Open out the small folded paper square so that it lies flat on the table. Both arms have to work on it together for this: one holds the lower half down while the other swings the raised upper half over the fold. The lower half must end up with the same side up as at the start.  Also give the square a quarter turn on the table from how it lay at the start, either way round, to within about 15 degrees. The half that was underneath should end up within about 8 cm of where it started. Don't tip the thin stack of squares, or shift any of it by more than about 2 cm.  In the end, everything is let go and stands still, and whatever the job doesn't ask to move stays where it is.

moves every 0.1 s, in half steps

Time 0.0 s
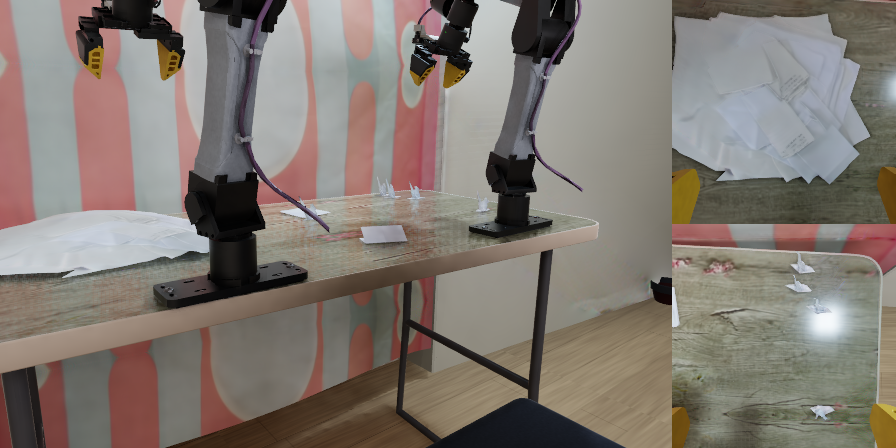C512 R553482563470588537579501561093 L412486461476590537580497560094

R495510484498502499500
R487522468497504498500
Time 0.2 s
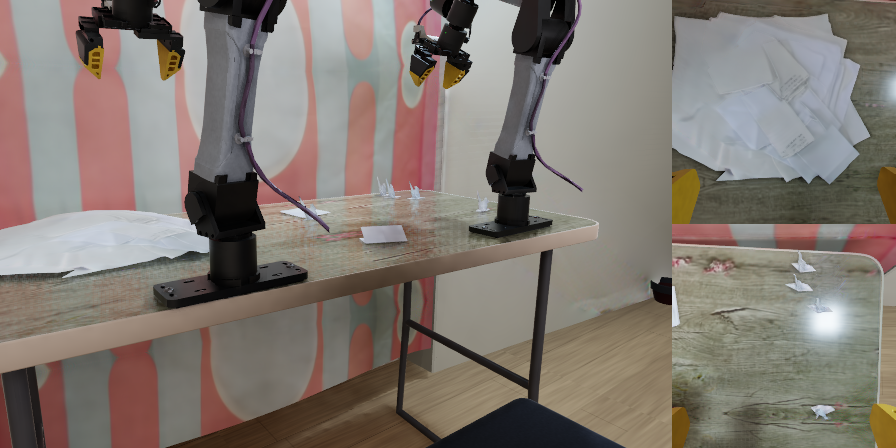C512 R552484562470588536579502561093 L412486461476590537580497560094

R475542436492506497500
R470546417494512498500
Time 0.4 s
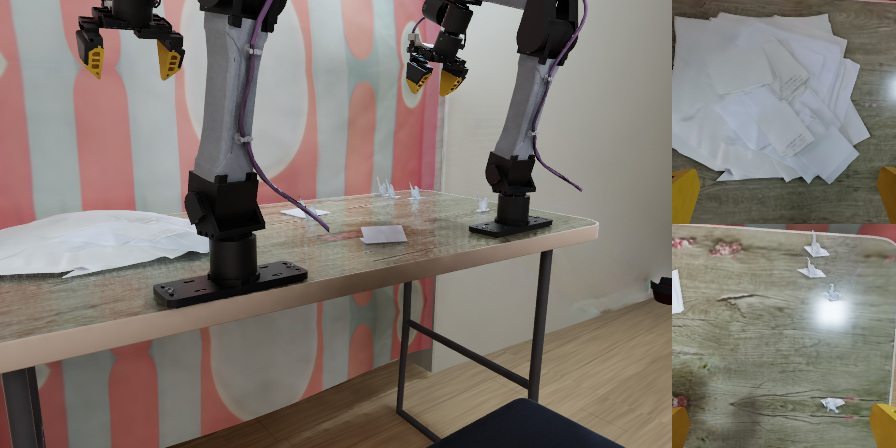C512 R549489556472591531578503563093 L412486461476590537580497560094

R466552399496520499500
R464560395495526496500
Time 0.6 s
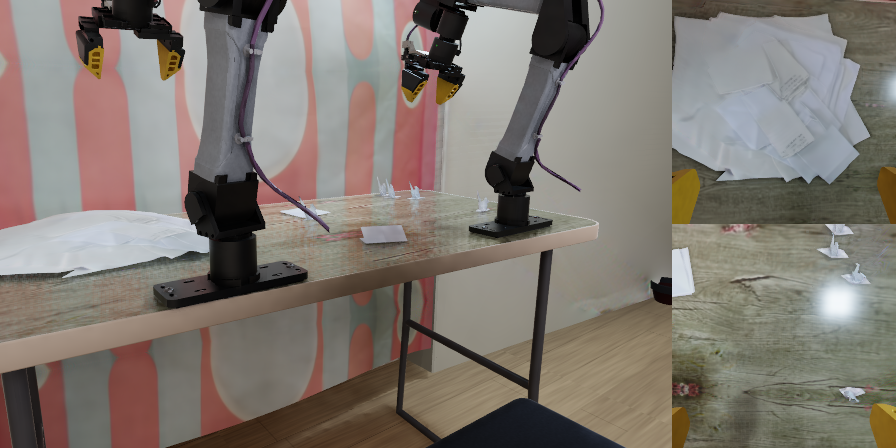C512 R545494546473592528577503564093 L412486461476590537580497560094

R462568394492532497500
R464570398492538497500
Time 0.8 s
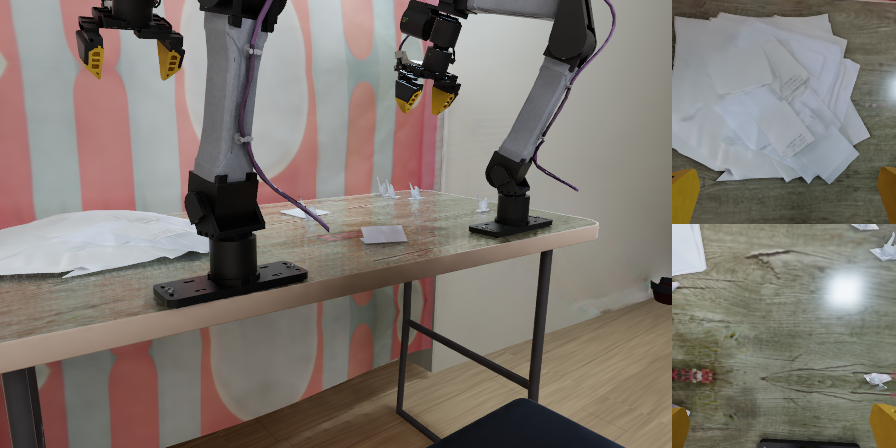C512 R541500536477594525578502563093 L412486461476590537580497560094

R465572401492542497500
R465572401492544497500
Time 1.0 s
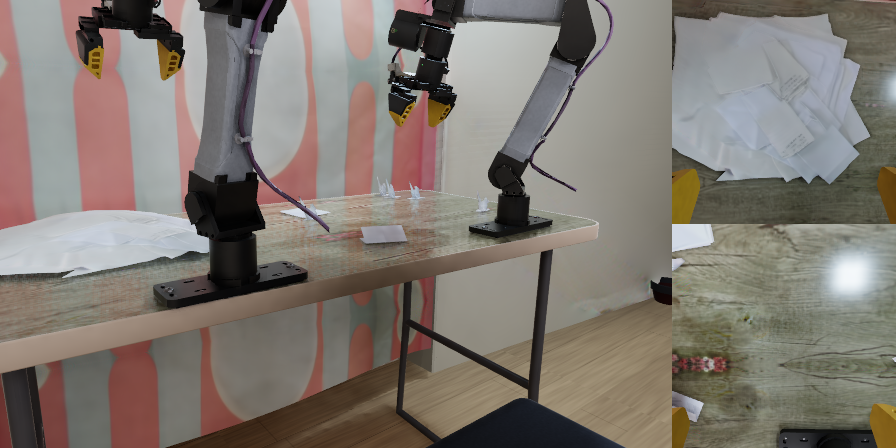C512 R538507525481595523580502560093 L412486461476590537580497560094

R463574402491546498500
R459580402489548494500
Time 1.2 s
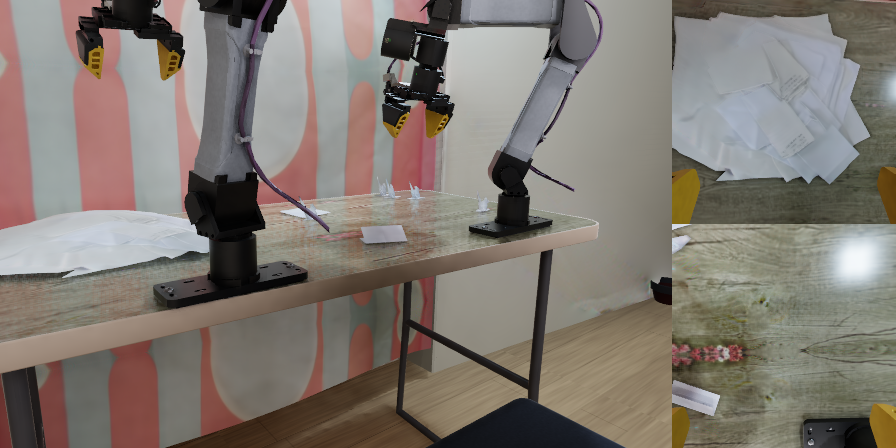C512 R535513516484597520583502555093 L412486461476590537580497560094

R456584402488546493500
R454586398488546493500
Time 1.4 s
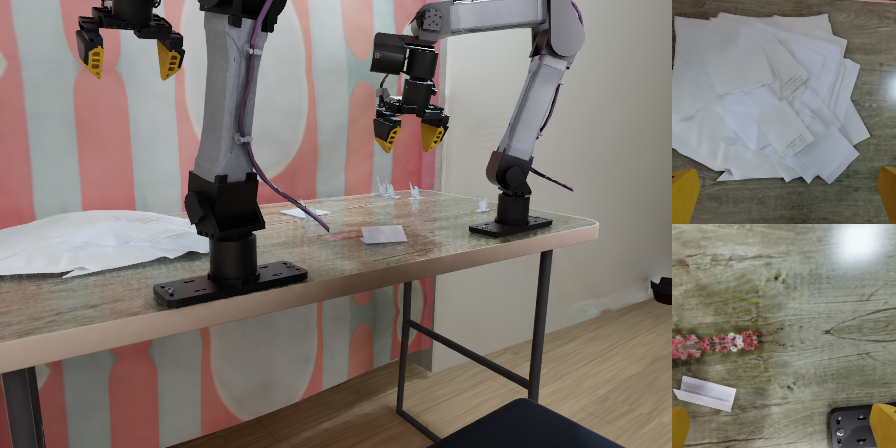C512 R531520507489598518587501549093 L412486461476590537580497560094

R455586396485546494500
R455588391480544493500
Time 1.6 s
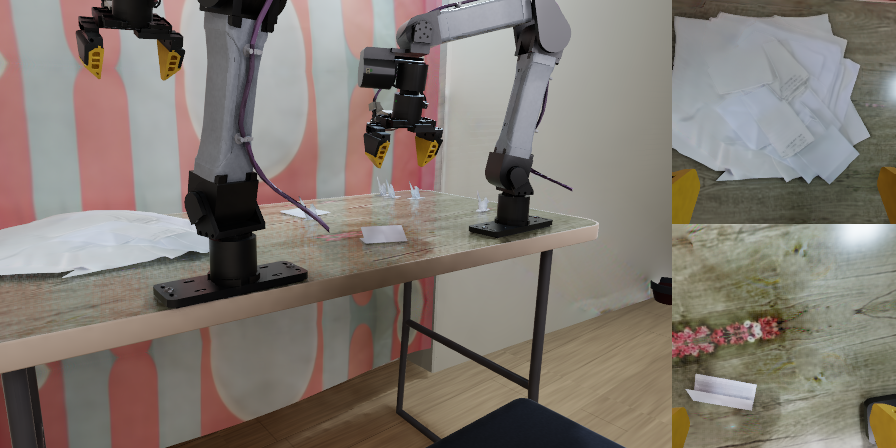C512 R526527499492598516591500543093 L412486461476590537580497560094

R461582398479540492500
R469574409477536490500
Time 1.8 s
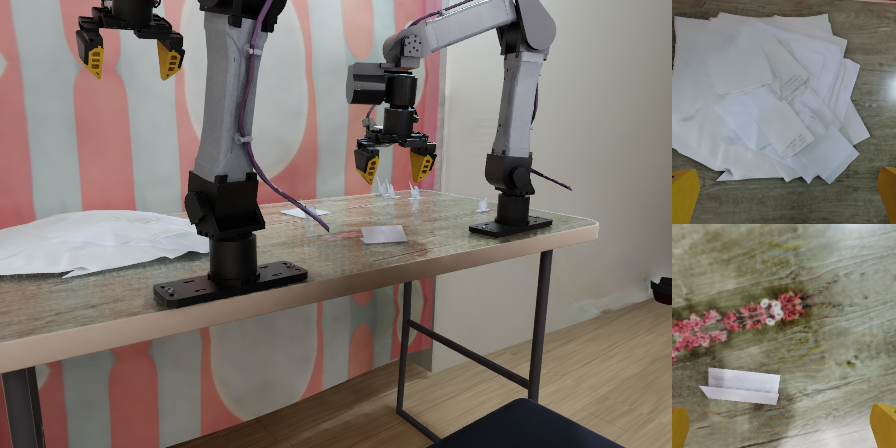C512 R523534491496599511593500536093 L412486461476590537580497560094

R480554430480530493500
R486540445485526494500
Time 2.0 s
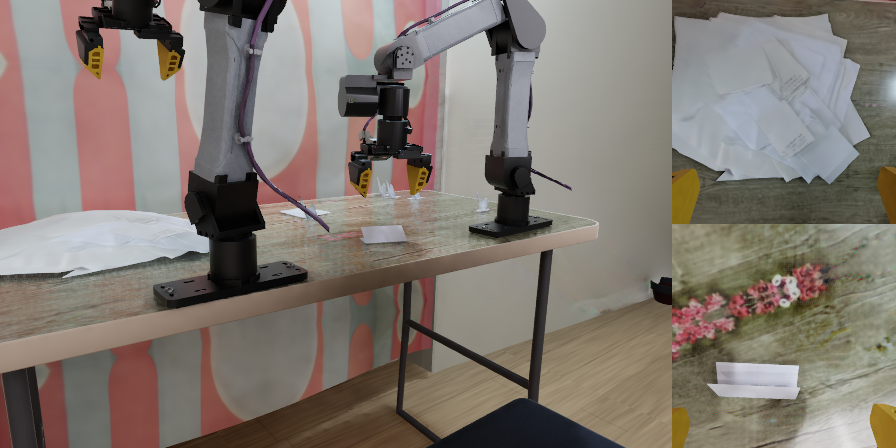C512 R520538486497600507596500529093 L412486461476590537580497560094

R495520464489518494500
R501510478494512495500
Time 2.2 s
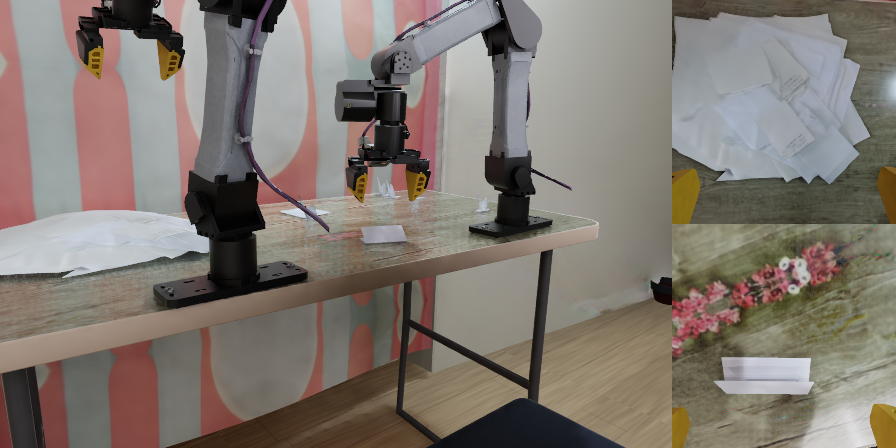C512 R519540483498600505597501526093 L412486461476590537580497560094

R507502488496508495500
R509500492498504496500
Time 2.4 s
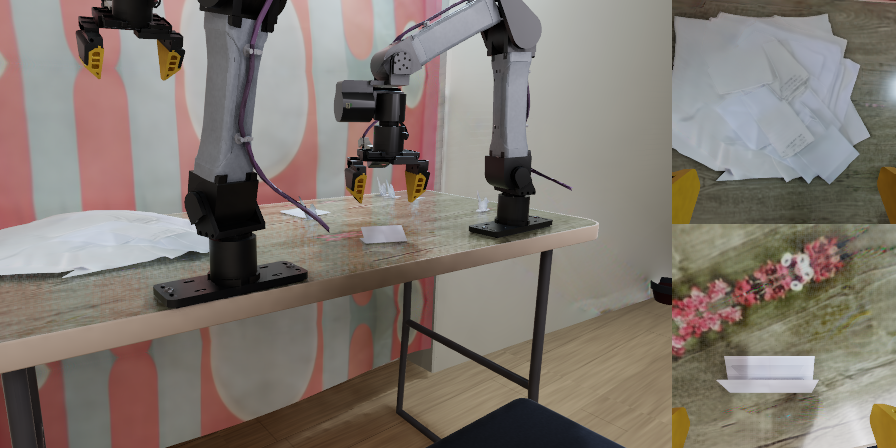C512 R519540483497600504597502524093 L412486461476590537580497560094

R510500493499504494500
R512500494499502494500
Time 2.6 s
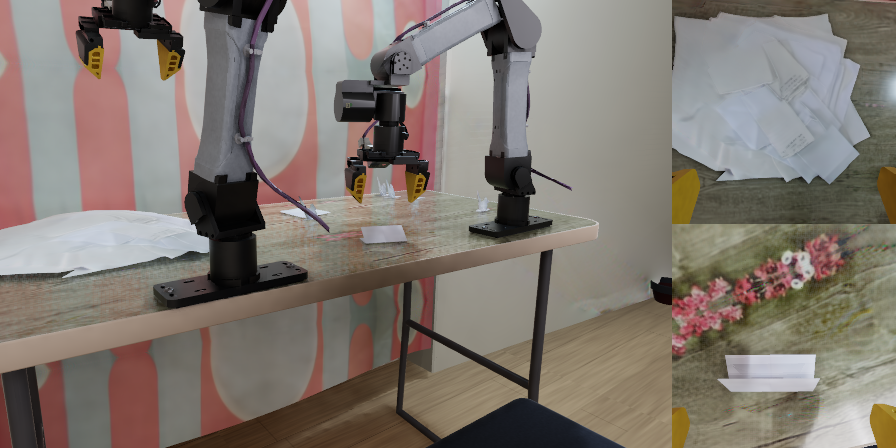C512 R519540482497600504597502524093 L412486461476590537580497560094

R511500496499502494500
R510500500
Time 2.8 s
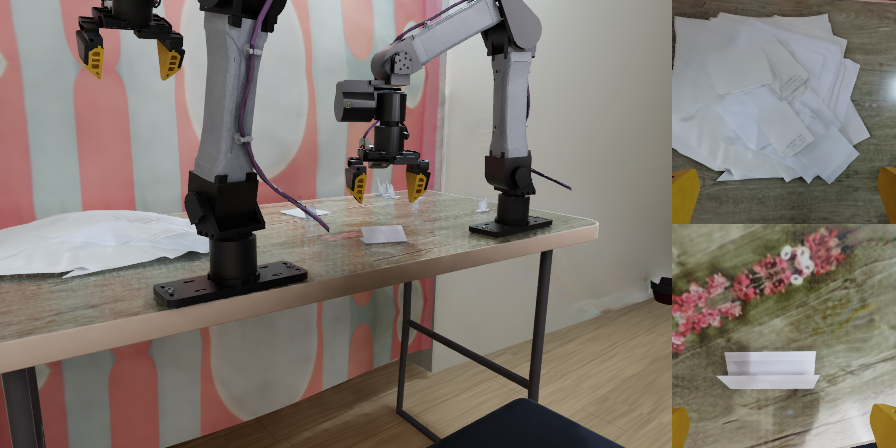C512 R519540482497600503597502523093 L412486461476590537580497560094

R509500502
R509500502
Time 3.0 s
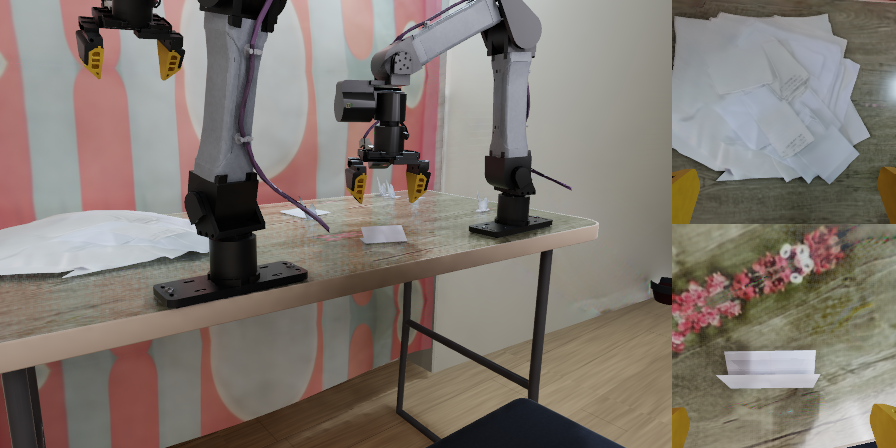C512 R519540482498600503597502523093 L412486461476590537580497560094

R508500503
R506498502
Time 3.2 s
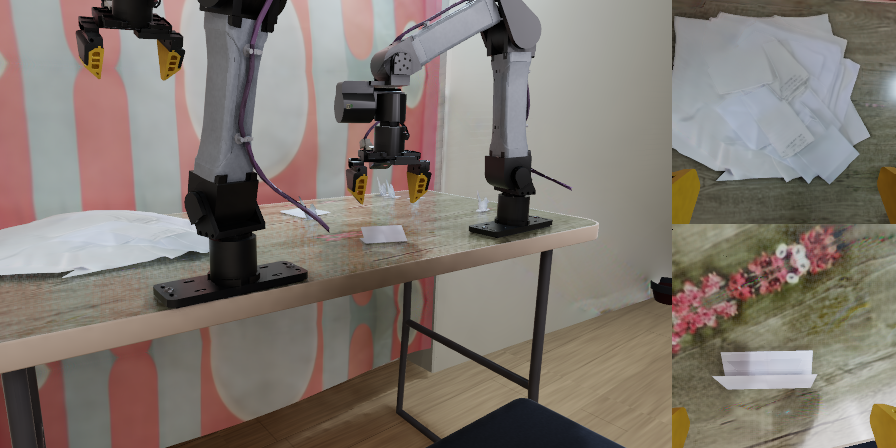C512 R520541482499600503597500523093 L412486461476590537580497560094

R504498501
hold
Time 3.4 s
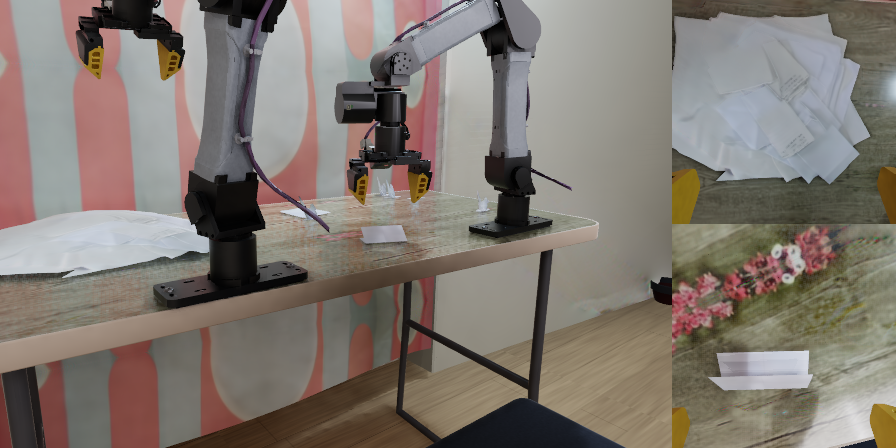C512 R520541482500600503597499523093 L412486461476590537580497560094

hold
hold
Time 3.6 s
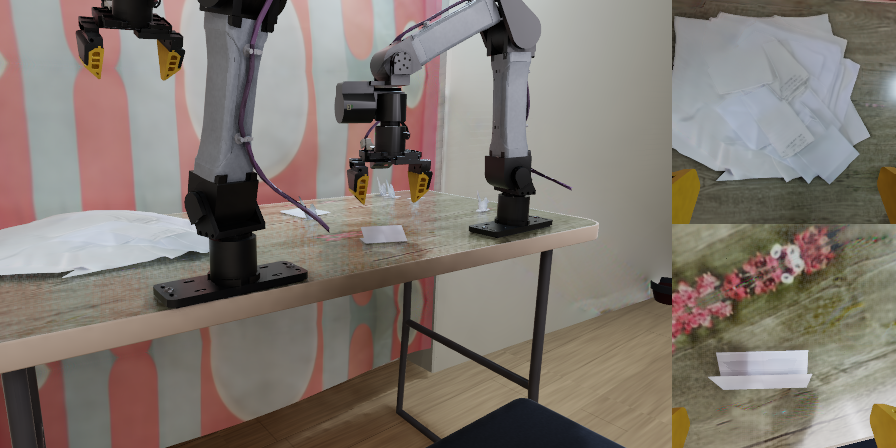C512 R520540482500600503597499523093 L412486461476590537580497560094

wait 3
R496508495
R494514488
R490526480
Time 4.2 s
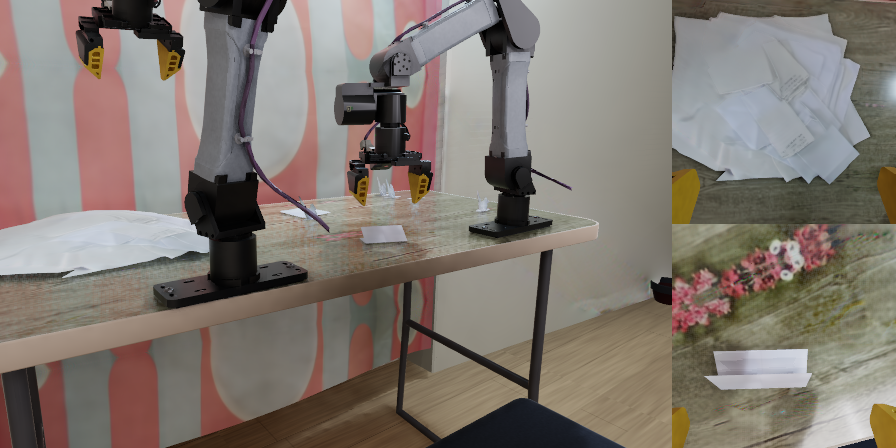C512 R521542481501600504597498524093 L412486461476590537580497560094

R485532476497500500500
R481530478496500505500
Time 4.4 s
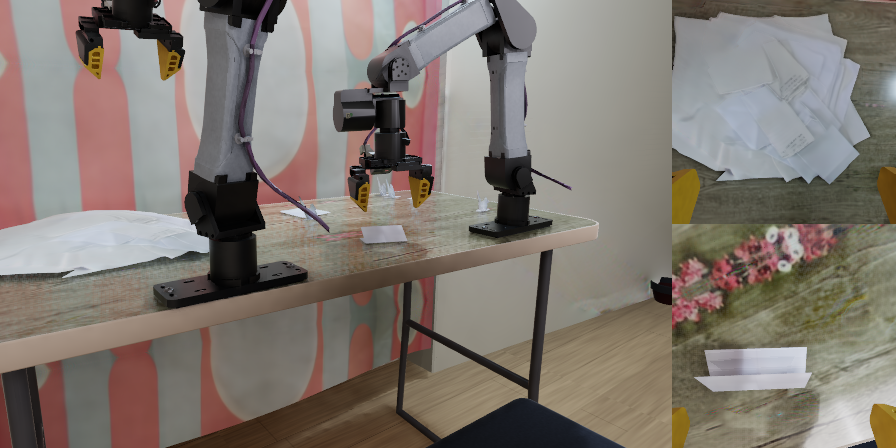C512 R521544480504600504597495524093 L412486461476590537580497560094

R479528482495500506500
R479526484496500509500
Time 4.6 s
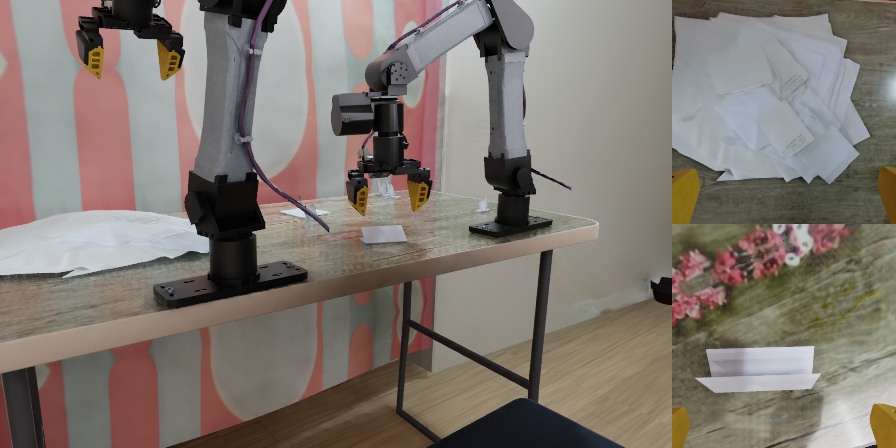C512 R520545479503600504597496525093 L412486461476590537580497560094

R482528487497502508500
R486528489495502506500
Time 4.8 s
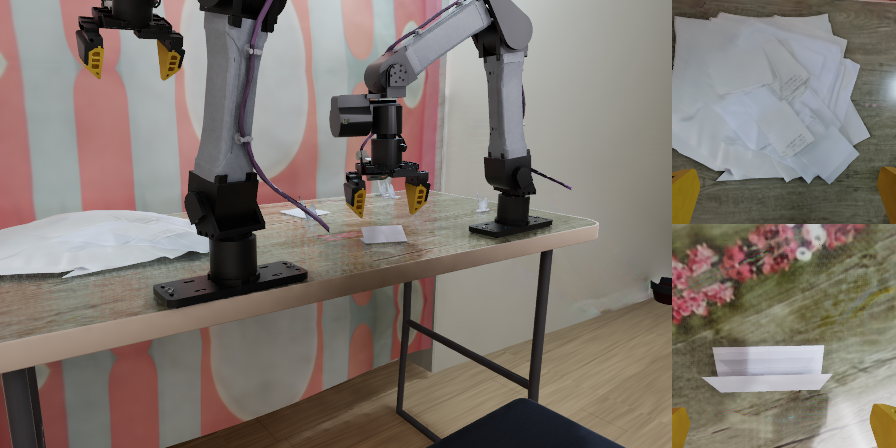C512 R519546478502600503597497525093 L412486461476590537580497560094

R489528492
R493528492
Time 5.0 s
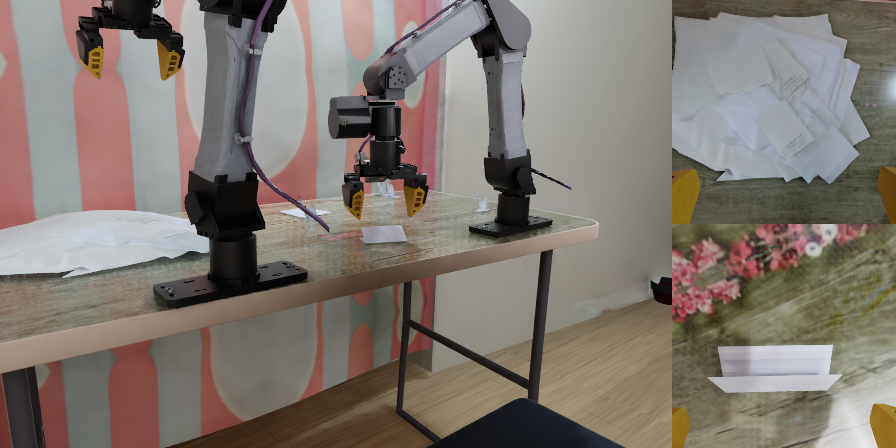C512 R518547477501600502597498525093 L412486461476590537580497560094

R496532495
R498530496
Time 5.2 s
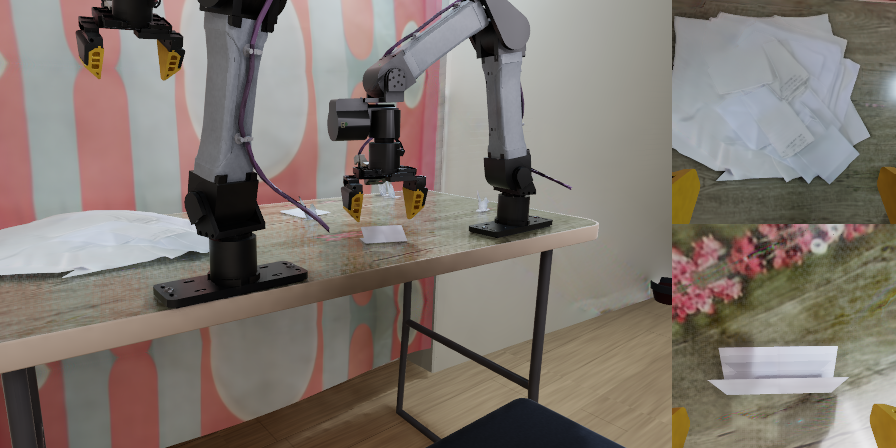C512 R518548477501600502597498525093 L412486461476590537580497560094

R500526497
R500520497
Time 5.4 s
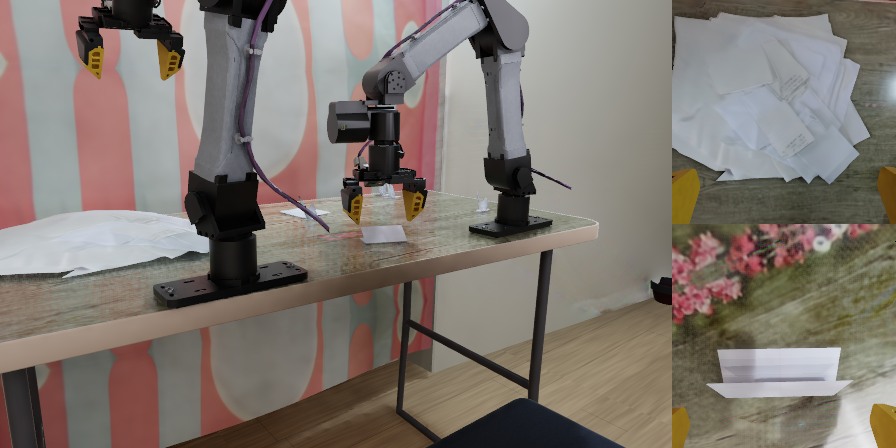C512 R518549476501600502597498525093 L412486461476590537580497560094

R501518498
R503516500
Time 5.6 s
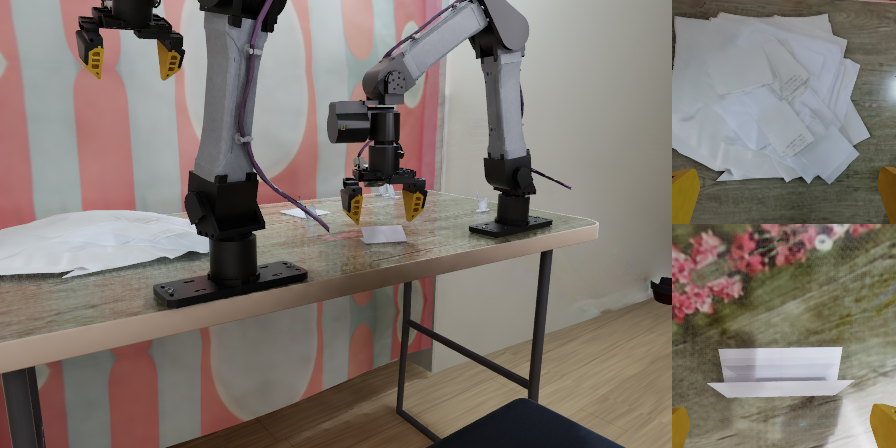C512 R518549476501600502597499525093 L412486461476590537580497560094

R502516501
R500512500
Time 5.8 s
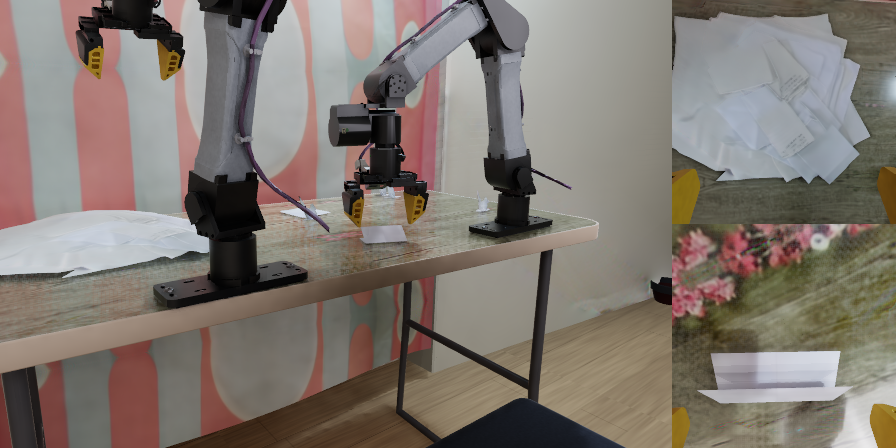C512 R518550476501600502597498524093 L412486461476590537580497560094

R496506499
R497504500
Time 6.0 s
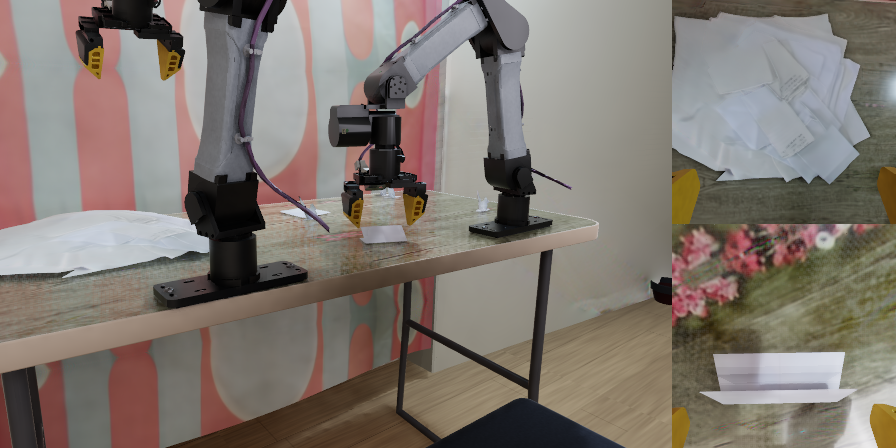C512 R518551476500600502597500524093 L412486461476590537580497560094

hold
hold
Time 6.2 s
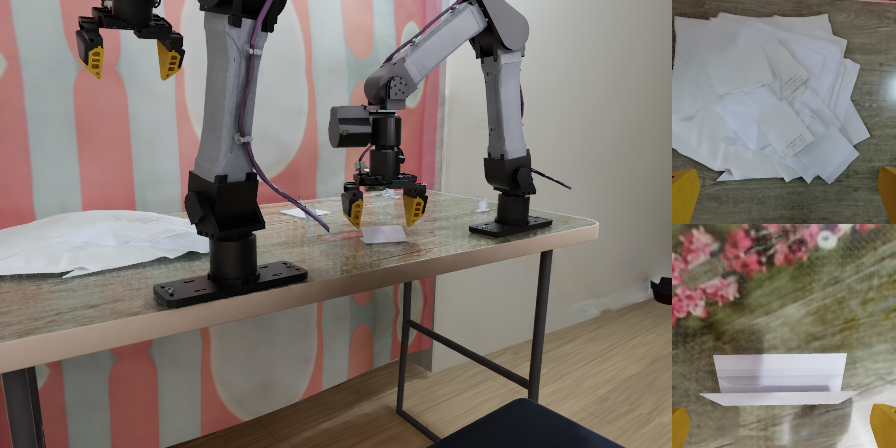C512 R518551476500600501597500524093 L412486461476590537580497560094

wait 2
R500504500
R500508500
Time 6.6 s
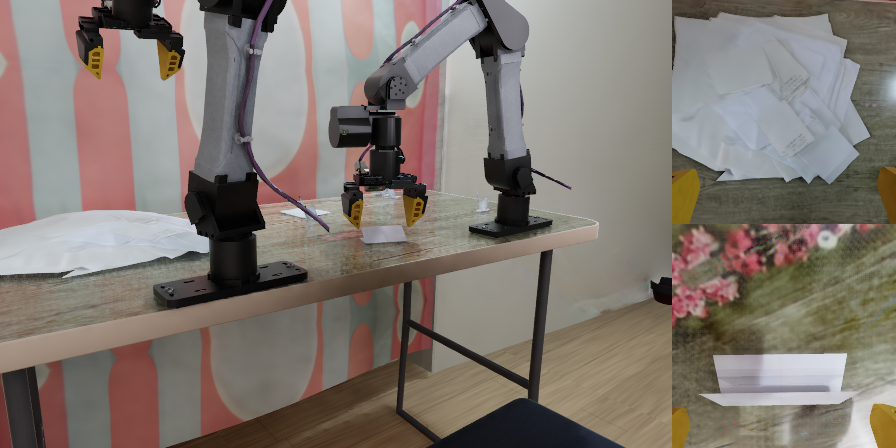C512 R518551476500600501597500524093 L412486461476590537580497560094

R500516500
R503520500
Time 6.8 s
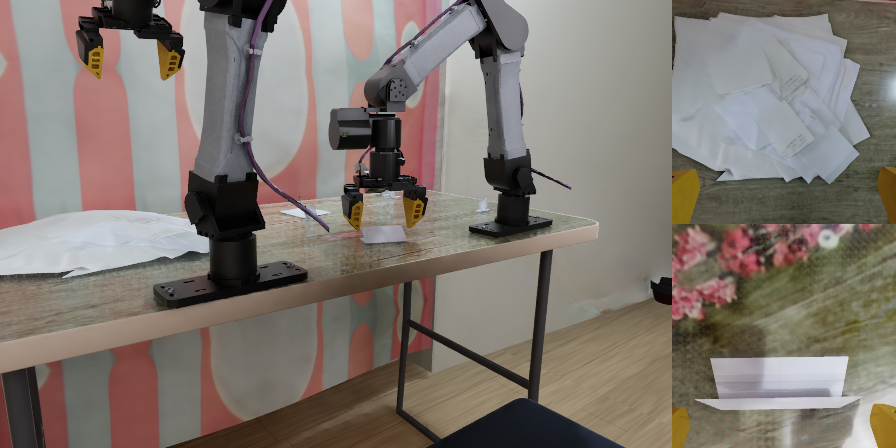C512 R518552476500600502597499524093 L412486461476590537580497560094

R500518500
R498516499
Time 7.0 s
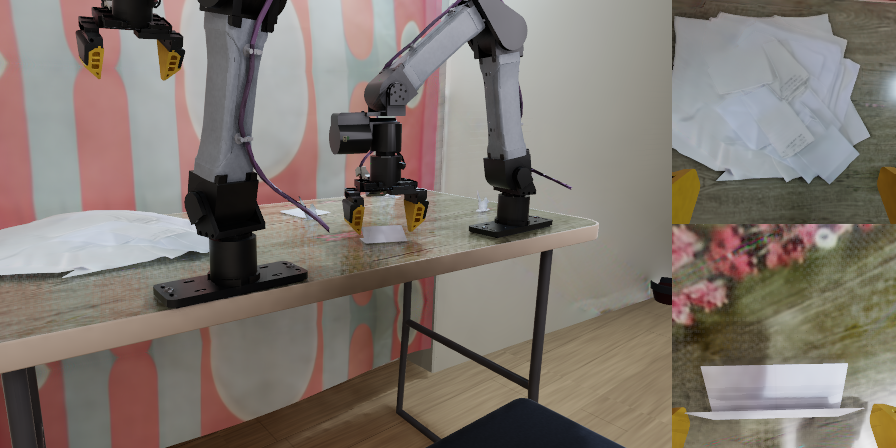C512 R518554476501600502597499524093 L412486461476590537580497560094

R497516498
R498516499
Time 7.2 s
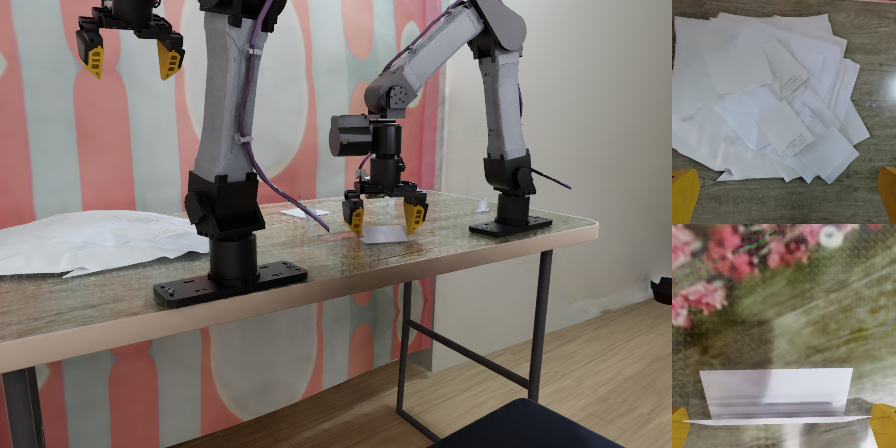C512 R518555476500600502597499524093 L412486461476590537580497560094

R498514499
R497512498
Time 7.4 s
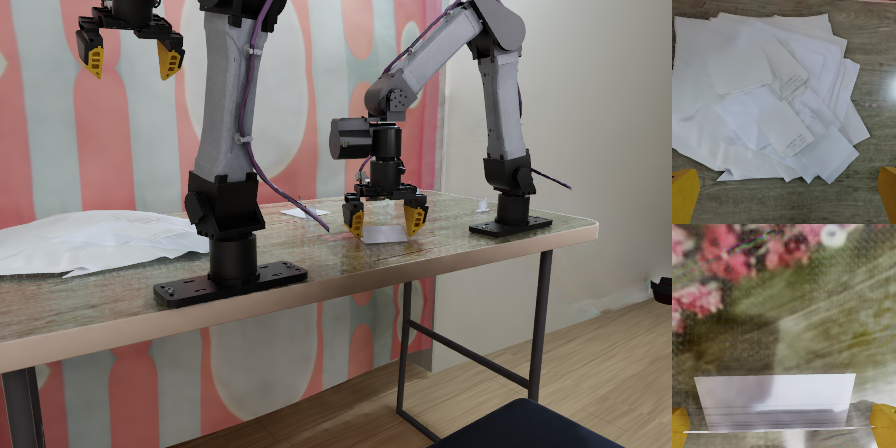C512 R518556476500600502597499524093 L412486461476590537580497560094

R497508498
R498506499
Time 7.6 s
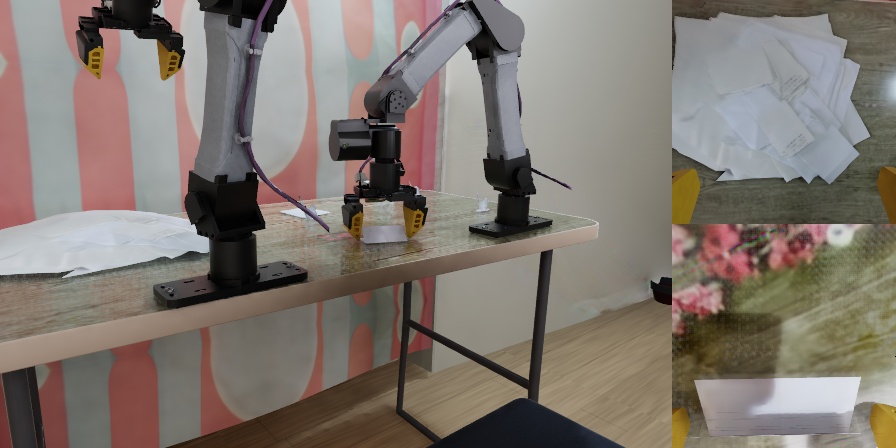C512 R518557476500600502597499524093 L412486461476590537580497560094

hold
hold
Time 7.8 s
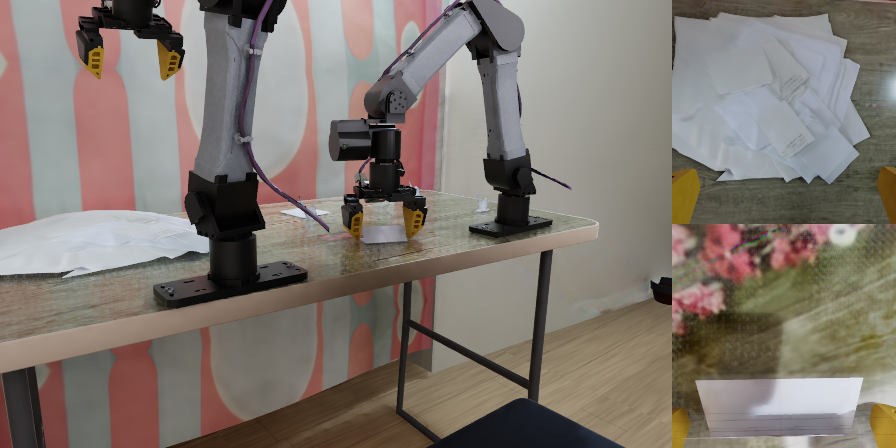C512 R518557476500600501597500524093 L412486461476590537580497560094

hold
R501502498501500498484
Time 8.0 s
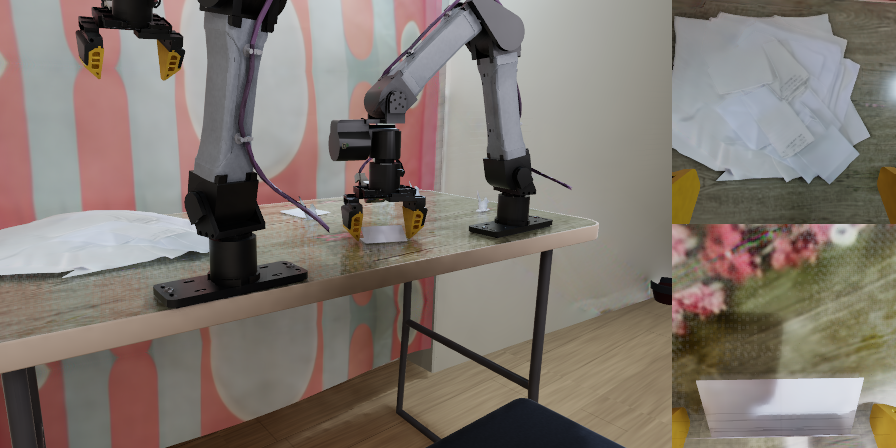C512 R518557476500600501597500524089 L412486461476590537580497560094

R503502500501500498484
R501500498501500498491
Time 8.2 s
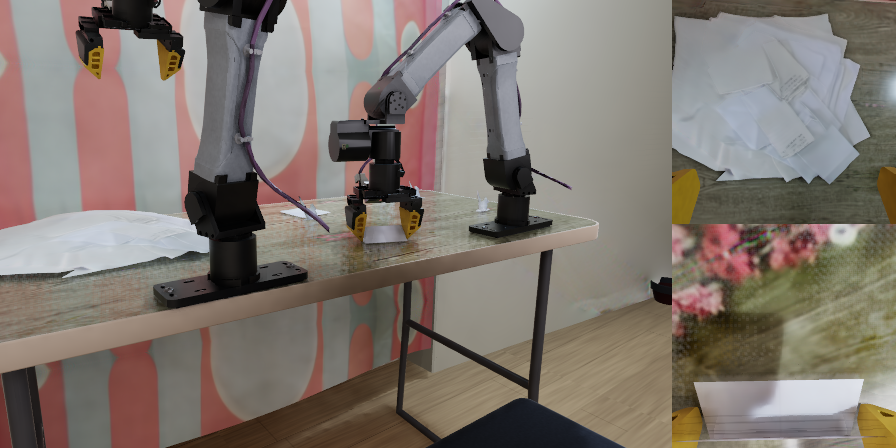C512 R518557476500600502597499524080 L412486461476590537580497560094

hold
hold
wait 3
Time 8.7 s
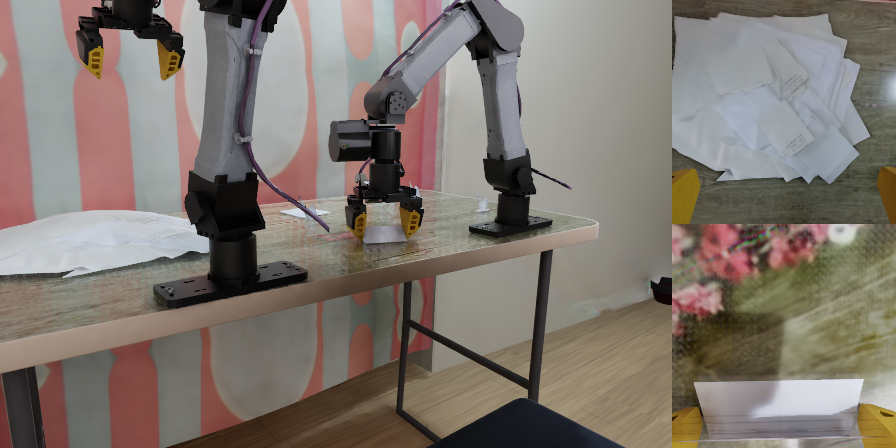C512 R518557476500600502597500524080 L412486461476590537580497560094

R500492500
R500486500
R502482501500490500500
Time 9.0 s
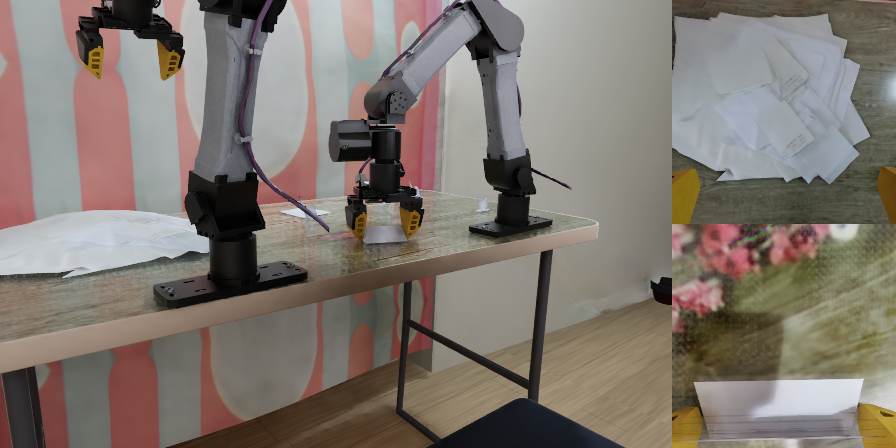C512 R518557476500600502597499524080 L412486461476590537580497560094

R500480503500482500500
R500476503500462500500
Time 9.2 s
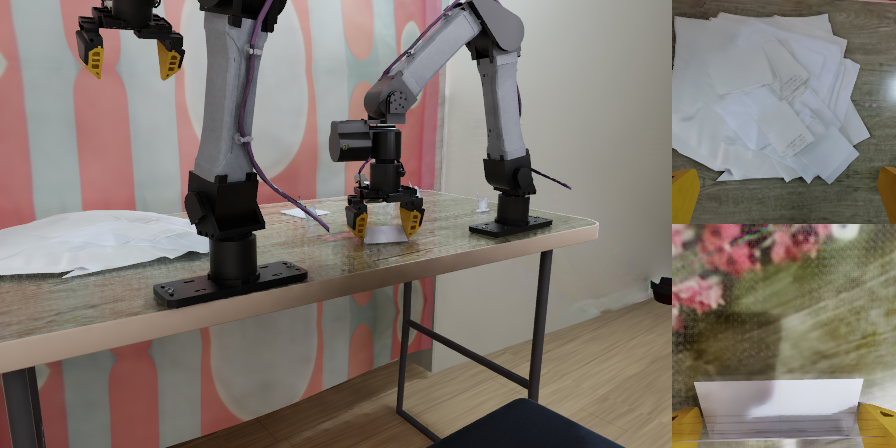C512 R518557476501600502596499527079 L412486461476590537580497560094

R500470503502446501500
R499472502500428503500
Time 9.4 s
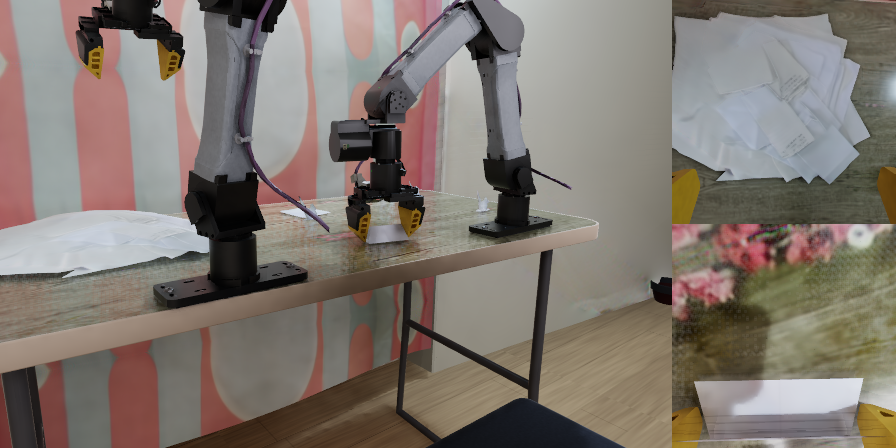C512 R519557476501600502592498539079 L412486461476590537580497560094

R496472502500416503500
R495472504499410504500
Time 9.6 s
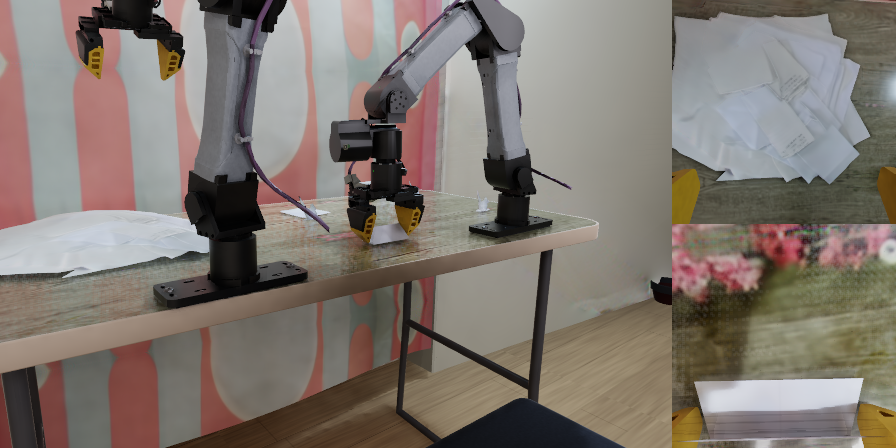C512 R519557475502600502583497555079 L412486461476590537580497560094

R495472504499406504500
R493474502498404506500
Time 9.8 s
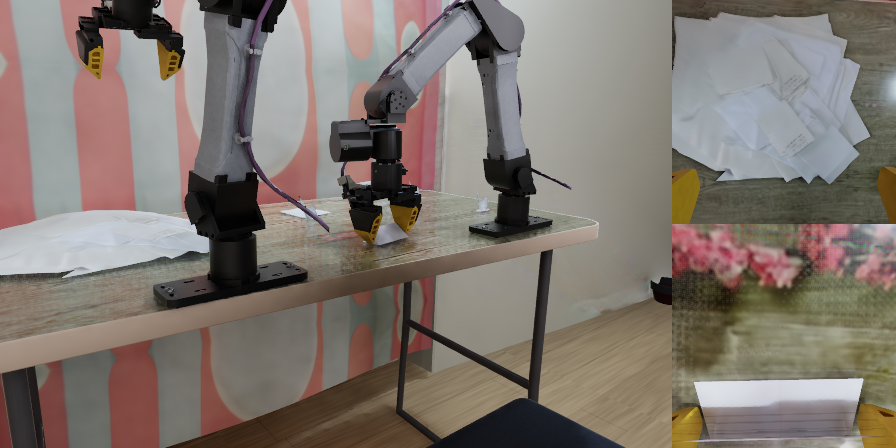C512 R519557475502600502570497572079 L412486461476590537580497560094

R493474502496402505500
R493476502496402505500
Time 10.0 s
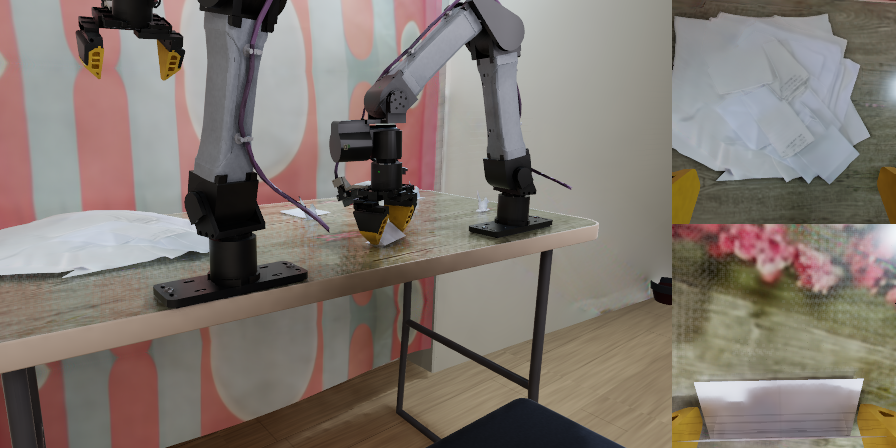C512 R519557475502600502552497585079 L412486461476590537580497560094

R493480502496402505500
R493482502495402506500
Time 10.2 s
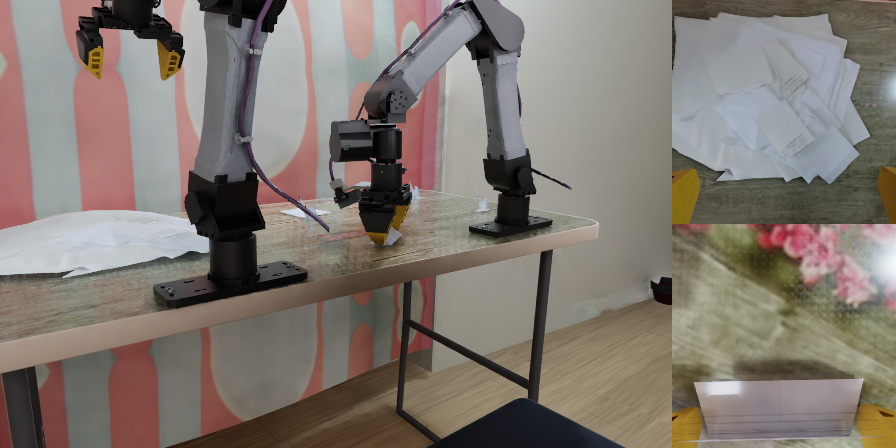C512 R519557475502600502531497595079 L412486461476590537580497560094

R493486502495402506500
R493490502495414506500
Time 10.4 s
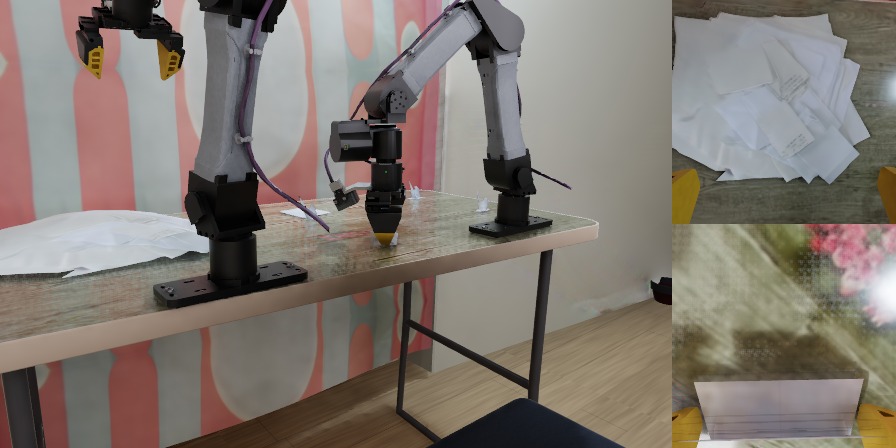C512 R519557475502600502509497600079 L412486461476590537580497560094

R493494502495424506500
R493494502495442506500
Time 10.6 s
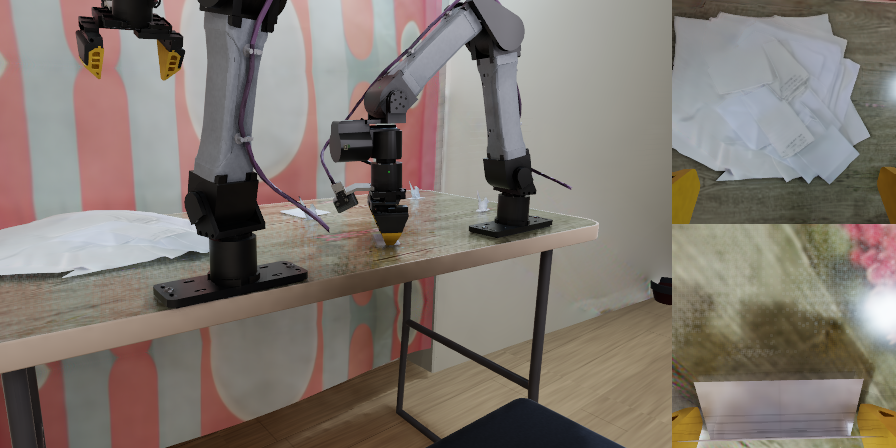C512 R520557475502600502492498600079 L412486461476590537580497560094

R493496502495454506500
R493496502495470506500
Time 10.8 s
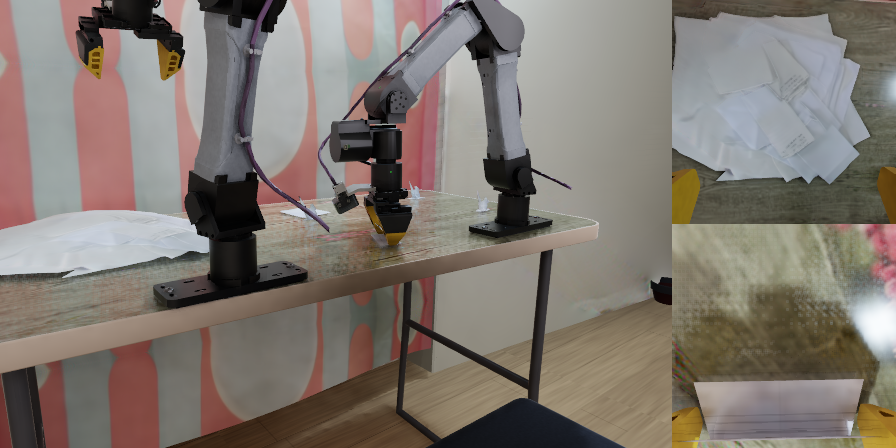C512 R519557475501600502482498598079 L412486461476590537580497560094

R495496504495482506500
R495496504495490506500
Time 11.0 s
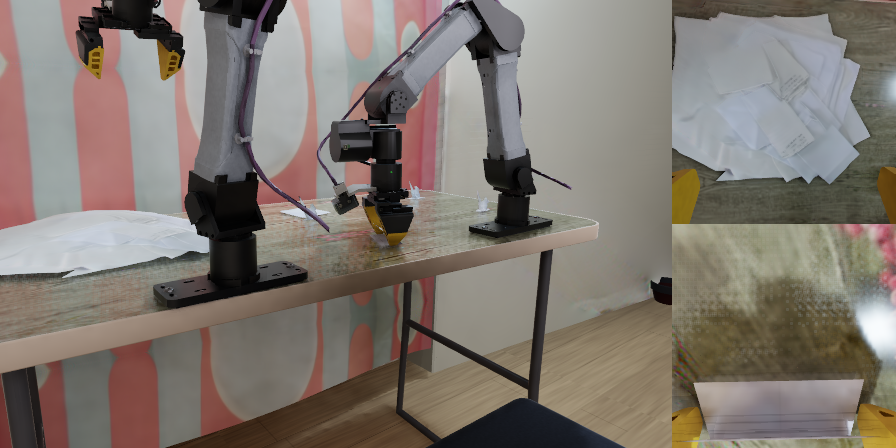C512 R519557475501600502479498598079 L412486461476590537580497560094

R495494504495494506500
R496494505495494506500
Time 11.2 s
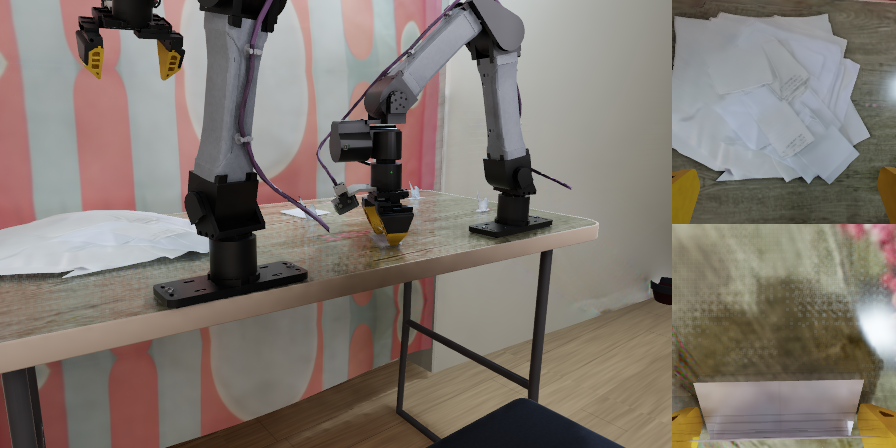C512 R519557475501600502478498597079 L412486461476590537580497560094

R496494505496496505500
R498494503496496505500
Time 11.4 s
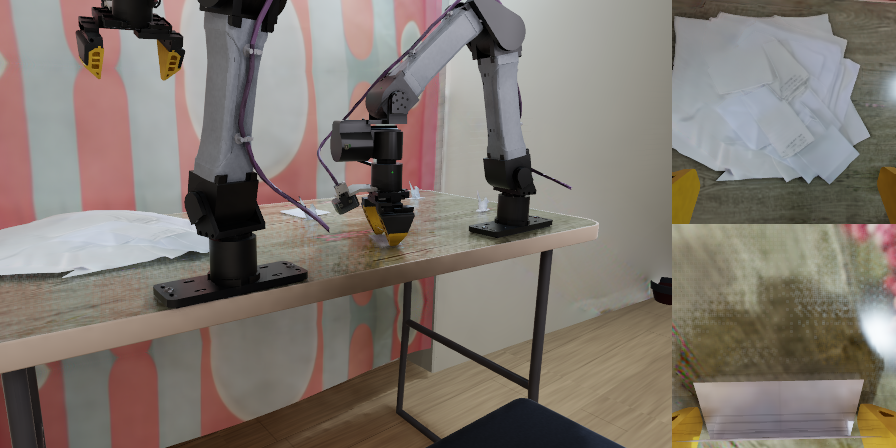C512 R519557475500600501476499597079 L412486461476590537580497560094

R499494502
R499494502
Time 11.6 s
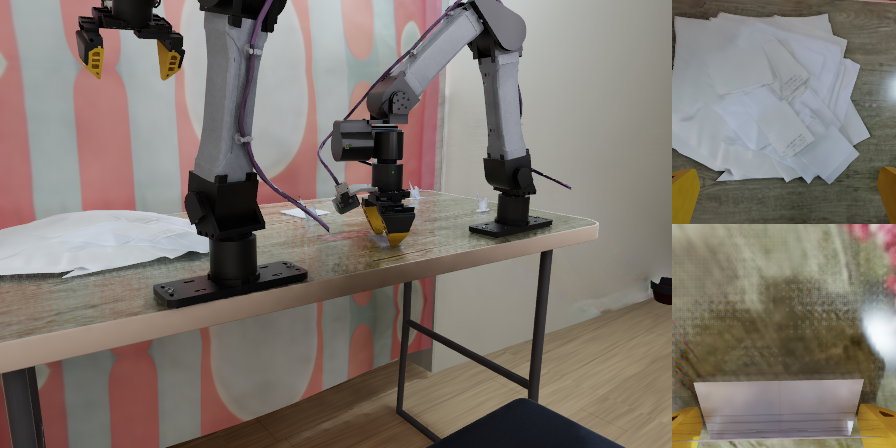C512 R519557475499600501475499597079 L412486461476590537580497560094

R497494500
R494494501
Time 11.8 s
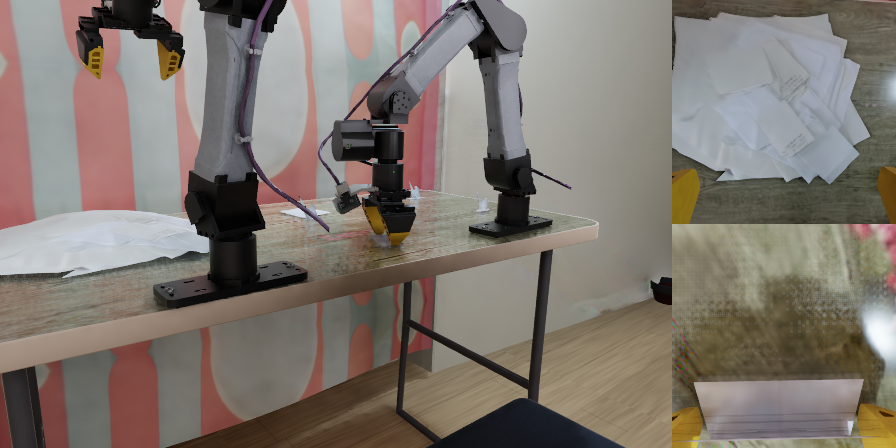C512 R520557475499600501475499597079 L412486461476590537580497560094

R496494499
R496494499
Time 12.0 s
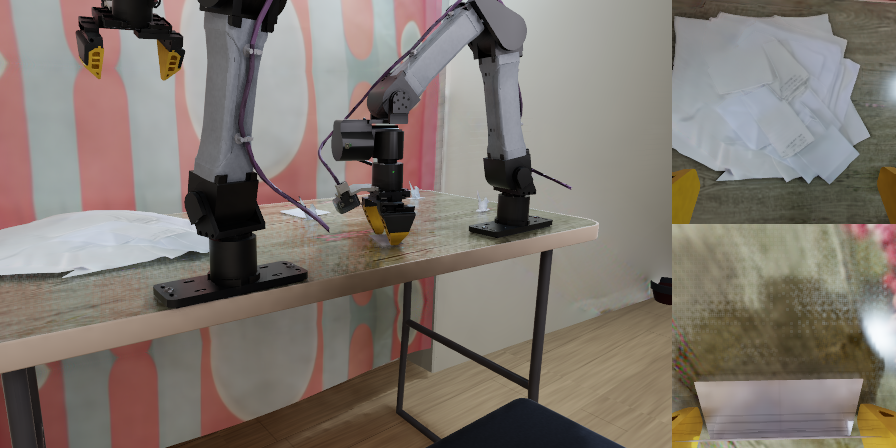C512 R519557475499600501475499597079 L412486461476590537580497560094

R496494499
R496496499
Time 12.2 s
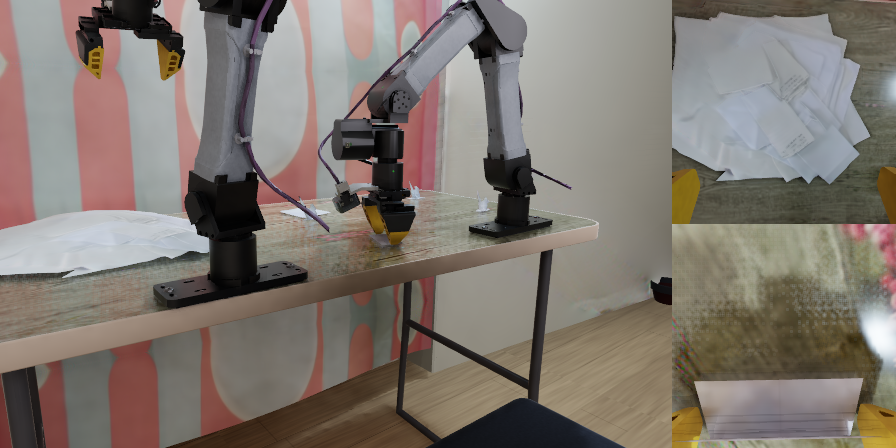C512 R519557475499600500475499597079 L412486461476590537580497560094

hold
hold
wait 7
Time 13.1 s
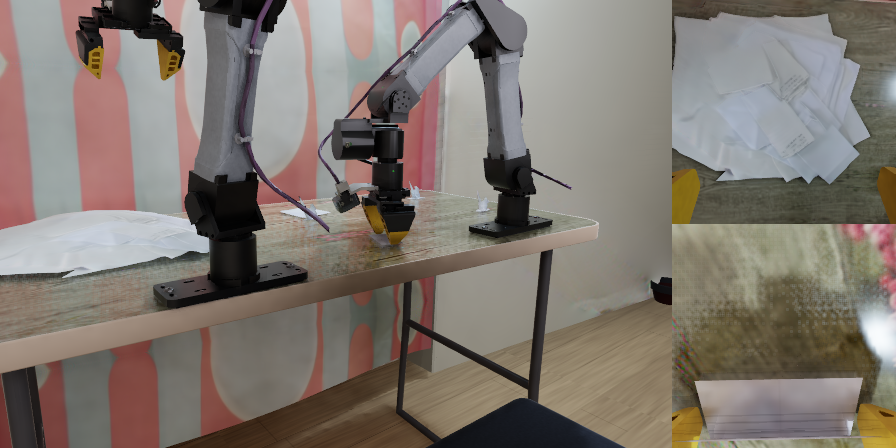C512 R519556475499600500475499597079 L412486461476590537580497560094

R498498499500500500514 L520510507500502497500
R498498499500500500514 L538518513498504493500
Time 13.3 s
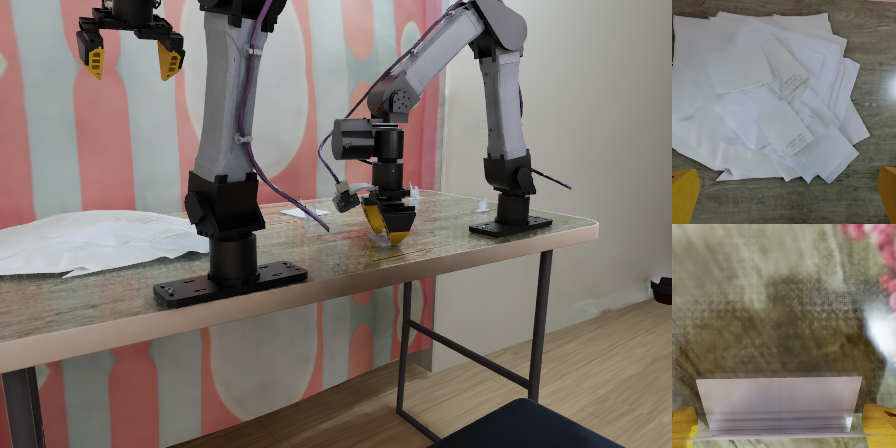C512 R519556475499600500475499597088 L413487461478590536581496559094

R498488499500500500508 L573536523494508488500
R498478499 L597542528495508486500
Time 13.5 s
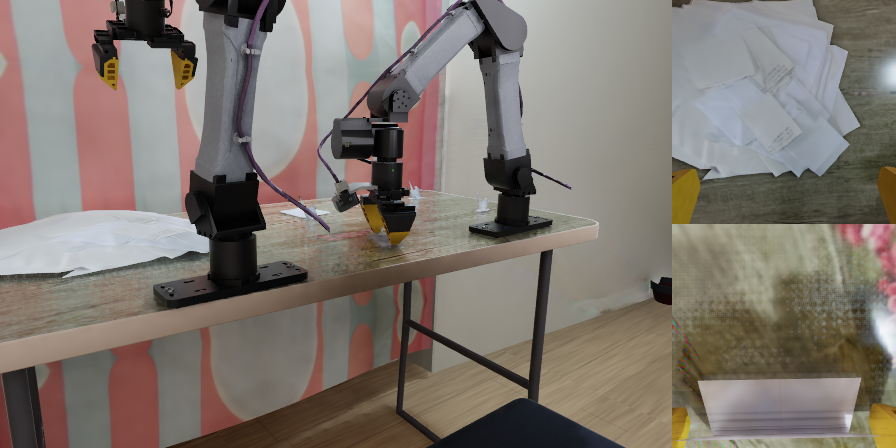C512 R519556475498600500475499597092 L420491464484592535584494554094

R500456500 L620550530495508484500
R506440502 L629554532496506482500
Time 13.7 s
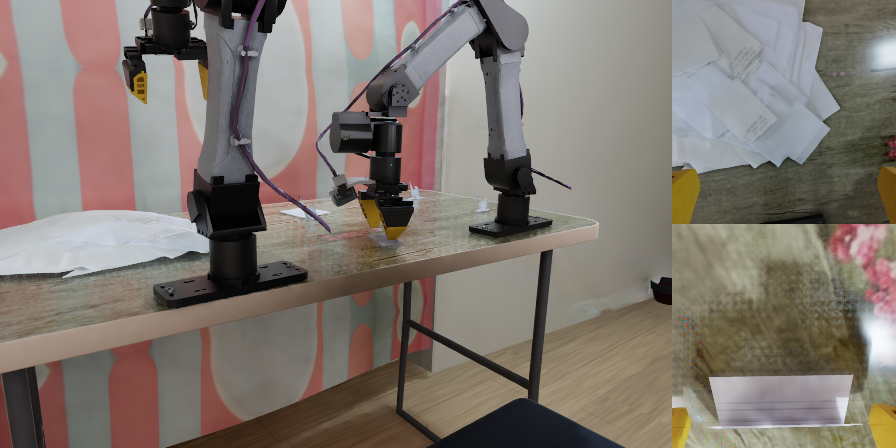C512 R517552475496600499475500597092 L431496467492594533587491549094

R513436502506484489500 L631560536496506479500
R520442503509466482500 L628564536494504478500
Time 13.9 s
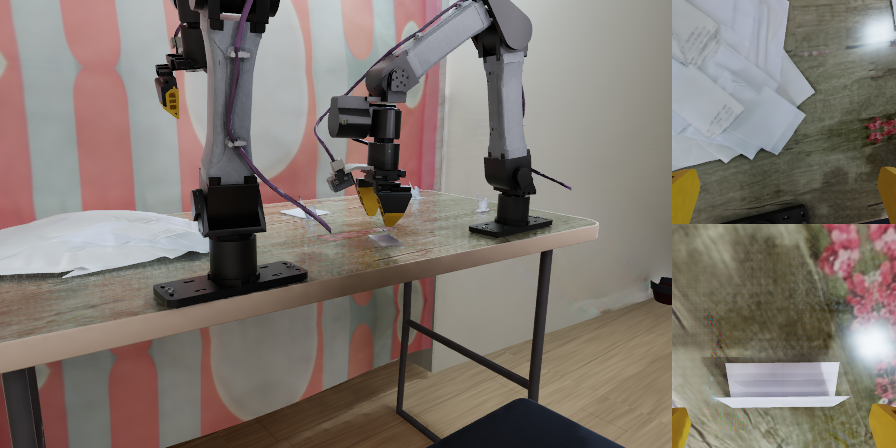C512 R516546474495600499473500596092 L443502469499596530589487543094

R529466502516442469500 L620560537495502476500
R536490502520424460500 L617558538495500476500
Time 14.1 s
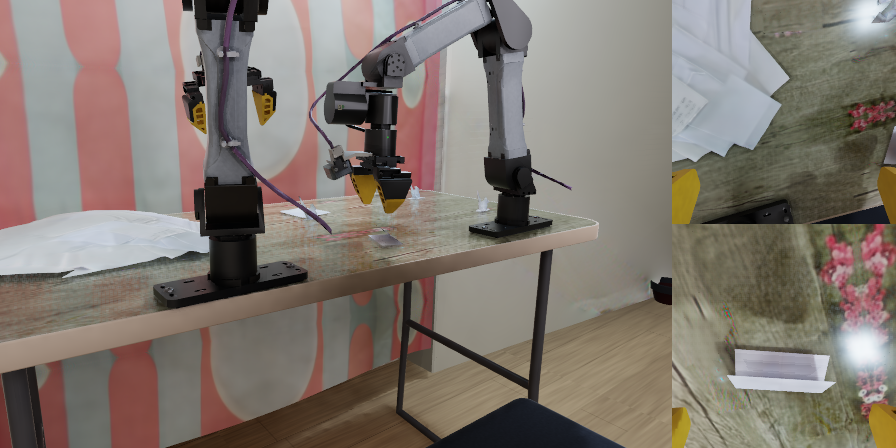C512 R515541473497600500462499592092 L453507472505596526590484540094

R540510503524412451500 L607554538496500475500
R546520502527404448500 L607556538495502474500
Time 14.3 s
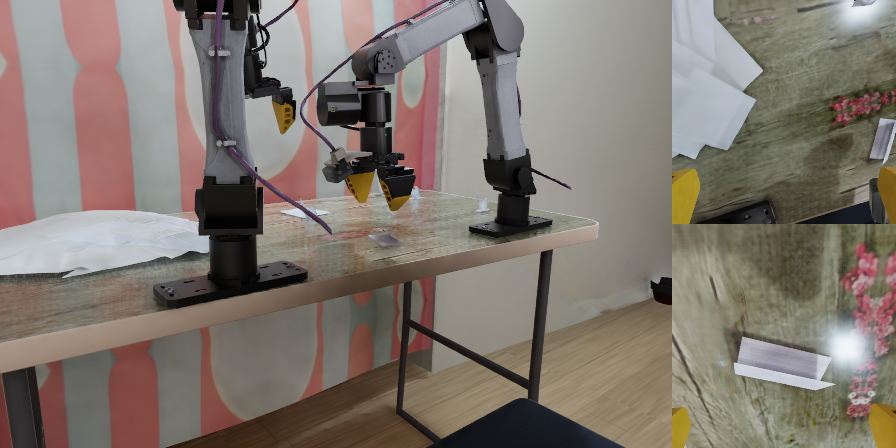C512 R516541472506600504444500583092 L462512474510596524591481538094

R545514506528400449500 L601554536493502472500
R540506510529398452500 L600550533493504472500
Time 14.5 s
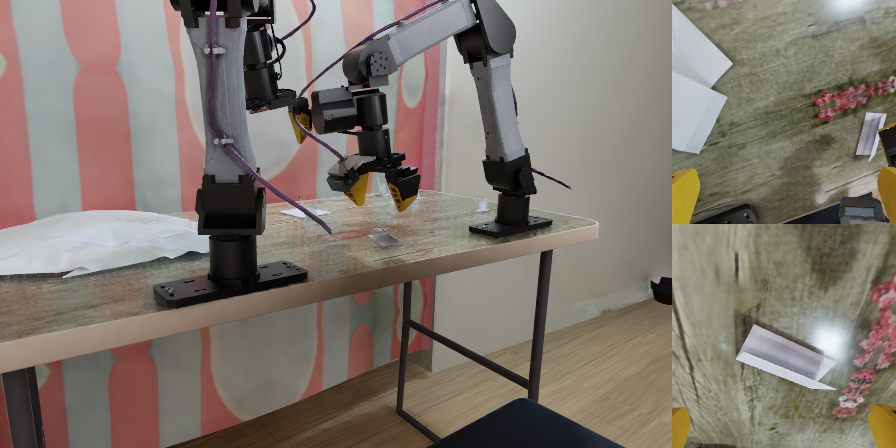C512 R517541471512599510427502568092 L470517476516596521591477536094

R539504512532398451500 L597548531493504472500
R536502515532398451500 L597548528493506472500
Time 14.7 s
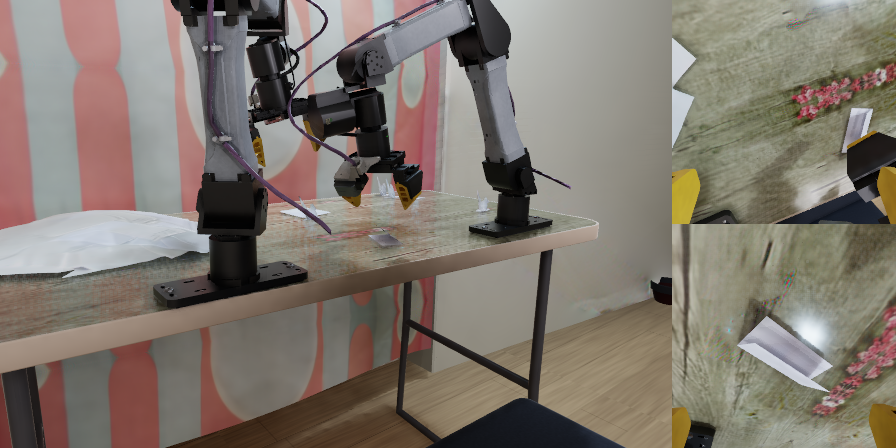C512 R517541470516597518413505549092 L477521478522596519590473534094

R538500516533398450500 L596550525492508471500
R534496518534398448500 L597550521492510471500
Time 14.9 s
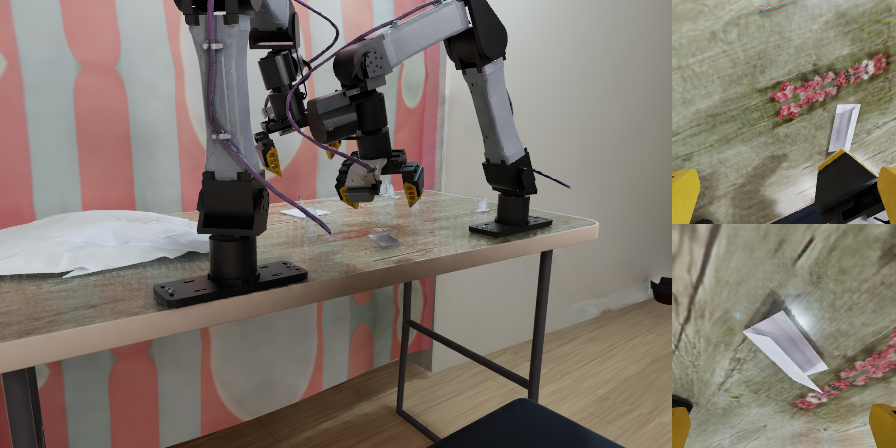C512 R518540469517595527404510528092 L484525480527595515590469531094

R533500520534398448500 L600552520491510468500
R530504520536400449500 L602552517491512468500
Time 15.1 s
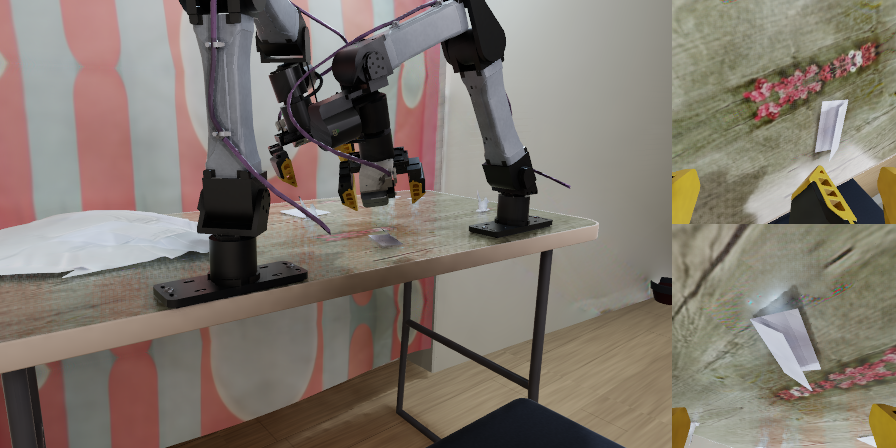C512 R519540468517592536401516505092 L491529481533593512589464529094

R532520521534408451500 L614558518489516464500
R524532521534416455500 L624564518487518460500
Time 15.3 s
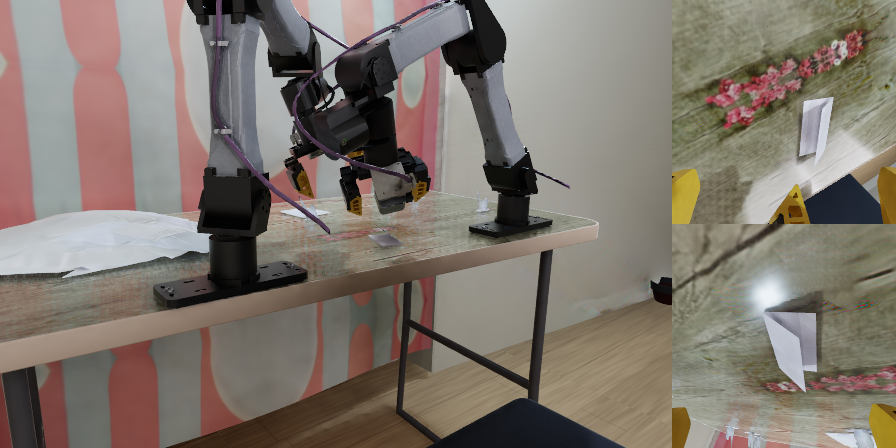C512 R520541468515589543404524486092 L499535483540591507588459525094

R522540521528440463500 L622566514486520459500
R521546526524460471500 L614562508486520459500
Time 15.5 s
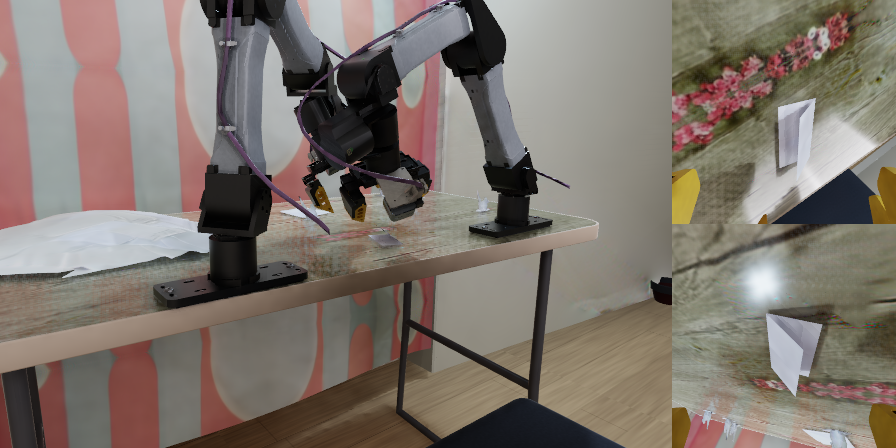C512 R520542468514587548408529474092 L507541484548588501586453522094

R521542526521476478500 L592544504491512468500
R519538522519484484500 L574530501495506476500
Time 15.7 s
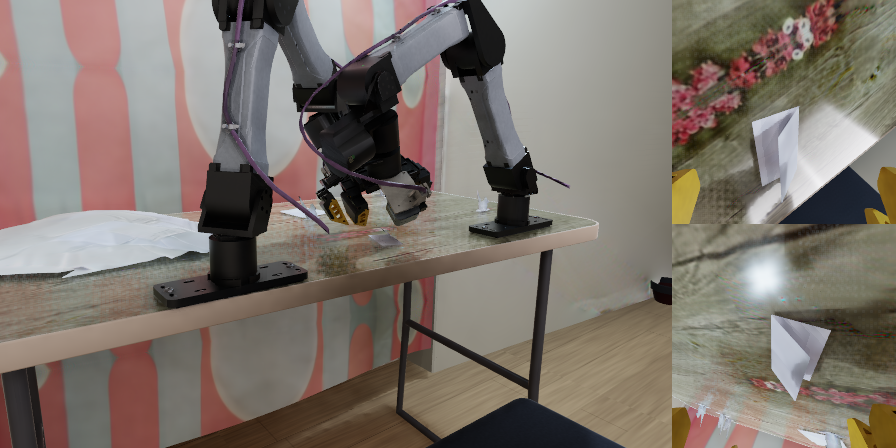C512 R521544469514586550410532471092 L514545484553585498583449520094

R517532518518488486500 L548512499498502483500
R517528518518490486500 L530504500497500488500
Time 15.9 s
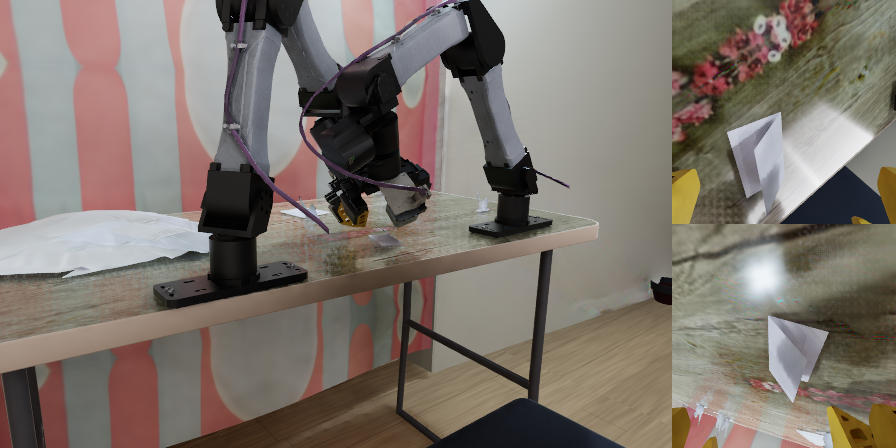C512 R520544469513586550410531471092 L517546485555583498582446518094

R520526517516490485500 L515504496495498494500
R520524517516490485500 L512506491494498495500
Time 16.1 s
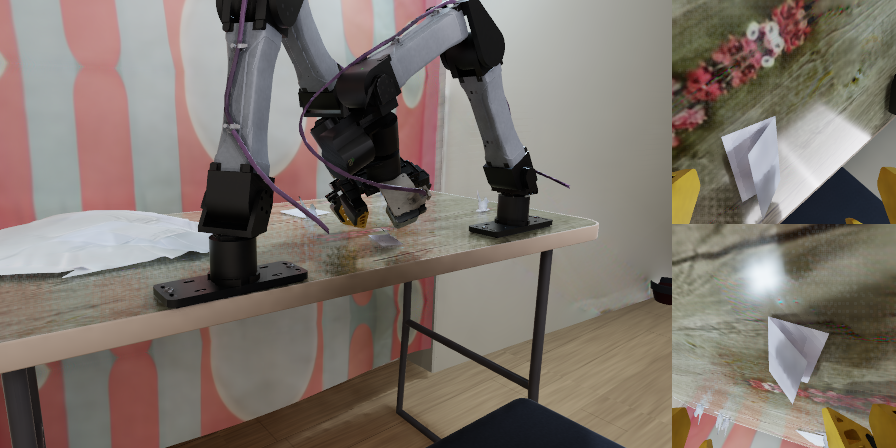C512 R521544469514585551410532470092 L518546486556583499581445519094

R520524517515490486500 L510506490494500495500
R516520515514492488500 L508506489492500497500
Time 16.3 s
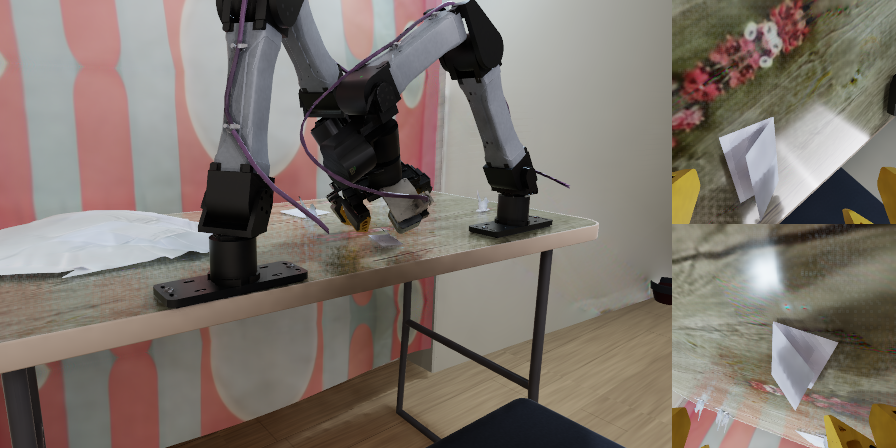C512 R522546470515583554412536470092 L518546485556583499581445519094

R512510511510494493500 L506506489492500497500
R505502506505496496500 L504506491494500498500
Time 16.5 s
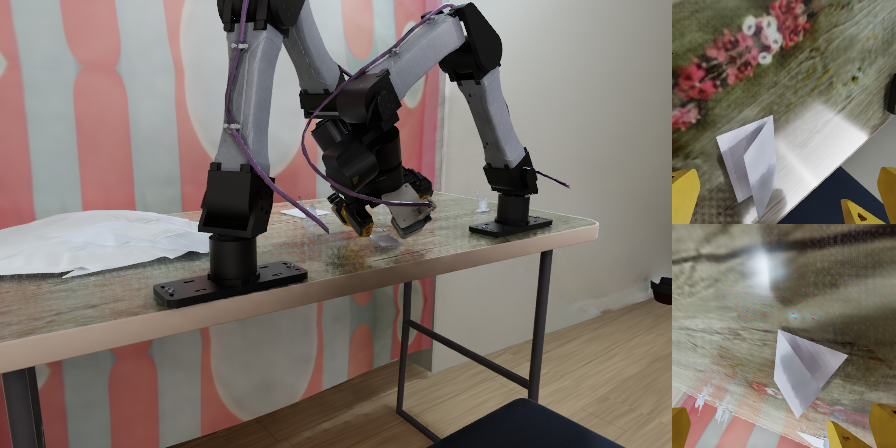C512 R522548471516581556413538469092 L518546485557582498581444520094

R504498505 L502504494
R503496502
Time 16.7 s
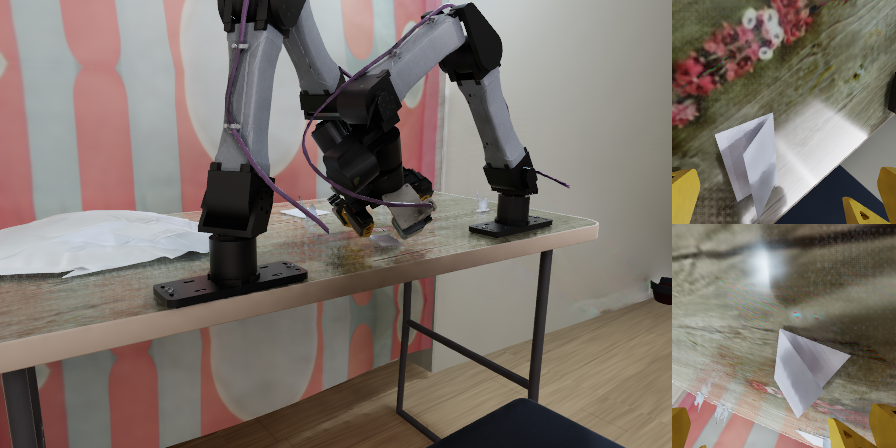C512 R522548471515581556413538469092 L519546484557582497580444521094

R503496502
R504496501
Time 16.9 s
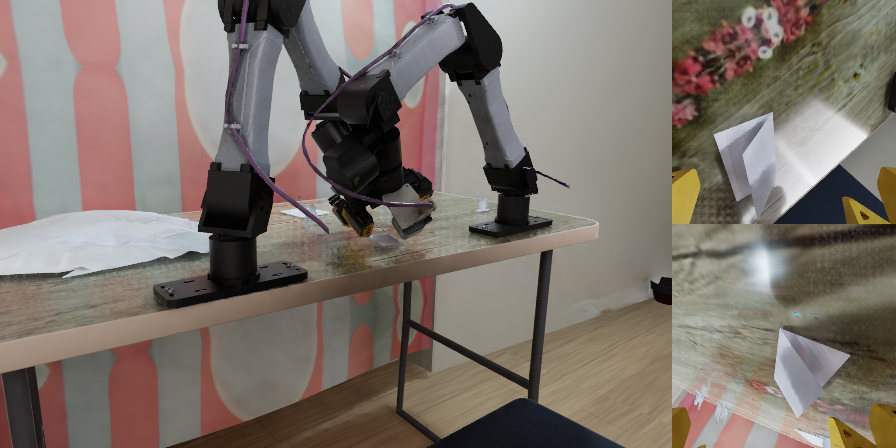C512 R522548471516581557413539469092 L519547484558582497580444521094

R504496501
R503496502
R503498502
R504498501
R503498502
R503498502
R503498502
R503498502
hold
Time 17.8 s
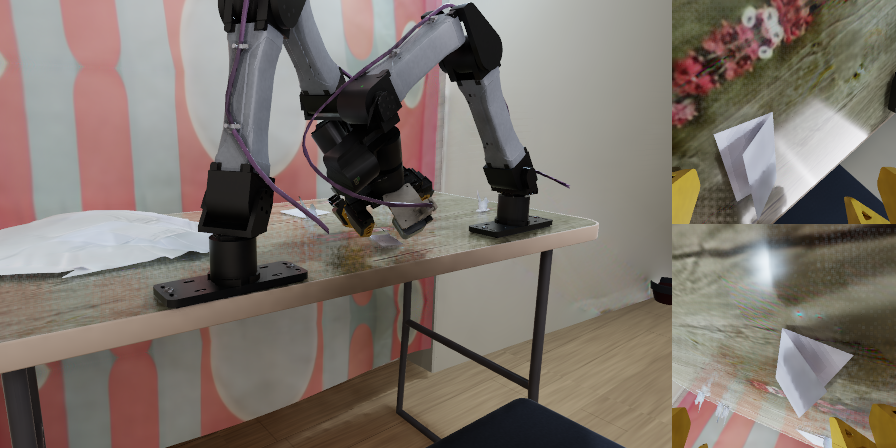C512 R523547471516581557413539469092 L519547484558582497580444521094

hold
hold
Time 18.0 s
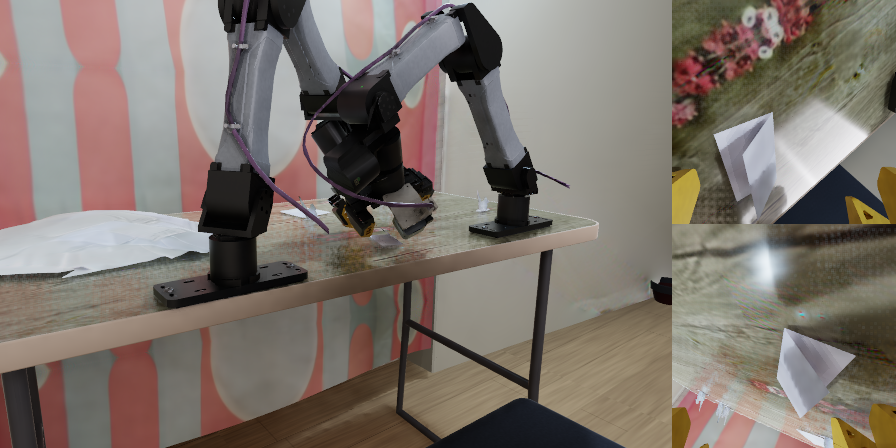C512 R523547471516581557413539469092 L519547484558582497580444521094

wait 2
R504500501 L507498500
R508502503 L516498502
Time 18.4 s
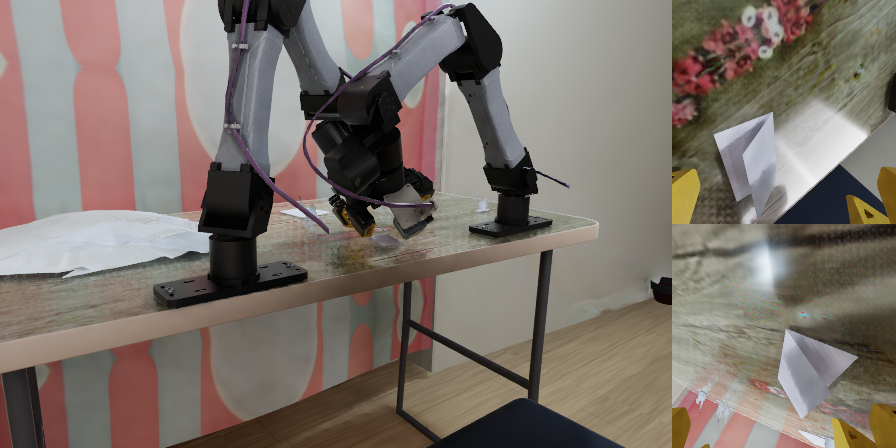C512 R523548472517580557414540469092 L519547484557582496580444521094

R510502503 L522500504
R507500500 L523500510
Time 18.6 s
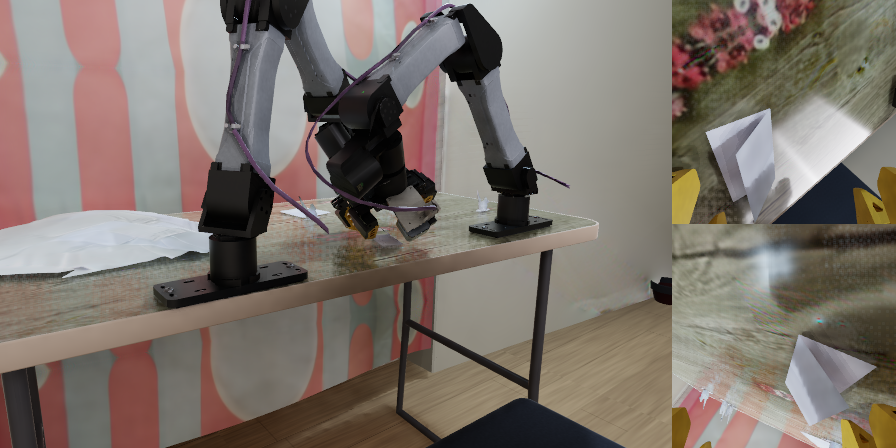C512 R525548473518579559415542470092 L520548483557582494581445521094

R504500495495502506500 L522496517
R500498493494502508500 L520490523507498498500
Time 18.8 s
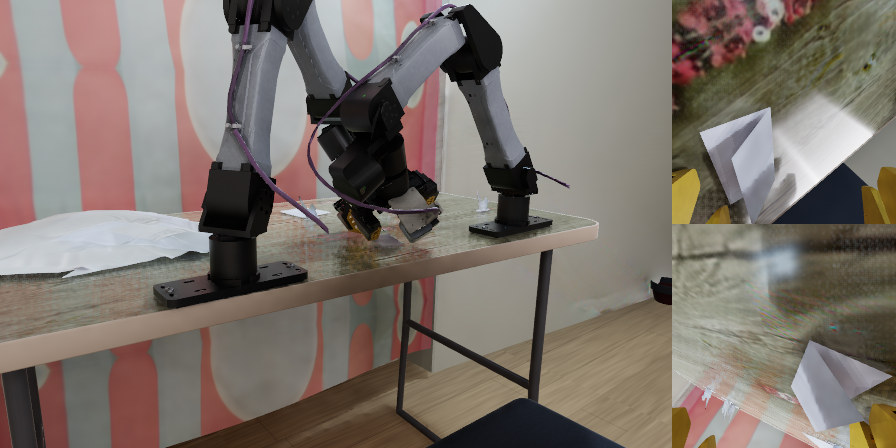C512 R526549474519578560415544470092 L521549482557582493581446522094

R499498492493502510500 L522490527510498497500
R498498489492502511500 L522492527510498497500
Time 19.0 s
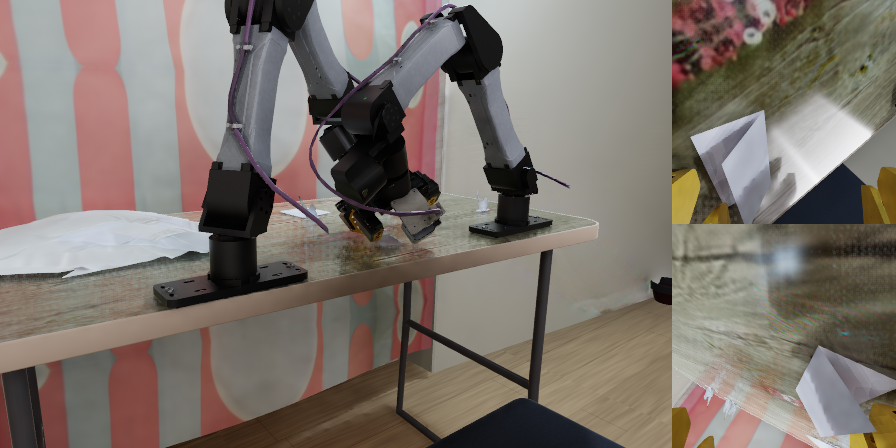C512 R527549474520577561416545470092 L522549482557582493581446522094

R494496488490502513500 L519492524508498499500
R489494484489502514500 L514488525508498499500
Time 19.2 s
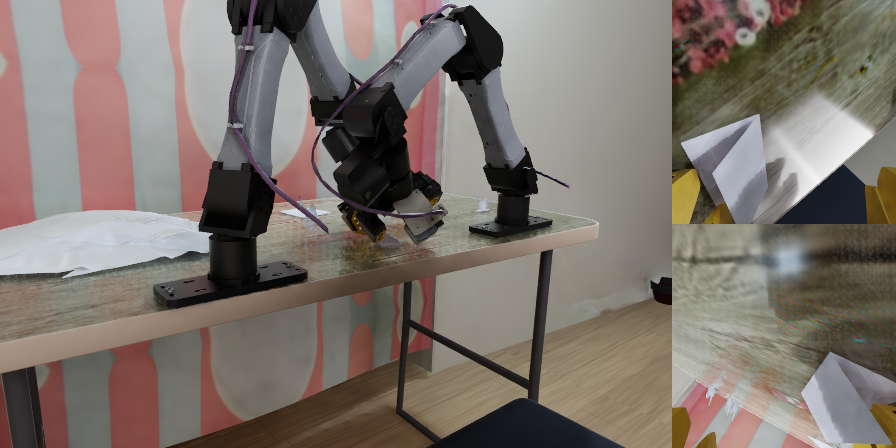C512 R528549475521576561416546470092 L523550482557582493581446522094

R486494482489502514500 L509486524508498499500
R483494482489502514500 L508486523508498499500
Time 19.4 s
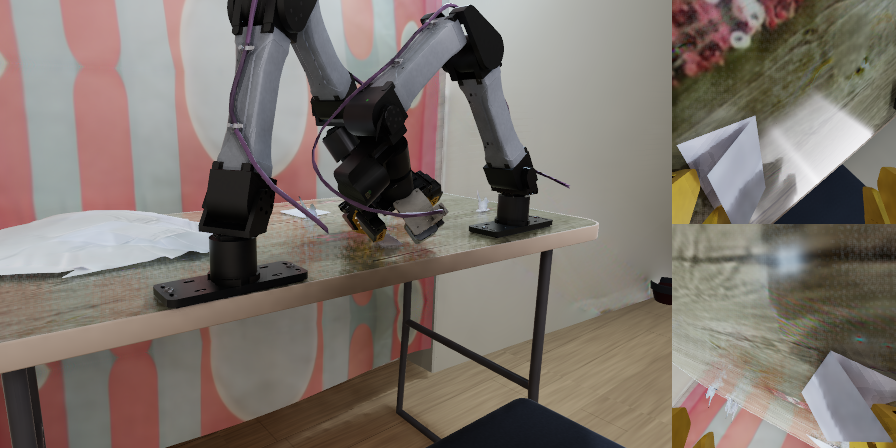C512 R528549475520577561416546470092 L524549483557582493581445521094

R483496482489502514500 L506488522508498499500
R485496484489502514500 L506488522508498499500
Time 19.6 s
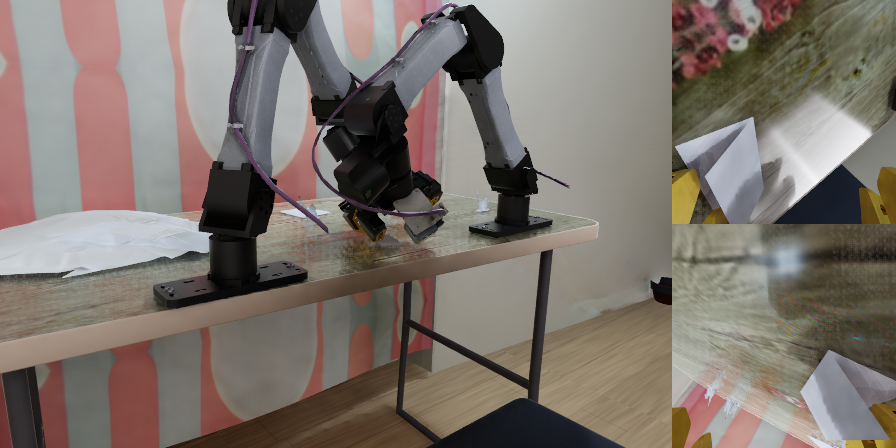C512 R528549474520577560416545470092 L524549483557582494581445521094

R486496485490502513500 L504490518508498499500
R490498487493502510500 L502494514506498499500
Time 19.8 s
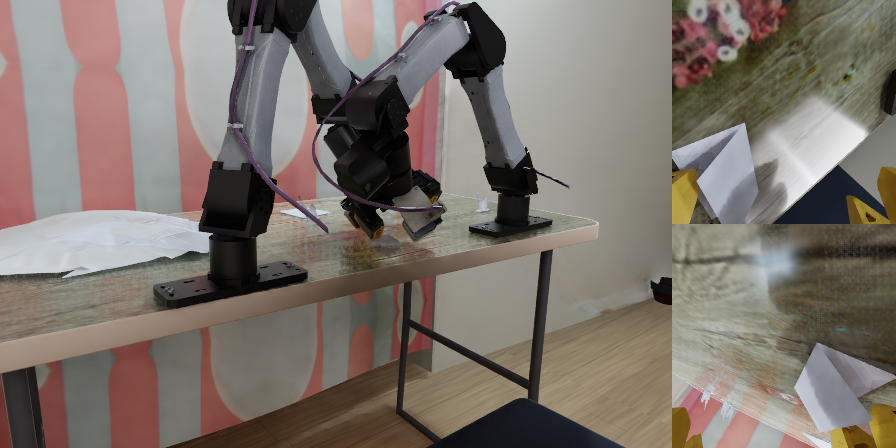C512 R527548473517579558414541469092 L525548485558581495580444520094

R493502492495502506500 L500498507
R496504495 L499498504
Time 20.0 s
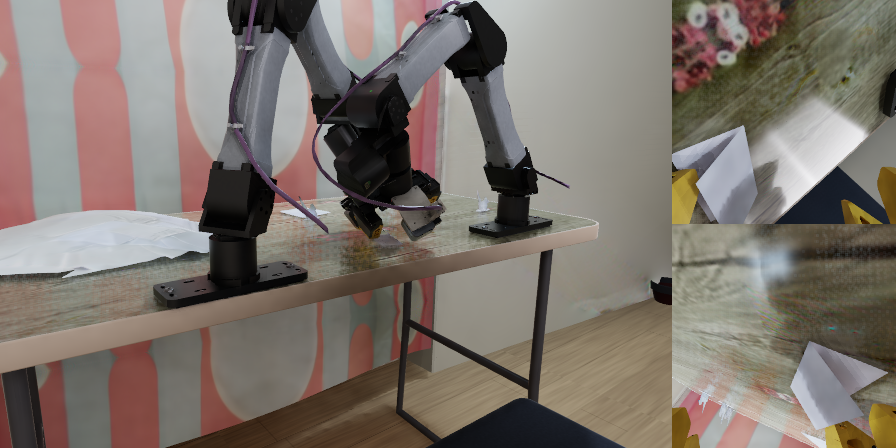C512 R526549473516580558414540469092 L525548485558581496580444520094

hold
hold
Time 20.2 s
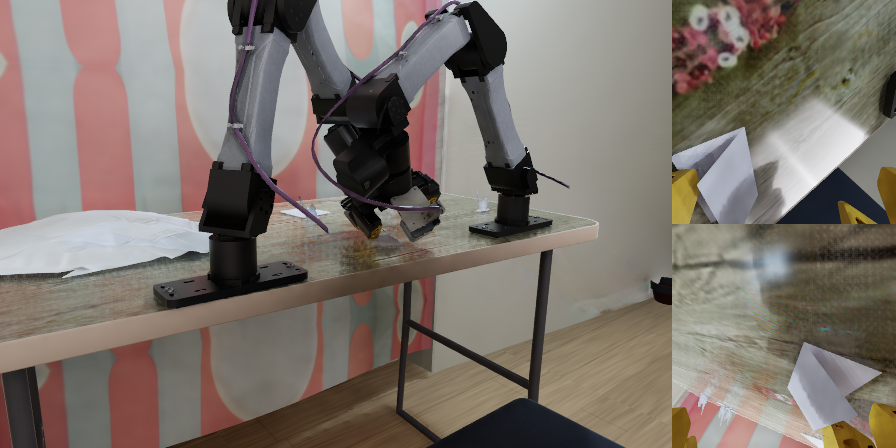C512 R526549472515581557413539469092 L525548485558582496580444520094

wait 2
L498506499499500502500
L498514499496500502500
L498518496495500504500
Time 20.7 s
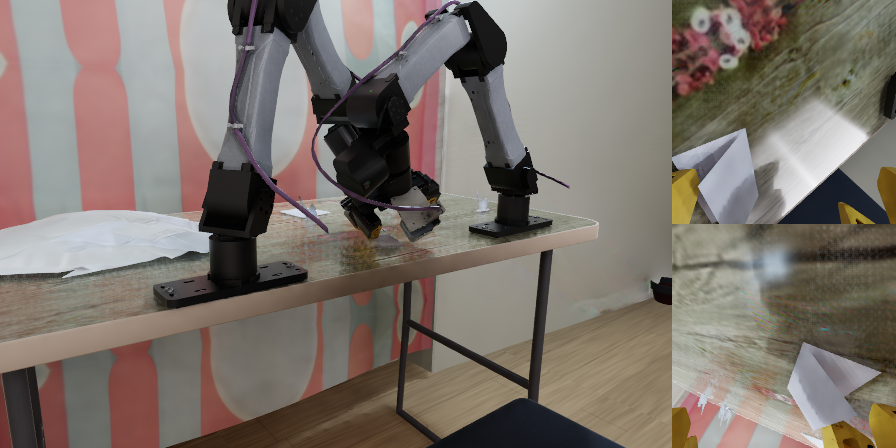C512 R526549472515581557413539469092 L524548485557582496581444521094

L496524495492500504500
L498520493493500502500
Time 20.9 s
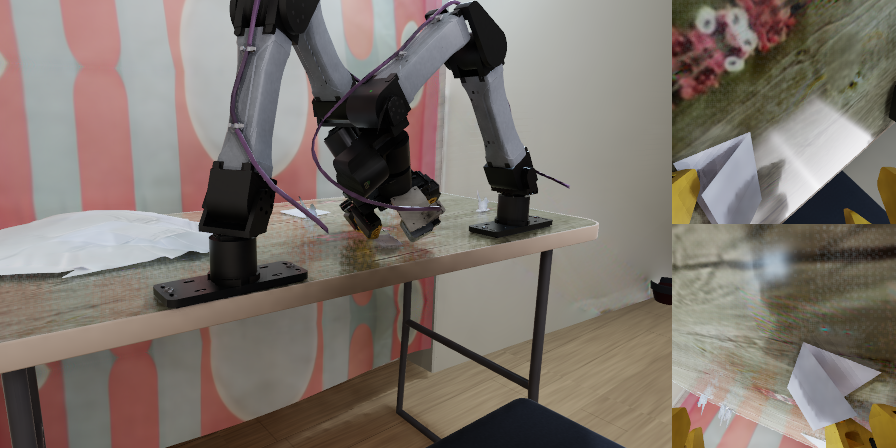C512 R526549472515581557413539469092 L524550485557582495581445521094

L498514496
L498508496
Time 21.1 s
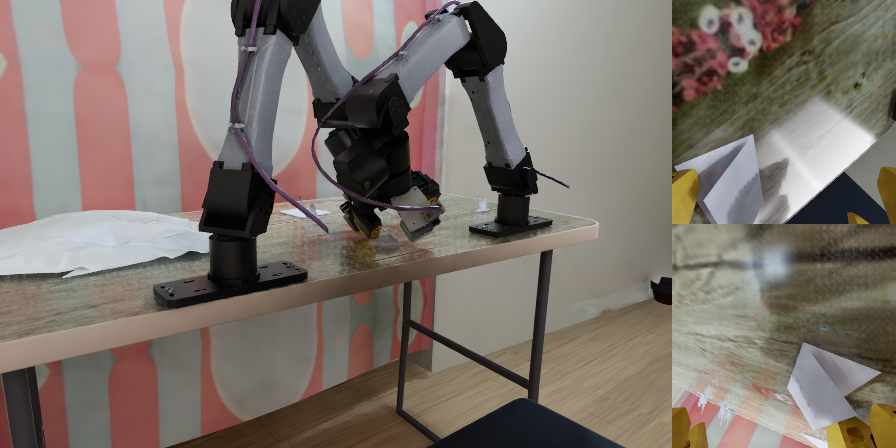C512 R526549472515581557413539469092 L524550485557582495581446522094

L498508496
L498506496
L498506496
L499506494
L499506494
L499506494
L498506496
L499506494
L499506494
L499506494
L498506496
R508500503 L499506494
R513500502 L499506494
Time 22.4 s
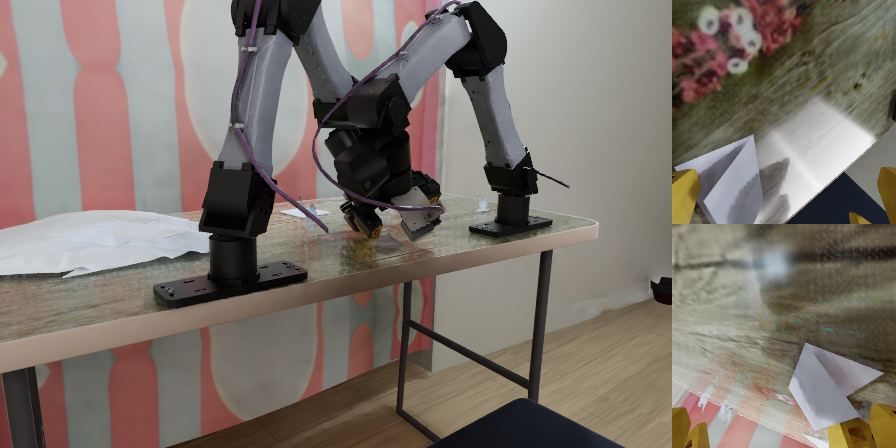C512 R527549473516580557413539469092 L524550485557582495581446522094

R520498503 L499506494
R522498501 L498506496
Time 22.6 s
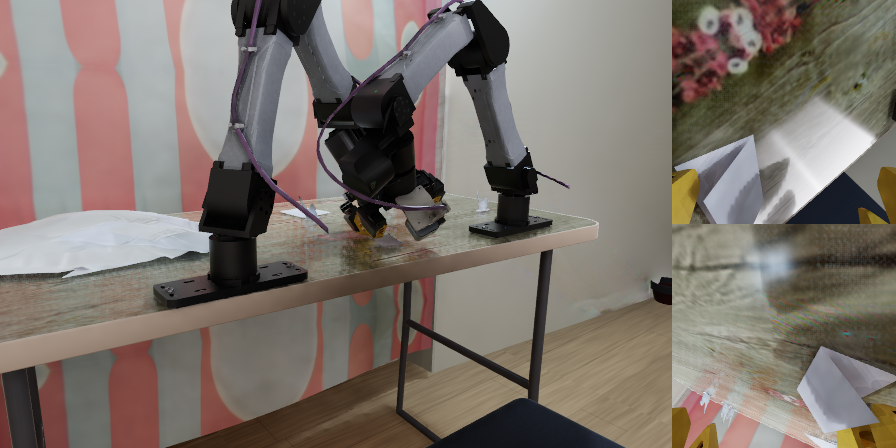C512 R528548473516580558414540468092 L524550485557582495581446522094

R522494501 L498506496
R519492502 L499506494
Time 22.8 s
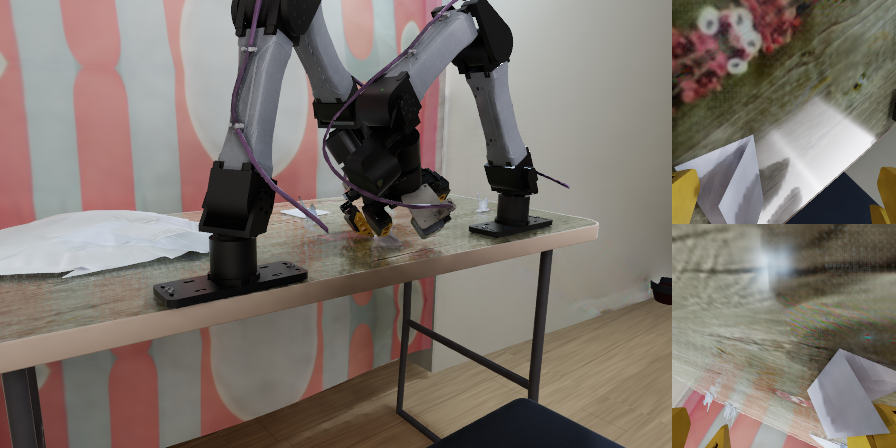C512 R531547474516580558414540468092 L524550485557582494581446522094

R519488502 L499504494
R520486503 L499506494
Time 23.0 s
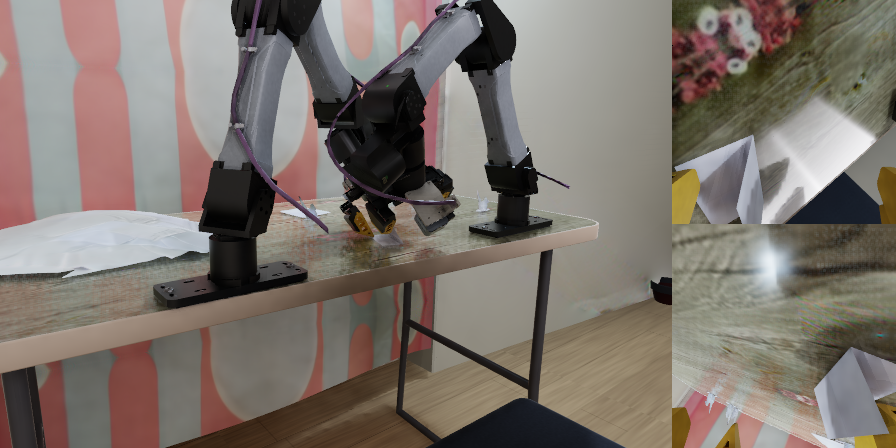C512 R532546474515580557414539468092 L524550485557582494581446522094

R526486505 L498506496
R532486507 L498506496
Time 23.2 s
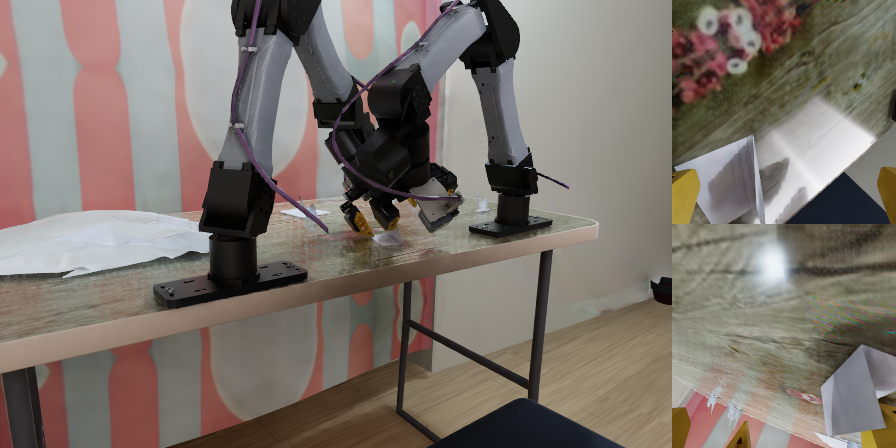C512 R534545474514581557413538467092 L524550485557582494581446522093

R537492508 L498506496
R537498508 L499506494
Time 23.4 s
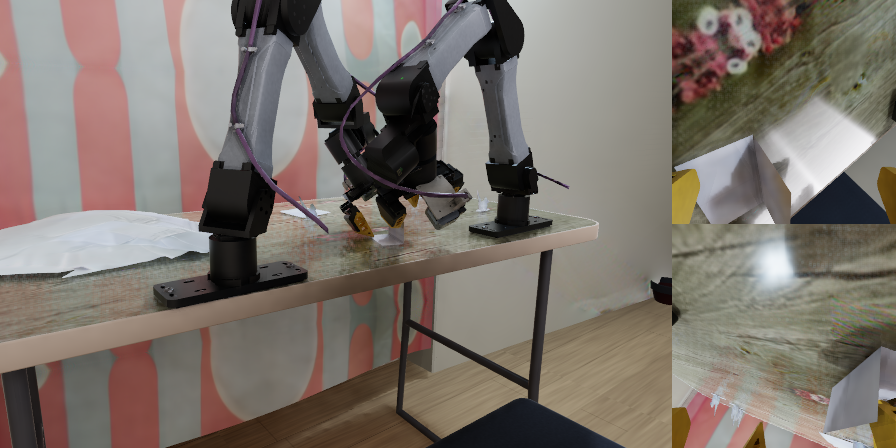C512 R537544475514581557413538467092 L524550485557582494581446522093

R536506509 L499506494
R534512508 L499506494
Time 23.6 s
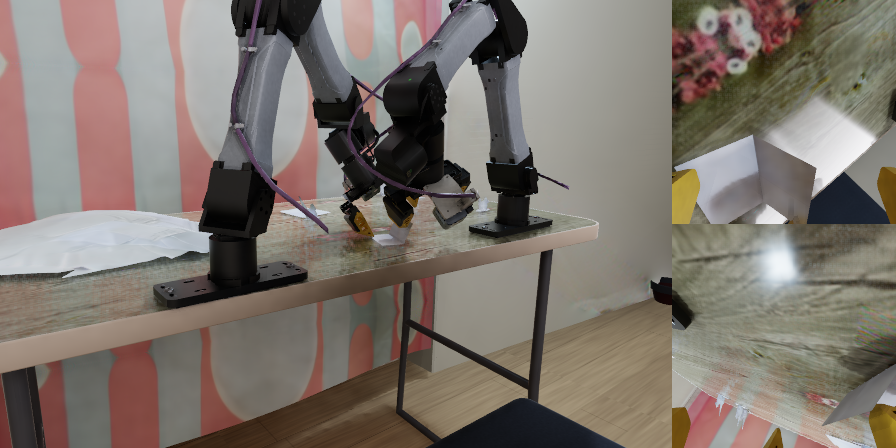C512 R540544476515580558414539468092 L524550485557582494581446522093

R526518505 L498506496
R520524500 L498506496
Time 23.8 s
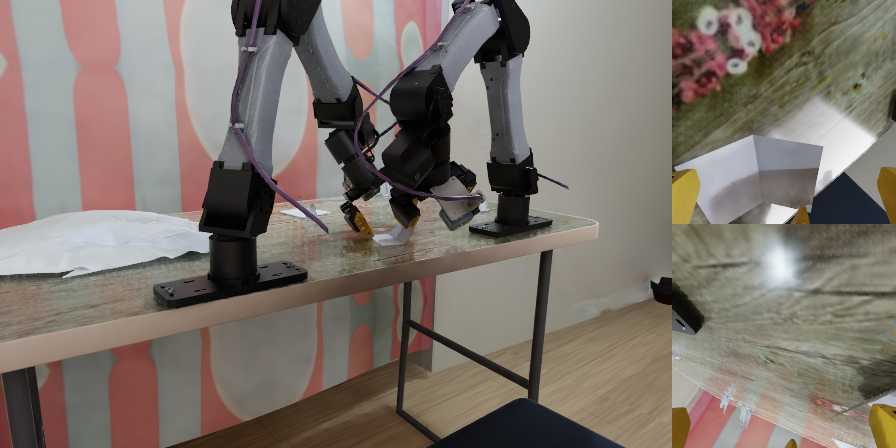C512 R543545477516580558414540468092 L524550485557582494581446522093

R511528498 L498506496
R506532495 L498506496
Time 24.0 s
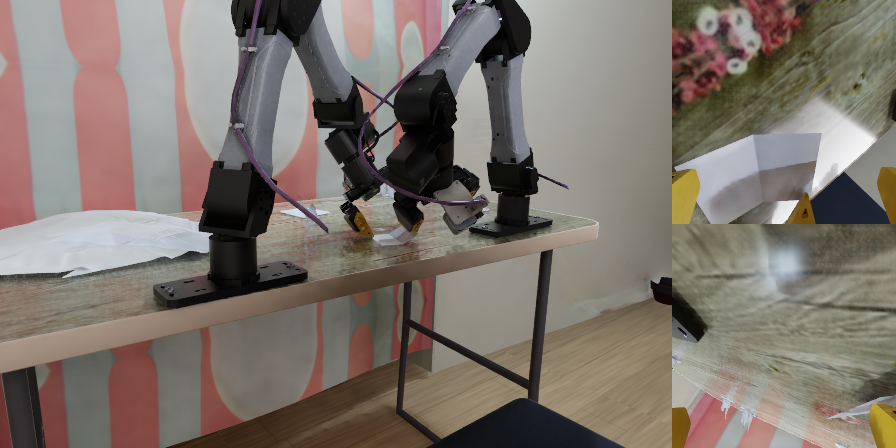C512 R544547478516580558414540468092 L524550485557582494581446522093

R500532493 L498506496
R498532493 L499506494
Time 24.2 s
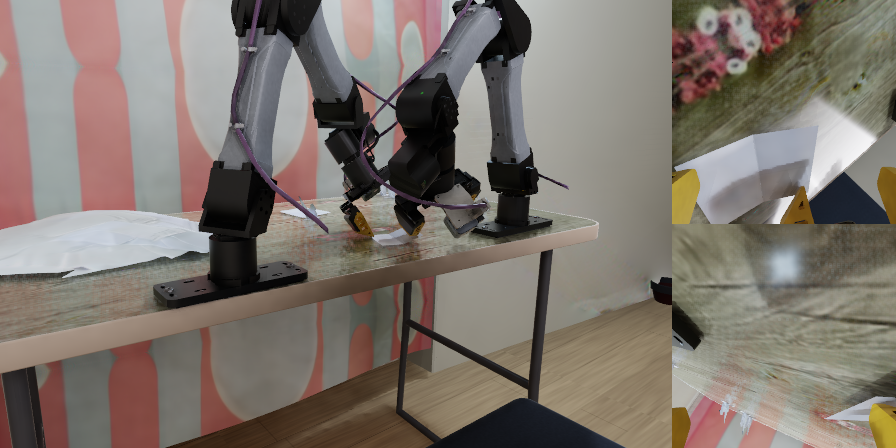C512 R545549477515580558414539468092 L524550485557582494581446522093

R496530495 L499506494
R498530496 L499506494
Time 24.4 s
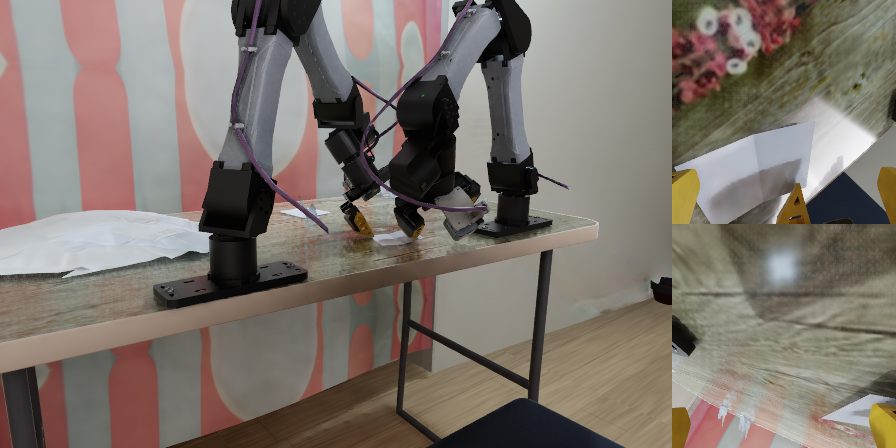C512 R544550477514581557413538468092 L524550485557582494581446522093

R498526496 L498506496
R500522497 L498506496
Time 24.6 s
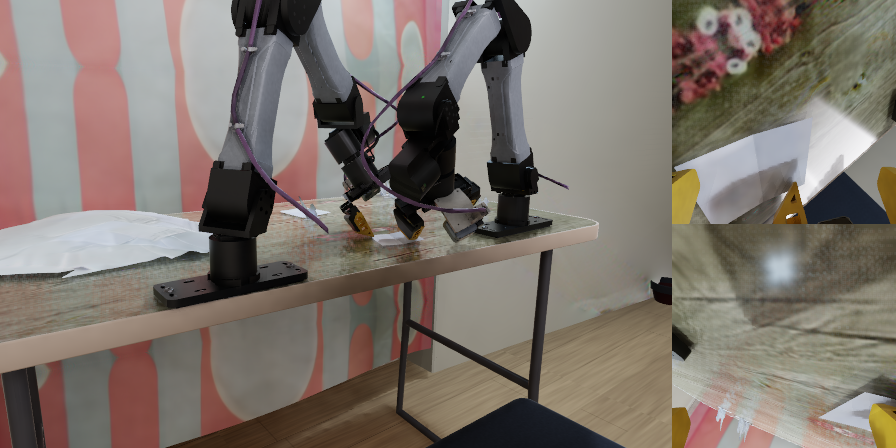C512 R544551477514582556413537467092 L524550485557582494581446522093

R500518497 L498506496
R500518500 L498506496
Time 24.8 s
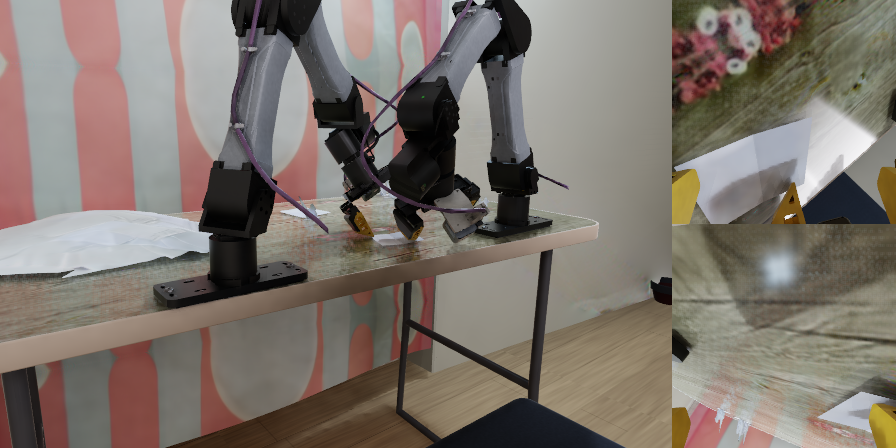C512 R544551477513582556413537467092 L524550485557582494581446522093

R502516501504502495500 L498506496
R502516501504502495500 L498506496
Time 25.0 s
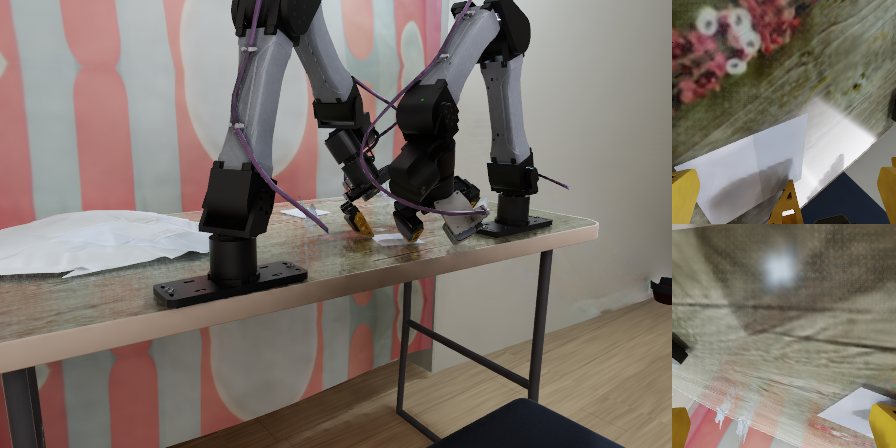C512 R544552477514581556413537468092 L525550485557582494581446522093

R502510501 L499506494
R500508500 L499506494
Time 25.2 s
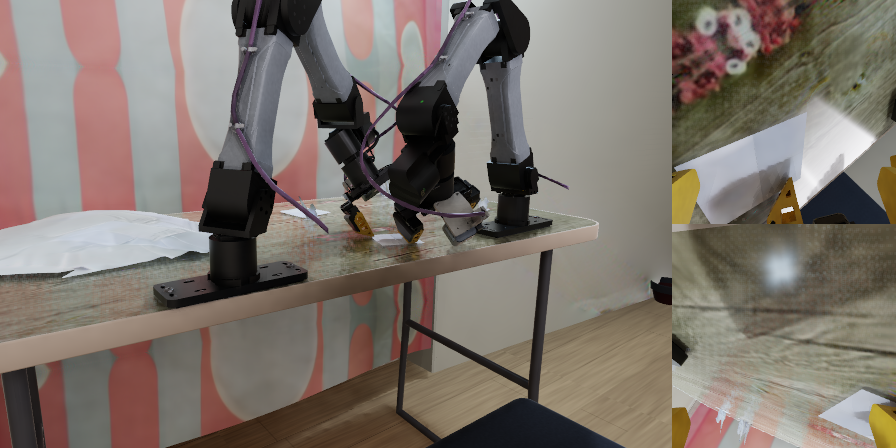C512 R544552477514581557413538468092 L525550485557582494581445522093

R500508500 L496506495
R495496496496500502500 L498490499503500500500
R492484491490500507500 L500476500507500498500
R494462485485500514500 L505450496512500494500
R497438478478500519500 L508426493516500492500
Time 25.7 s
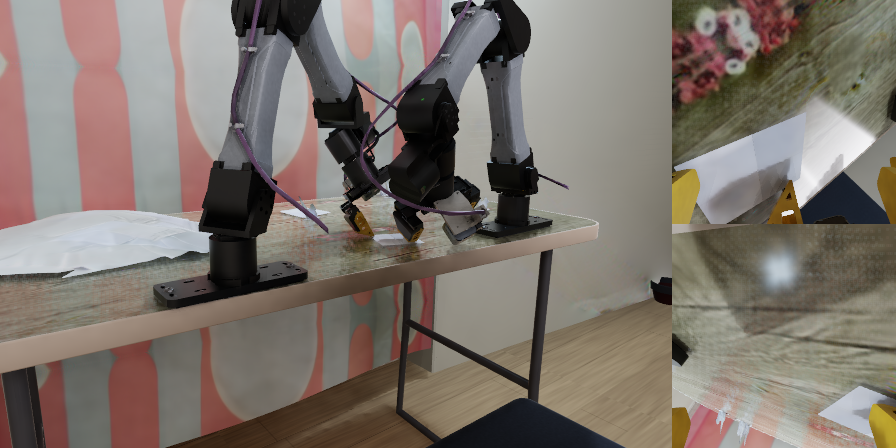C512 R544551476513583555412535468092 L525550486557582495581445521093

R507408470475500524500 L516396479522500491500
R520388470475500524500 L521376466524500488500
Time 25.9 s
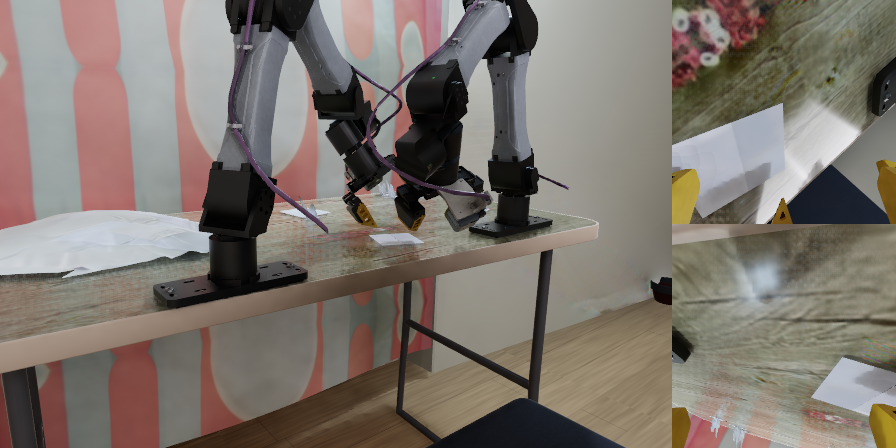C512 R544545473506587548410526464092 L527543485560580499579441518093

R530390477482502517500 L520384457519500492500
R529398484488504513500 L510408457514498495500
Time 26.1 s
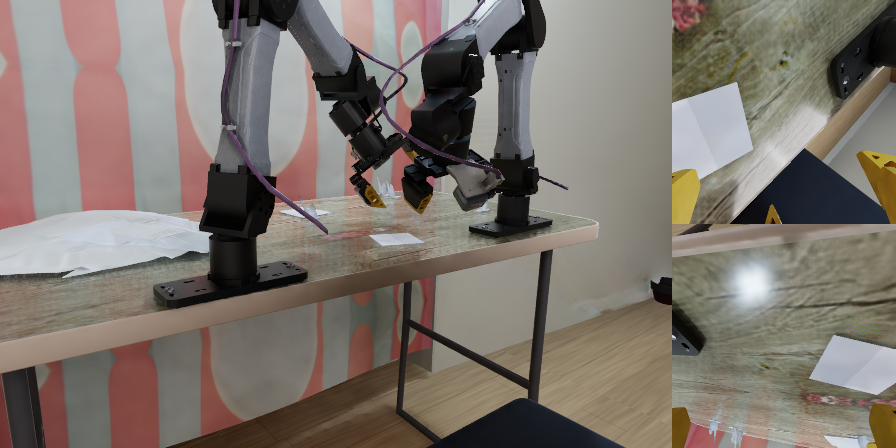C512 R546538470501590543409519462092 L530534483563578503577437513093

R522428497495504506500 L497448468504496501500
R515452506 L490470477503494502500
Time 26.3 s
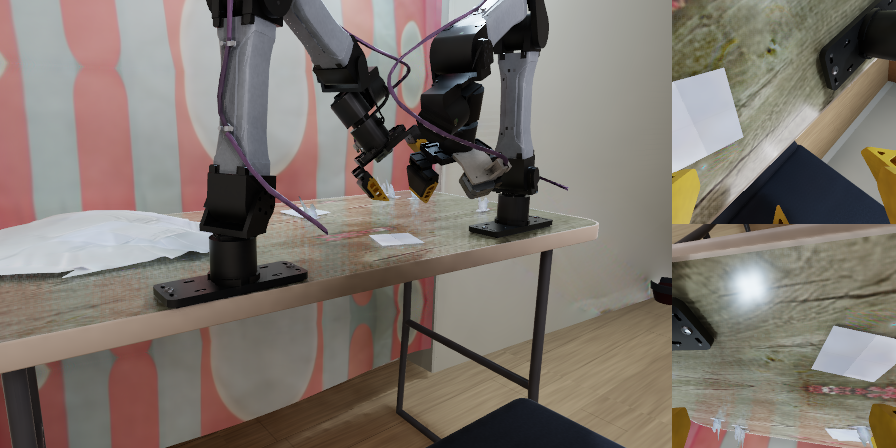C512 R547535469501591542409518463092 L530531481563578504577437513093

R508466509 L488480486
R504470505 L490480487
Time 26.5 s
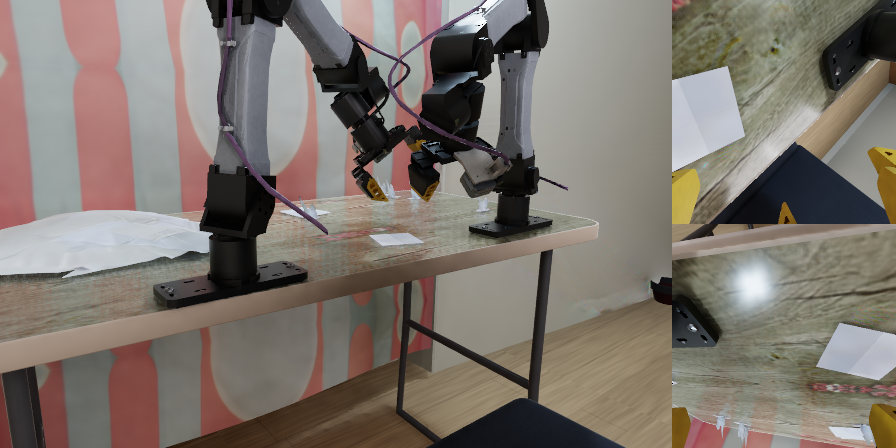C512 R548534470501590543409519463092 L530532481562578504577438514093

R502472504 L490478487
R502472501 L491476486
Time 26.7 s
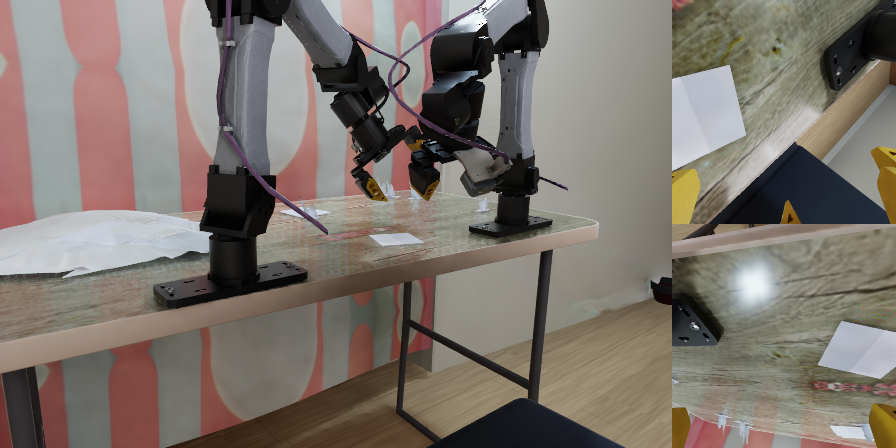C512 R548533470501590543409519464092 L530531480562578505577438514093

R502476501 L493478490
R502482501 L495486494
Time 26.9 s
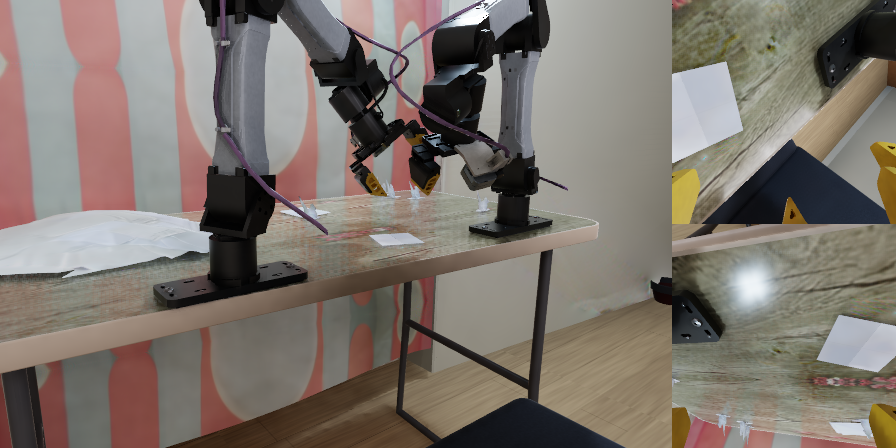C512 R548531470500591542408517464092 L529528480563578507577437513093

R502492501 L497498498
L497506498
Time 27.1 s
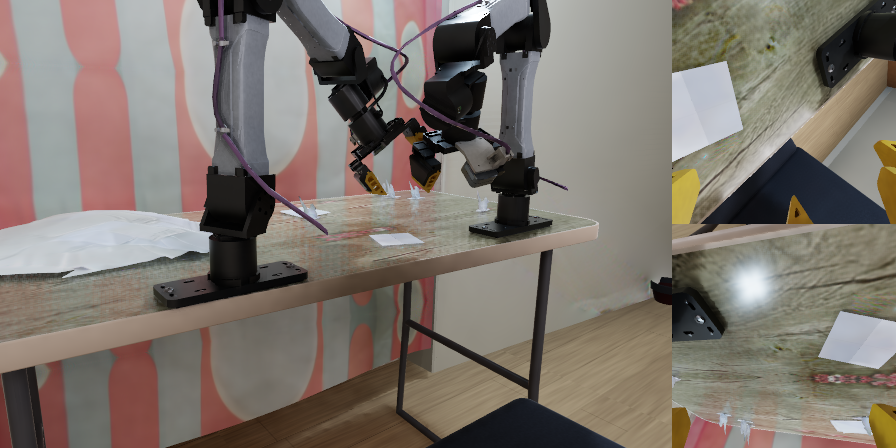C512 R548530470500591542408517464092 L529528480562578507577437513093

L498504499
hold
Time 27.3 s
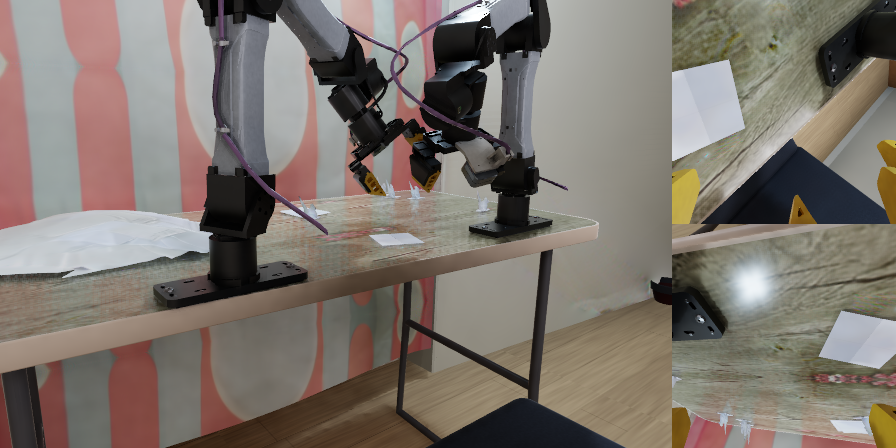C512 R548530471500591542408517464092 L529529479562578506577438514093

hold
hold
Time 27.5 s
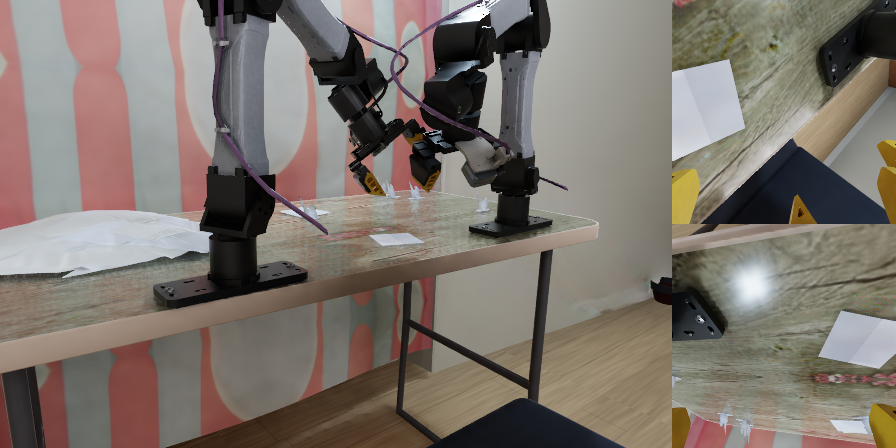C512 R548530470500591542408517464092 L529529479562578506577438514093

hold
hold
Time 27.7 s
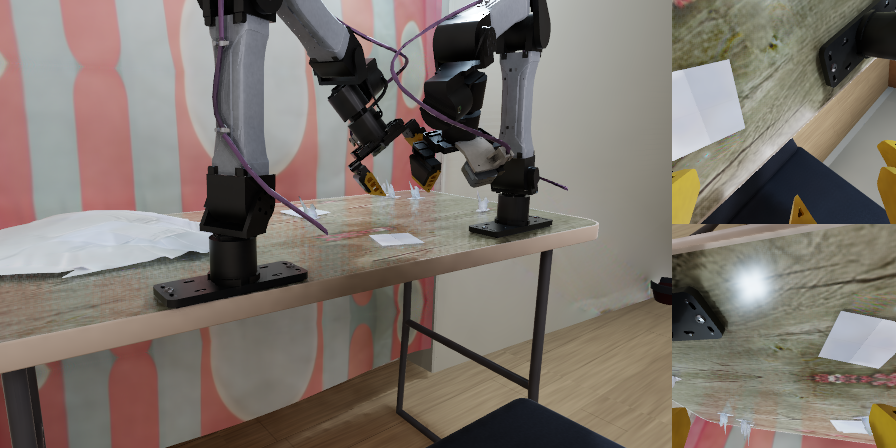C512 R548530470500591542408517464092 L529529479562578506577438514093

hold
hold
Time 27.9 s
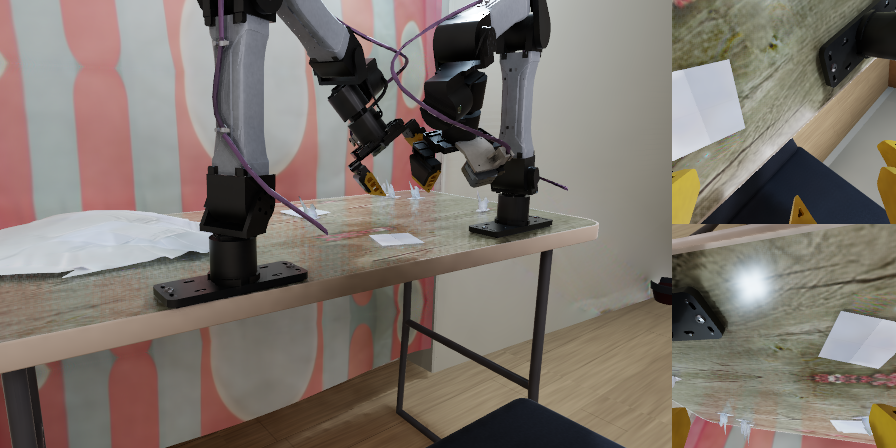C512 R548530470500591542408517464092 L529529479562578506577438514093

hold
hold
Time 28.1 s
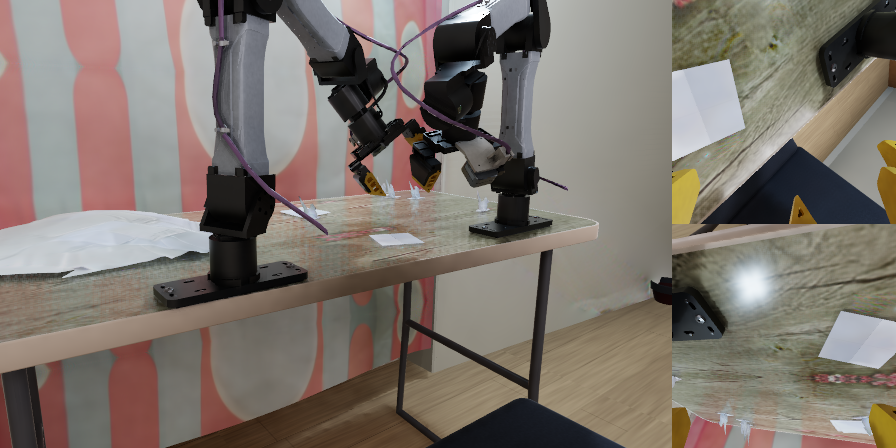C512 R548530470500591542408517464092 L529529479562578506577438514093

hold
hold
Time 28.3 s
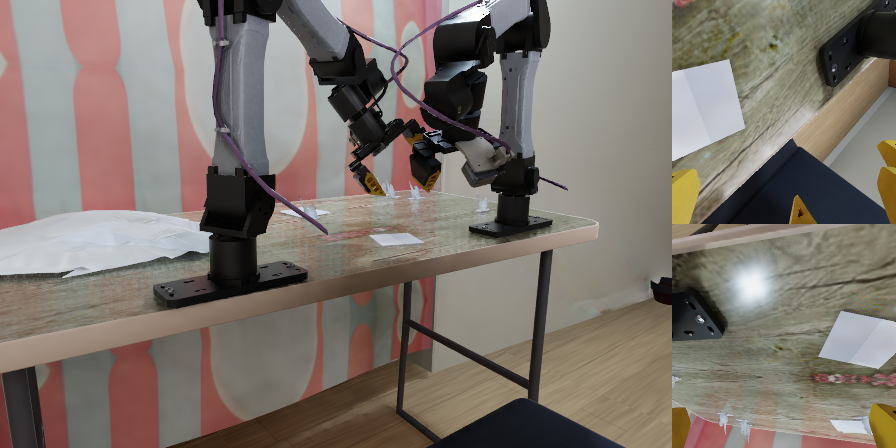C512 R548530470500591542408517464092 L529529479562578506577438514093

hold
hold
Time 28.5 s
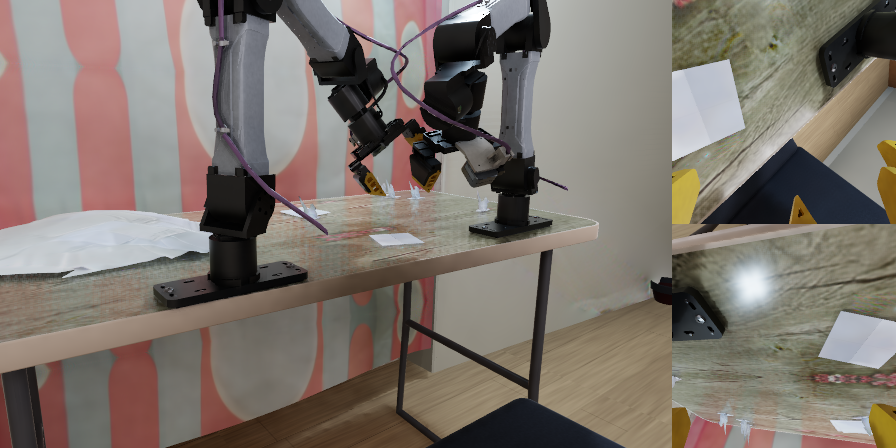C512 R548530470500591542408517464092 L529529479562578506577438514093

done
